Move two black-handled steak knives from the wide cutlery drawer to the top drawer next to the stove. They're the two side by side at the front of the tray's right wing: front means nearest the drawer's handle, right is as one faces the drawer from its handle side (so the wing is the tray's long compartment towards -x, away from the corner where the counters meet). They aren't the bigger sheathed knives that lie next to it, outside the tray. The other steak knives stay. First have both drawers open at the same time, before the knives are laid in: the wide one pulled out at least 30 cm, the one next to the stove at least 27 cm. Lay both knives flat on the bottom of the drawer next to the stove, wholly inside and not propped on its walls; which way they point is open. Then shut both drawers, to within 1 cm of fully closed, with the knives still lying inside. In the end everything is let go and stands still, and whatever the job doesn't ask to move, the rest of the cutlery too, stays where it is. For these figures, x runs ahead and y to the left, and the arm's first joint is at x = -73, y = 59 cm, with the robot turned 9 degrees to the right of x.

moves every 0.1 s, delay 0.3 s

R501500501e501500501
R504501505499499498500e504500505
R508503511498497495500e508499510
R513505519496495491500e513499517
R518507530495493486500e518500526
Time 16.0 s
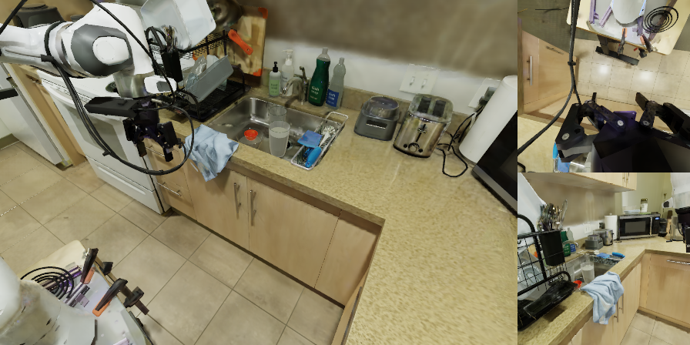C543 R433610379505597476409515539088e374519292

R522508542495491483500e522501535
R523511553496489481500e524503543
R523513564496487479500e525506551
R520515575497485477500e524509557
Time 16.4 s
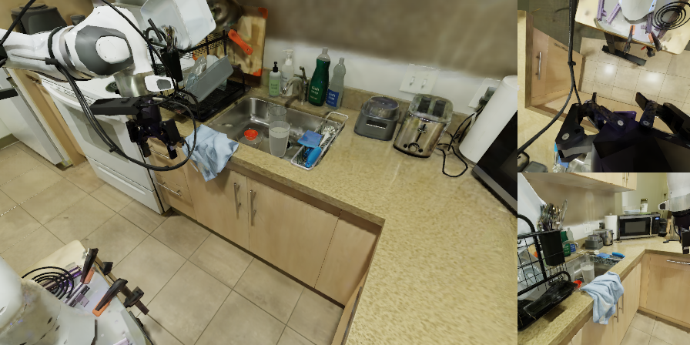C543 R436612383515595473409524533088e377519296

R514517586499482476500e521514564
R505520597501480475500e517518568
R494523606503478475500e511524572
R482527613505475475500e505529574
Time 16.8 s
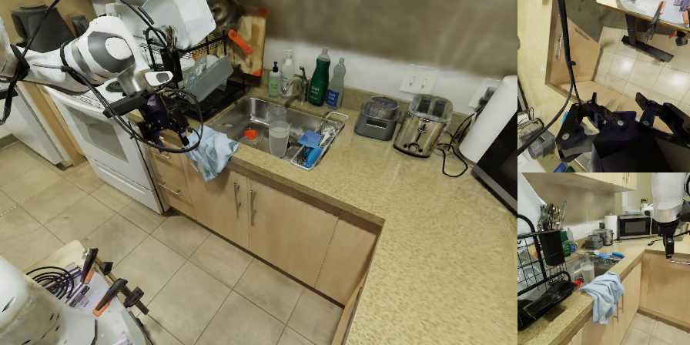C543 R442615399540588473412545517088e382520308

R470531617506473475500e498535575
R457535618508471477500e491540573
R442539616510470479500e484545571
R429543612511468481500e478548566
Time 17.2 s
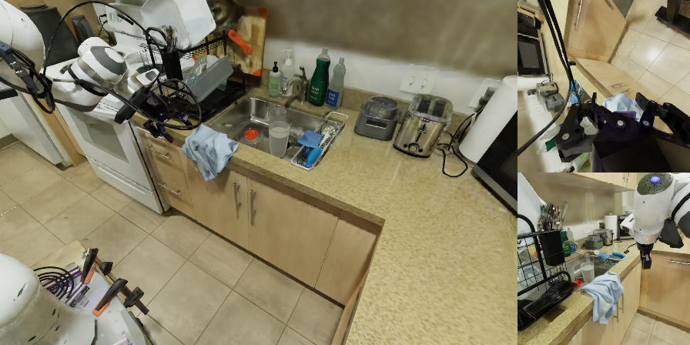C543 R439622428567574489426567497088e385526326

R417547605511467483500e472552561
R407550595511467486500e468554555
R400552584511467488500e465555548
R397553572510468490500e464555541
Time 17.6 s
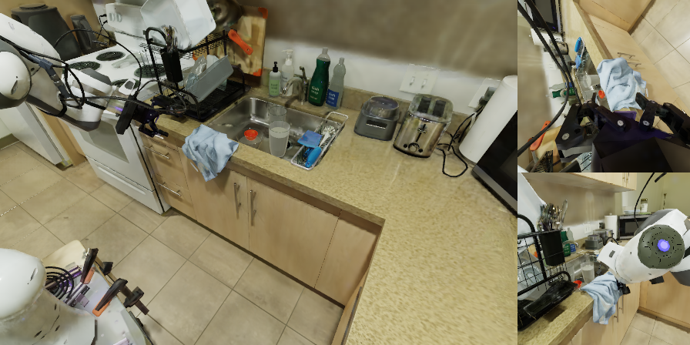C543 R419634461580557519446582482088e381537345

R398552560509469492500e464554534
R402551548508471494500e465551527
R410547538507473496500e468547521
R420542529506476497500e472542516
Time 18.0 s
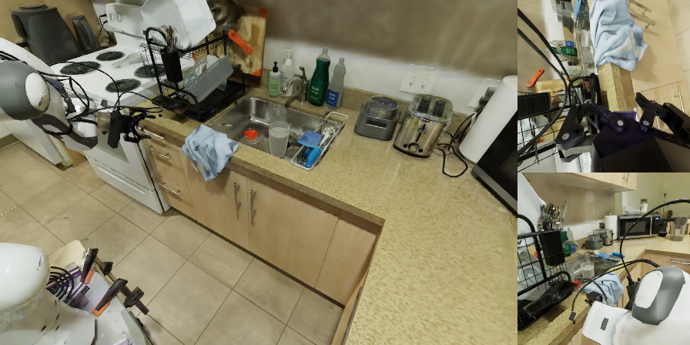C543 R388651483574544552465590474088e371551358

R433535522505480498500e476536512
R449526517504485499500e481529508
R466517514503489499500e487520505
R482507512502493500500e493513503
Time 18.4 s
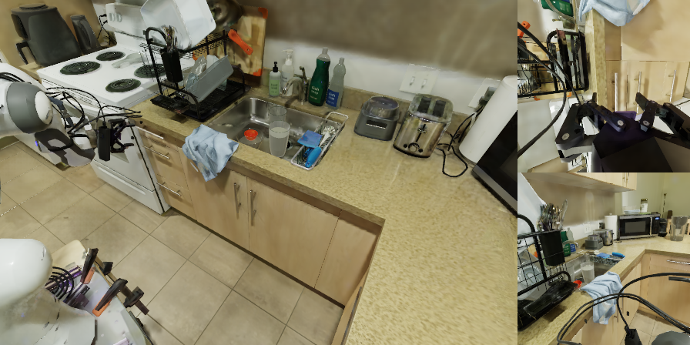C543 R360666492558537572478593470088e362564364

R492501511502496500500
R497498509502498501500
R498498508
R497499506
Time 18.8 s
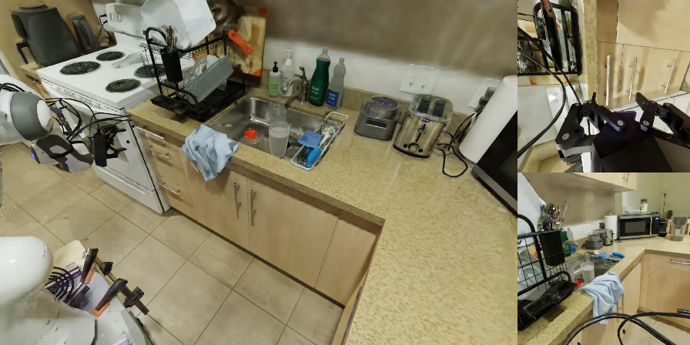C543 R349672493552535578482594470088e358569366

R497500506
R498500505
R498500503
R499500502
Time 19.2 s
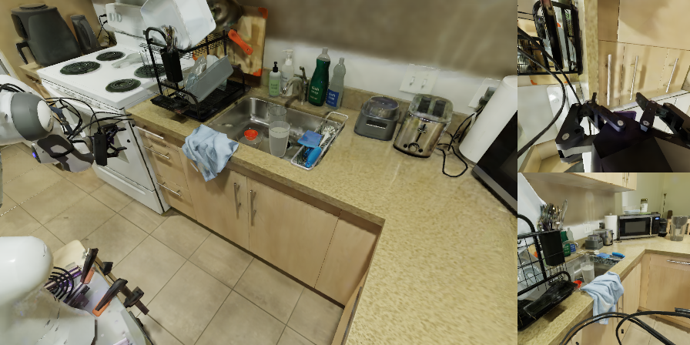C543 R349672495551535579482594470088e358570366

R499500501
hold
hold
hold
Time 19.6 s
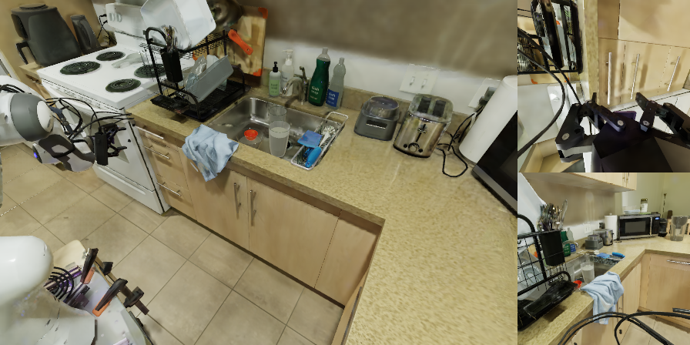C543 R349672496550534579482594471088e358570366

hold
R506503508500500500460
R511507516500500500460
R515510524499500500461
R517513528499500500472
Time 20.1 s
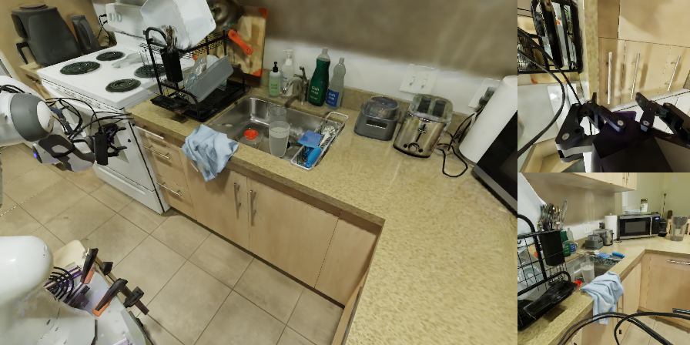C543 R349672496550534580482594471086e358571367

R518514530499500499482
R518514531499499499493
R518513532
R517513532
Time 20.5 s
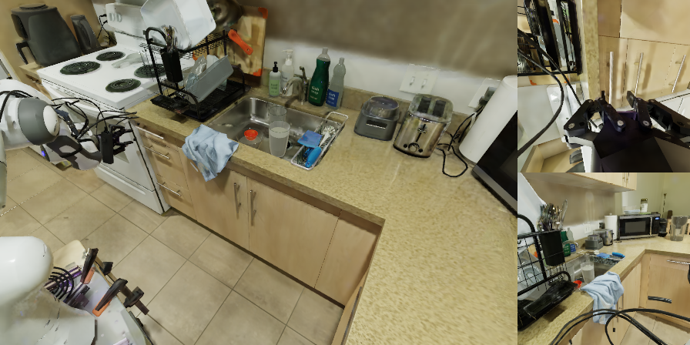C543 R353674501550534580481594472049e359575368

R517512532
R516512531
R512510524
R511510521
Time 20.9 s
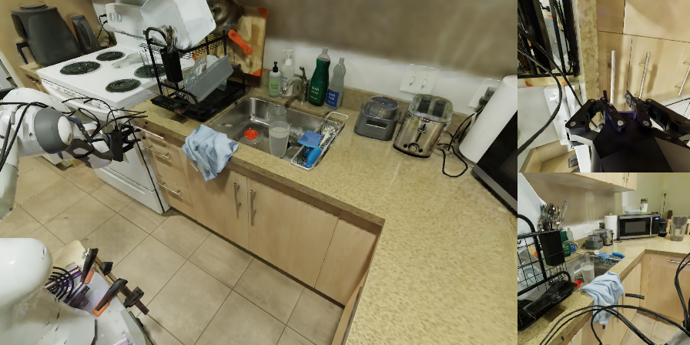C543 R358677509549534580481594472046e362583371

R510509519
R510508517
R510507513
R510507511497502501500
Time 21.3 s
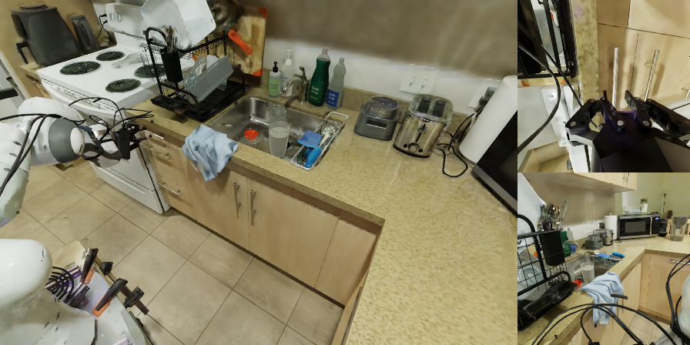C543 R361679516549533581482594472046e364591373

R509506510497502501500
R509506509497502501500
R510507509497503501500
R511508509497503501500
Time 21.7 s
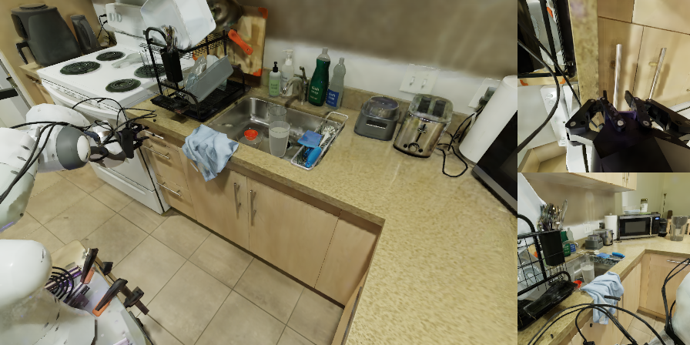C543 R363680519548532582483595473046e365597374

R510507507497503502500
R509506505497503502500
R508505502497503502500
R507504501497503502500
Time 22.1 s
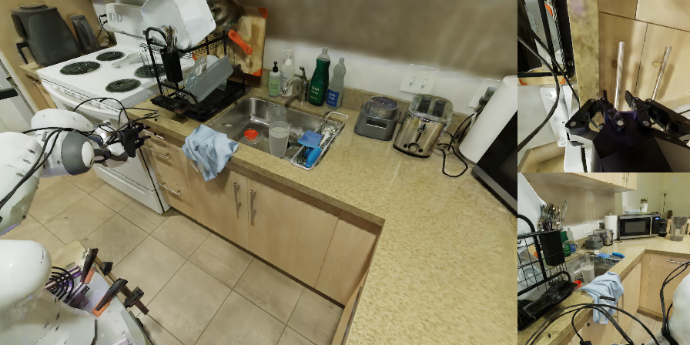C543 R364681522548531582484595473046e365601374

R506504500496503502500
R506504499496502502460
R506503500497502501460
R505502500498501500460
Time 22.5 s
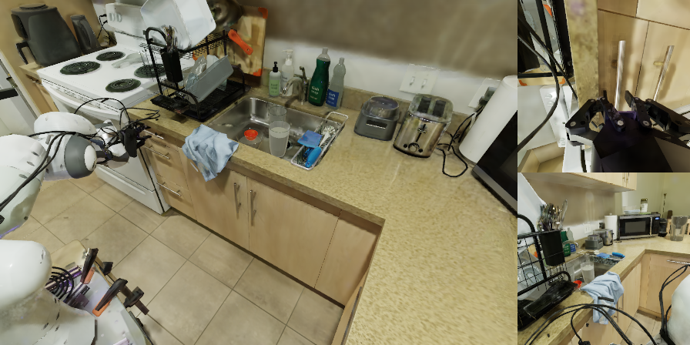C543 R364682523549531582483595473046e366604374

R502502499499501500468
R500502499499500500478
R499499500500500500488
R499499500500500500488
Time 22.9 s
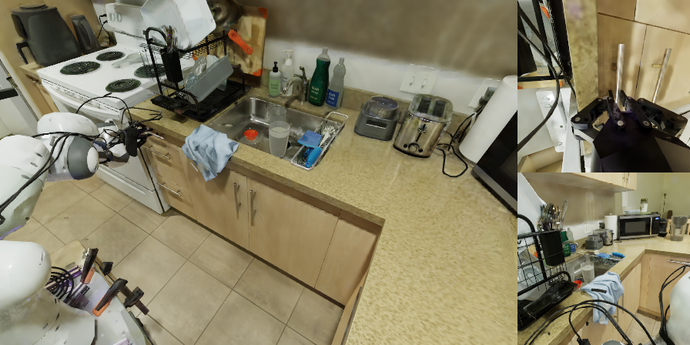C543 R366682523550534580482594471017e367604374

R499499500500500500488
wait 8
R496499494
R492499487
R484499474
R476499462
R472499454
R467499447
R465499443
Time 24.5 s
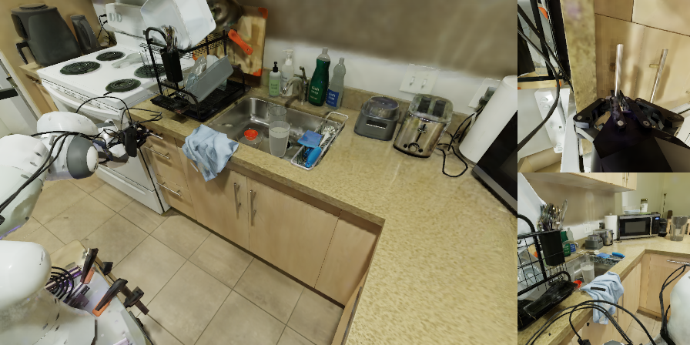C543 R365683521550535579481594470012e366603374

R463498440
R462498439501497500490
R462498438501496500490
R462498439501496500490
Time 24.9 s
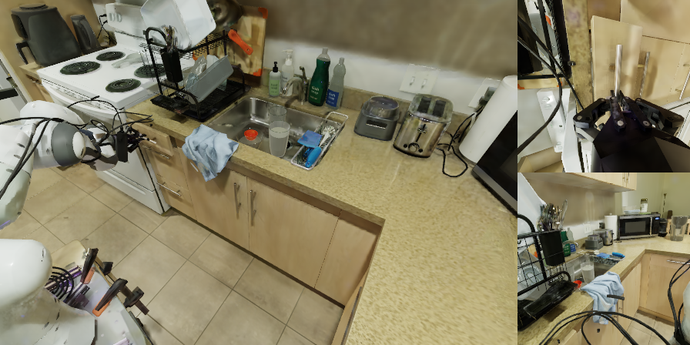C543 R359683512552535578481594470012e362592373

R462498439501496500490
R463498440501496501490
R463498440501496501490
R463498440501496501490
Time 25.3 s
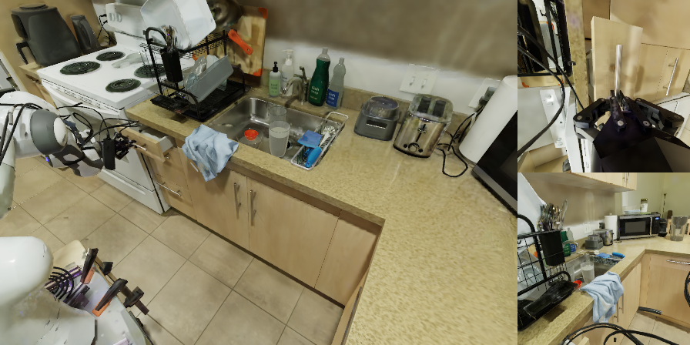C543 R351683499553535577481594470012e357582370

R463498440501496501490
R463498441501497502490
R464498442501497502490
R467498446501497502490
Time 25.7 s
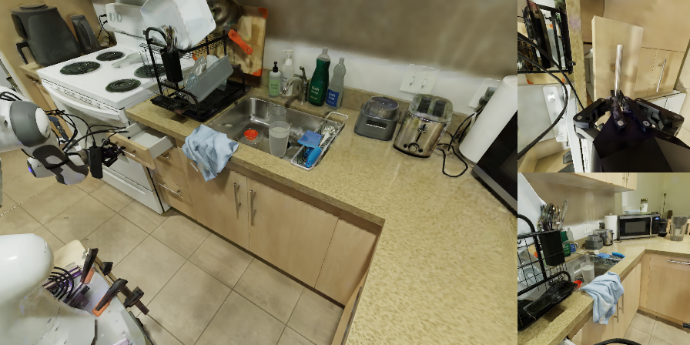C543 R343683486553534578483594471012e353574366

R470498452501497502490
R474498458501497502490
R478497465501497502490
R481497470501497502490
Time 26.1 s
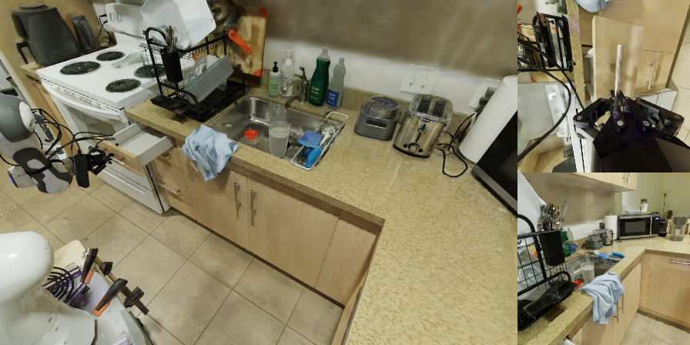C543 R335683473553534578483594471012e349569363

R483497474501497502490
R485497477501497502490
R486497478501498502490
R487497480501498502490
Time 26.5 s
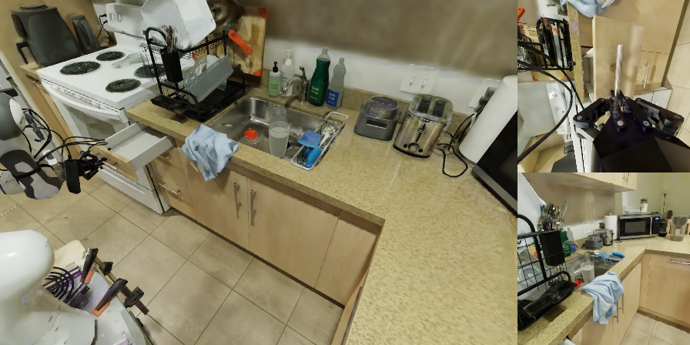C543 R331683466552534578483594470012e347567360

R487497480502498502490
R487497479502498502490
R487497480502498502490
R488497482502498502490
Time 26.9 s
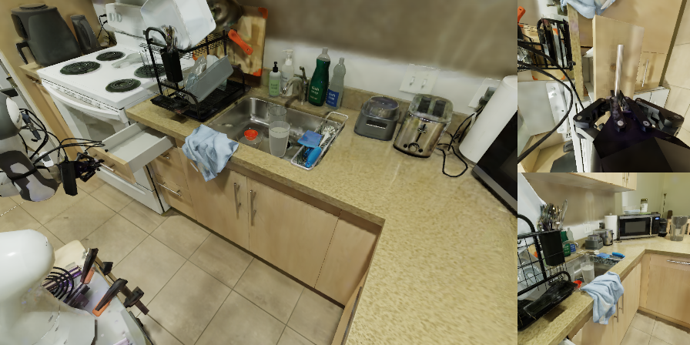C543 R329683464552535578483594470012e346566360

R490497484502498502490
R491497486502498502490
R492497488502498502490
R492497488502498502490
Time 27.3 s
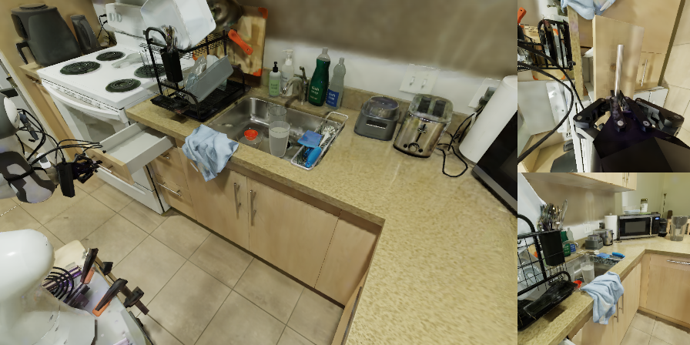C543 R328683462552535578483594470012e345565359

R492497488502498502490
R492497488502498502490
R492497488502498502490
R492497488502498502534
R492497488502498502534
R492497488502498502533
R499496491502499502523
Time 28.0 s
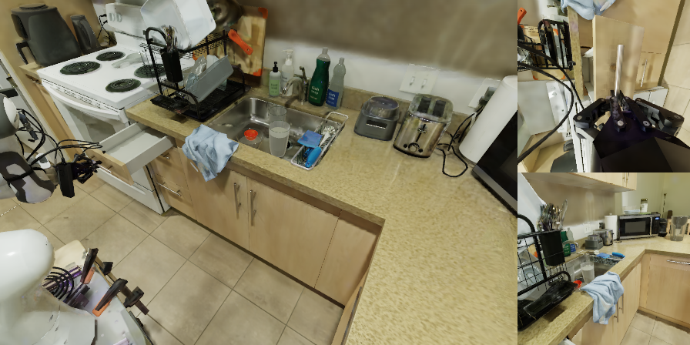C543 R328683462552535578483594470013e345565359

R506495495502500501513
R509493499
R509493501
R506495502
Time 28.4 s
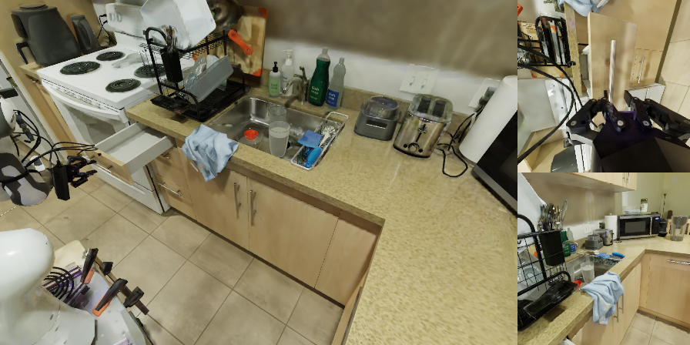C543 R323684458550536579482593469044e344565358

R503497502
hold
R498501502
R498502502
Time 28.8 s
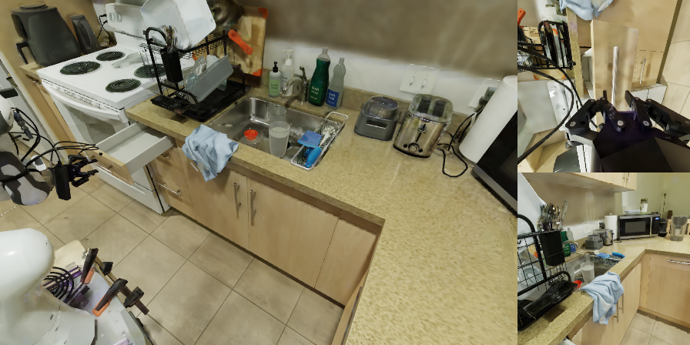C543 R326682458550535579482594470046e344563357

R499502501
R499501501
R500500500
R495486492
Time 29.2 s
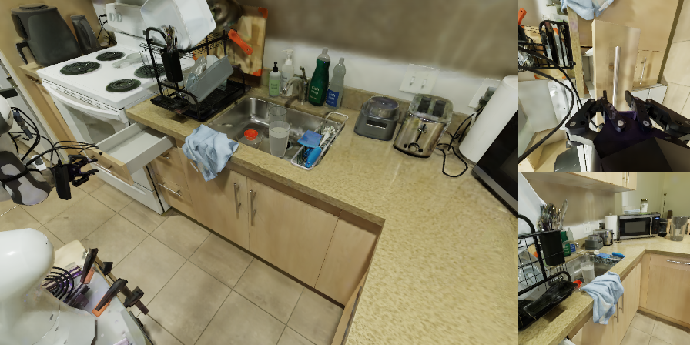C543 R326682458550535579482594471046e345562357

R490473484
R490455484
R493442485
R498435487
R502433488498502499500
R503435488497502499500
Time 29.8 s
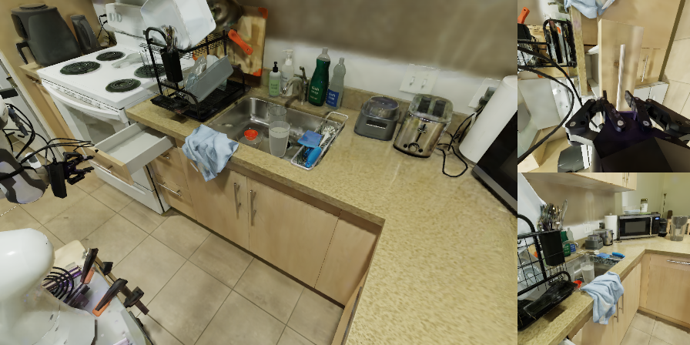C543 R323675457548534581481594472046e345558355

R503437488496502499500
R503458489496501499500
R503478490495501500500
R503495491495501500500
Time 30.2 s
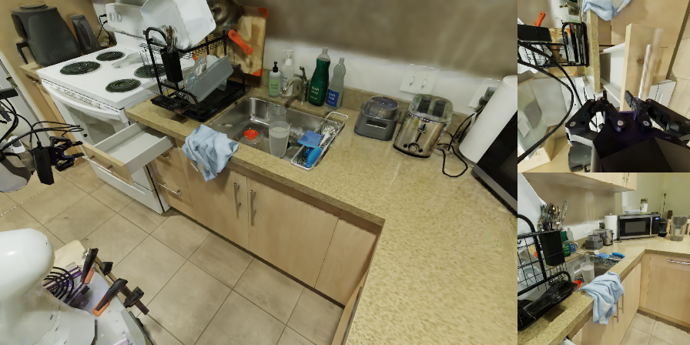C543 R322655456549532581482595474046e349547347

R502505492495501500500
R500506494495501500500
R499505496495501500500
R499503497496501501500
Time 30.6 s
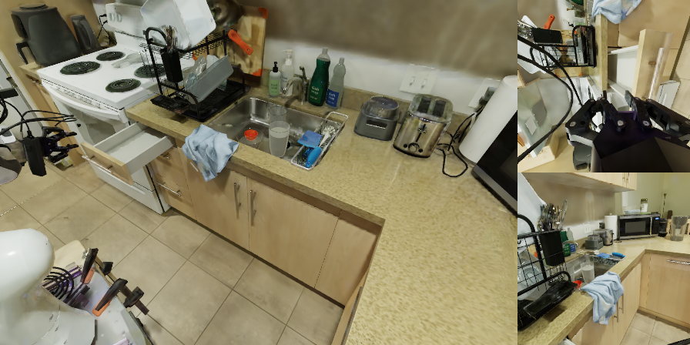C543 R323646455549531581482595475046e351541342

R499500499
R499499501
R499498502
R511501506500502500500e502501503
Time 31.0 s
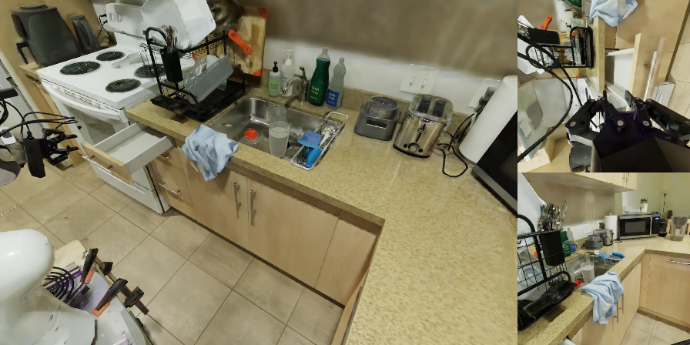C543 R323648453550534580482594472046e352541342

R546509515500507500500e510503509
R601518527500516500500e522505518
R665530531499525500500e537508526
R636528523500520501500e530508522
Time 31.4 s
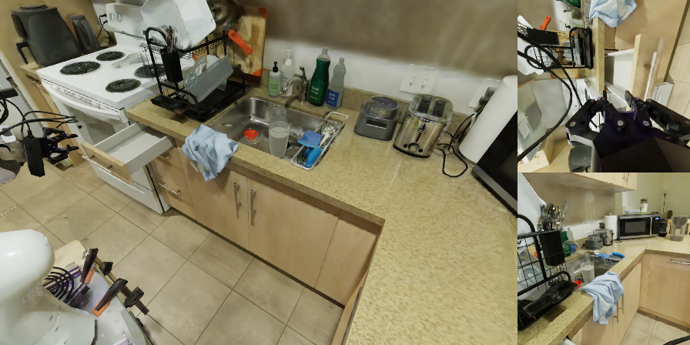C543 R324647454551535579481594471046e353541343

R672535511500526502500e540511525
R612524502502517501500e525509517
R662530485503524500500e539511519
R615522486503517500500e527509514
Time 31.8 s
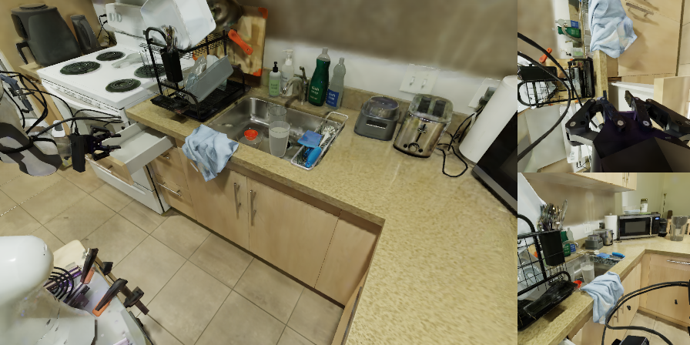C543 R367653461567536564475593473046e363541348

R675530458503526500500e546512515
R627522466503518499500e533510511
R678527428503528499500e552512509
R625520444503519499500e537510507
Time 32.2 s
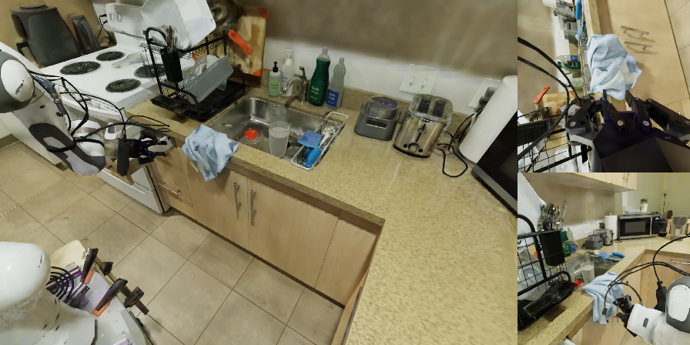C543 R412659456581537545469593480046e375543352

R665524399503528498500e553512503
R614517425503519498500e537510502
R644519377502528498500e552511496
R597514411502519498500e536509497
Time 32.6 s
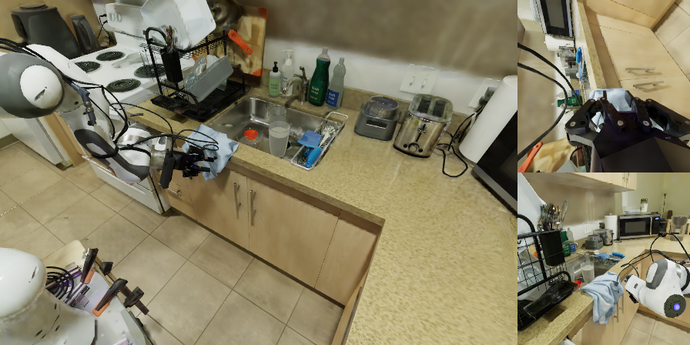C543 R461666435590538520464593489046e389545353

R617515364502526497500e548510490
R578510404502518497500e533509493
R588511362502524496500e542510486
R558507404502516497500e529508491
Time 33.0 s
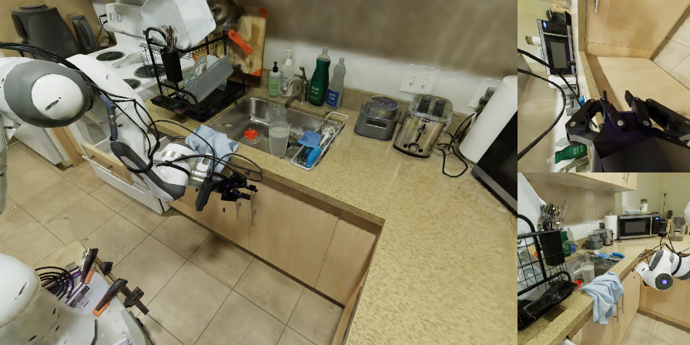C543 R501670401592538493462593500046e404547351

R561507371502520496500e535509485
R555505358501522496500e536509481
R539503392501516496500e527508486
R530503402501513497500e524507486
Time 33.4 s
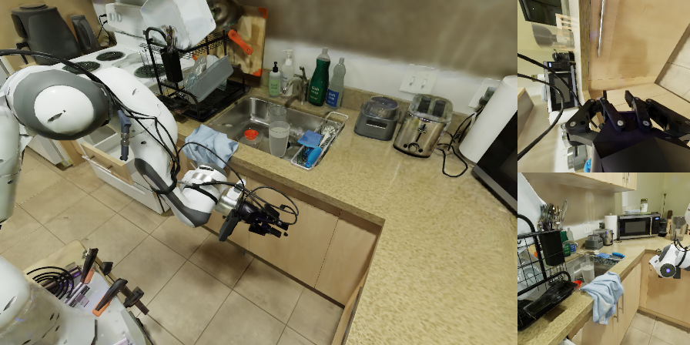C543 R524672362588537470464593510046e416549346

R519501435501508496500e516506492
R511500464500504496500e508506498
R507500486500500496500
R505500500500498497500
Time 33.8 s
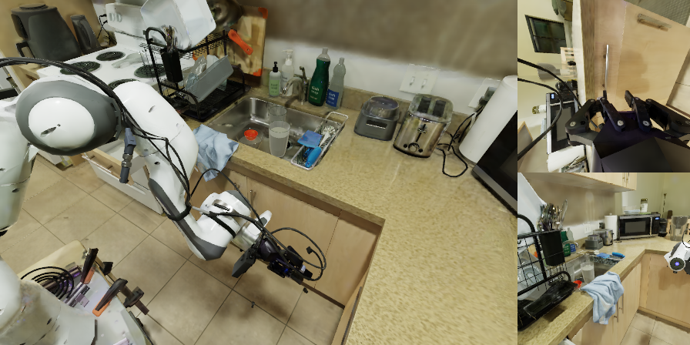C543 R536673324579537452468593518046e425549339

R504500503500497497500
R504500503499497497500
R505499502499497496500
R504499502499498497500
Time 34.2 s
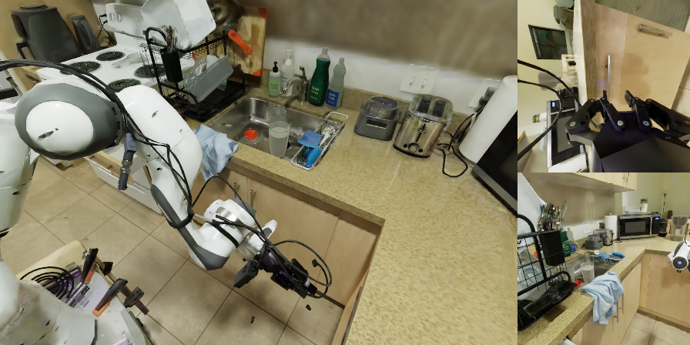C543 R537674317577537449469593519046e427550338

R504498500499498497500
R504498500
R503497500
R502498499
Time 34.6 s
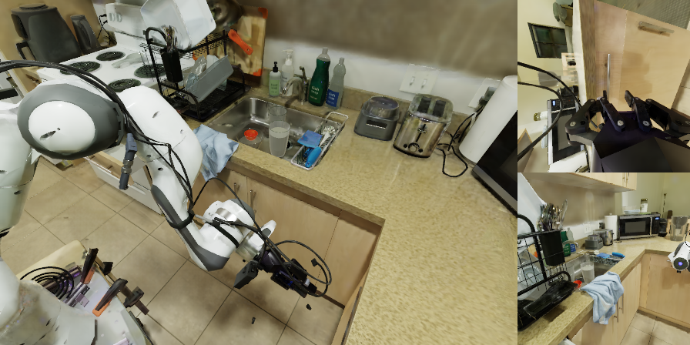C543 R537674318579536450469593519046e427550338

R502498500
hold
hold
R509504495
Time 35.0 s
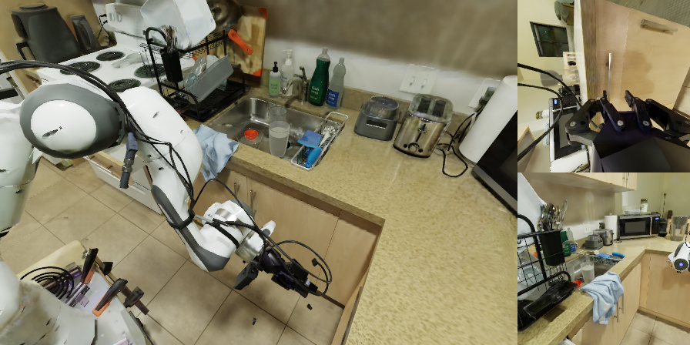C543 R538674318580535451471594518046e426551339

R517508490
R525511486
R529515483
R531518483
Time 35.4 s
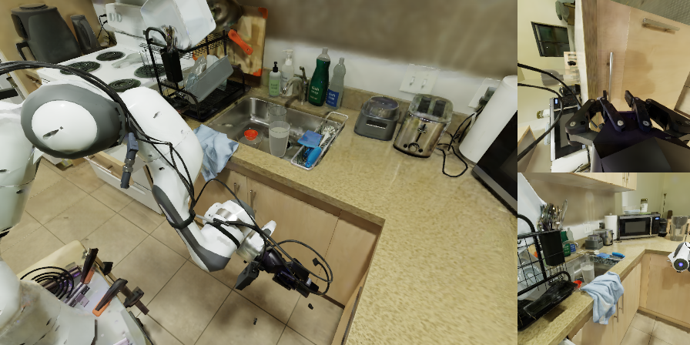C543 R539673318580534451471594518046e427552339

R532520484502501503500
R532520485502500503500
R532520486502500503500
R531520486502500503500
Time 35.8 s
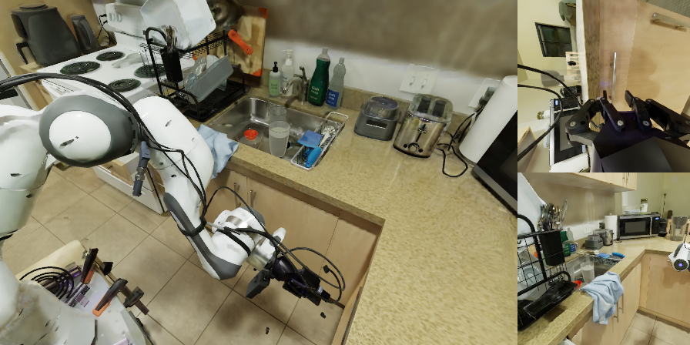C543 R546675313581531450473595516046e431556339

R530520486502500503500
R523516491502499503500
R520515492502499503500
R517513493502499503500
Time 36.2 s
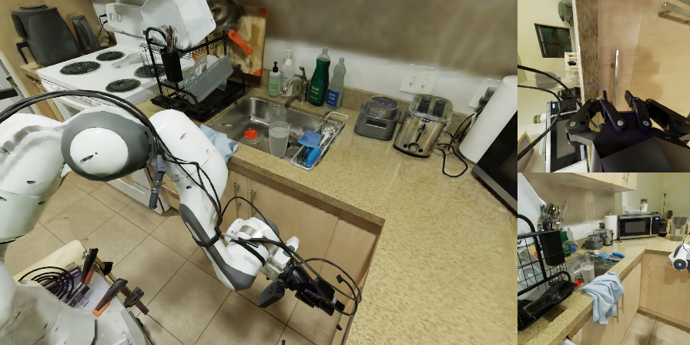C543 R555679308580531449473595517046e437562338

R516512494502500503500
R512511495502500503500
R511511495502500503500
R509510495502500503500
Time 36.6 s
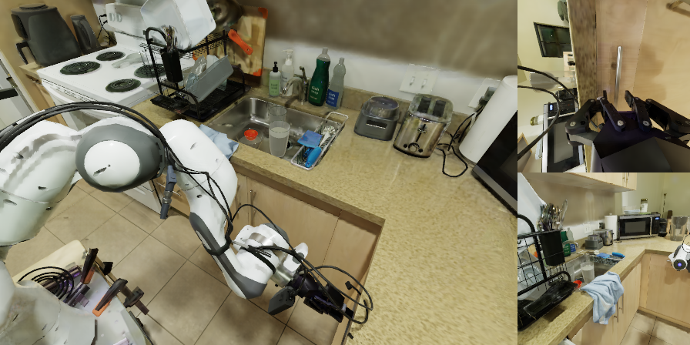C543 R561681305580531450473595516046e441567336

R509510495502500503500
R509510494502500503500
R510510494502500504500
R508509495502500504500
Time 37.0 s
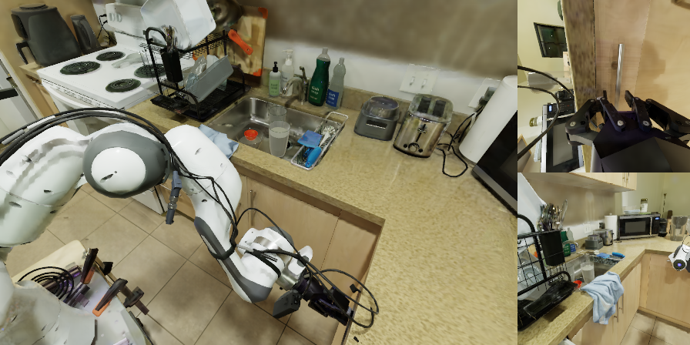C543 R563683303581531449474595517046e443569336

R506508497502499504500
R503506498501499504500
R502506499501499504500
R501505499501500503500
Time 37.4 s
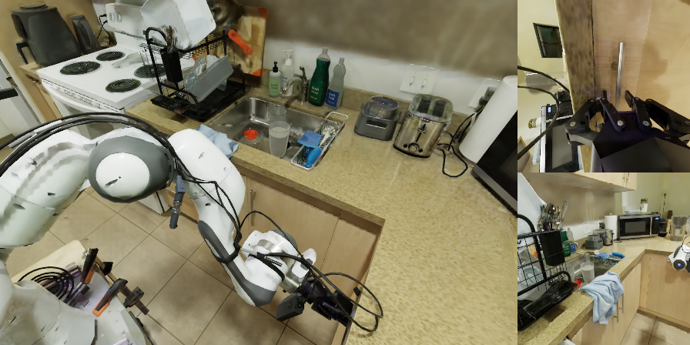C543 R566684302580531449474595517046e444571335

R501505499502500503460
R501504499501500503460
R501503498501500502460
R500502499500500502468
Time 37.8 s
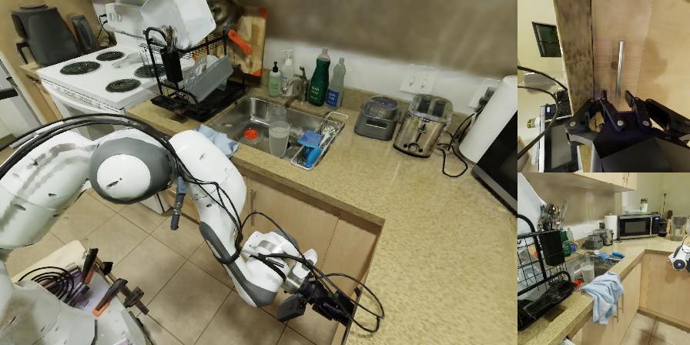C543 R566685302580532450473595517044e444571335

R499501501500500501478
R499500502500500500488
R499500502500500500488
R499500502500500500488
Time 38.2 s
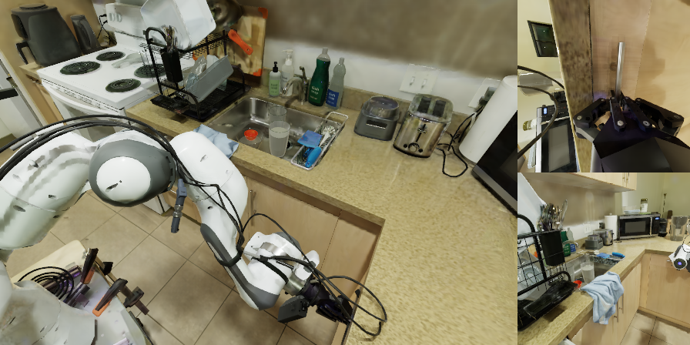C543 R566685301580534450471594518012e445571334

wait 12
R493500506
R486500509
R473501517
R461501525
R449501531
R439501538
R433501541
R430501543
R443501535
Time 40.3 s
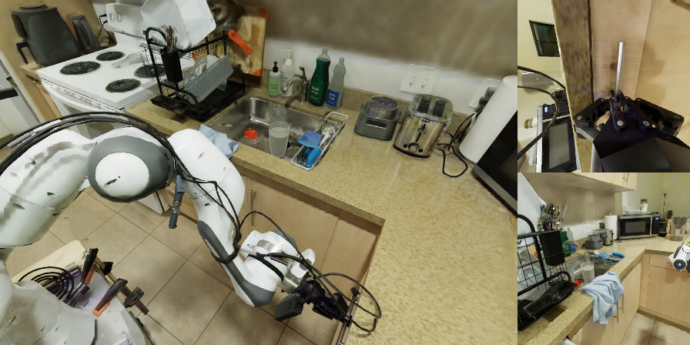C543 R563685303580533450471594517012e443570336

R447501533
R450501531
R451501530
R462500524
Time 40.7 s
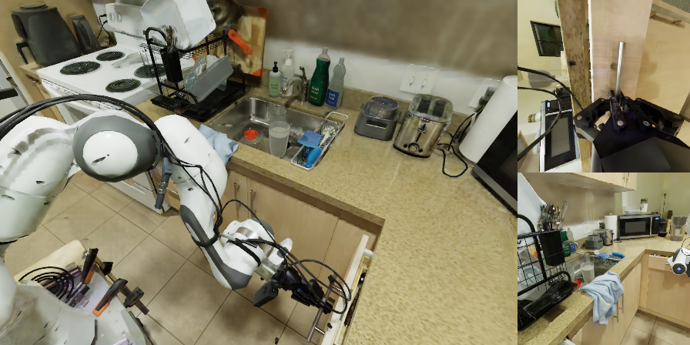C543 R548686313580534450471594517012e436564341

R460500525
R456500527
R450500531
R457500527
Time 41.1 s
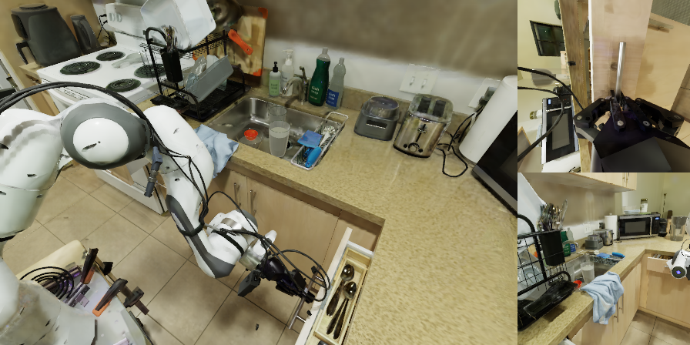C543 R538686319580534450470594517012e431561344

R454500528
R453500529
R450500531
R459500526
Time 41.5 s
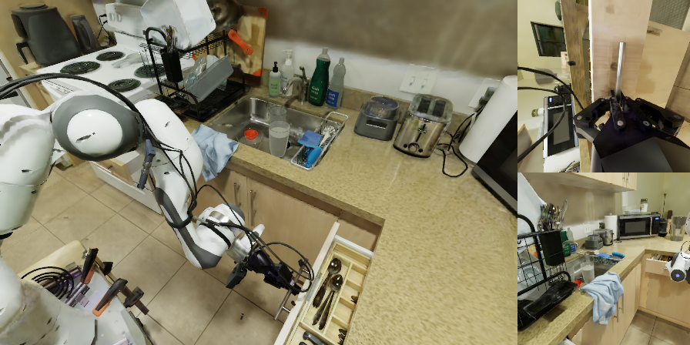C543 R529686325580534450471594517012e426558346

R457500527
R455500528
R454500528
R461500525
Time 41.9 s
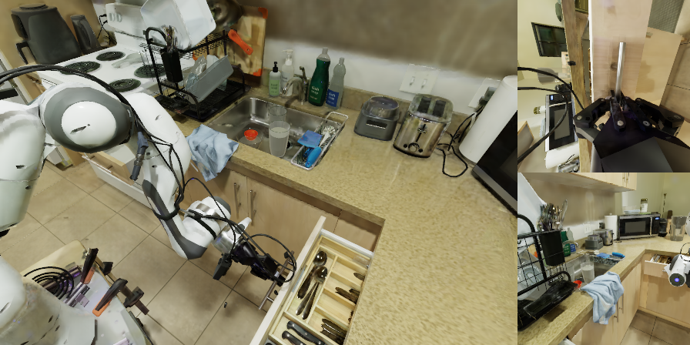C543 R519686331580534450471594517012e421556348

R463499523
R467499521
R471499518
R475499516
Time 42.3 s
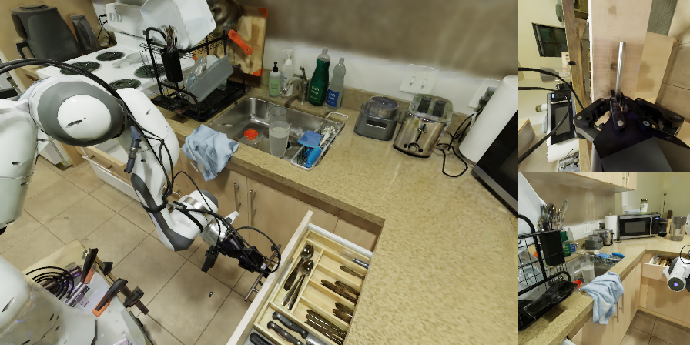C543 R509687337580534450471594517012e417554350

R478499514
R480499513
R481499512
R482499512
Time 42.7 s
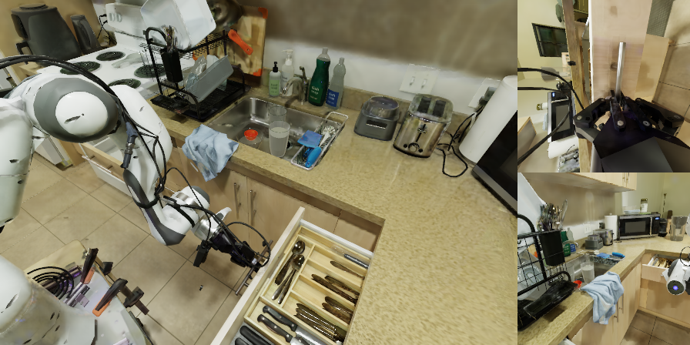C543 R503687341580534450470594517012e414553351

R482499512
R482499512
R484499510
R487499509
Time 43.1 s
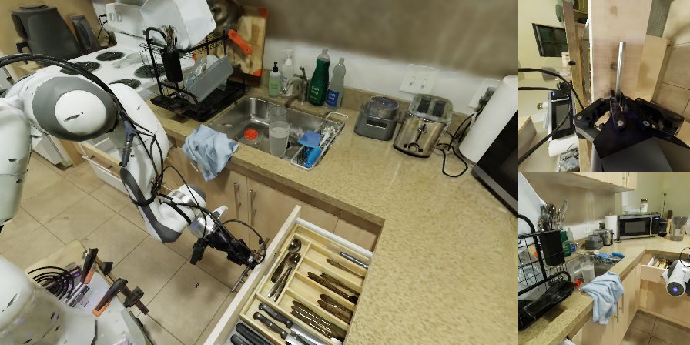C543 R500687343580534450470594517012e413553351

R489499508
R490499507
R491499506
R491499506
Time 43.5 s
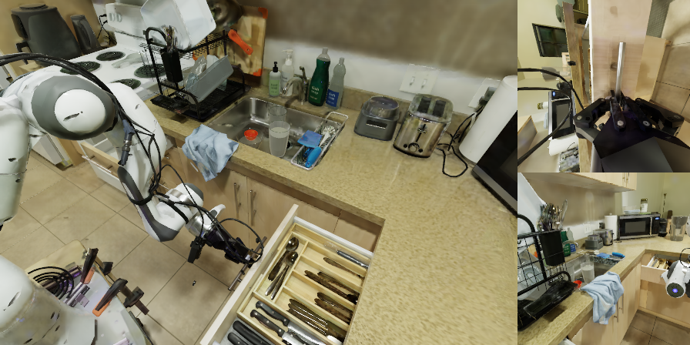C543 R498687344580534450471594517012e412553352

R491499506
R491499506
R491499506
R491499506501500500534
R491499506501500500534
R491499506501500500533
R492497501500501499523
R494496497500502499513
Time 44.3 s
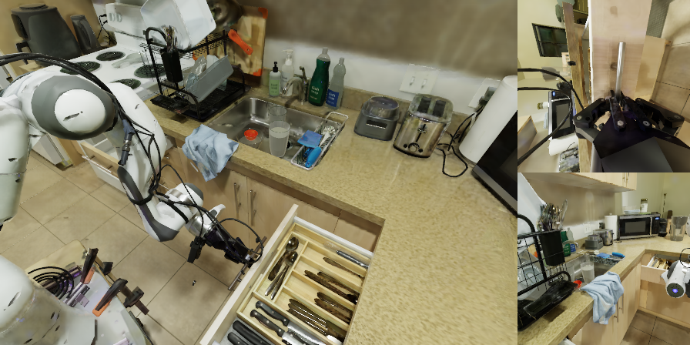C543 R498687345580535450470594517018e412553352

R496496495
R497495494
R498495495
R499495496
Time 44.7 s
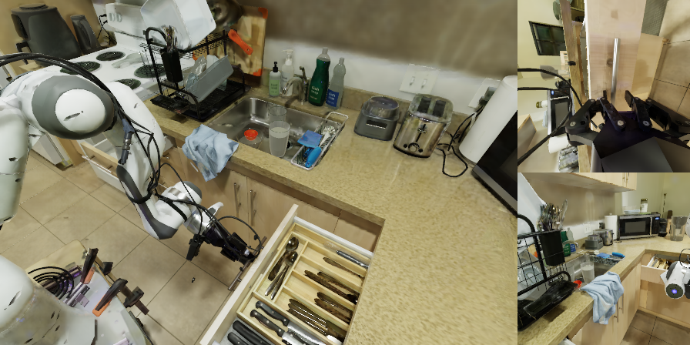C543 R496688347580535451469593518046e411553352

R499495497
R499496498
R500497499
hold
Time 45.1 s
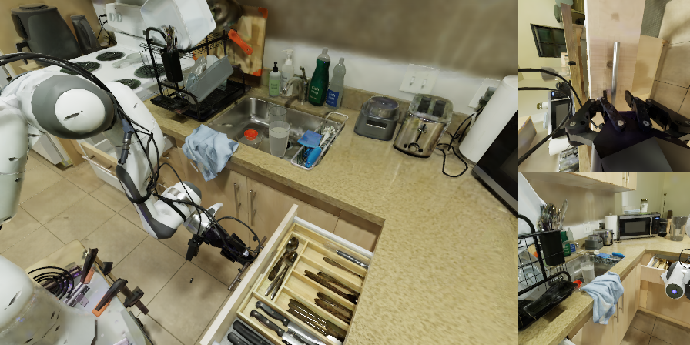C543 R496687346579535450470594518046e411553352

R489491505501501500484
R478483511502503501484
R479476507506509505487
R484471503508513509500
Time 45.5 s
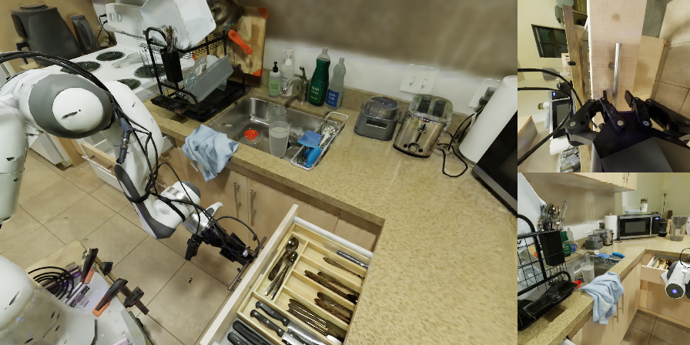C543 R495686346579535450471594518044e410551351

R492468496510516511500
R498469491512518513500
R500472489514518514500
R500475489515518515500
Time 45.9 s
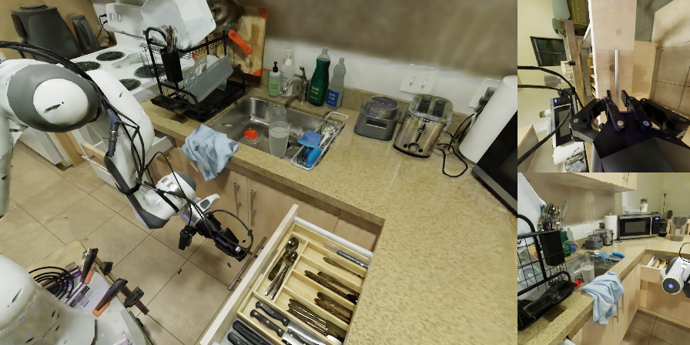C543 R490680347573539444471592527029e407546348

R500477490515517514500
R501479491515517513500
R503482491516517512500
R505484491517517511500
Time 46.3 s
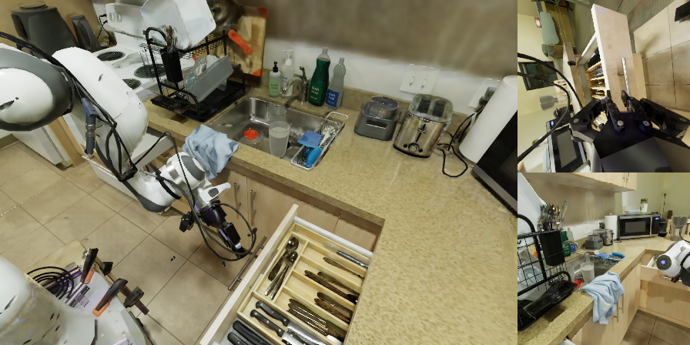C543 R489670344555553436470584544029e407536336

R510487490517517509500
R514489489517517507500
R518493487518517505500
R521496486518517504500
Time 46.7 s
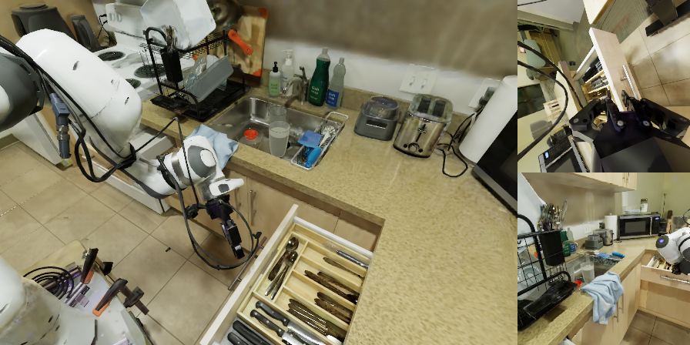C543 R488664339535568436473573563029e407530326

R524499484518517503500
R526501483518517501500
R529504482518517500500
R530506480518517499500
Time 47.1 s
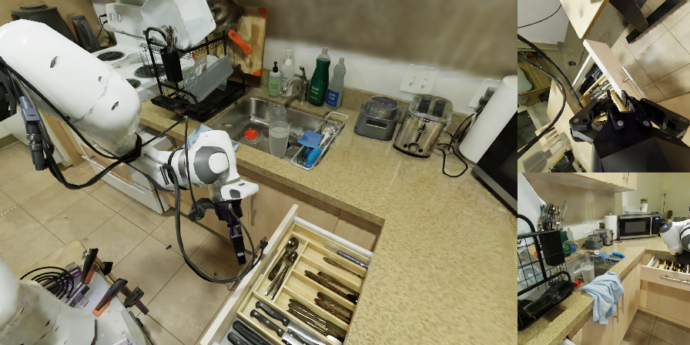C543 R491661334519580443485560579029e407528319

R531506480518517498500
R532506479517517498500
R532506479517517498500
R532506478517517498500
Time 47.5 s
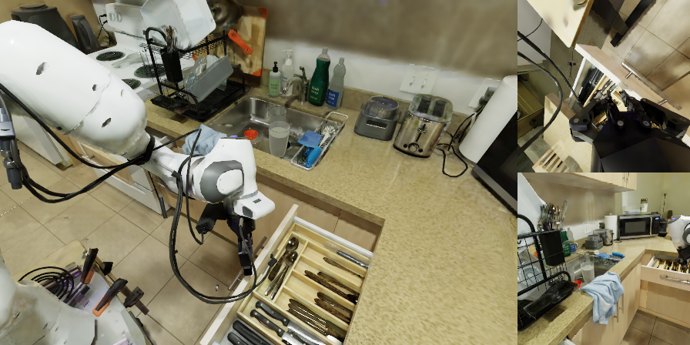C543 R496662327508589455502545589029e409527314

R533507478516517497500
R534508477516517497500
R533509478515516497500
R532510480513514497500
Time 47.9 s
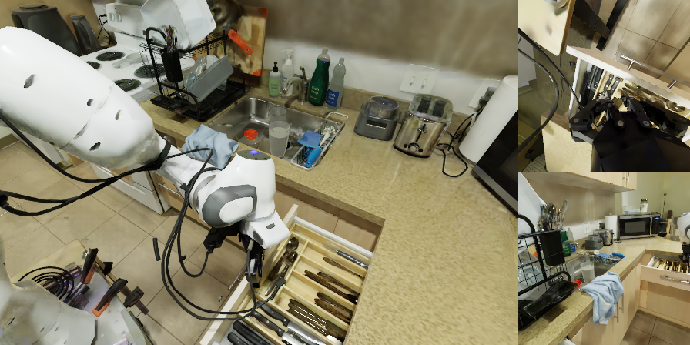C543 R501663321501596471522528594029e412527310

R530510483510511497500
R525509489506507498500
R523509492505505498500
R522508494505504498500
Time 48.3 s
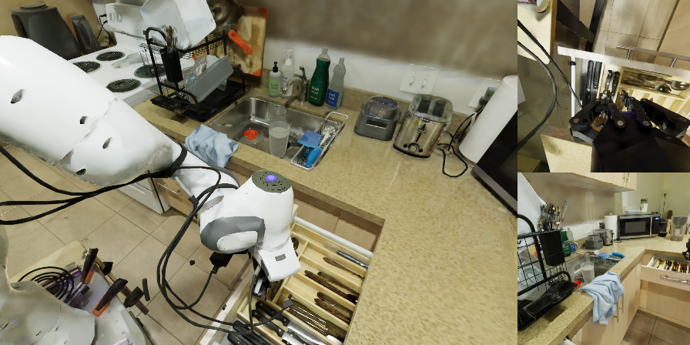C543 R506664314499599487540512591029e414527307

R522508493505504498500
R522508491505504498500
R523508490504504498500
R522509490504504498500
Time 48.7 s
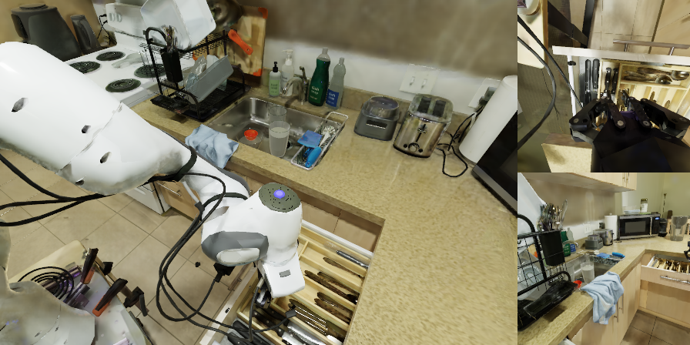C543 R509665312498600494548506588029e416528306

R521509492503503498500
R519508494
R517507496
R516507498
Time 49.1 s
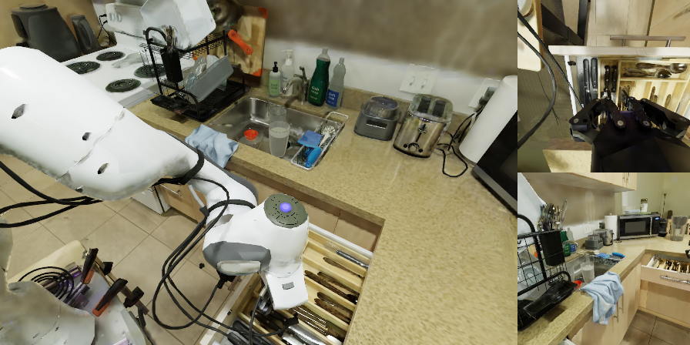C543 R511665310498600499553502585029e417528305

R515507498
R515507497
R513507497
R509505497
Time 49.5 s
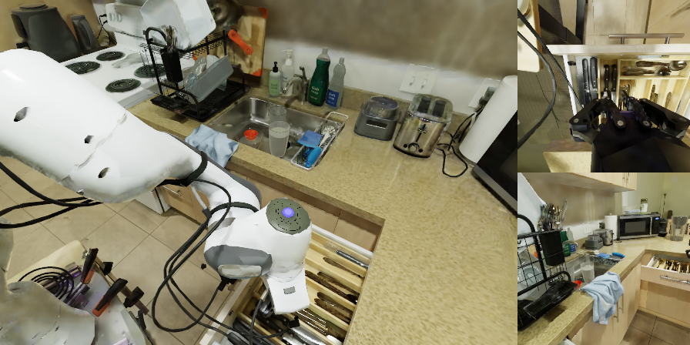C543 R511665309498600500554501584029e418529304

R505503499
R502500500
hold
R499498501
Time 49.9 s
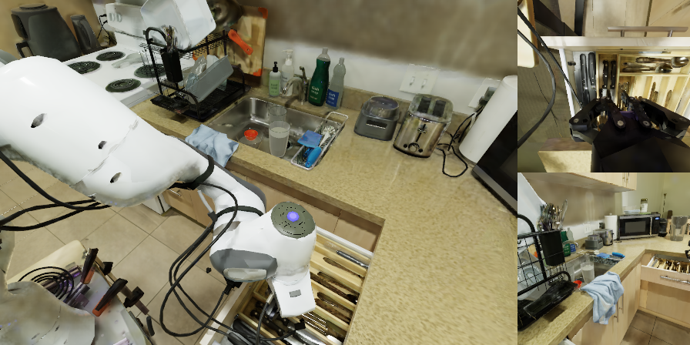C543 R515667308500600500554500584029e421530305

R498498500
R498498500
R498498500
R498498500
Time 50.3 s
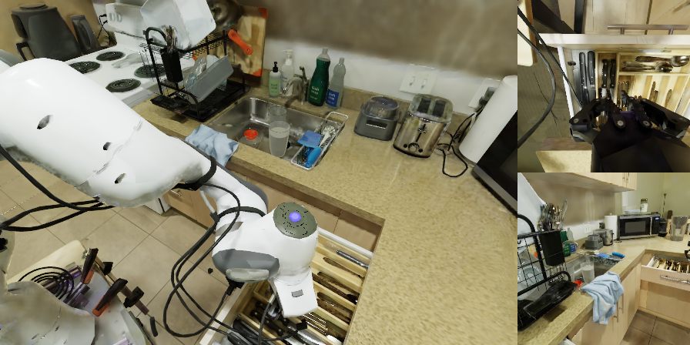C543 R516667308500600500553500585029e421531305

R498498500
R498498500
R498498500
R498498500
R498498500
R497499500
R497500500
R497500500
R498500500
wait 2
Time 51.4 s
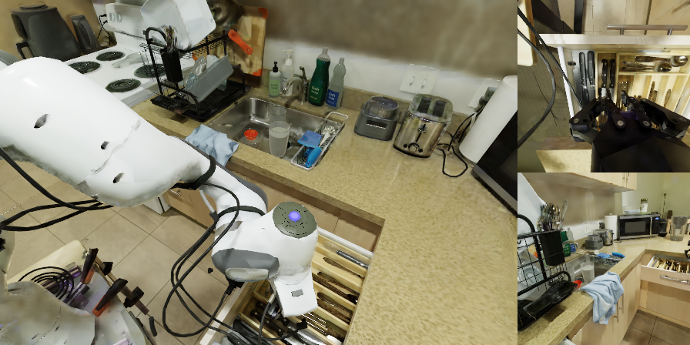C543 R516667308500600500553500585029e421531305

hold
R499515498500500500493
R500530495500500500493
R501543493500500500494
R504551492
R505551492
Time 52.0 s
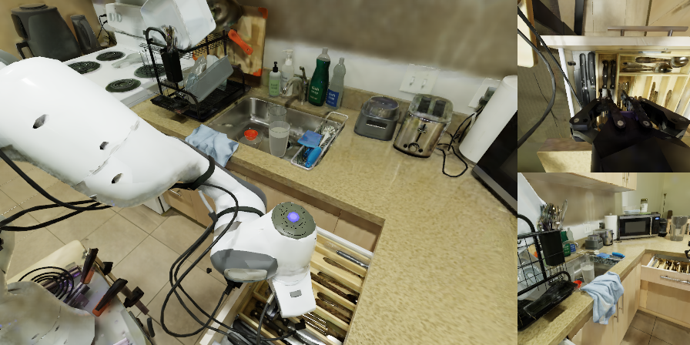C543 R514668308500600500554500584025e422531305

R506545493
R507537495
R507530497
R508522498
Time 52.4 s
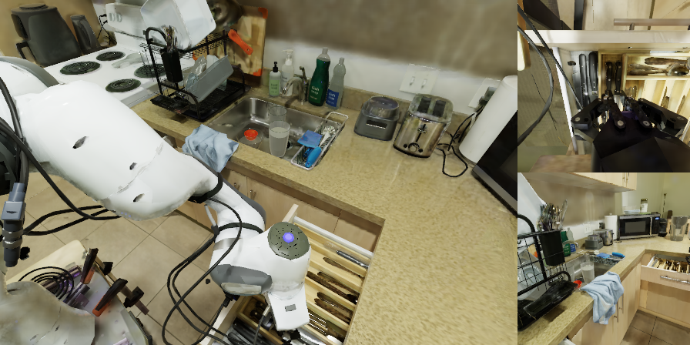C543 R513679306499600500554500584022e427535306

R508519499
R508517498
R508517498
R508517498
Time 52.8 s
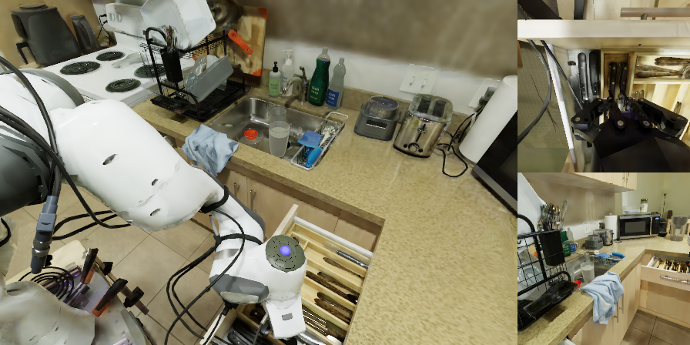C543 R512687305499600500554501584022e431538307

R507517498
R506516497
R505516497
R505514497
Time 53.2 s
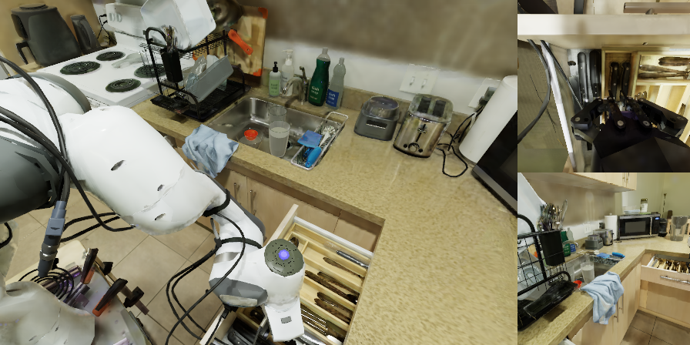C543 R511689305499600500554501584022e433539307

R505512498
R505511498
R505510497
R505510497
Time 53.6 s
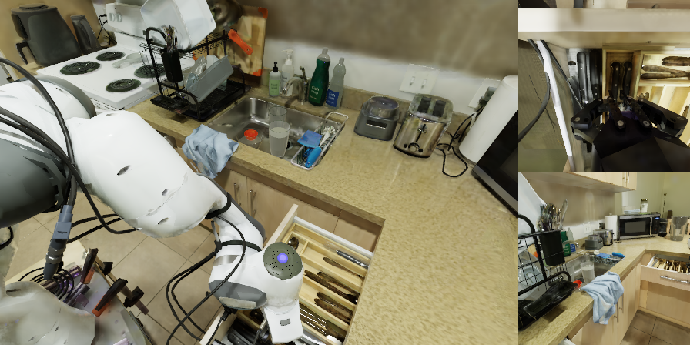C543 R511691304499600500554500584022e434540306

R505509497
R504506498
R503504498
R502501499
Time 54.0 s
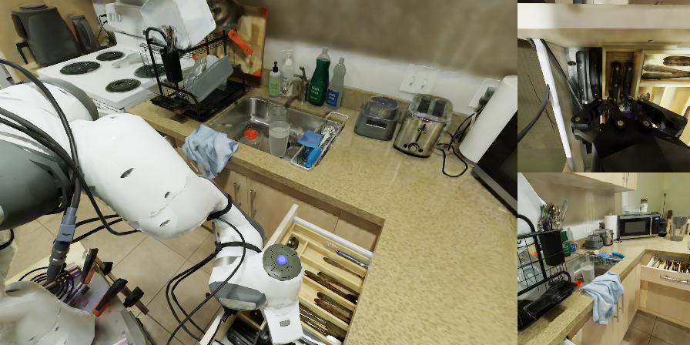C543 R511692304500600500554500584022e435541306

hold
R500498501
R500498501
R500498501
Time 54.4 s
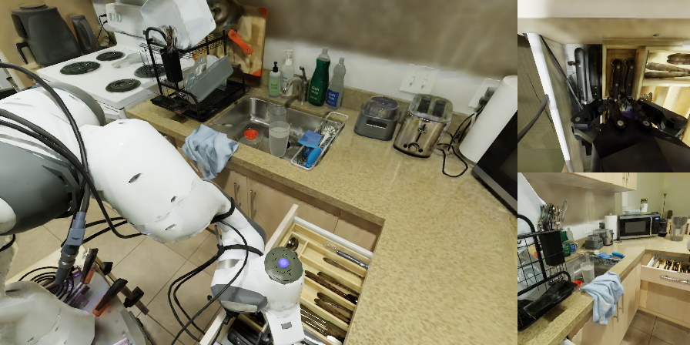C543 R512694303500600500554500584022e436542307

R500498501
R500498501
R500498501
R500498501
R500498501
R499498501
R499498501
R499498501
R499498501
R499498501
R499499501
hold
R498500501
R498500500
R498503500
R498505500
R498508500
R498511500
R499513499
R500516499
R502514498
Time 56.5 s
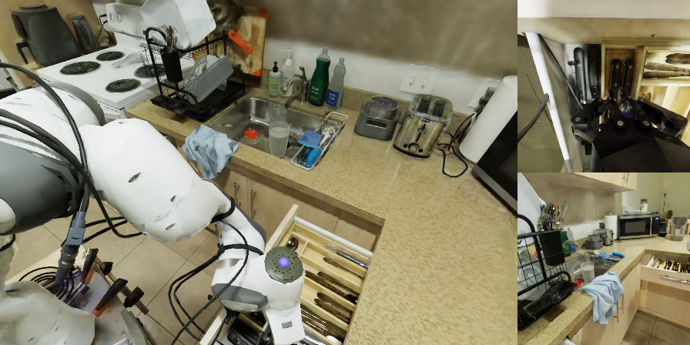C543 R513694304500600500553500585022e436542307

R503512498
R504510498
R505508498
R505508498
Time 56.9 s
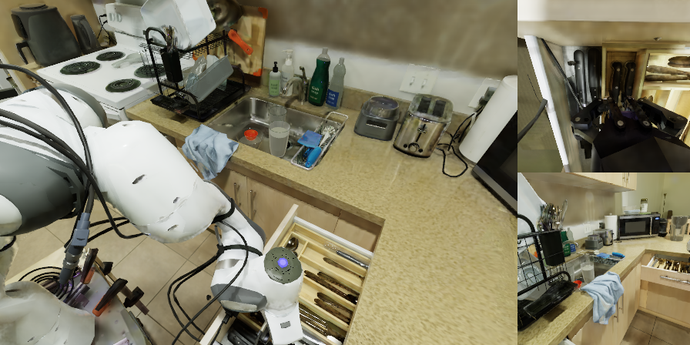C543 R511696304499600500553501585022e437543307

R505508498
R505507498
R504506499
R504505499
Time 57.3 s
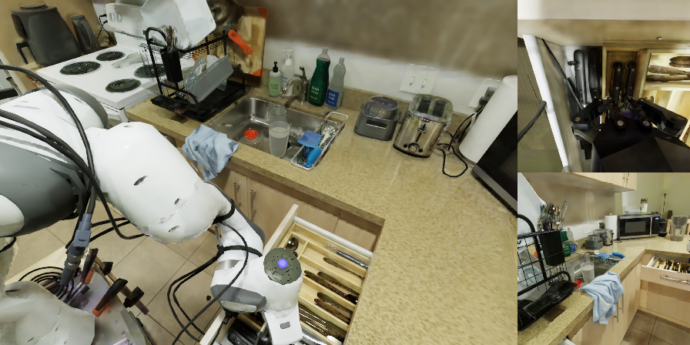C543 R511696304499600500553500585022e437543307

R503505500500499499478
R503505500500499499478
R502504500500499500481
R500504500499500500484
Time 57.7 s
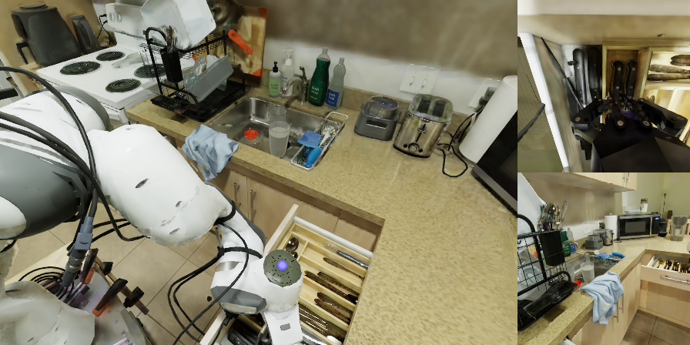C543 R512697304500600500554500584020e438544306

R499504499499500501484
R499504499499500501484
R499504499
R498504499
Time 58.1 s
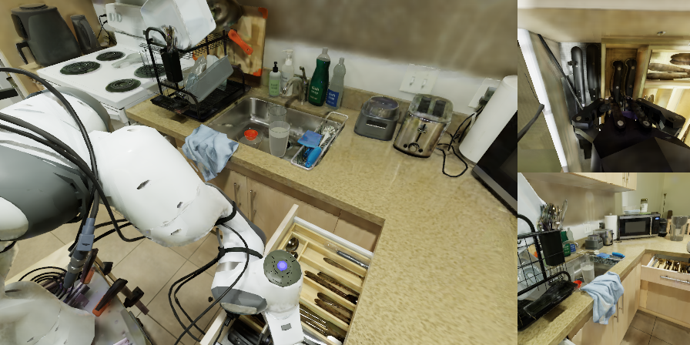C543 R513697304501600500553499585016e437544306

R498504499
R498504499
R498485499
R498466499
R497444500
R494423501
R489410501
R485429500
R479430499
R476431497498501503490
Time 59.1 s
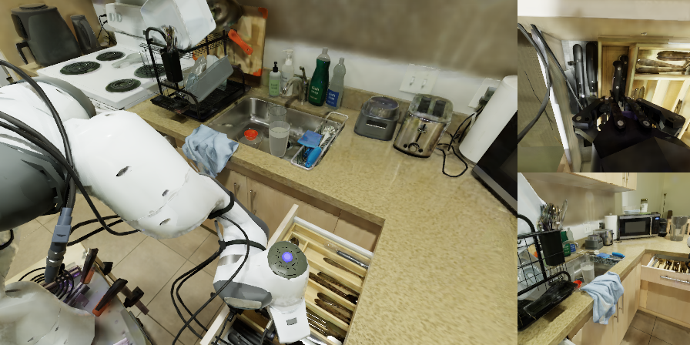C543 R516686304502600501552498585016e433539305

R476424497498501503490
R478440497498501502490
R480459496498502502490
R480479495498502502490
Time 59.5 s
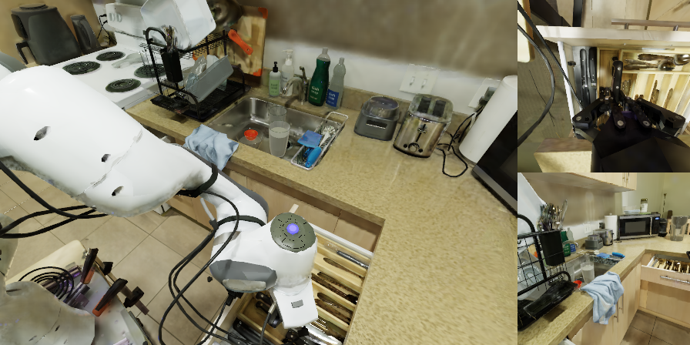C543 R516666306502600502552498585016e421530302

R481492494497502503490
R483496494497501503490
R485495495497501503490
R488493497498501502490
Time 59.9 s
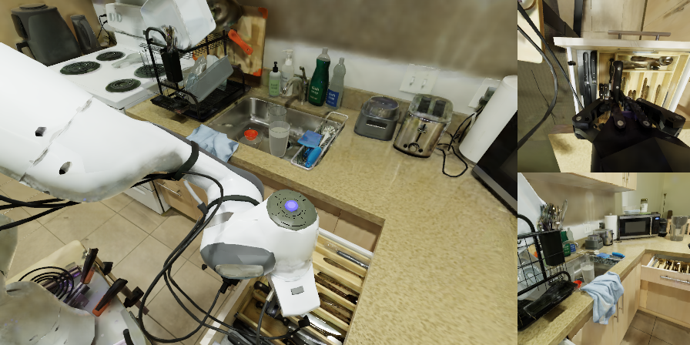C543 R515655306503600503552496585016e413526300

R492492498
R495494499
R498497499
hold
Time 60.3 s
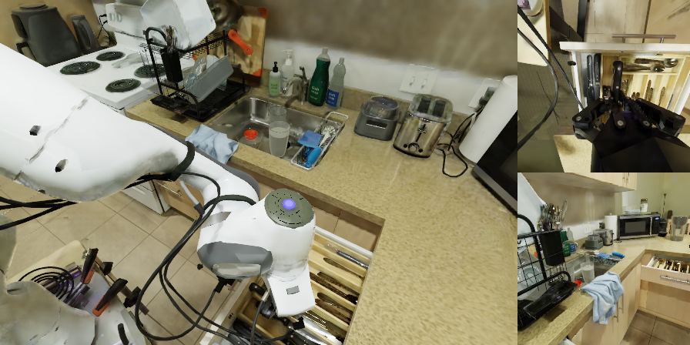C543 R512655305500600500553500585016e412525300

hold
R501502500
R502502500
R502502500
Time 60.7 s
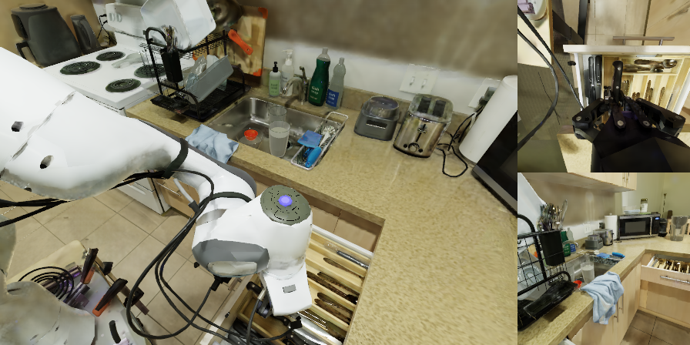C543 R510653305500600500553500585016e410524299

R502502500
R502502500
R502502500
R502502500
R502502500
R502501500
R502501500
R503500501
R503500501
R503499501
R503499501
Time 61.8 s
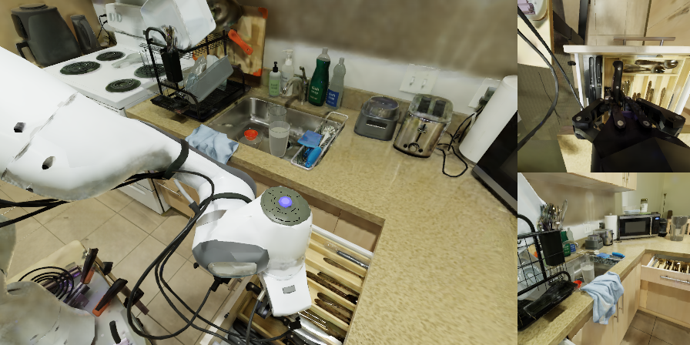C543 R510654305500600500553500585016e410525299

R502500501
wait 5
R500500512500498500490e500500503
R497502545499493500490e502502511
R490505595497486501490e504504523
R472508650496478501490e504508538
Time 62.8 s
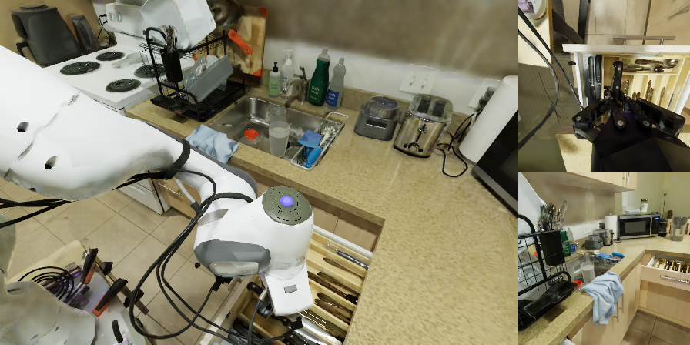C543 R511654305500600500553500585016e411525300

R474508622496483501490e504507532
R449510648495479501490e501509540
R415511669494474501490e496512548
R429508628495480501490e496509537
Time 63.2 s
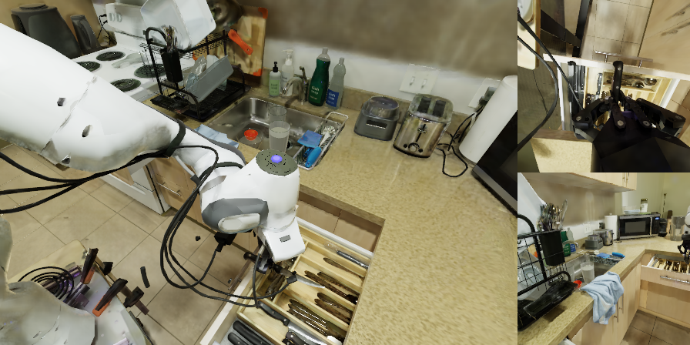C543 R507655334500600499539501592016e411526306

R387508651496475500490e488512546
R422505593496484500490e492509530
R374505613497478500490e482511538
R409503574497485500490e487508527
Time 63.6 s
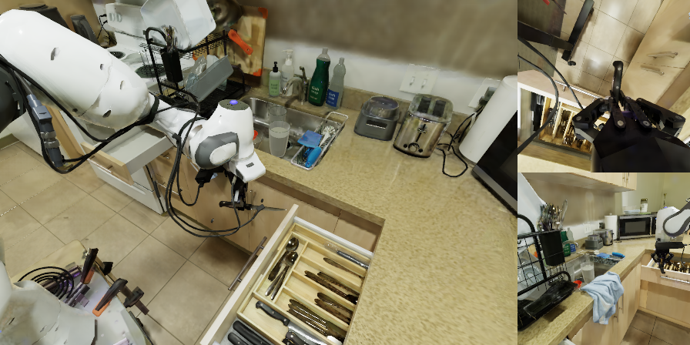C543 R484658384501600496513504599016e409528319

R351502593498478500490e476511536
R392501561498485500490e483509525
R340499567499479500490e472511531
R389499541498486500490e480508522
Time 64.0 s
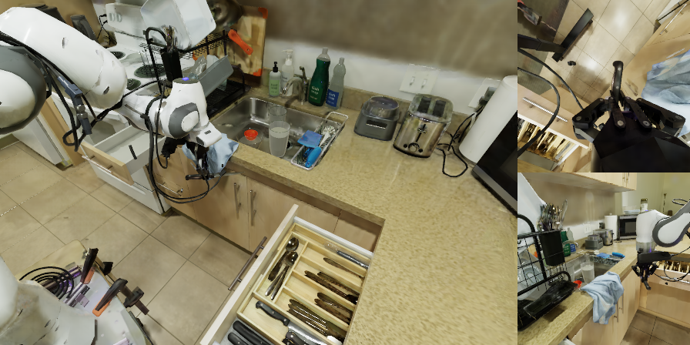C543 R449659419503600496490504599016e404531330

R344496538499482501490e471511526
R394497522499488500490e480508518
R360494515500484501490e472510519
R347492503500483501490e468510518
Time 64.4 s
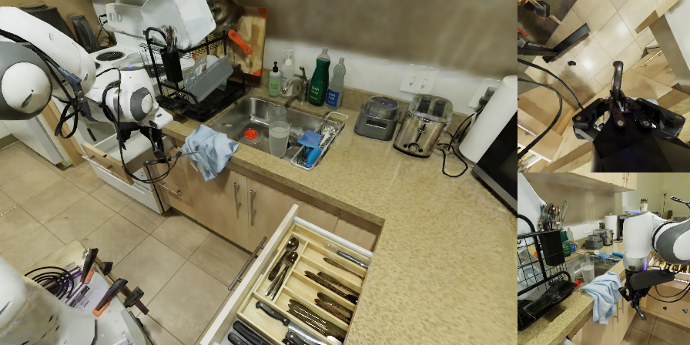C543 R404659440503600498469503595016e396533338

R385493499500488501490e476508514
R396492491499490500490e477507511
R434494492499494500490e485506508
R466497496499497499490e493505506
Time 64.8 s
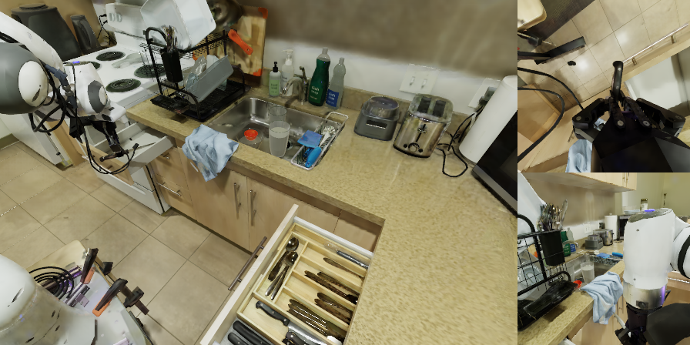C543 R358657445500600500452500588016e388536343

R489500498
R503501499
R507501499
R507500499
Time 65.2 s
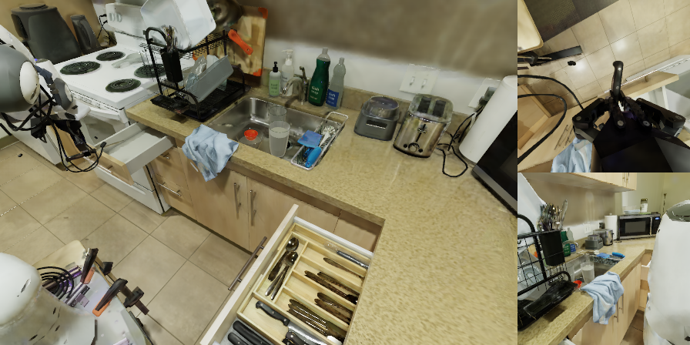C543 R334655443499600502445498584016e382537345

R506500498
R504499499
R502499499
hold
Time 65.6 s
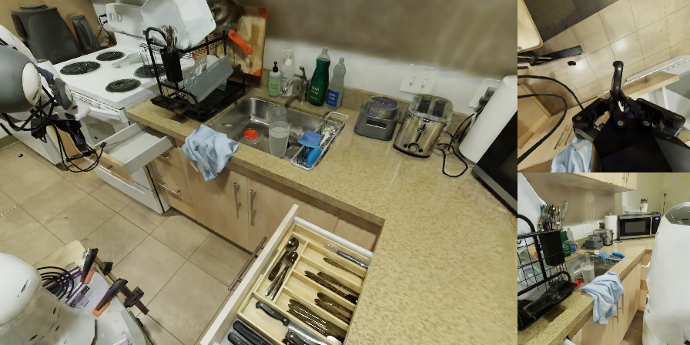C543 R335655444499600501445499584016e382537346

hold
hold
R501501512500492501490
R502501525500483501490
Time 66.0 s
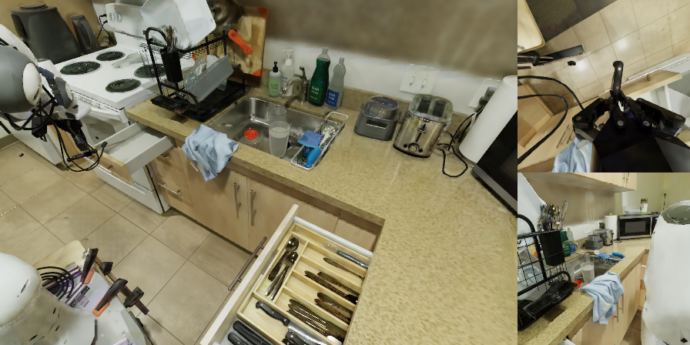C543 R336655443500600500446500584016e382538346

R504502536499476501490
R504503543499473501490
R503504546499472502490
R501505547499471502490
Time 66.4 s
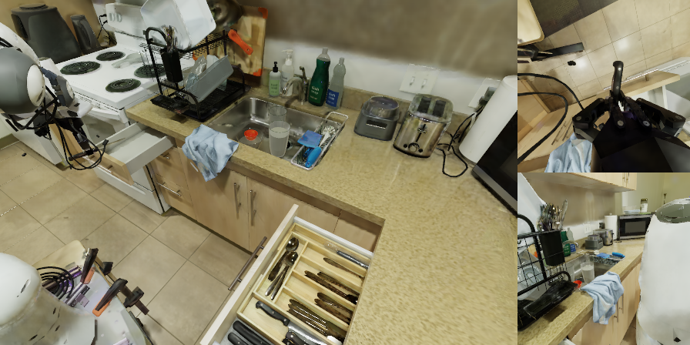C543 R336655447501600501439500579016e382539348

R500505547499470502490
R499505547499470502490
R498504547499470501490
R497504547499470501490
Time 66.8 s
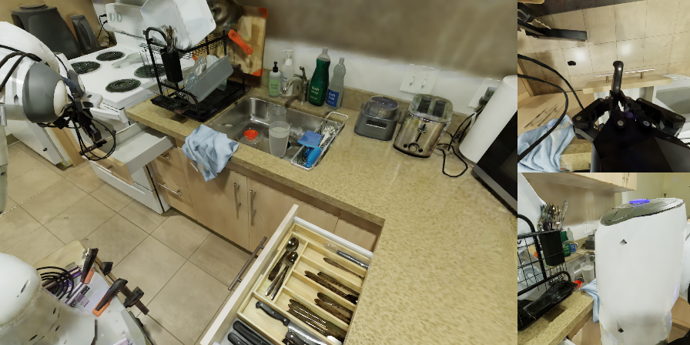C543 R339655459501600501420501561016e384547355

R496505547500470501490
R496506548500470502490
R496516546500472502490
R496526545500474501490
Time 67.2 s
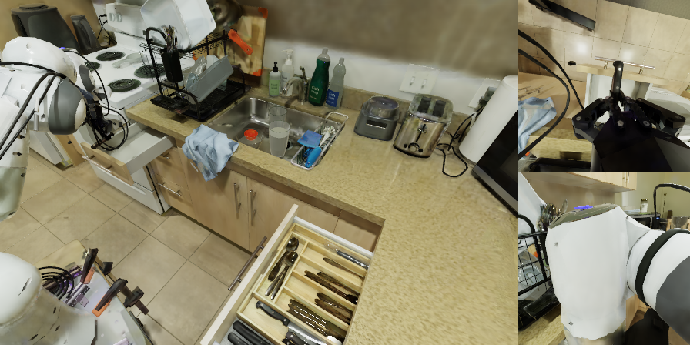C543 R342655471501600500407501536016e384558363

R495528537500479501490
R493537527500485501490
R493542519501490501490
R494545514501493500490
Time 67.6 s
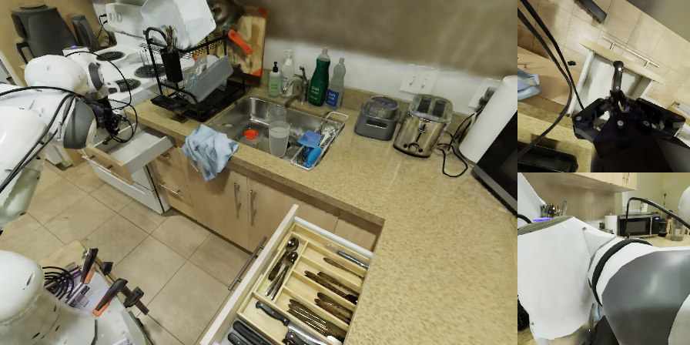C543 R344659483501600499401501512016e381572370

R495534511502494499490
R495532512503495499490
R494528513503495499490
R494527514504496500490
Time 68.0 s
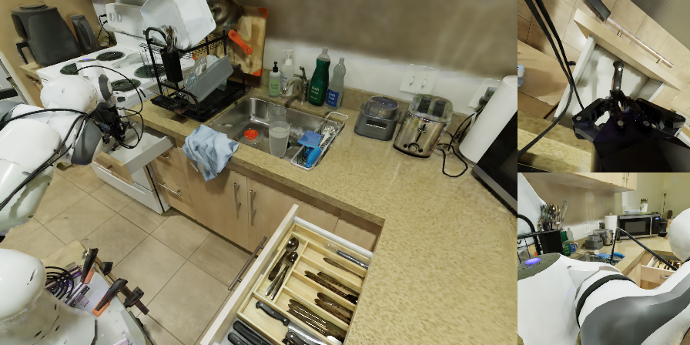C543 R344672486499600497400499505016e377585374

R494525513504496500490
R493520512504496500490
R493516512504495499490
R493512512505495499490
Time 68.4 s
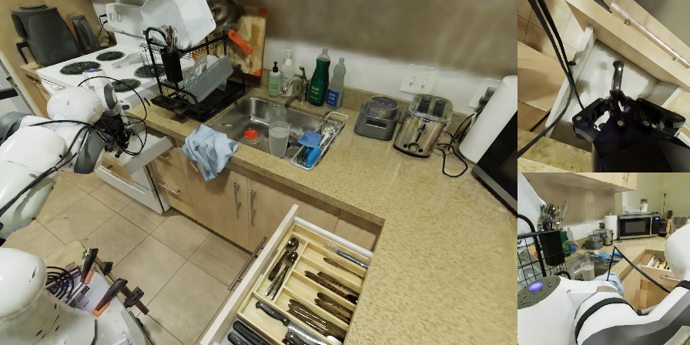C543 R345681487499600496400500505016e375593375

R492510511505495499490e489514499
R493509510504495499490
R492505509504495500490
R492506509504495500490
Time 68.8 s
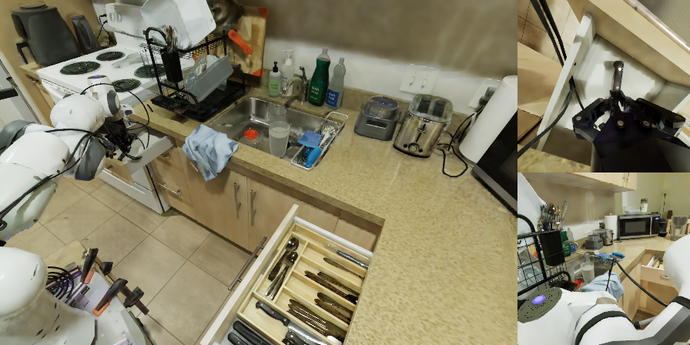C543 R345687488499600496400500505016e373598375

R492506508504495500490
R491507508504495500490
R490505508504495500490e489511498
R490503508504495500490e489510498
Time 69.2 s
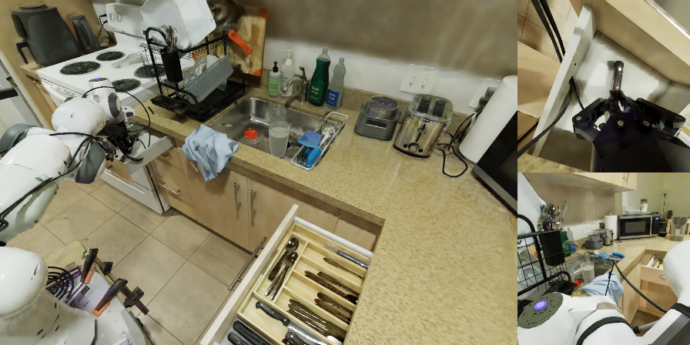C543 R346689488500600497400500505016e373601375

R490501508504495500490e490508498
R489499508504496500490e490506499
R489499508503496501490e490506499
R489498507503496501490e491505499
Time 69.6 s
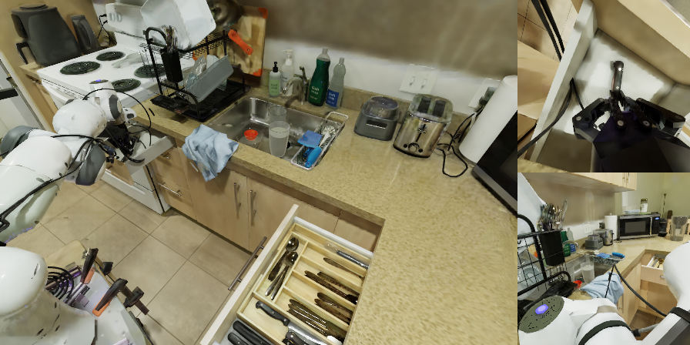C543 R346691488500600497400501504016e372602375

R489499506503496501490e492504499
R492499504502498501490
R498500502
R502500501
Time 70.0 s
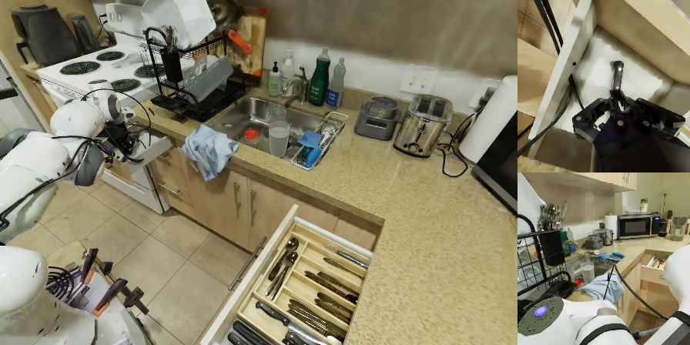C543 R345691489500600499400501502016e371603375

R502501500
R501501500
hold
hold
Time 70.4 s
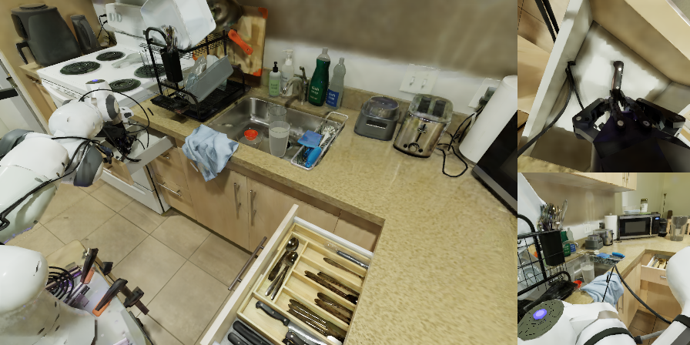C543 R343691490500600500400500501016e370604375

hold
hold
hold
R500500498499500500514
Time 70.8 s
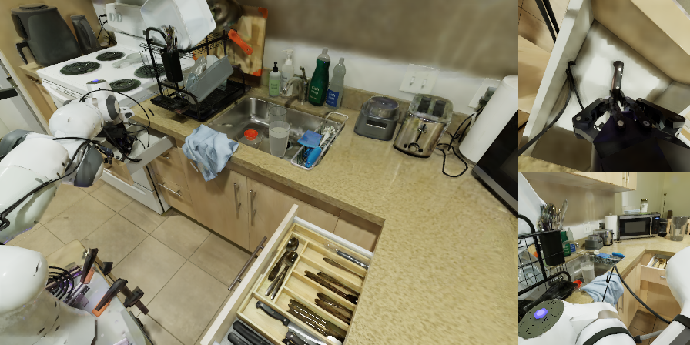C543 R343691490500600500400500501016e370604375

R500500499500500500514
R500500499500500499514
R500500499500500499506
hold
hold
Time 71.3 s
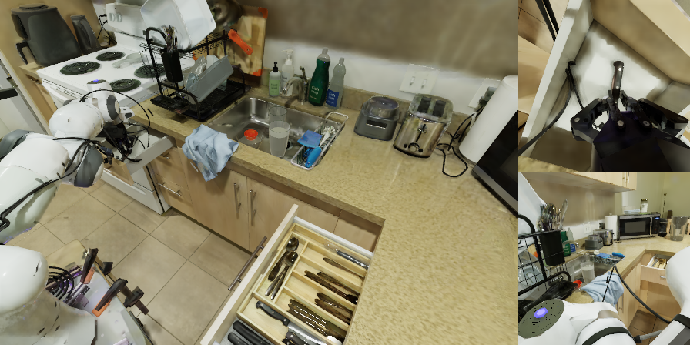C543 R343691490499600500400499501027e370604375

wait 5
R501477499
R500455498
R500433493
R500420486
R498421468
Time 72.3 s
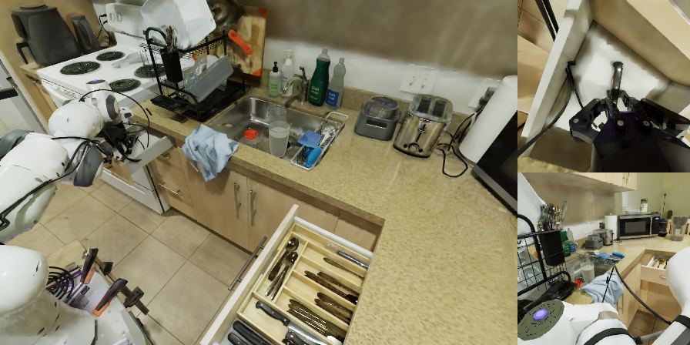C543 R343690490500600500400500500030e370602375

R497427450496500500500
R496436434496499500500
R498458443496499500500
R496465435496499499500
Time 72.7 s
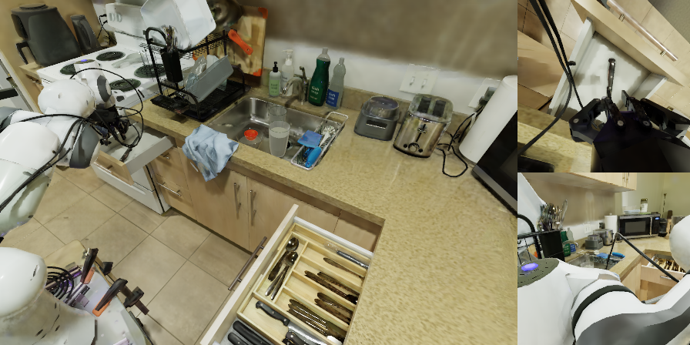C543 R342668490500600503400500501030e375585373

R495482450
R495488466
R495492481
R494494490
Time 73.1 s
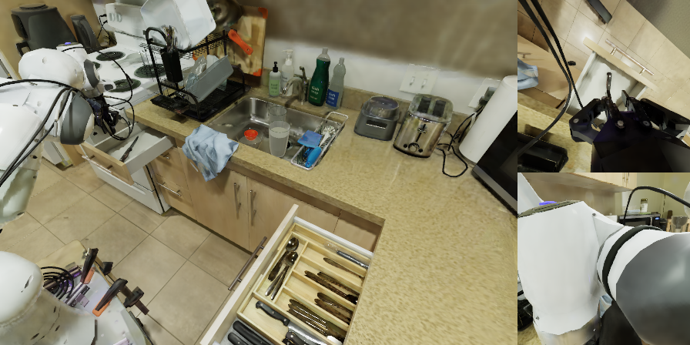C543 R342654477501600500400501501030e383564367

R493494495501500503500
R492493498501500503500
R493492499
R495493500
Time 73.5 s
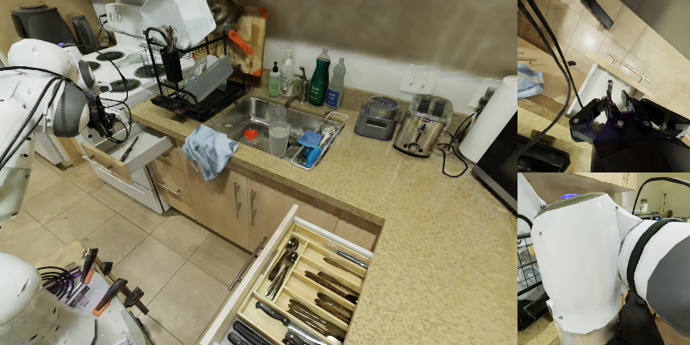C543 R342653471502600499400502501030e385558363

R497496500
R498499500
hold
hold
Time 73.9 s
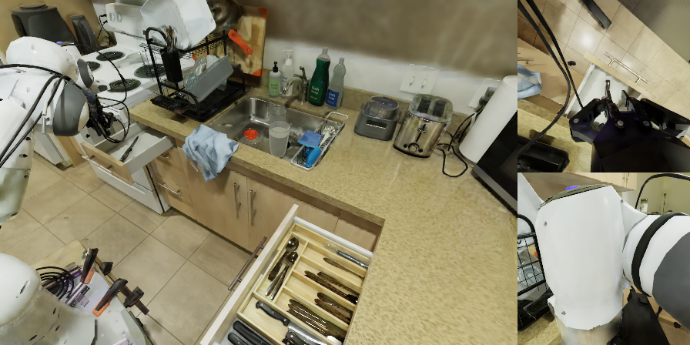C543 R341651470500600499400500501030e386557363

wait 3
R508503501500501500500e503500500
R532510501499505499500e509497498
R569520498497512498500e518494494
R615530491496521497500e528489489
R658537478495529496500e537482481
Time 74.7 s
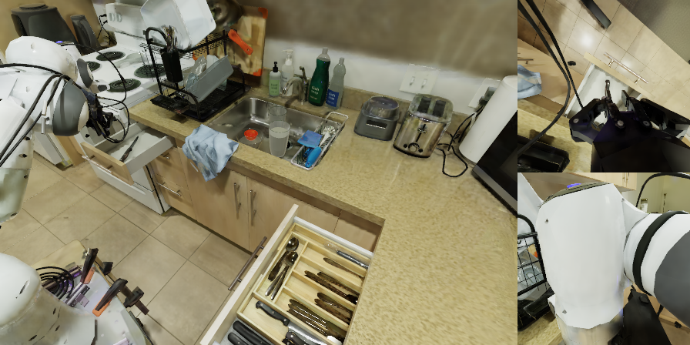C543 R341651470500600499400500502030e387556362

R623526478496522496500e528484483
R642524460495527496500e531479477
R663521437495535496500e532474469
R625513446497528496500e522477474
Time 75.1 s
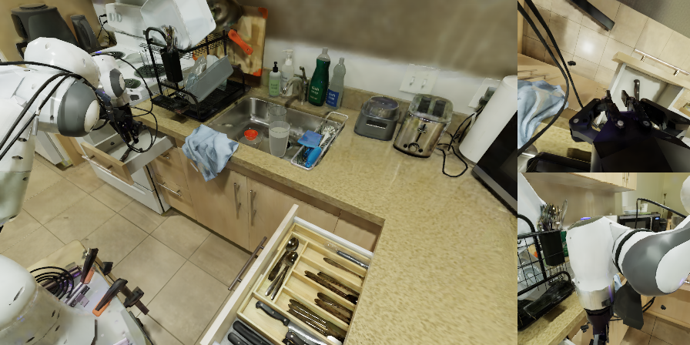C543 R375661468501600495403503524030e395555360

R651512420497536497500e527473466
R595505440498524498500e515480475
R624504408499535497500e519475466
R582500432499524498500e510481474
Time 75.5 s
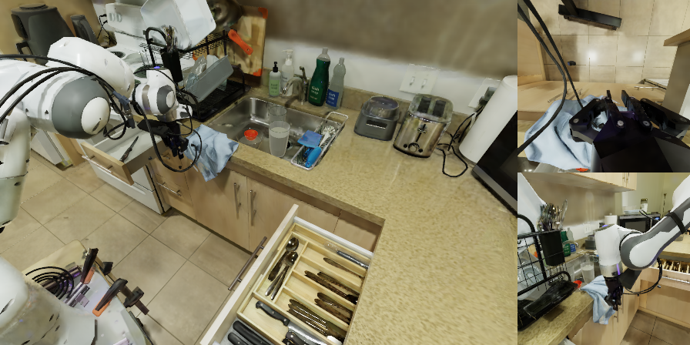C543 R423669453501599489417507555030e406551353

R613499392500536498500e516476463
R575498421500526499500e509482473
R598496380502537498500e512478461
R562495415502526498500e506483472
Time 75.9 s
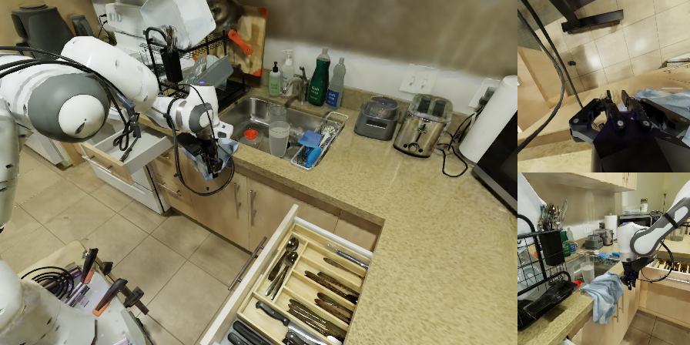C543 R461671427499599487440510580030e413545344

R576492376503536497500e507479461
R576489345504545497500e506476453
R553490378503535497500e502481463
R544488364504537497500e500480458
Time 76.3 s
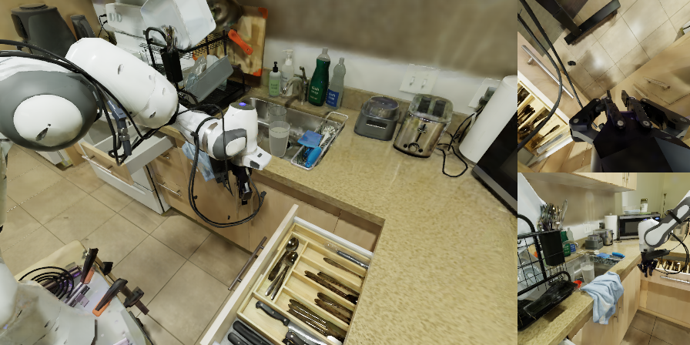C543 R491671394497599489474509596030e418540333

R528488369505538496500e495481460
R517488369505539496500e493482461
R508489385505534496500e492484465
R499491425504523497500e491488475
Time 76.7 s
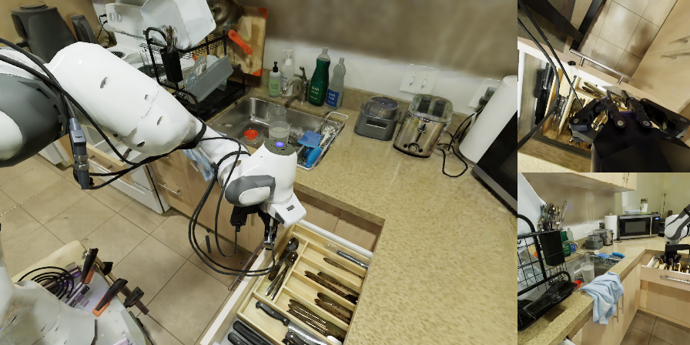C543 R511669347497600494519506598030e421535321

R496493470502511498500e492492488
R497495501
R499497515
R501498515500497499500
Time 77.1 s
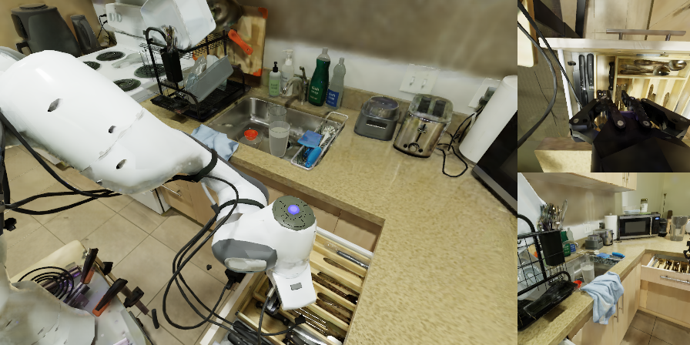C543 R514667309499600499553501585030e420531310

R502498513500497499500
R502498509
R502499505
R502499501
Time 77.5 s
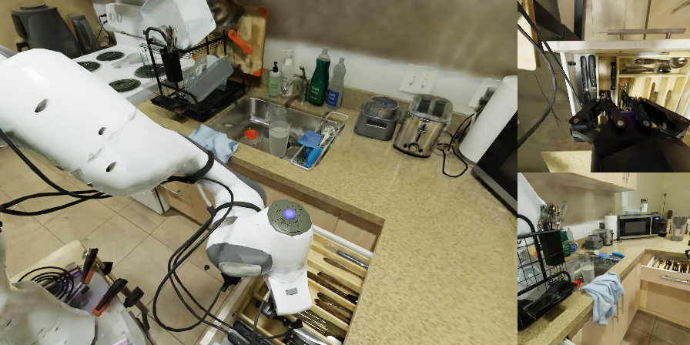C543 R513666309500600500555500584030e419530309

R502499500
R502499499
hold
hold
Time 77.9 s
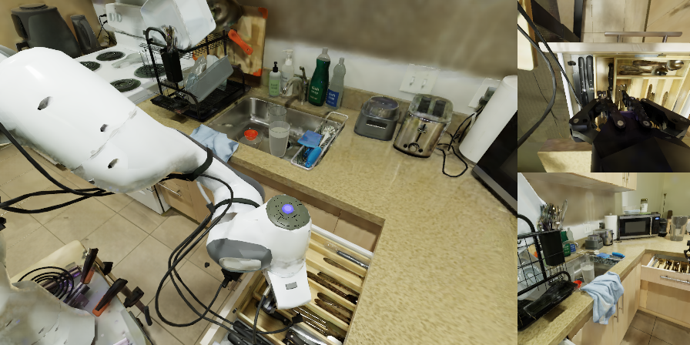C543 R514666311501600500554500584030e418530310

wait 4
R498515496500499501470
R495530494500499501470
R493544492500499501473
R494540493499500500484
R495543494499500500494
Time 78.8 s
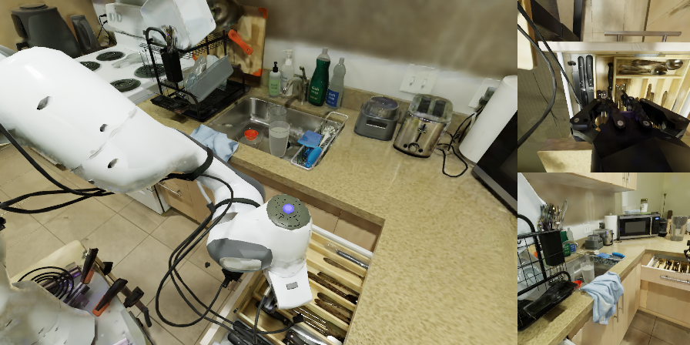C543 R514666311501600500554500584021e419530310

R497541497
R497538498
R499535499
R500530501
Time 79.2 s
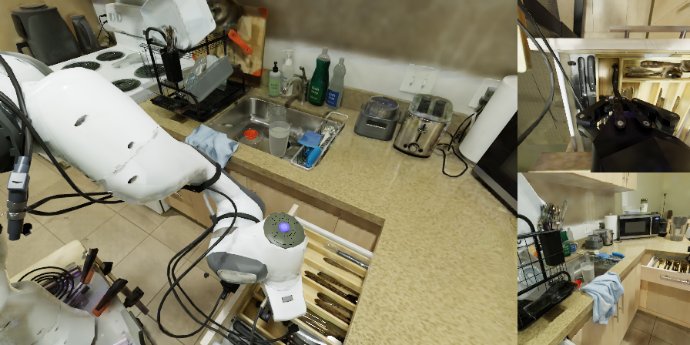C543 R512677309500600500554500584000e424534312

R502522501
R504518503
R505516503
R505516503
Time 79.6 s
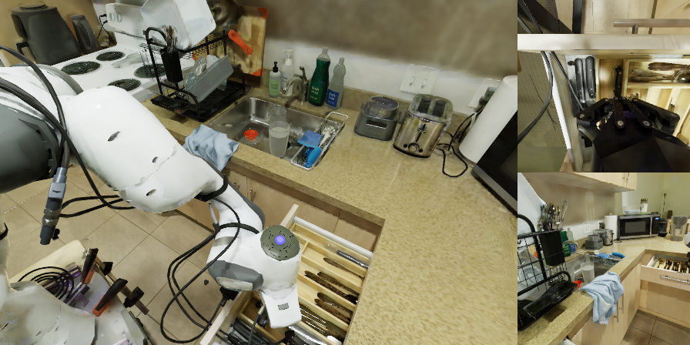C543 R510686309500600500554501584000e429538314

R504515502
R504515503
R504514504
R505514505
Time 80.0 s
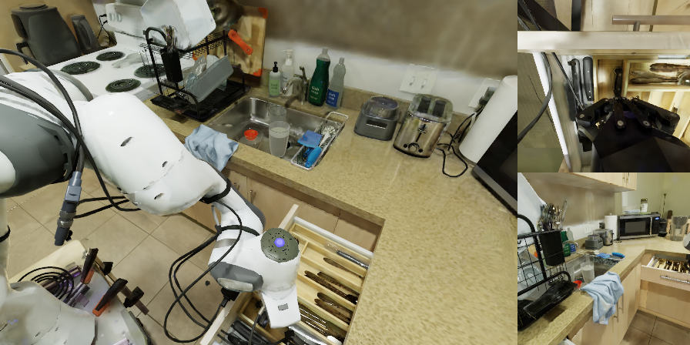C543 R511689310500600500554500584000e431540315

R505512504
R504510502
R503508500
R503507500
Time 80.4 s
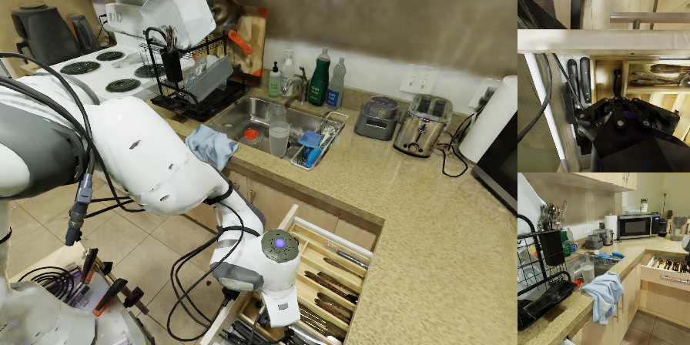C543 R511691312500600500554500584000e432541316

R503506500
R503506500
R502506500
R502504500
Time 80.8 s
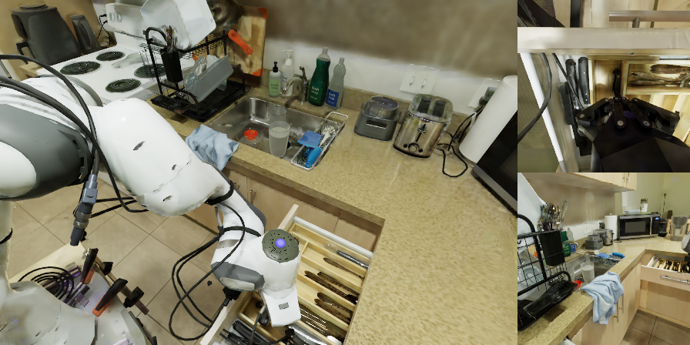C543 R511692312500600500554500584000e433542316

R501502500
hold
hold
hold
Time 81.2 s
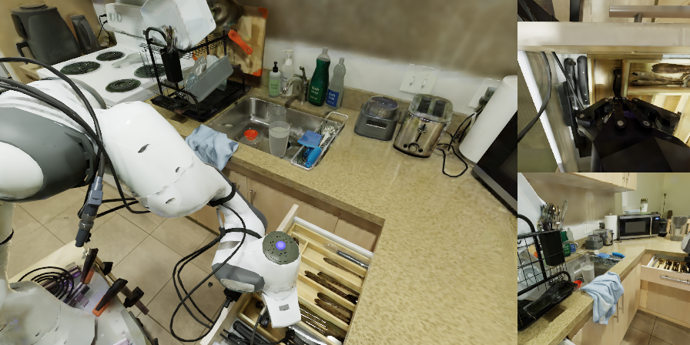C543 R512694312500600500554500584000e434543316

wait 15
R500500501
hold
hold
hold
hold
hold
hold
hold
R500513501
R500515501
R500516500
R500515500
R499514500
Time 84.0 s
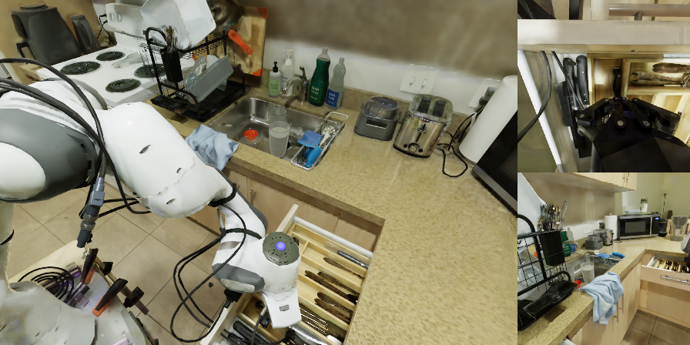C543 R512694312500600500554500584000e434543316

R499514500
R497514499
R495514497
R494513495
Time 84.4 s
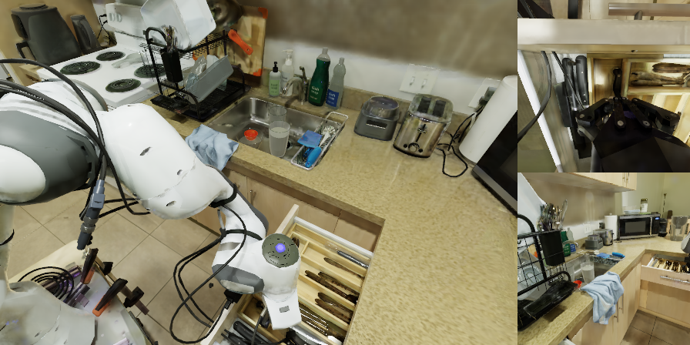C543 R512694312501600501554499584000e434543316

R492513494
R490513492
R488512491
R486512489
R485512488
R483512486
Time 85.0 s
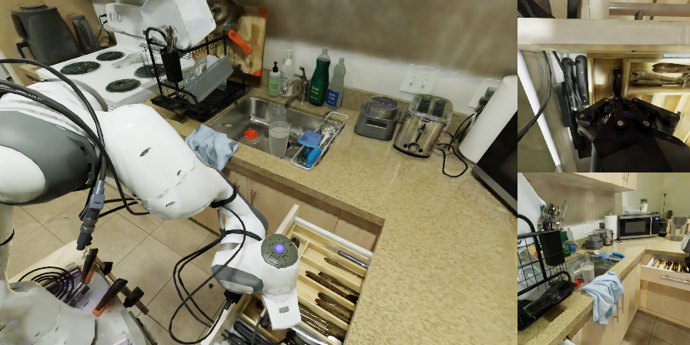C543 R513694312502600501553498584000e434543316

R482512485498500503500
R480512484498500503500
R480512483498500503500
R479512483498500503500
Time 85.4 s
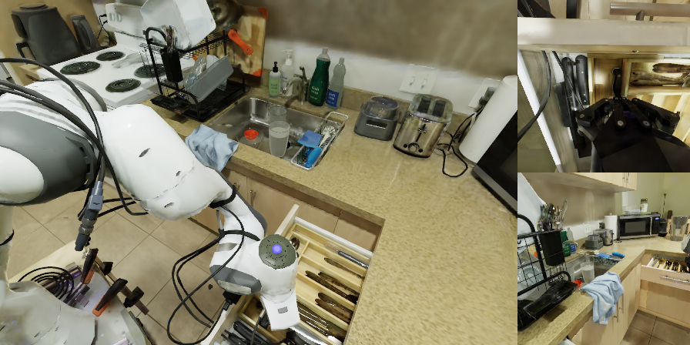C543 R512694311503600501553497585000e434543315

R479512483499500503500
R479512484499500503500
R478511484499500503500
R480511485498500504500
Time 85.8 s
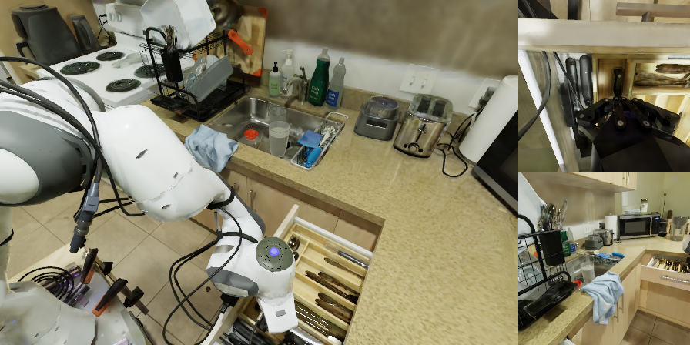C543 R511694310503600501553497585000e434543315

R482511488498500504500
R483511489498500503500
R484511489498500503500
R500500500500500500500
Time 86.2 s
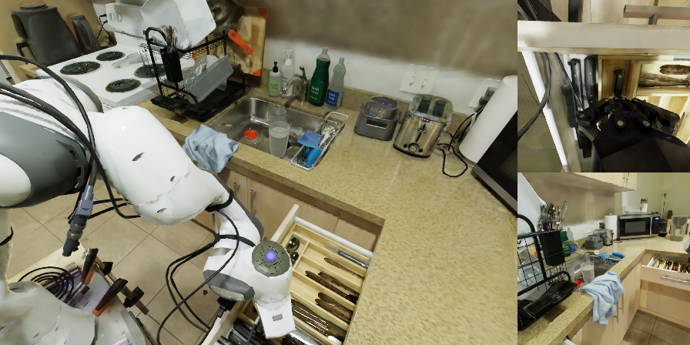C543 R510694308503600502553497585000e433542314

hold
hold
R498502497
R496503495
R496503494
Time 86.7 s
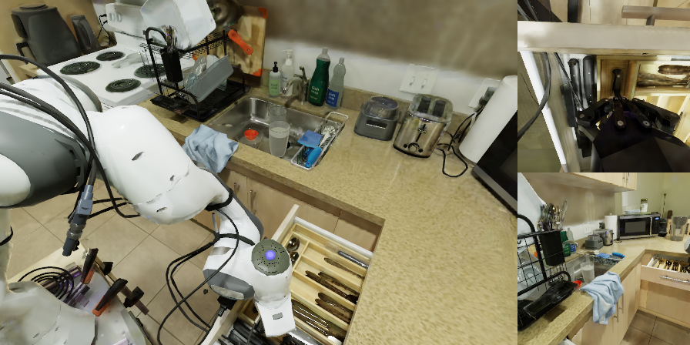C543 R510694309504600502553496585000e433542314

R496503495
R496503496
R496503498
R498502499
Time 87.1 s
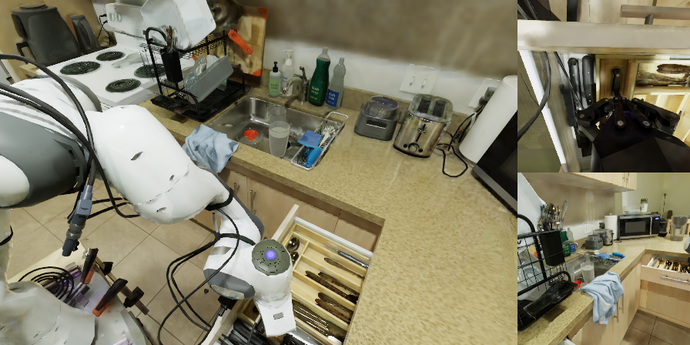C543 R510693309504600502553496585000e433542313

hold
hold
hold
R500497500
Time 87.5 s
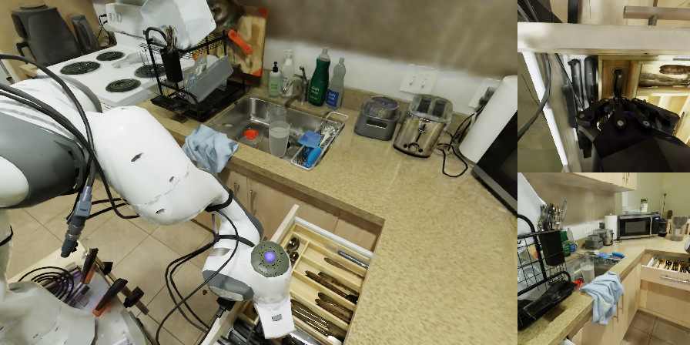C543 R509694308503600502553497585000e433542313

R500493500
R501495502498500502500
R503496505498500503500
R503497507497500504500
R504498505498500503527
R504499502498500502527
R503500499498501501524
R503501498498501501514
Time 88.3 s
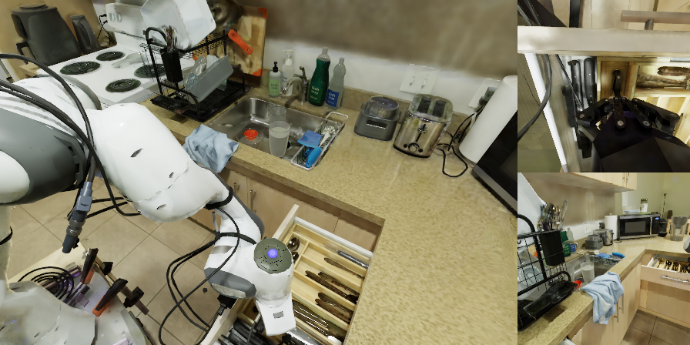C543 R509693309501600501552498585001e433542314

R503501499
R503500501
R502500501
R502500501
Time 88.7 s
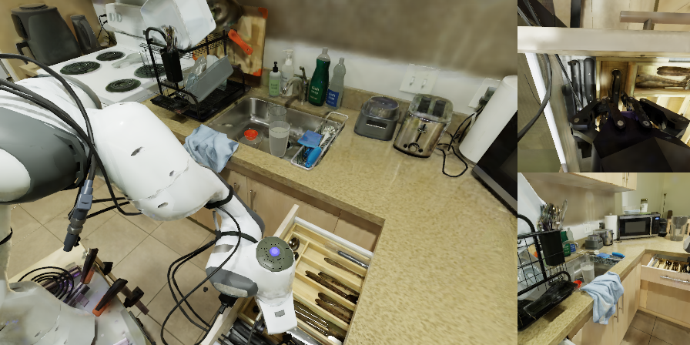C543 R510693309501600501552499585027e433542315

R502500501
R502500501
R501500502
R501499502
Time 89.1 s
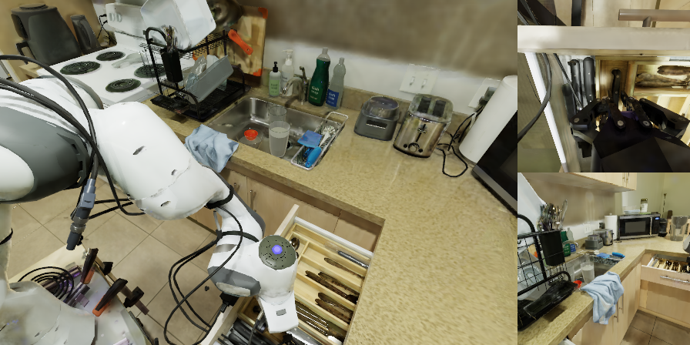C543 R510693309500600500553500585027e433542315

R501499502
R501499502
R501499502
R501499502
R501499502
R501499502
R501499502
R501499502
R501502502
R501505501
R501508501
R501511501
R501513501
R501514501
R501512501
R501510501
R501507501
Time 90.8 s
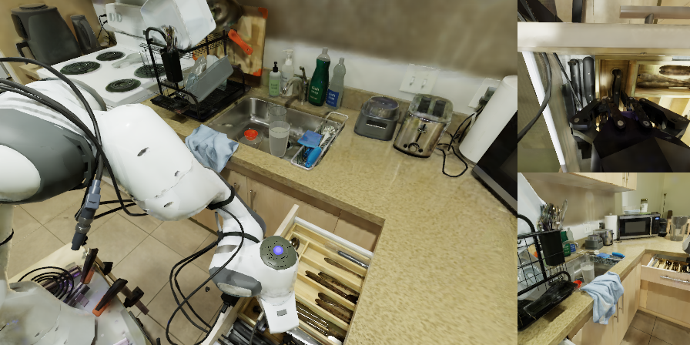C543 R510695309499600499553501585027e434543316

R501506501
R501505501
R501505501
R501505501
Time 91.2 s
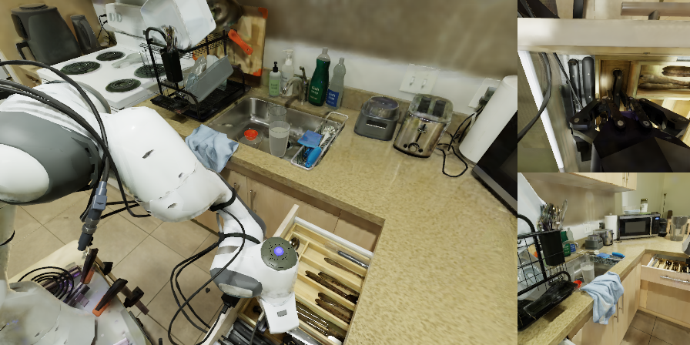C543 R510696309499600499552502585027e435544316

R501504501
R501503502
R501503502501501499473
R501503502501501499473
R500503501501500499476
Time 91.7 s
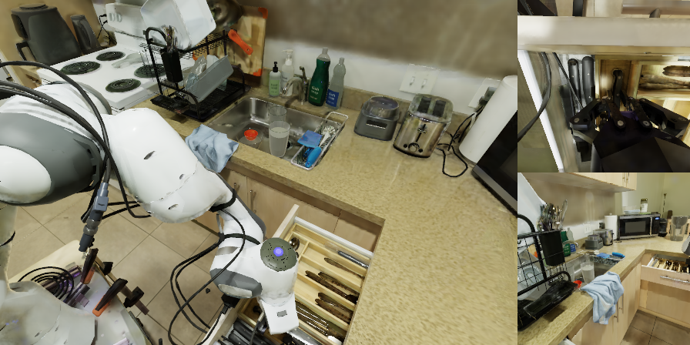C543 R510697309499600498553502585027e435544316

R499503498501500500481
R499503498500500500481
R498503498500500500481
R498503498
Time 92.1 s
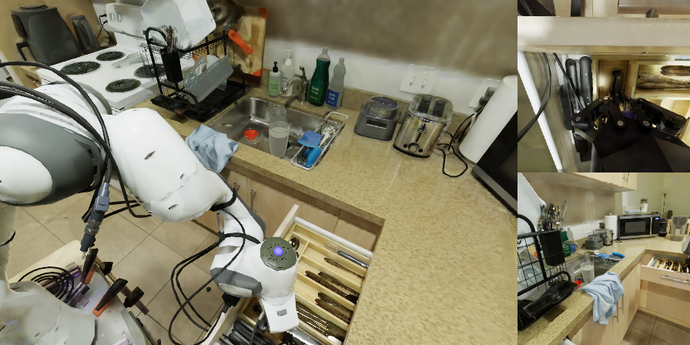C543 R511697310500600499553501585019e435545316

R498503498
R498503498
R498503498
R498484498
R498466498
R497443499
R494423501
R490410503
R485429504
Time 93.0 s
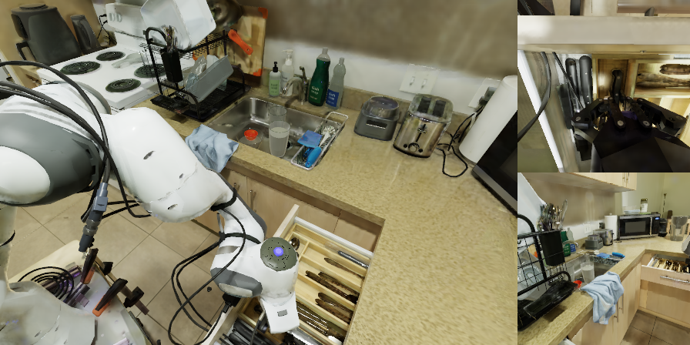C543 R512695309500600499553500585019e434543316

R477433499501500503490
R473436493500500504490
R474430490499500504490
R475446490499501504490
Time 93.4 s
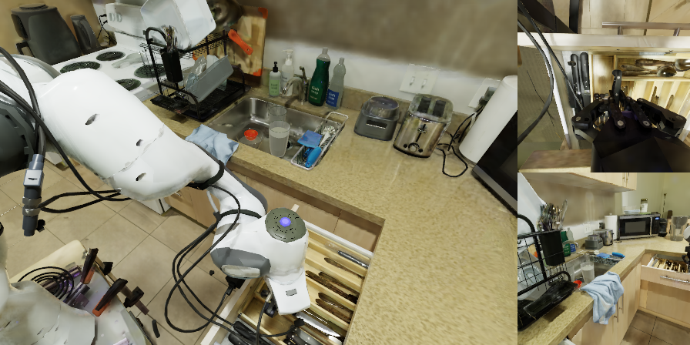C543 R516674313503600500553498585019e423534313

R476465491499501504490
R477485489499501504490
R479497488498501504490
R481501488497501504490
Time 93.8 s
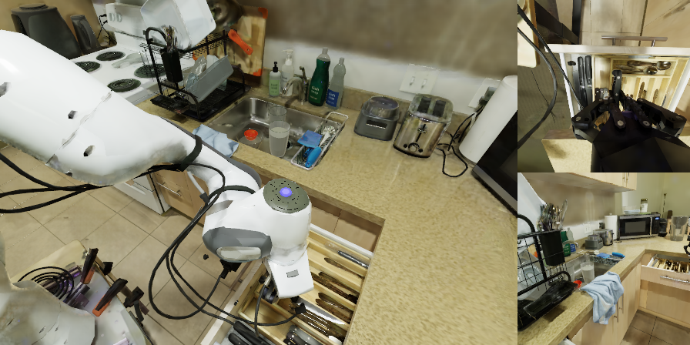C543 R514656313503600501552497585019e413527307

R482500488497501503490
R486498491498500503490
R490496495
R495496498
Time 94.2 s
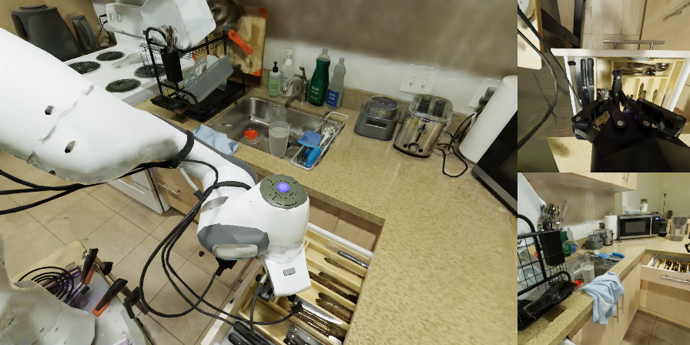C543 R512655312502600500553499585019e411525305

R498497500
hold
hold
R502501500
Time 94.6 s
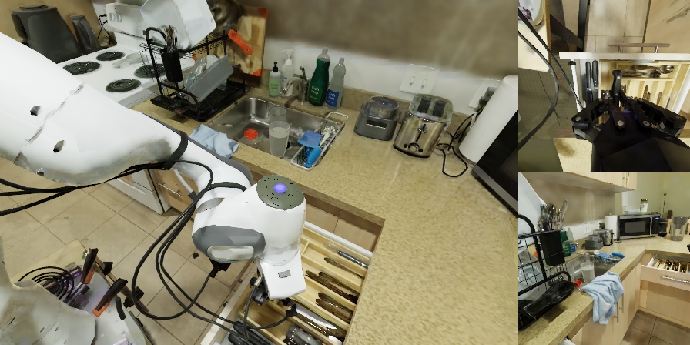C543 R509654311499600499553501585019e409525304

R502501500
R502501499
R502501499
R502501499
R502501499
R502501500
R502501500
R502501499
R502501500
R502501499
R502501500
R502501500
R502501500
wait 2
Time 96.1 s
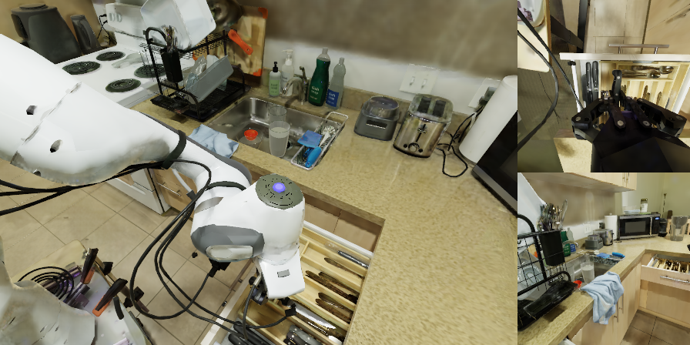C543 R508654311499600499553501585019e409524303

hold
hold
hold
R499500511500498500490e499500501
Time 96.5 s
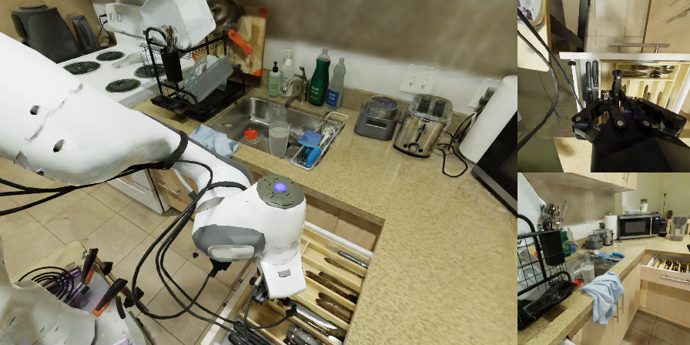C543 R509654311499600499553501585019e409525304

R494501542500492500490e498501508
R484503588499484500490e497502519
R464505638498474500490e493504531
R468505613498479500490e495503526
R444507636497474500490e491505533
R413508655497467500490e485506538
R428505618497474499490e488505529
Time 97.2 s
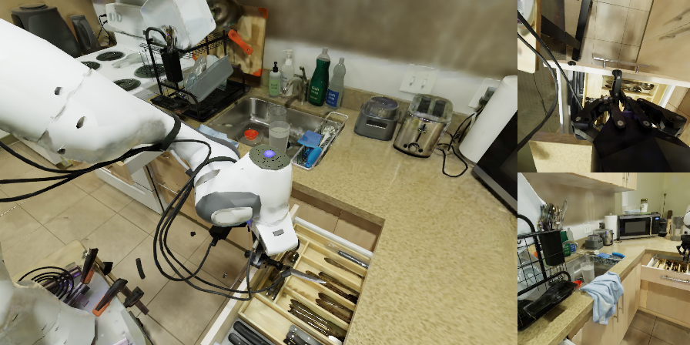C543 R504654337500600499537501593019e408525309

R389506637497468499490e480506534
R423504585498478500490e487504522
R379503602498471500490e478505527
R413502567498479500490e484504518
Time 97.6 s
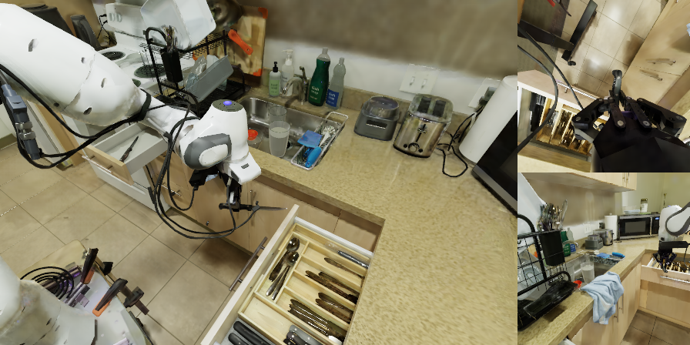C543 R481656382500600497507503600019e404526319

R361502583499471500490e474505523
R398501555499479500490e481503516
R350500560500472500490e471504519
R394500537499480499490e480503513
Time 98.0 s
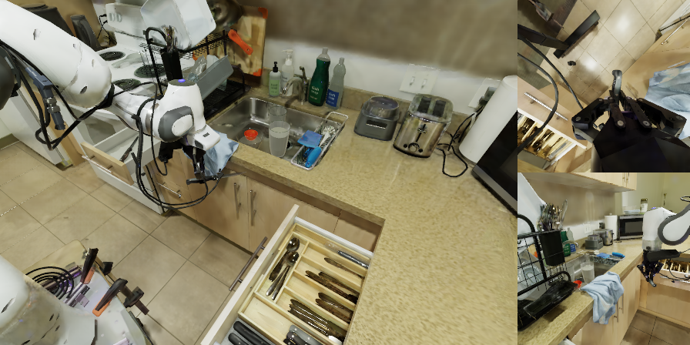C543 R448657412501600497479503598019e397528327

R355498534500475500490e472504514
R400499520500482500490e481503510
R369497513500478500490e474504510
R358495502500476500490e472504508
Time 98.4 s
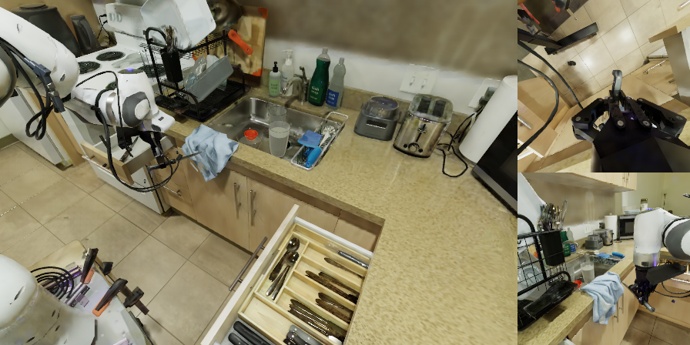C543 R407657430501600498454502589019e390529332

R392496498500482500490e478503506
R402496492500484501490e480503504
R436497492500489500490e487502503
R465499495500493500490e493502503
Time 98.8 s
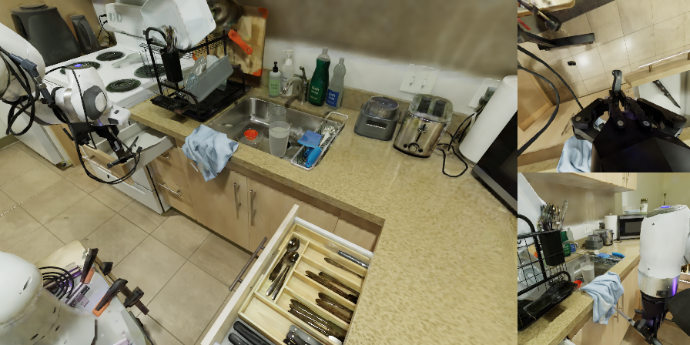C543 R366656435500600500435500576019e382529334

R485500498500497499490
R498501499
hold
hold
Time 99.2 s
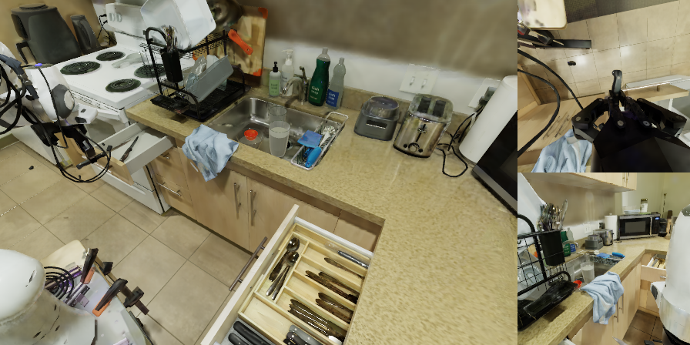C543 R344655433499600501426499568019e377530335

hold
R503501514499493499490
R504501529499486499490
R504501531499486500490
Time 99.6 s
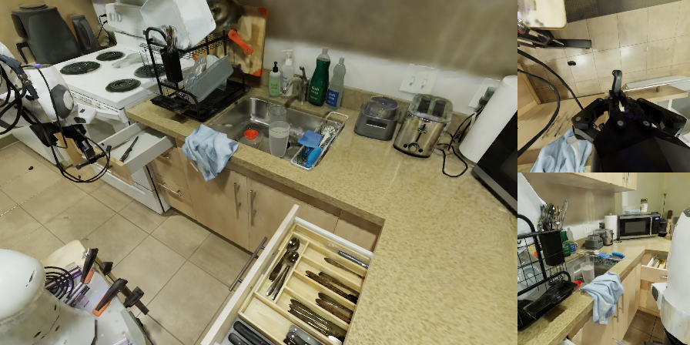C543 R344655433500600501426499567019e377530336

R504503538499483501490
R505505542499480501490
R504504536499483501490
R504504539499481501490
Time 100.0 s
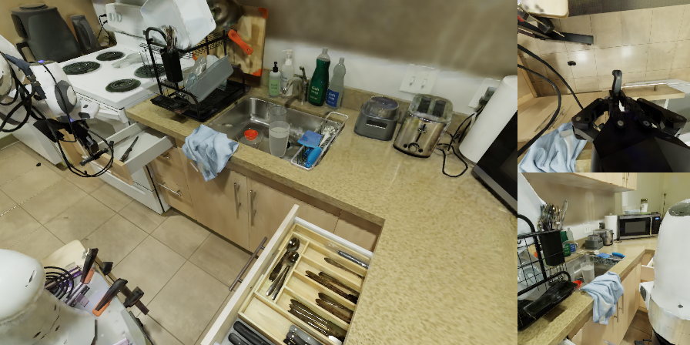C543 R345655439501600501420500560019e378532339

R504504542499479501490
R502503536499482501490
R502503539499481501490
R502503543499479501490
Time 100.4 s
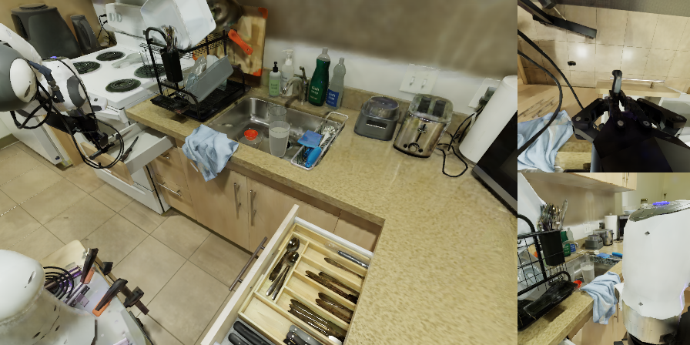C543 R348655450501600500411501545019e380538347

R500502536500482501490
R499505540500481502490
R498508542499479502490
R497507537499482502490
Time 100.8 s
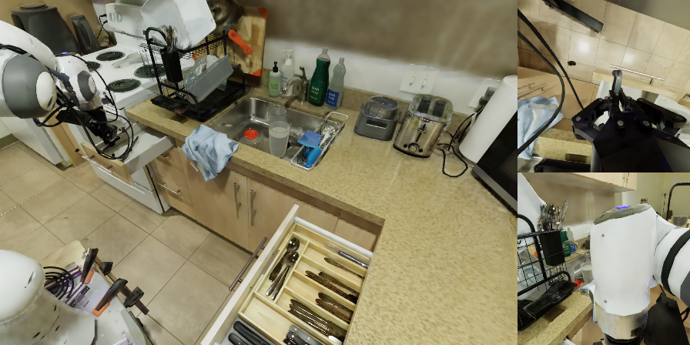C543 R350656461501600500404501529019e381545354

R496519533499485502490
R495531528500487501490
R494537524500488501490
R494544519500491501490
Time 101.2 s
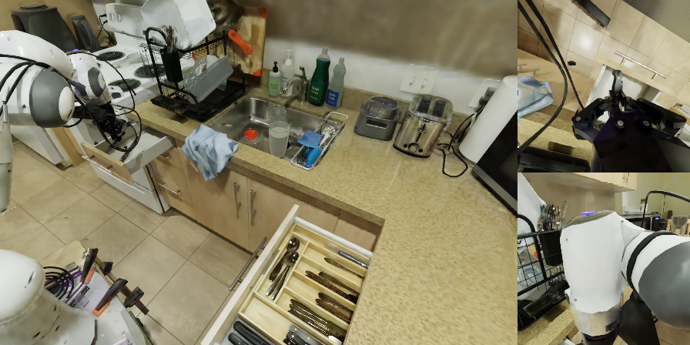C543 R353658471501600500401501514019e382554361

R494546515500494501490
R495545513501495501490
R495541513502496501490
R495535513503496501490
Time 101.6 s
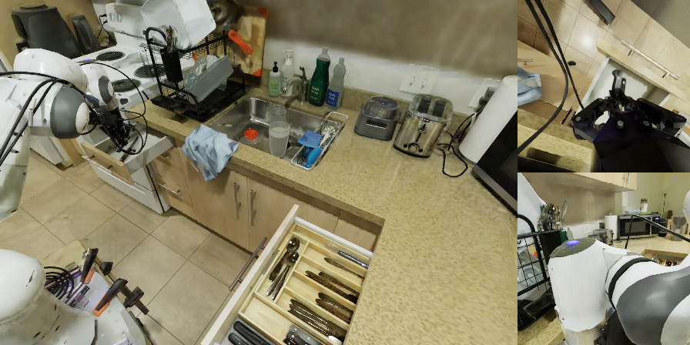C543 R353669476501600498400501506019e382564367

R495528512503497501490
R495522512503497500490
R496517511503497500490
R495510510503497500490
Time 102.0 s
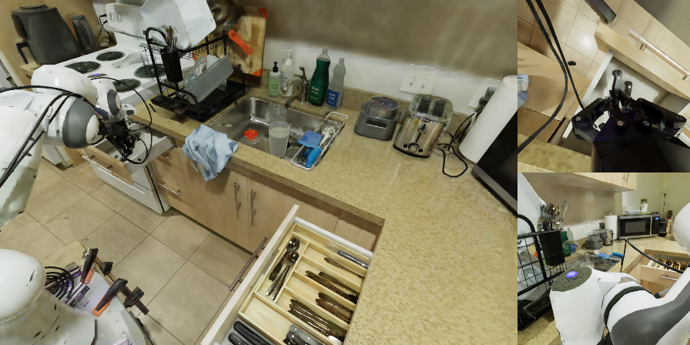C543 R354682477500600497400500505019e382572370

R495509509503496500490
R495508509503496500490
R495508508503496501490
R495509508503497501490
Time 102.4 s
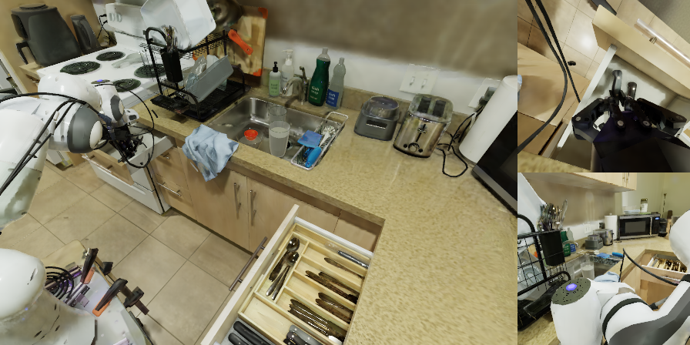C543 R354687478500600497400500505019e381576372

R495510507503497501490
R495510507503497500490
R495507507503497500490
R495504507503497500490
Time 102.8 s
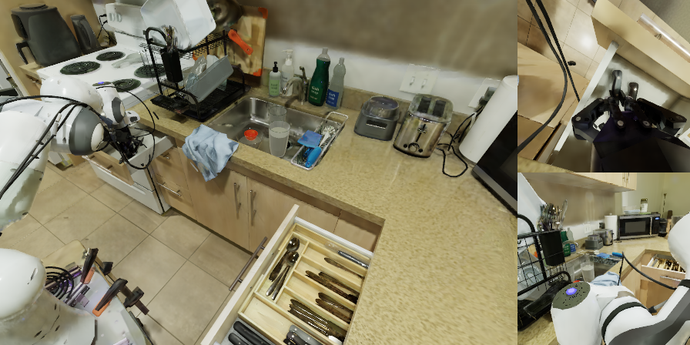C543 R354689478500600497400500505019e381578372

R495501507503497500490
R495500507503497500490
R495500505503497500490
R497500503
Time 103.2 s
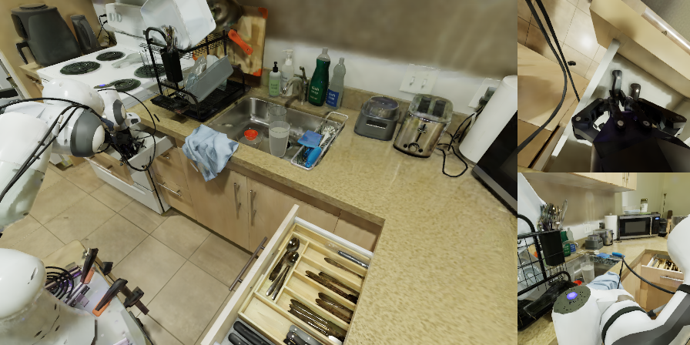C543 R354691478500600497400500505019e381579373

hold
hold
R501501498
R501501498
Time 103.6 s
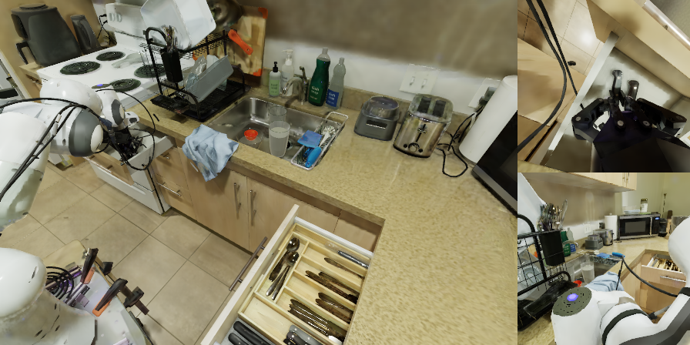C543 R353691480501600500400501502019e380580373

R500501498
R500501497499500501514
R500501497499500501511
R500501497499500501511
R499500498
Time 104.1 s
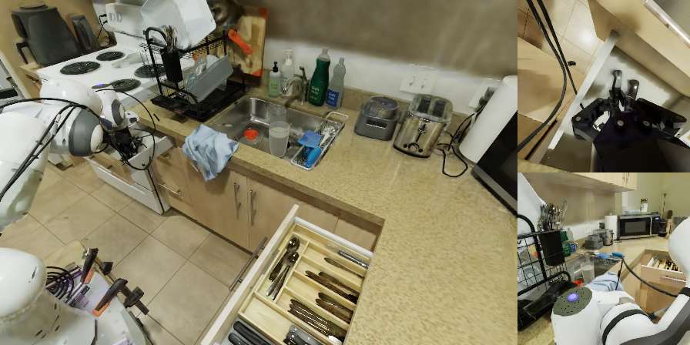C543 R353691481501600500400501502019e380580373

R498499499
R498498500
R498498500
R499498500
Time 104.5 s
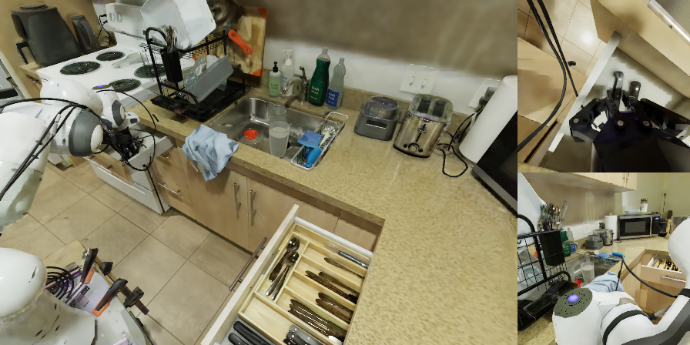C543 R353692480501600500400501501030e380580373

R499498500
R499498500
R499498500
R499479500500498500500
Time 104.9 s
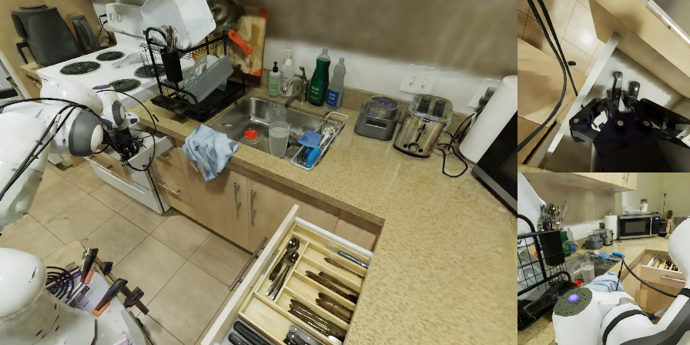C543 R353692480500600500400500502030e380579373

R499461499500495500500
R500444496500488498500
R501434490499482497500
R501440483499478494500
R501449479500476492500
R501465475502476489500
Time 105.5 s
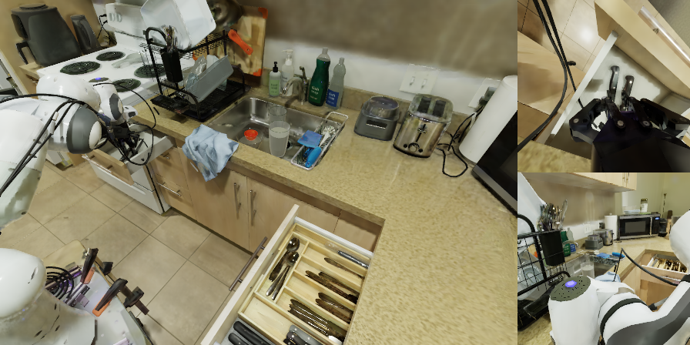C543 R352682482499600502400499495030e381575371

R502477474503476486500
R502486474505476485500
R500490476507477485500
R499492477508477485500
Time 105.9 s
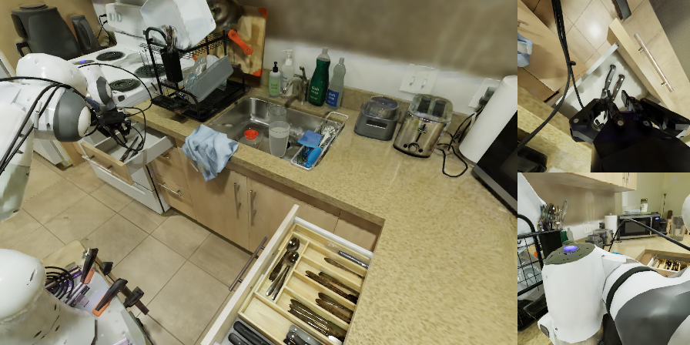C543 R350667480502600504404504472030e381565367

R498493477509477484500
R498492477510478484500
R498492477510478484500
R498492476511479483500
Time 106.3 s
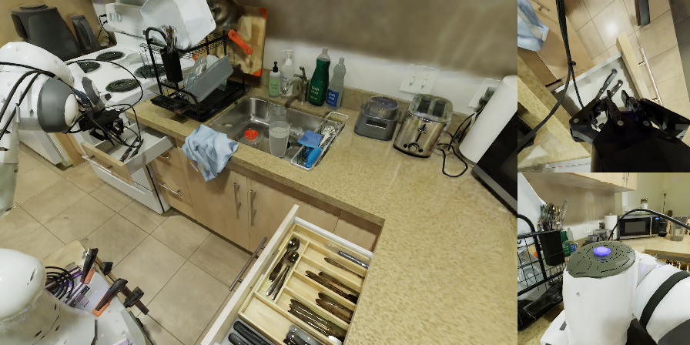C543 R347665475512599512414517451030e379556363

R497491476513480483500
R494491475515482483500
R491490474517484484500
R487490472519488484500
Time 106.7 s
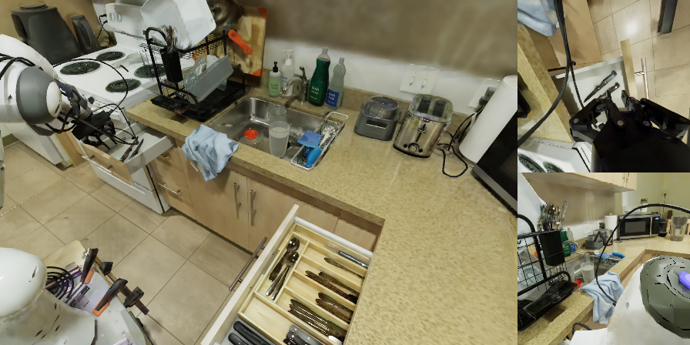C543 R344665469521595525431532435030e376550358

R484490471521490485500
R481490471522492485500
R479490472523493486500
R479493476524495486500
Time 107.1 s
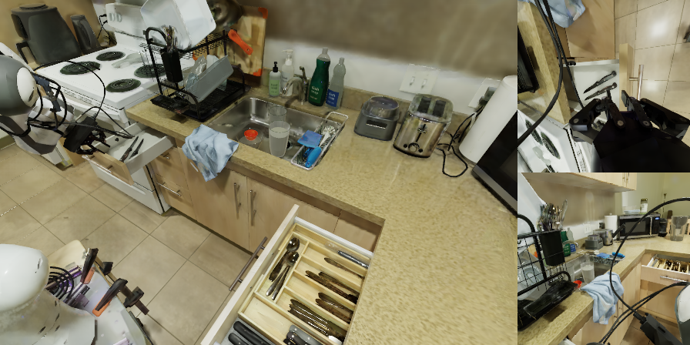C543 R339665462530585542450552431030e371544352

R480496480525496486500
R479505487526498486500
R479512494525499488500
R482514502520499491500
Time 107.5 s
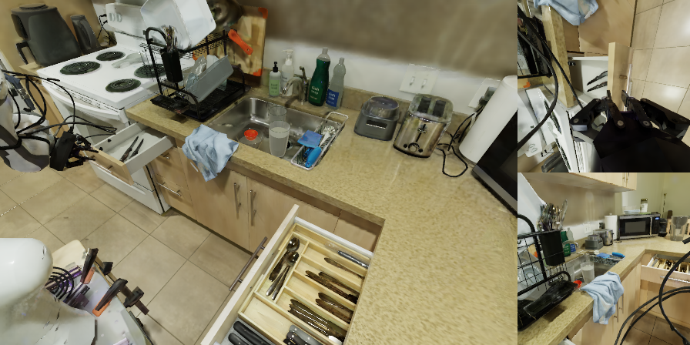C543 R332666453538570560464571440030e362541347

R484517508517500493500
R487515514515500495500
R488512518514500496500
R487510518512500497500
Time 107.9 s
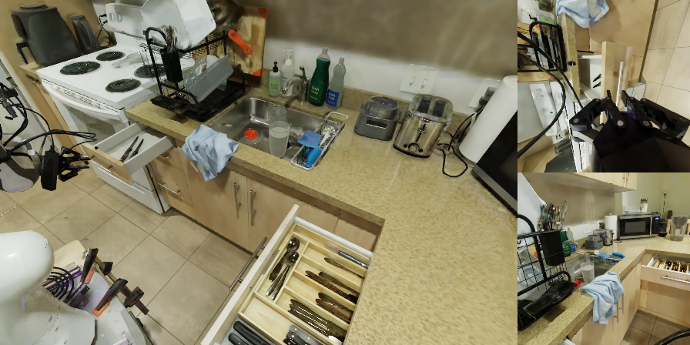C543 R327670447545553572475585454030e353545347

R487508517511500497500
R486505516510499498500
R486504515510499498500
R487503514510499498500
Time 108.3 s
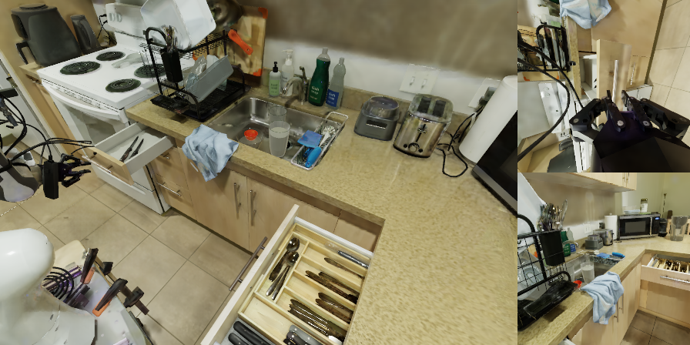C543 R325676448549545575479589460030e347551350

R487503514510499498500
R488502513509499499500
R489500513508498500500
R490497512508498500500
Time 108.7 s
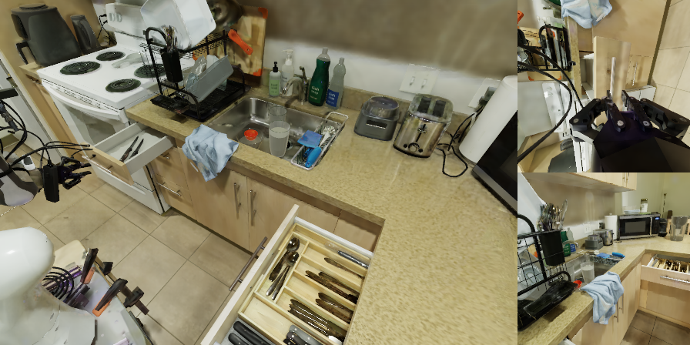C543 R324679448550541576481591464030e344555352

R491495512507498500500
R492494512507498500500
R491494511507498500500
R493496509506498500500
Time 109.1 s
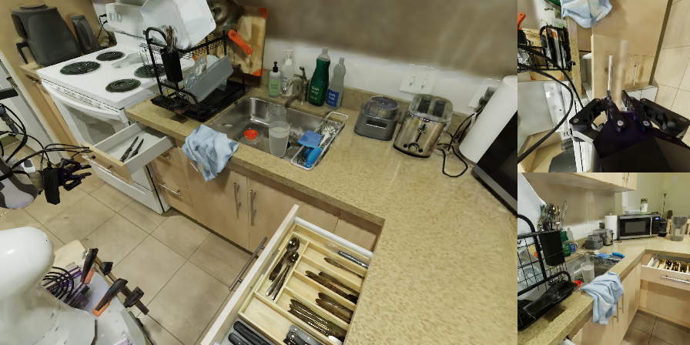C543 R323680449551539577481592466030e343558353

R495498505504499500500
R498500503
hold
hold
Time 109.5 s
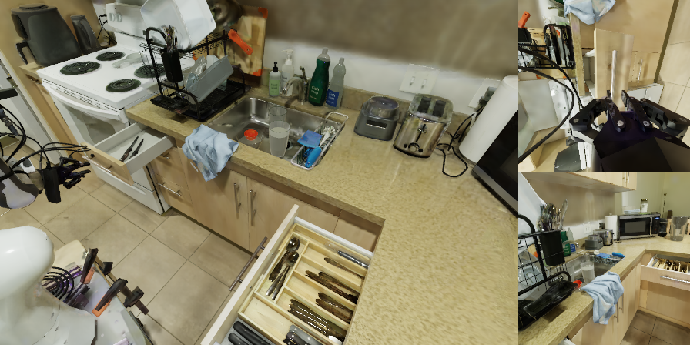C543 R322679451550535579482594470030e342559353

hold
hold
hold
hold
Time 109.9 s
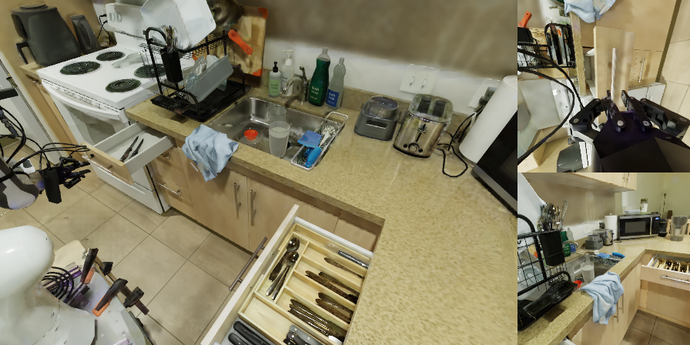C543 R321679452550534580482594472030e341560353

R504502505499500500516
R508505512499500500516
R511507517499500500513
R511510519
R509512517
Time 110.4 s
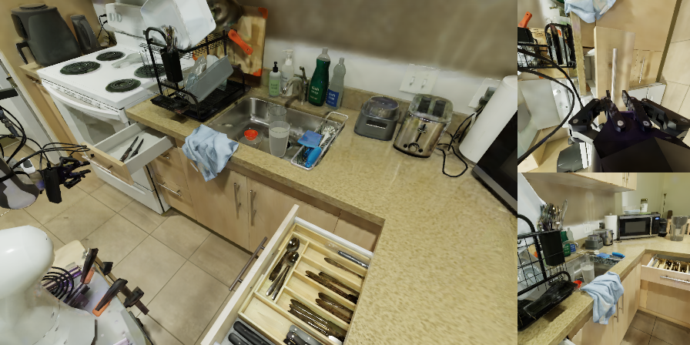C543 R322679452550533580482594472037e341560353

R505511512497499502500
R503511510497499502500
R502509509497499501500
R502509510
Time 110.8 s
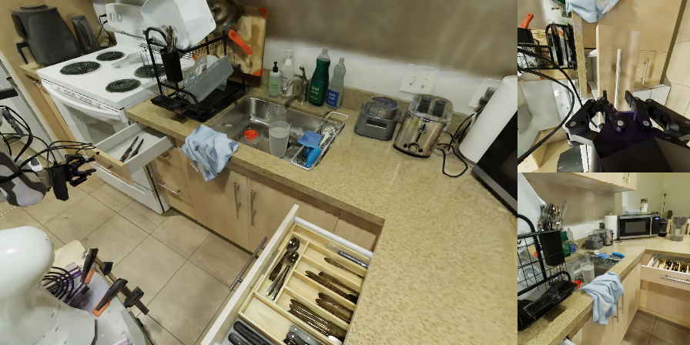C543 R325680457551532580483595473046e342561355

R502509510497499501500
R503510511497499501500
R502509509497499501500
R501508507497499501500
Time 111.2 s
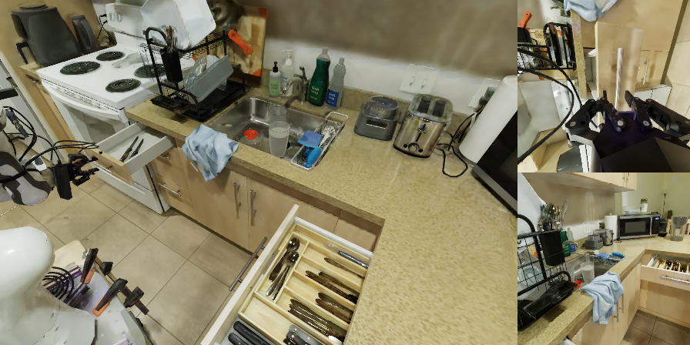C543 R327681459551532580483595473046e342563356

R500507505497499501500
R499506503497499501500
R499505502497499501500
R500503501498499500460
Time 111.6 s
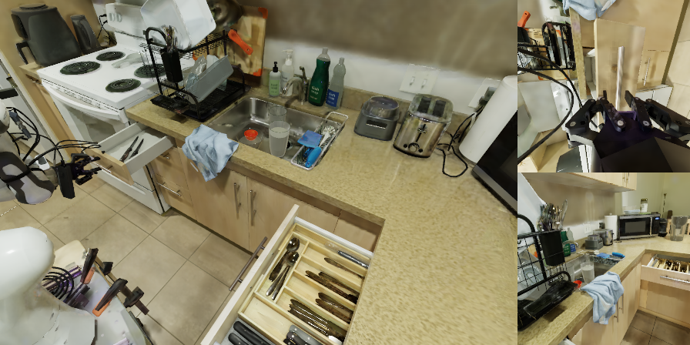C543 R328682461551532580482595473046e343564357

R500501501499499500460
R500500500499500500460
R499500499500500500468
R499500499500500500478
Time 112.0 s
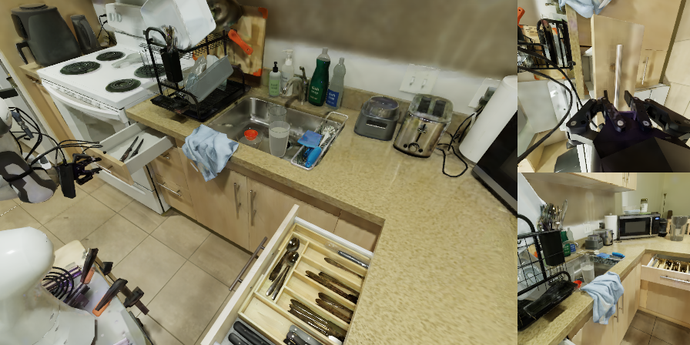C543 R328683462550534580482594471037e343564357

R499500499500500500488
R499500499500500500488
R499500499500500500488
hold
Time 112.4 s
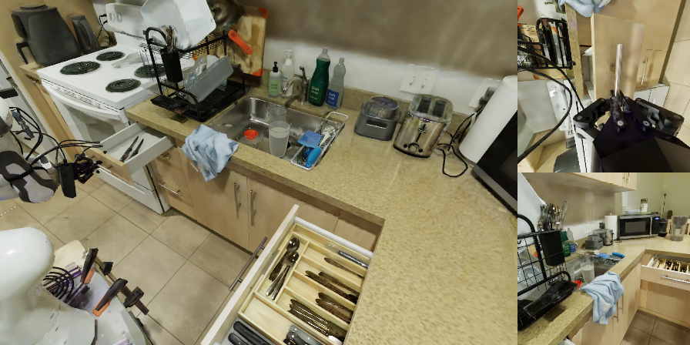C543 R328683462550534580482594471012e344565358

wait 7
R503500504
R506500510
R514500523
R521500536
R527500546
R531500552
R532500553
R532500553
R524500540
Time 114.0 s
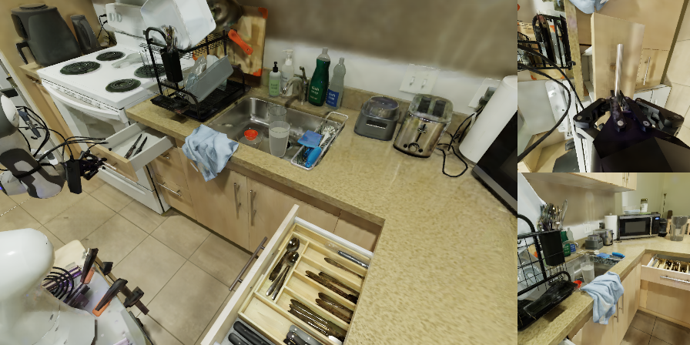C543 R332683468549535580482594470012e346566360

R523500539
R524500540
R527500544
R522500537
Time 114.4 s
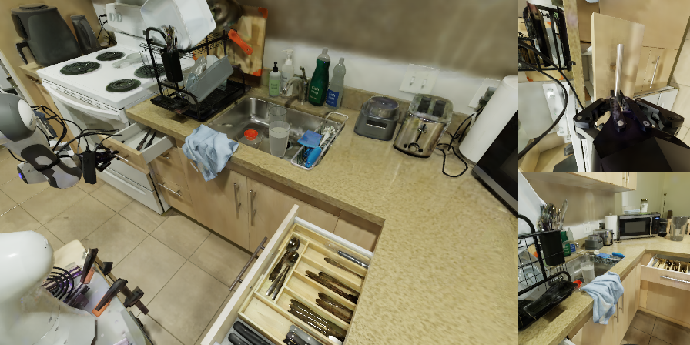C543 R340683481549536580481593470012e350570364

R524500540
R525500542
R528500547
R523500538
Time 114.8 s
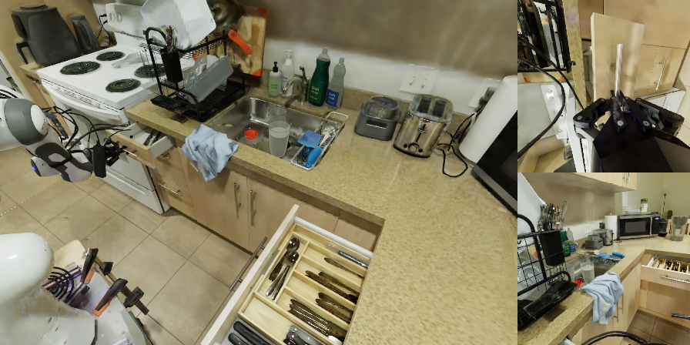C543 R345683490549536580481593469012e353575367

R524501540
R525501542
R527501545
R524501541
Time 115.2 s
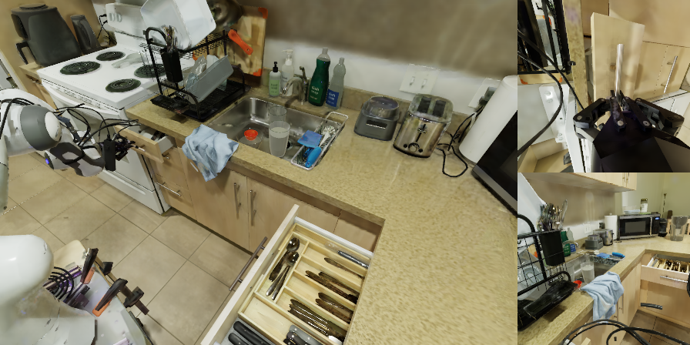C543 R351683500549536580481593469012e357581369

R521501535
R517501528
R514501524
R512501520
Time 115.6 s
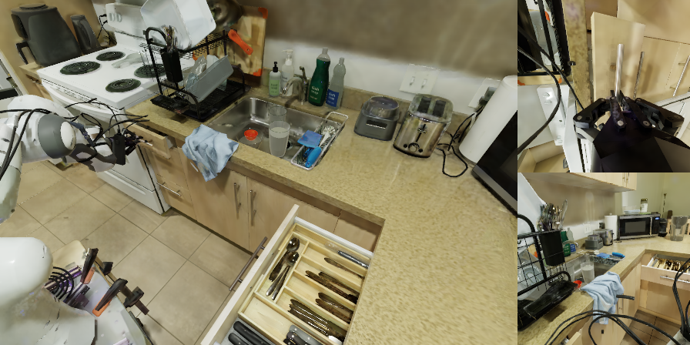C543 R358683510548535580482594469012e361588372

R511501517
R509501515
R508501513
R507501511
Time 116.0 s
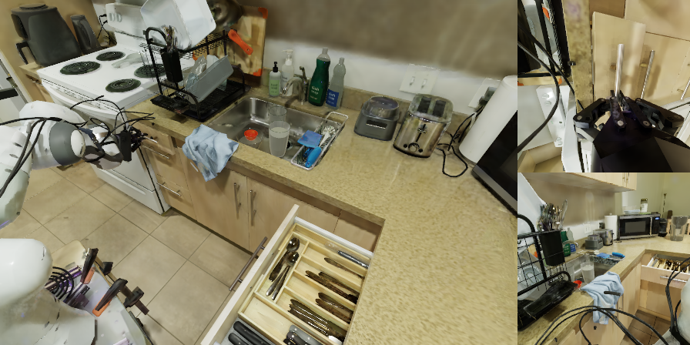C543 R361683516548535580483594470012e363594373

R506501511
R506501510
R506501510
R506502510
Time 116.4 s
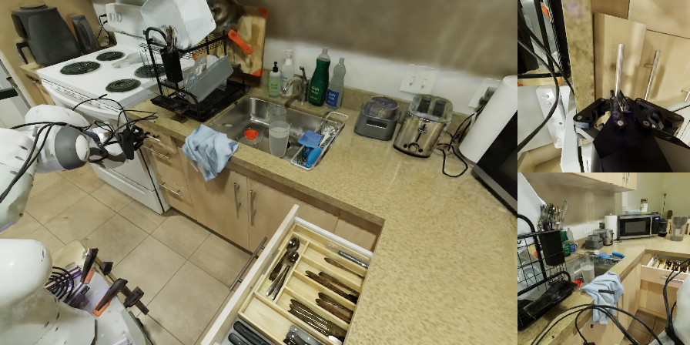C543 R363683518548534580483594470012e364598374

R506502510
R506502510
R506502509
R506502509
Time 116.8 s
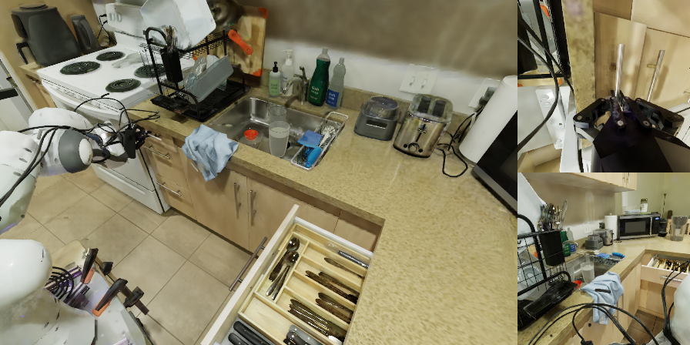C543 R364683520549534581483594470012e365600374

R505502509
R504502507
R503502505
R502502504
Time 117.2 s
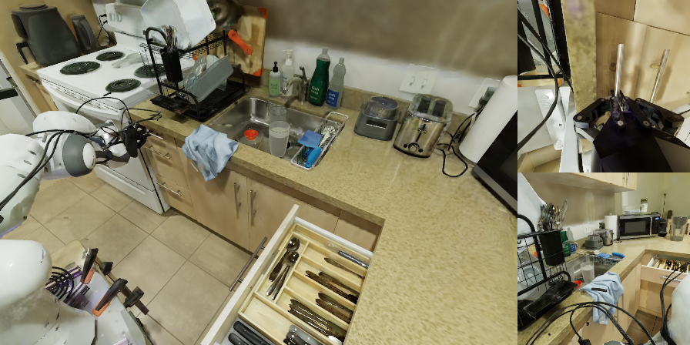C543 R366683522549534581483594470012e366603374

R500500500500500500490
hold
R500500499
R500499498
R500499497
R500499496
R500499496
R500499496500500500534
R500499496500500500534
R500499496500500500533
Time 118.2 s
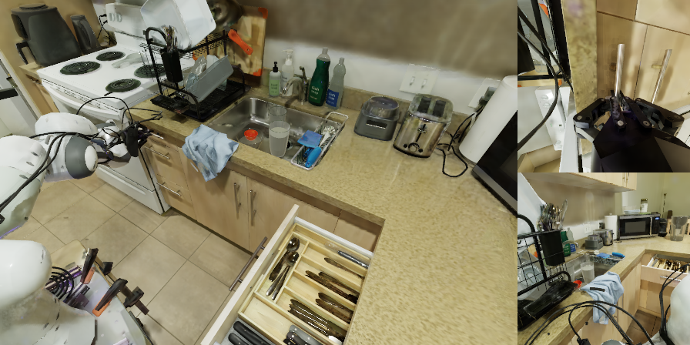C543 R366683523549534580483594470012e366605374

R500498496500500500523
R499498497500500501513
R499497497
R498497498
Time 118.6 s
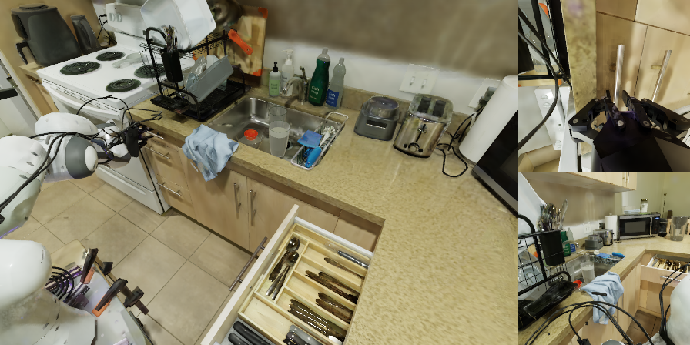C543 R366683523549534581484594470037e366605374

R498498499
R498499499
hold
hold
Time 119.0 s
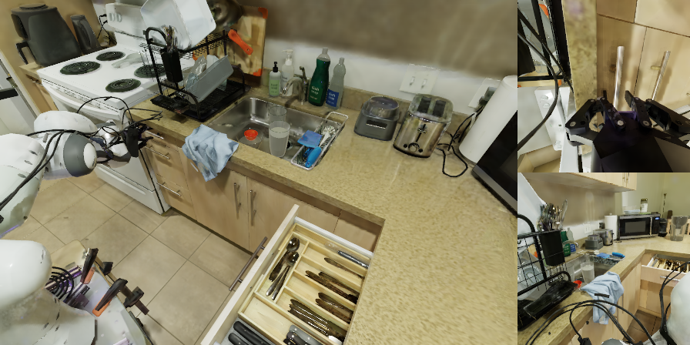C543 R366683522549534580483594470046e366603374

hold
hold
R496497495500501500500
R492494488500502501500
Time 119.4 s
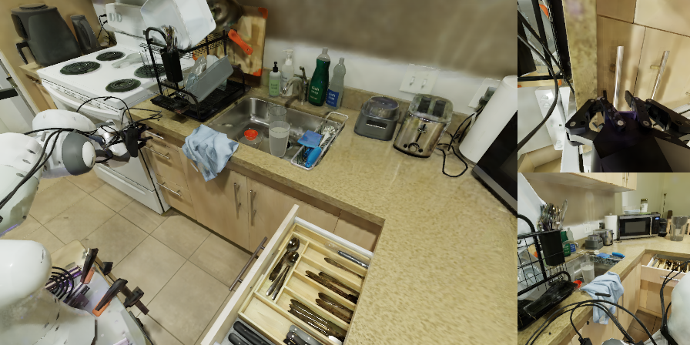C543 R366683522548534580483594470046e366601374

R486489477
R482484467
R482481462
R482479457500503498500
R483478454500503498500
R484479456
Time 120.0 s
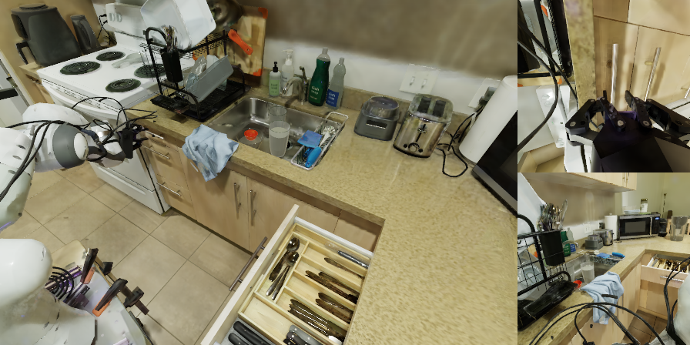C543 R361681517547535581481594470046e363594373

R484479455
R484479456
R484480458
R489484468
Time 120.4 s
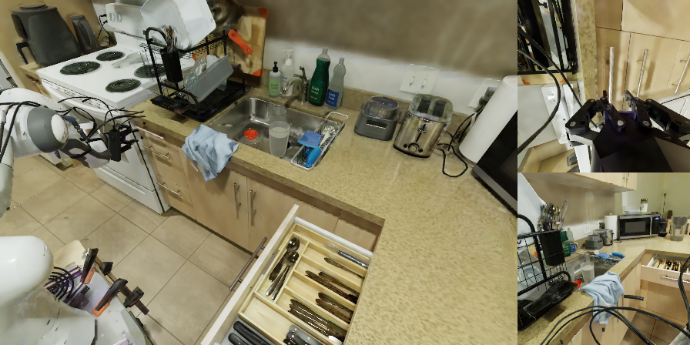C543 R354676507548535580481593470046e358581370

R490486473
R491487477
R491489480
R491489483
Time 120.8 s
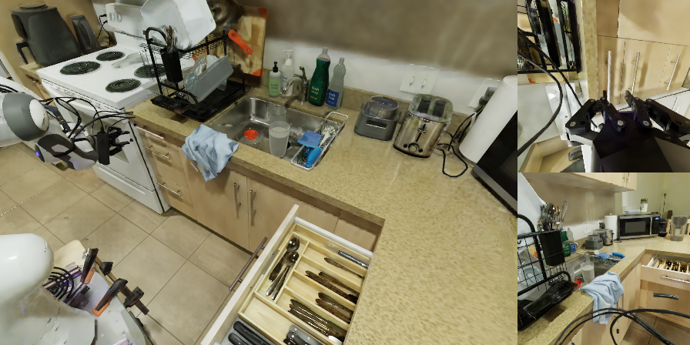C543 R349672496549536580481593470046e355570366

R491490485
R492491488
R492492489
R492493490
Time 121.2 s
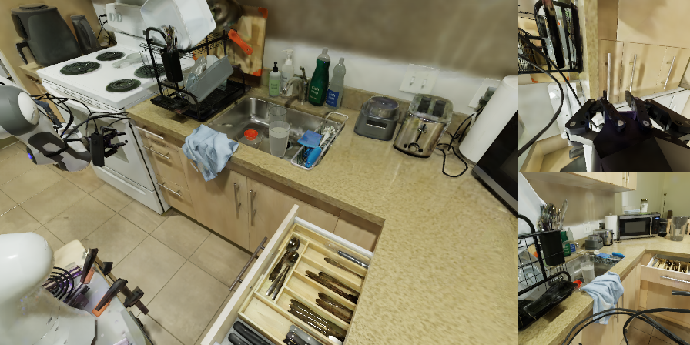C543 R347670491549536580481593470046e354565363

R491493490
R492494492
R493494494
R494495497
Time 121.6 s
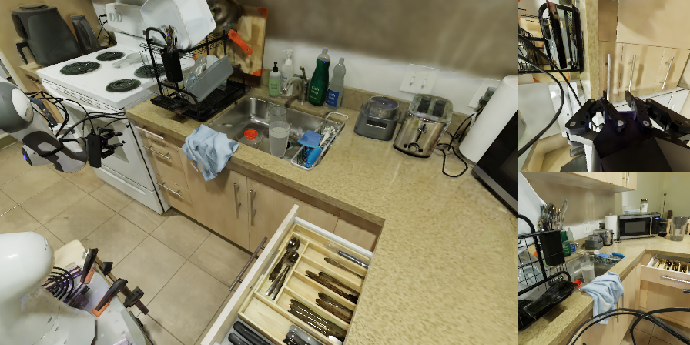C543 R346668488548535580481594470046e353563361

R495496498
R495497499
R495497499
R495498499
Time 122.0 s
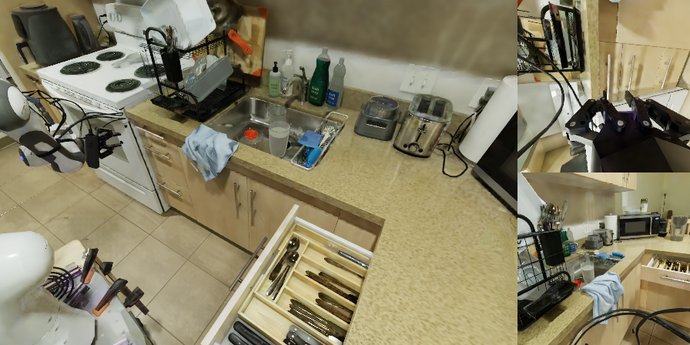C543 R345668487548535580482594470046e353562361

R497500500
hold
R501501502
R501501502
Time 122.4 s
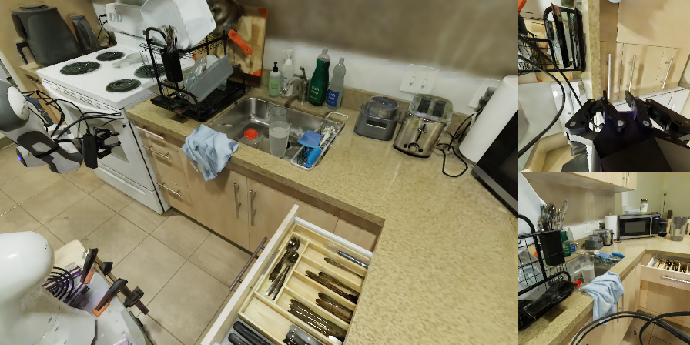C543 R343667486549534580482594471046e353562360

R500500503
R500500503
R500501502
R500502502
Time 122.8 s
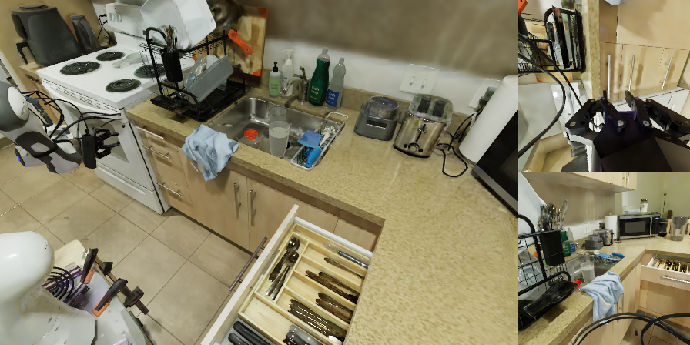C543 R343667486550534579482594471046e353562360

R500503501
R499503501
R499503501
R499502501
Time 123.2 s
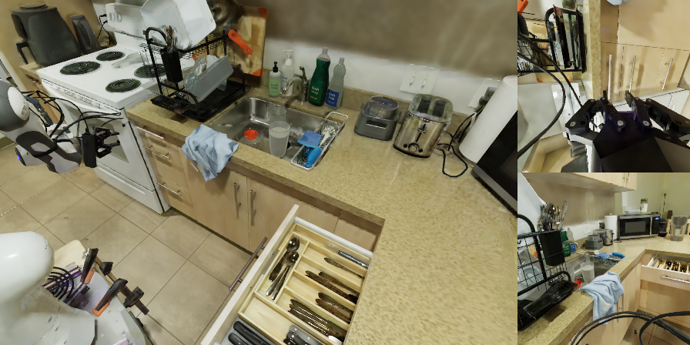C543 R344667486550534579482594471046e353562360

R499502501
R499502501
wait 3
R525504497500504501500e506498501
R592516485498517502500e523493505
R685530456497536503500e547487508
R664525457498531502500e541487505
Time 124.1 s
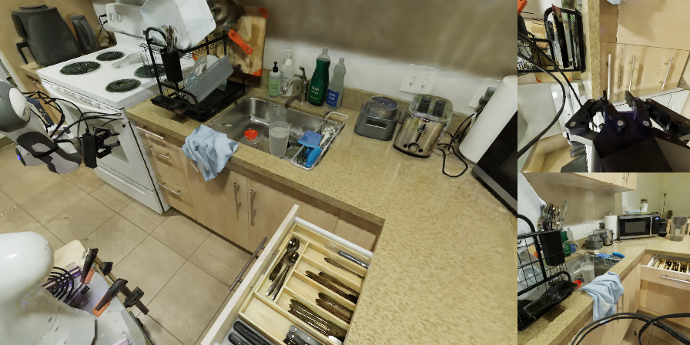C543 R344667486550534579482594471046e354562361

R608513465500520502500e528487501
R646513425501532503500e538480496
R605505434502525502500e525480493
R681511368501545501500e550473489
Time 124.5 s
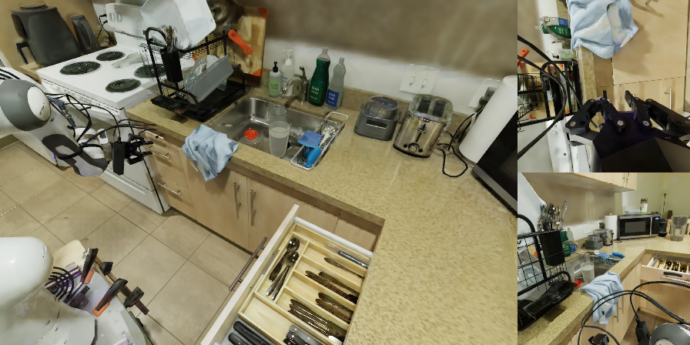C543 R386676479569538561473593473046e364562364

R637504392502535501500e539476488
R589497419502524501500e526478488
R617497363503538500500e539474482
R582494388503531500500e526477483
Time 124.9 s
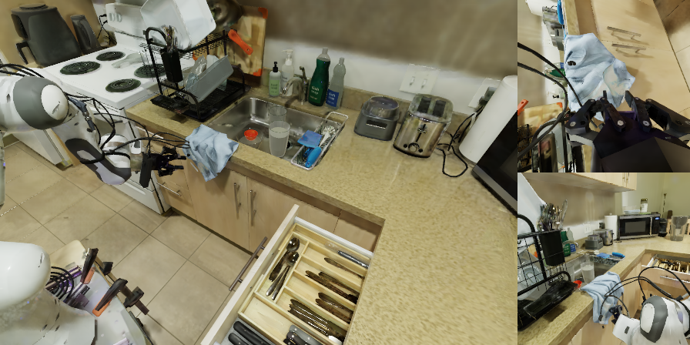C543 R428683457585539535465592482046e375560365

R558492413503522499500e518479485
R581491357503535497500e533476479
R557489383503529498500e523478481
R570488325502541496500e538475473
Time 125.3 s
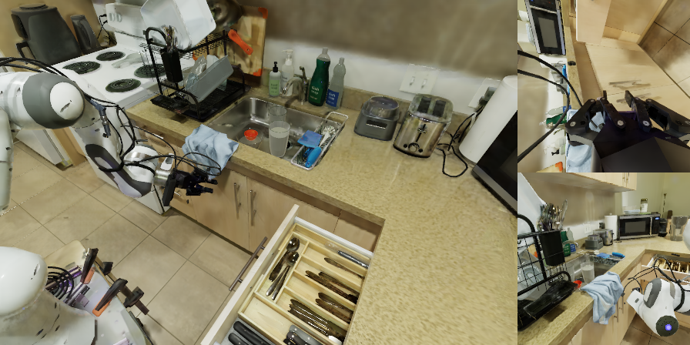C543 R460686425592539505461592494046e388557363

R545486371503530497500e527478477
R535484354503534495500e528477474
R518482381503528495500e520478476
R505483418502519496500e510481481
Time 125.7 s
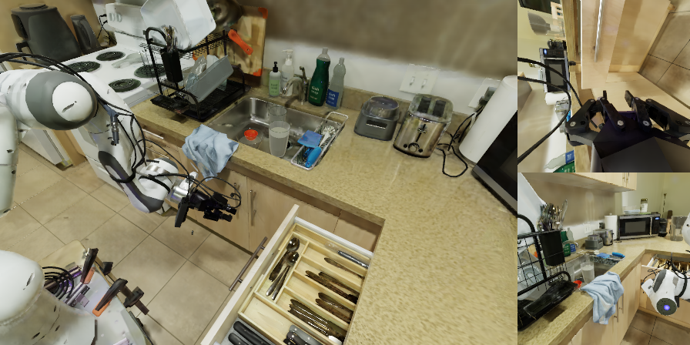C543 R482687386589537474463593506046e397555359

R498484456502510497500
R494484482503504497500
R493484492503502496500
R494485493502502497500
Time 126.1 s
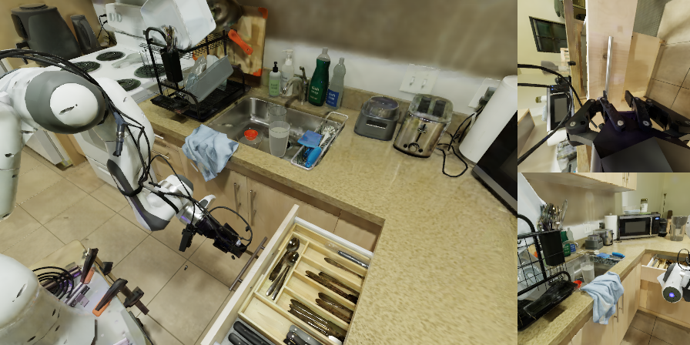C543 R490687354580536452468593515046e406552354

R494486493502501497500
R496488494501501497500
R497491495
R500494497
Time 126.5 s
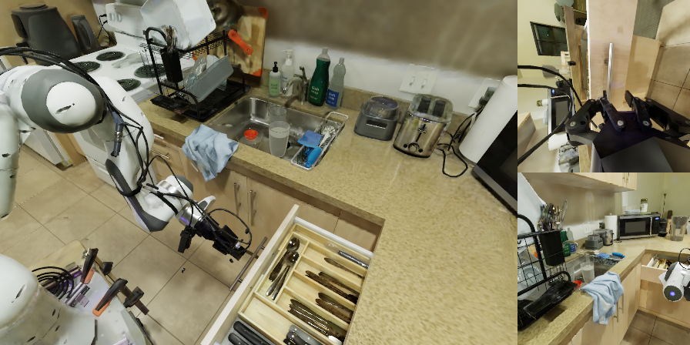C543 R489685352579536450469593517046e406551353

R501498498
R502500499
R502501500
R502502501
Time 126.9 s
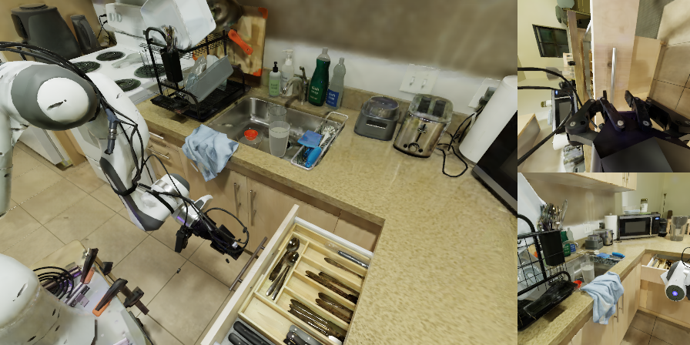C543 R488682350580534450471594518046e404549352

R501502501
R501502502
R508505498
R515508493
R519510491
R521513491
R521516495
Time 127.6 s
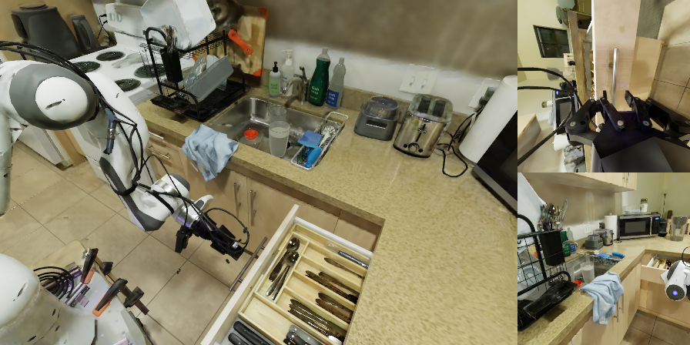C543 R488682349580534450472594518046e404548352

R517515498501498502500
R515515500502498502500
R514514501502498502500
R514514500502497502500
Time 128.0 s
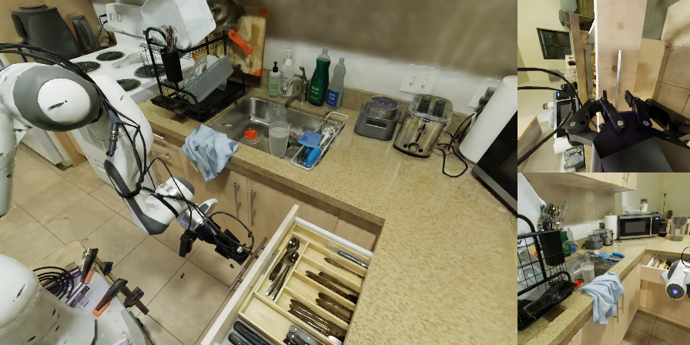C543 R492682346579532448473595517046e406550352

R515514499501497502500
R515514499501498502500
R514514500
R512513502501498502500
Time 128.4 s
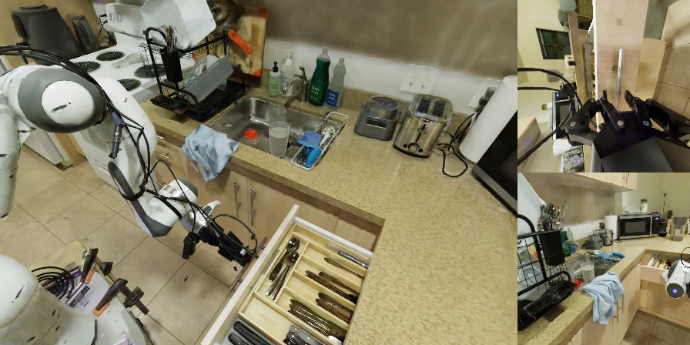C543 R494683345579533448473595518046e407551353

R509512503501497502500
R508511503501497502500
R507511503502497502500
R507510503502498502460
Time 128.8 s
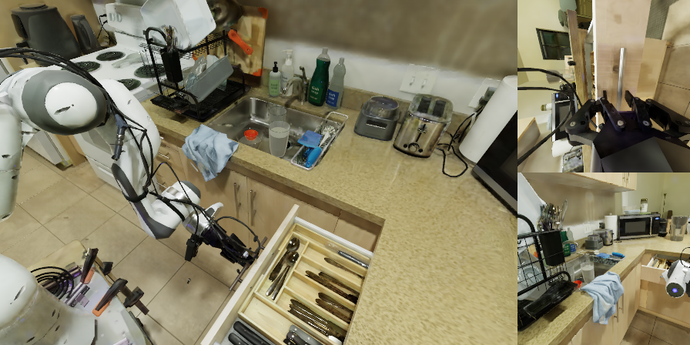C543 R496684343579533448473595518046e408552353

R506509502501499501460
R504506501501499501460
R502504502500499500468
R500502502500499500478
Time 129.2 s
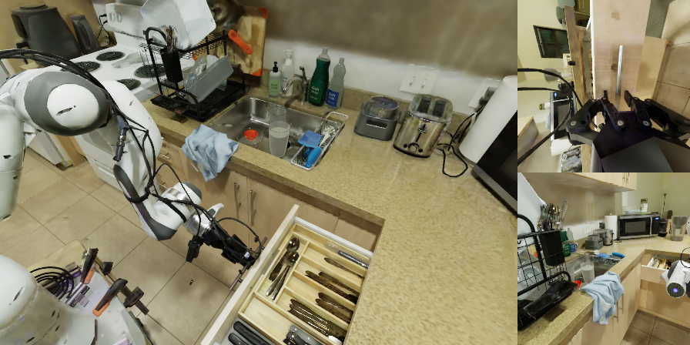C543 R497686344579534450471594518037e409552353

R498500502500500500488
R498500502500500500488
R498500502500500500488
R498500502
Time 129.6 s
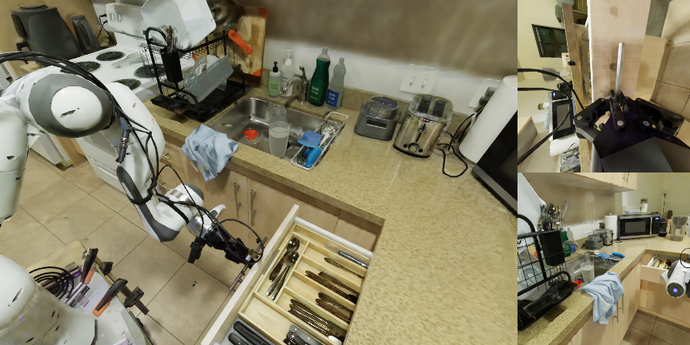C543 R498687344580534450471594518012e410553353

R498500502
R498500502
R499500502
R499500502
R498500502
R498500502
R499500502
R499500502
R499500502
R498500502
R498500502
R504500498
R510500495
R523500487
R536500479
R547500473
R543500475
R544500474
R543500475
R543500475
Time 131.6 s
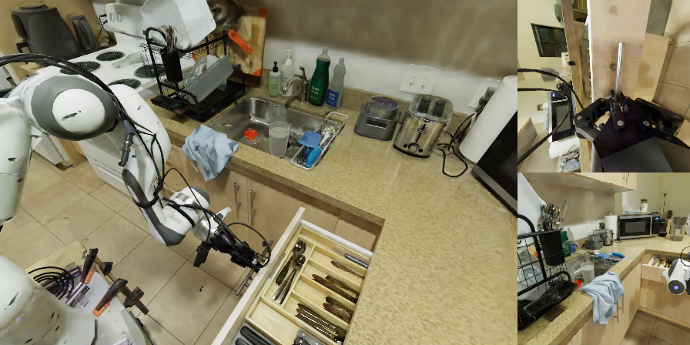C543 R505687339580534450471594518012e414554352

R534500480
R536500479
R538500478
R542500476
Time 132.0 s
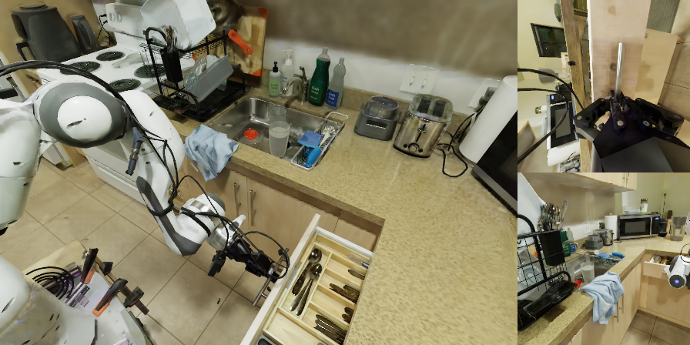C543 R517686332580534450471594518012e419556349

R536500479
R539500478
R541500477
R543500475
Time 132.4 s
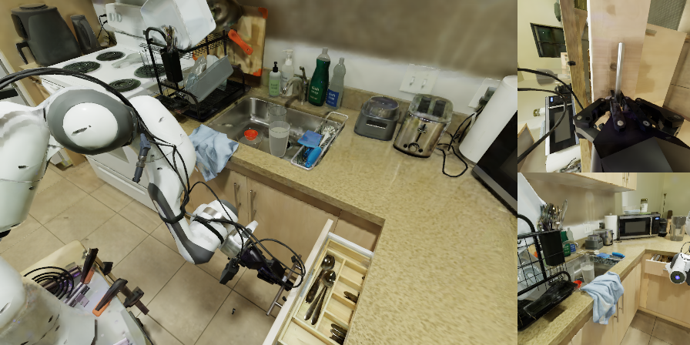C543 R526686326580534450471594518012e424558348

R536500479
R538500478
R540500477
R543500475
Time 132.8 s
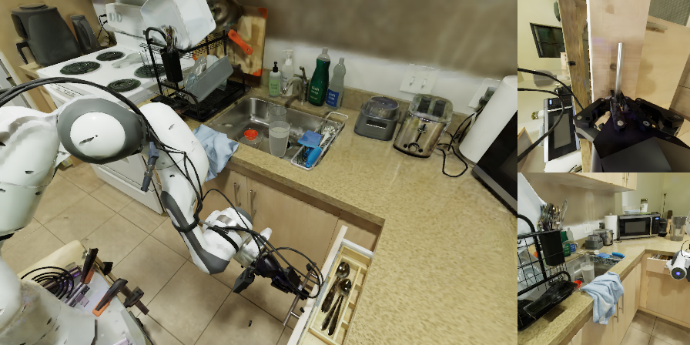C543 R537686320580534450471594519012e429561345

R537501479
R539501478
R541501476
R533501481
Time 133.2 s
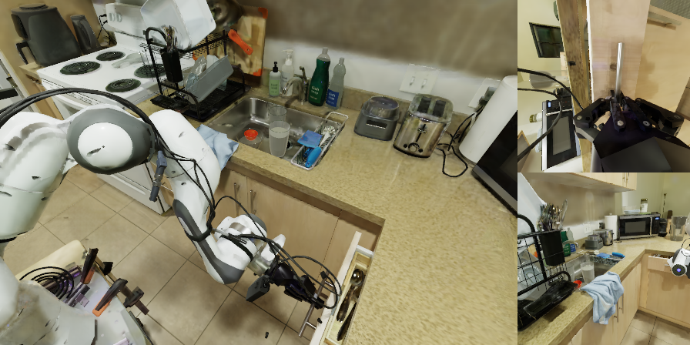C543 R546686314580534450471594519012e434564342

R530501483
R525501486
R521501489
R518501490
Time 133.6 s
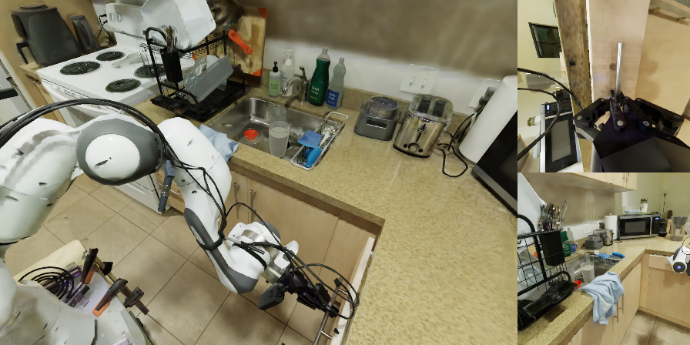C543 R555686308580534450471594519012e439567339

R514501493
R511502494
R509502496
R507502497
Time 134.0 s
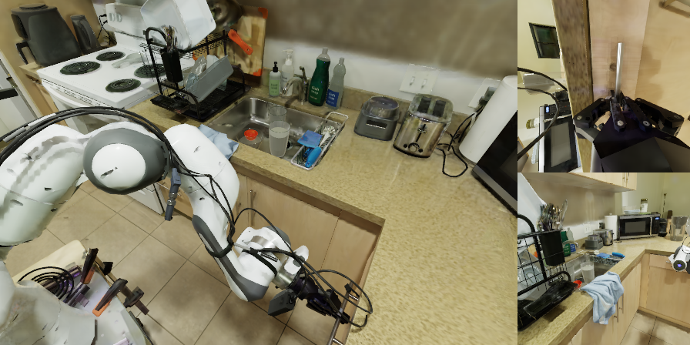C543 R561685305580534450472594519012e442569337

R507502497
R506502497
R506502498
R506502498
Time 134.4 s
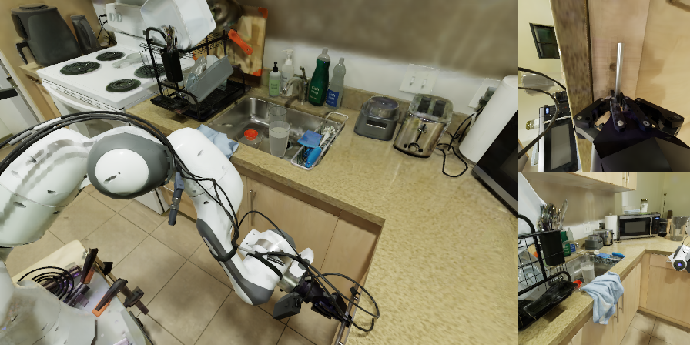C543 R564685303580533450472594519012e443571336

R506502498
R506502498
R506502498
R507502497
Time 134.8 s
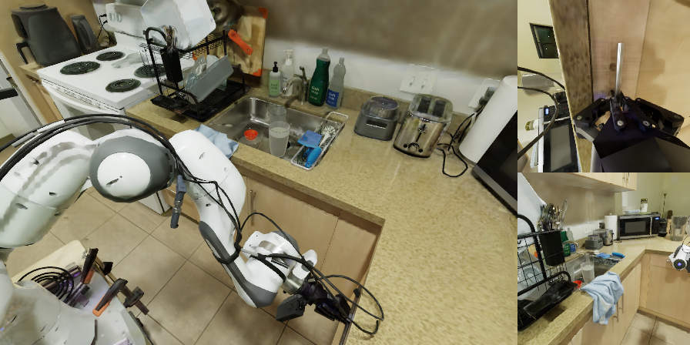C543 R566685302580533450472594519012e444572335

R507502497
R507502497
R507502497
R507502497
R507502497
R507502497
R507502497
R507502497
R507502497499499502534
R507502497499499502534
R507502497499499502533
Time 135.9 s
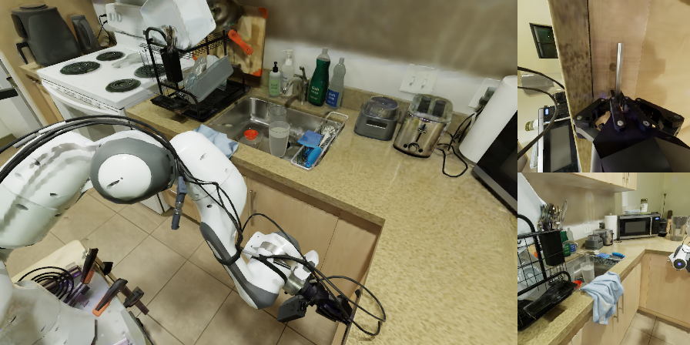C543 R566685301580533450472594519012e445572335

R506499497499499501523
R506496497499499500513
R506492496
R506491496
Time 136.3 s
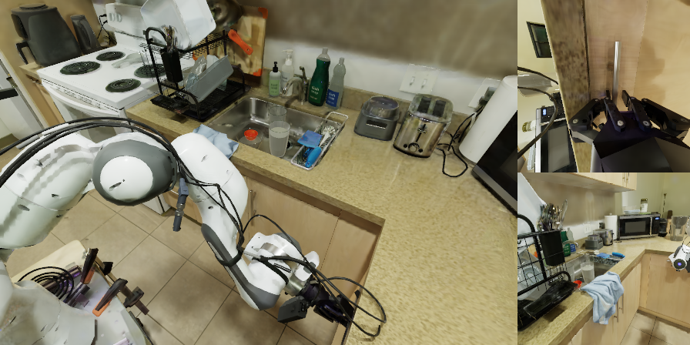C543 R566687301579535450471594519037e445573335

R506491496
R506491496
R506491496
R506491496
R506491496
R506491496
R501489498
R496487501
R491486504
R487484506
R478481511
R470479514
R466479514
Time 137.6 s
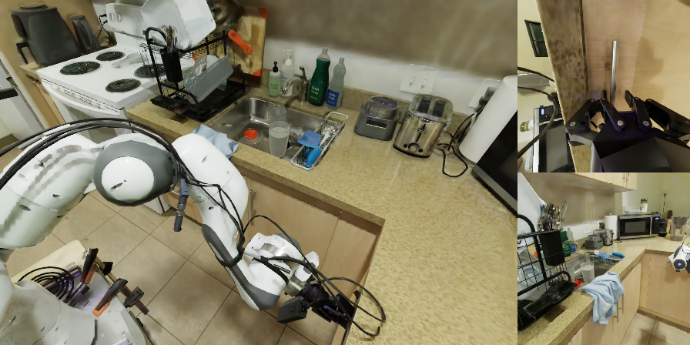C543 R566688302580536451470593519046e445573335

R470480509
R471481506
R473483503499503498500
R475484502499503498500
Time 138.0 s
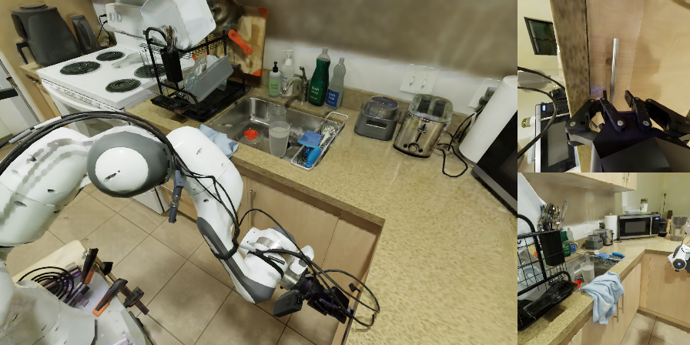C543 R563685306580536452469593518046e442571337

R476485502500503498500
R476485502500503499500
R476485502500503498500
R476485502500503498500
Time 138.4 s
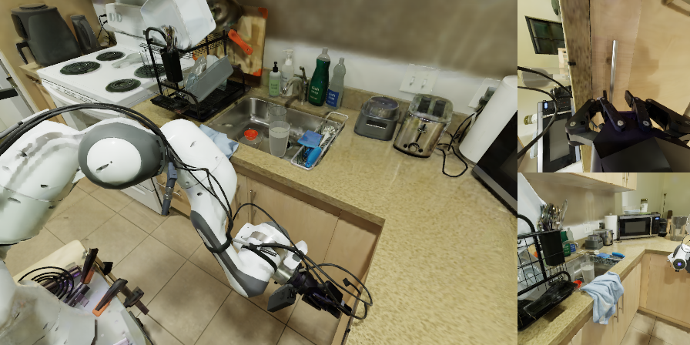C543 R559684309580535452469594517046e440567338

R477486501500503498500
R480487500500503498500
R482488498500503498500
R484489497500504498500
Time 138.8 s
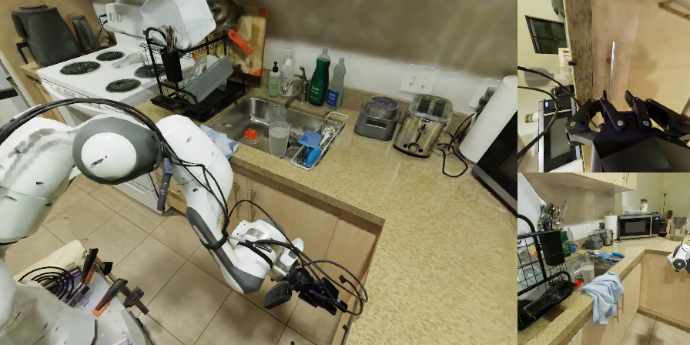C543 R557682310581536453469593517046e438565339

R485489497500504498500
R485489497500503498500
R485489497500503498500
R486491498501503499500
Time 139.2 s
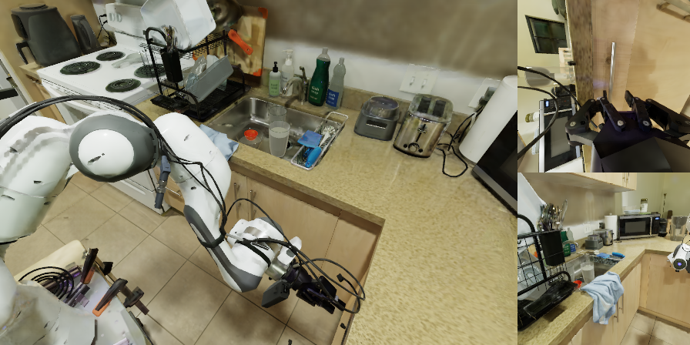C543 R556682311581536453469593517046e437564339

R489494497
R494497497
R498499497
R501501498
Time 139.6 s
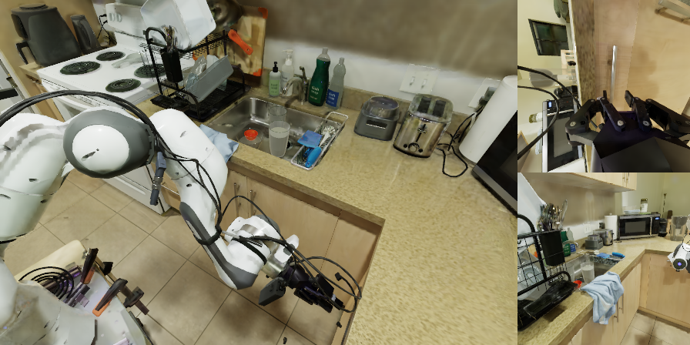C543 R553680311580534451470594518046e436562340

R502502499
R502502501
R502502501
R502502501
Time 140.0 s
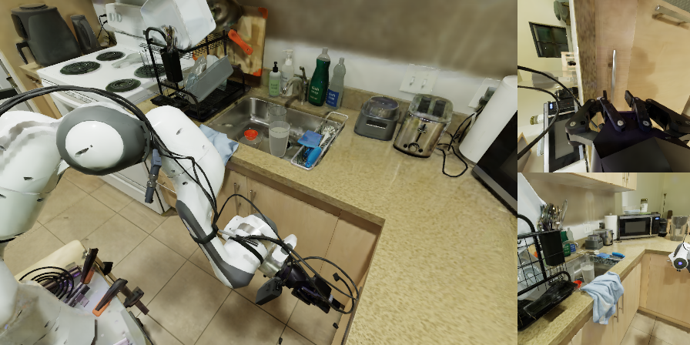C543 R552679310579535450471594518046e435561339

R502502501
R502502501
R502502501
R502502501
R502502501
R502502501
R502502501
R502502501
R502502500
R501502500
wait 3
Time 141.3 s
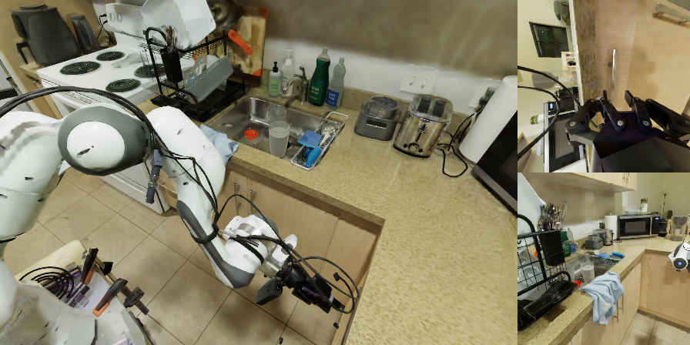C543 R552679310580534450471594518046e435561340

hold
hold
hold
hold
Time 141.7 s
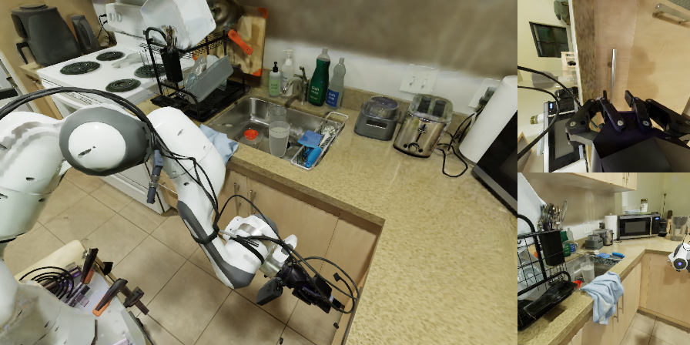C543 R552679310580534450471594518046e435561340

hold
hold
hold
hold
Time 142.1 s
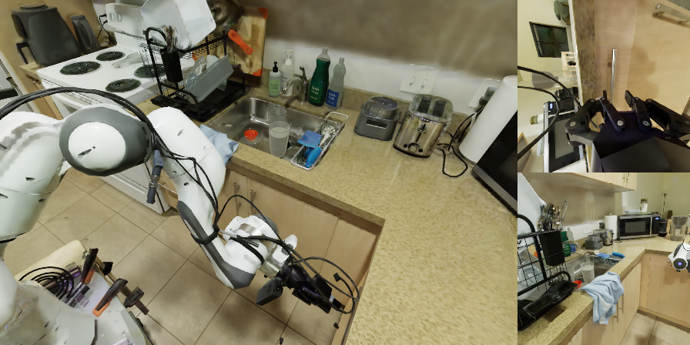C543 R552679310580534450471594518046e435561340

hold
hold
hold
hold
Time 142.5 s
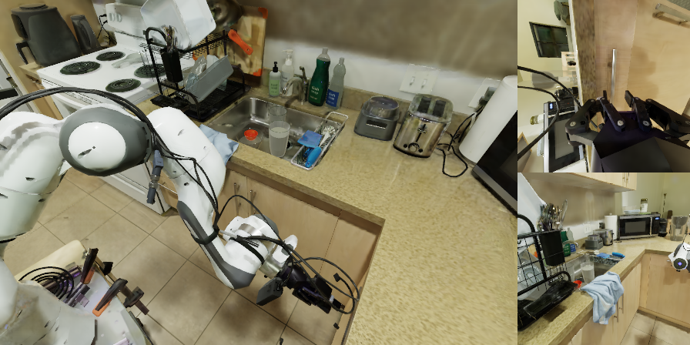C543 R552679310580534450471594518046e435561340

done
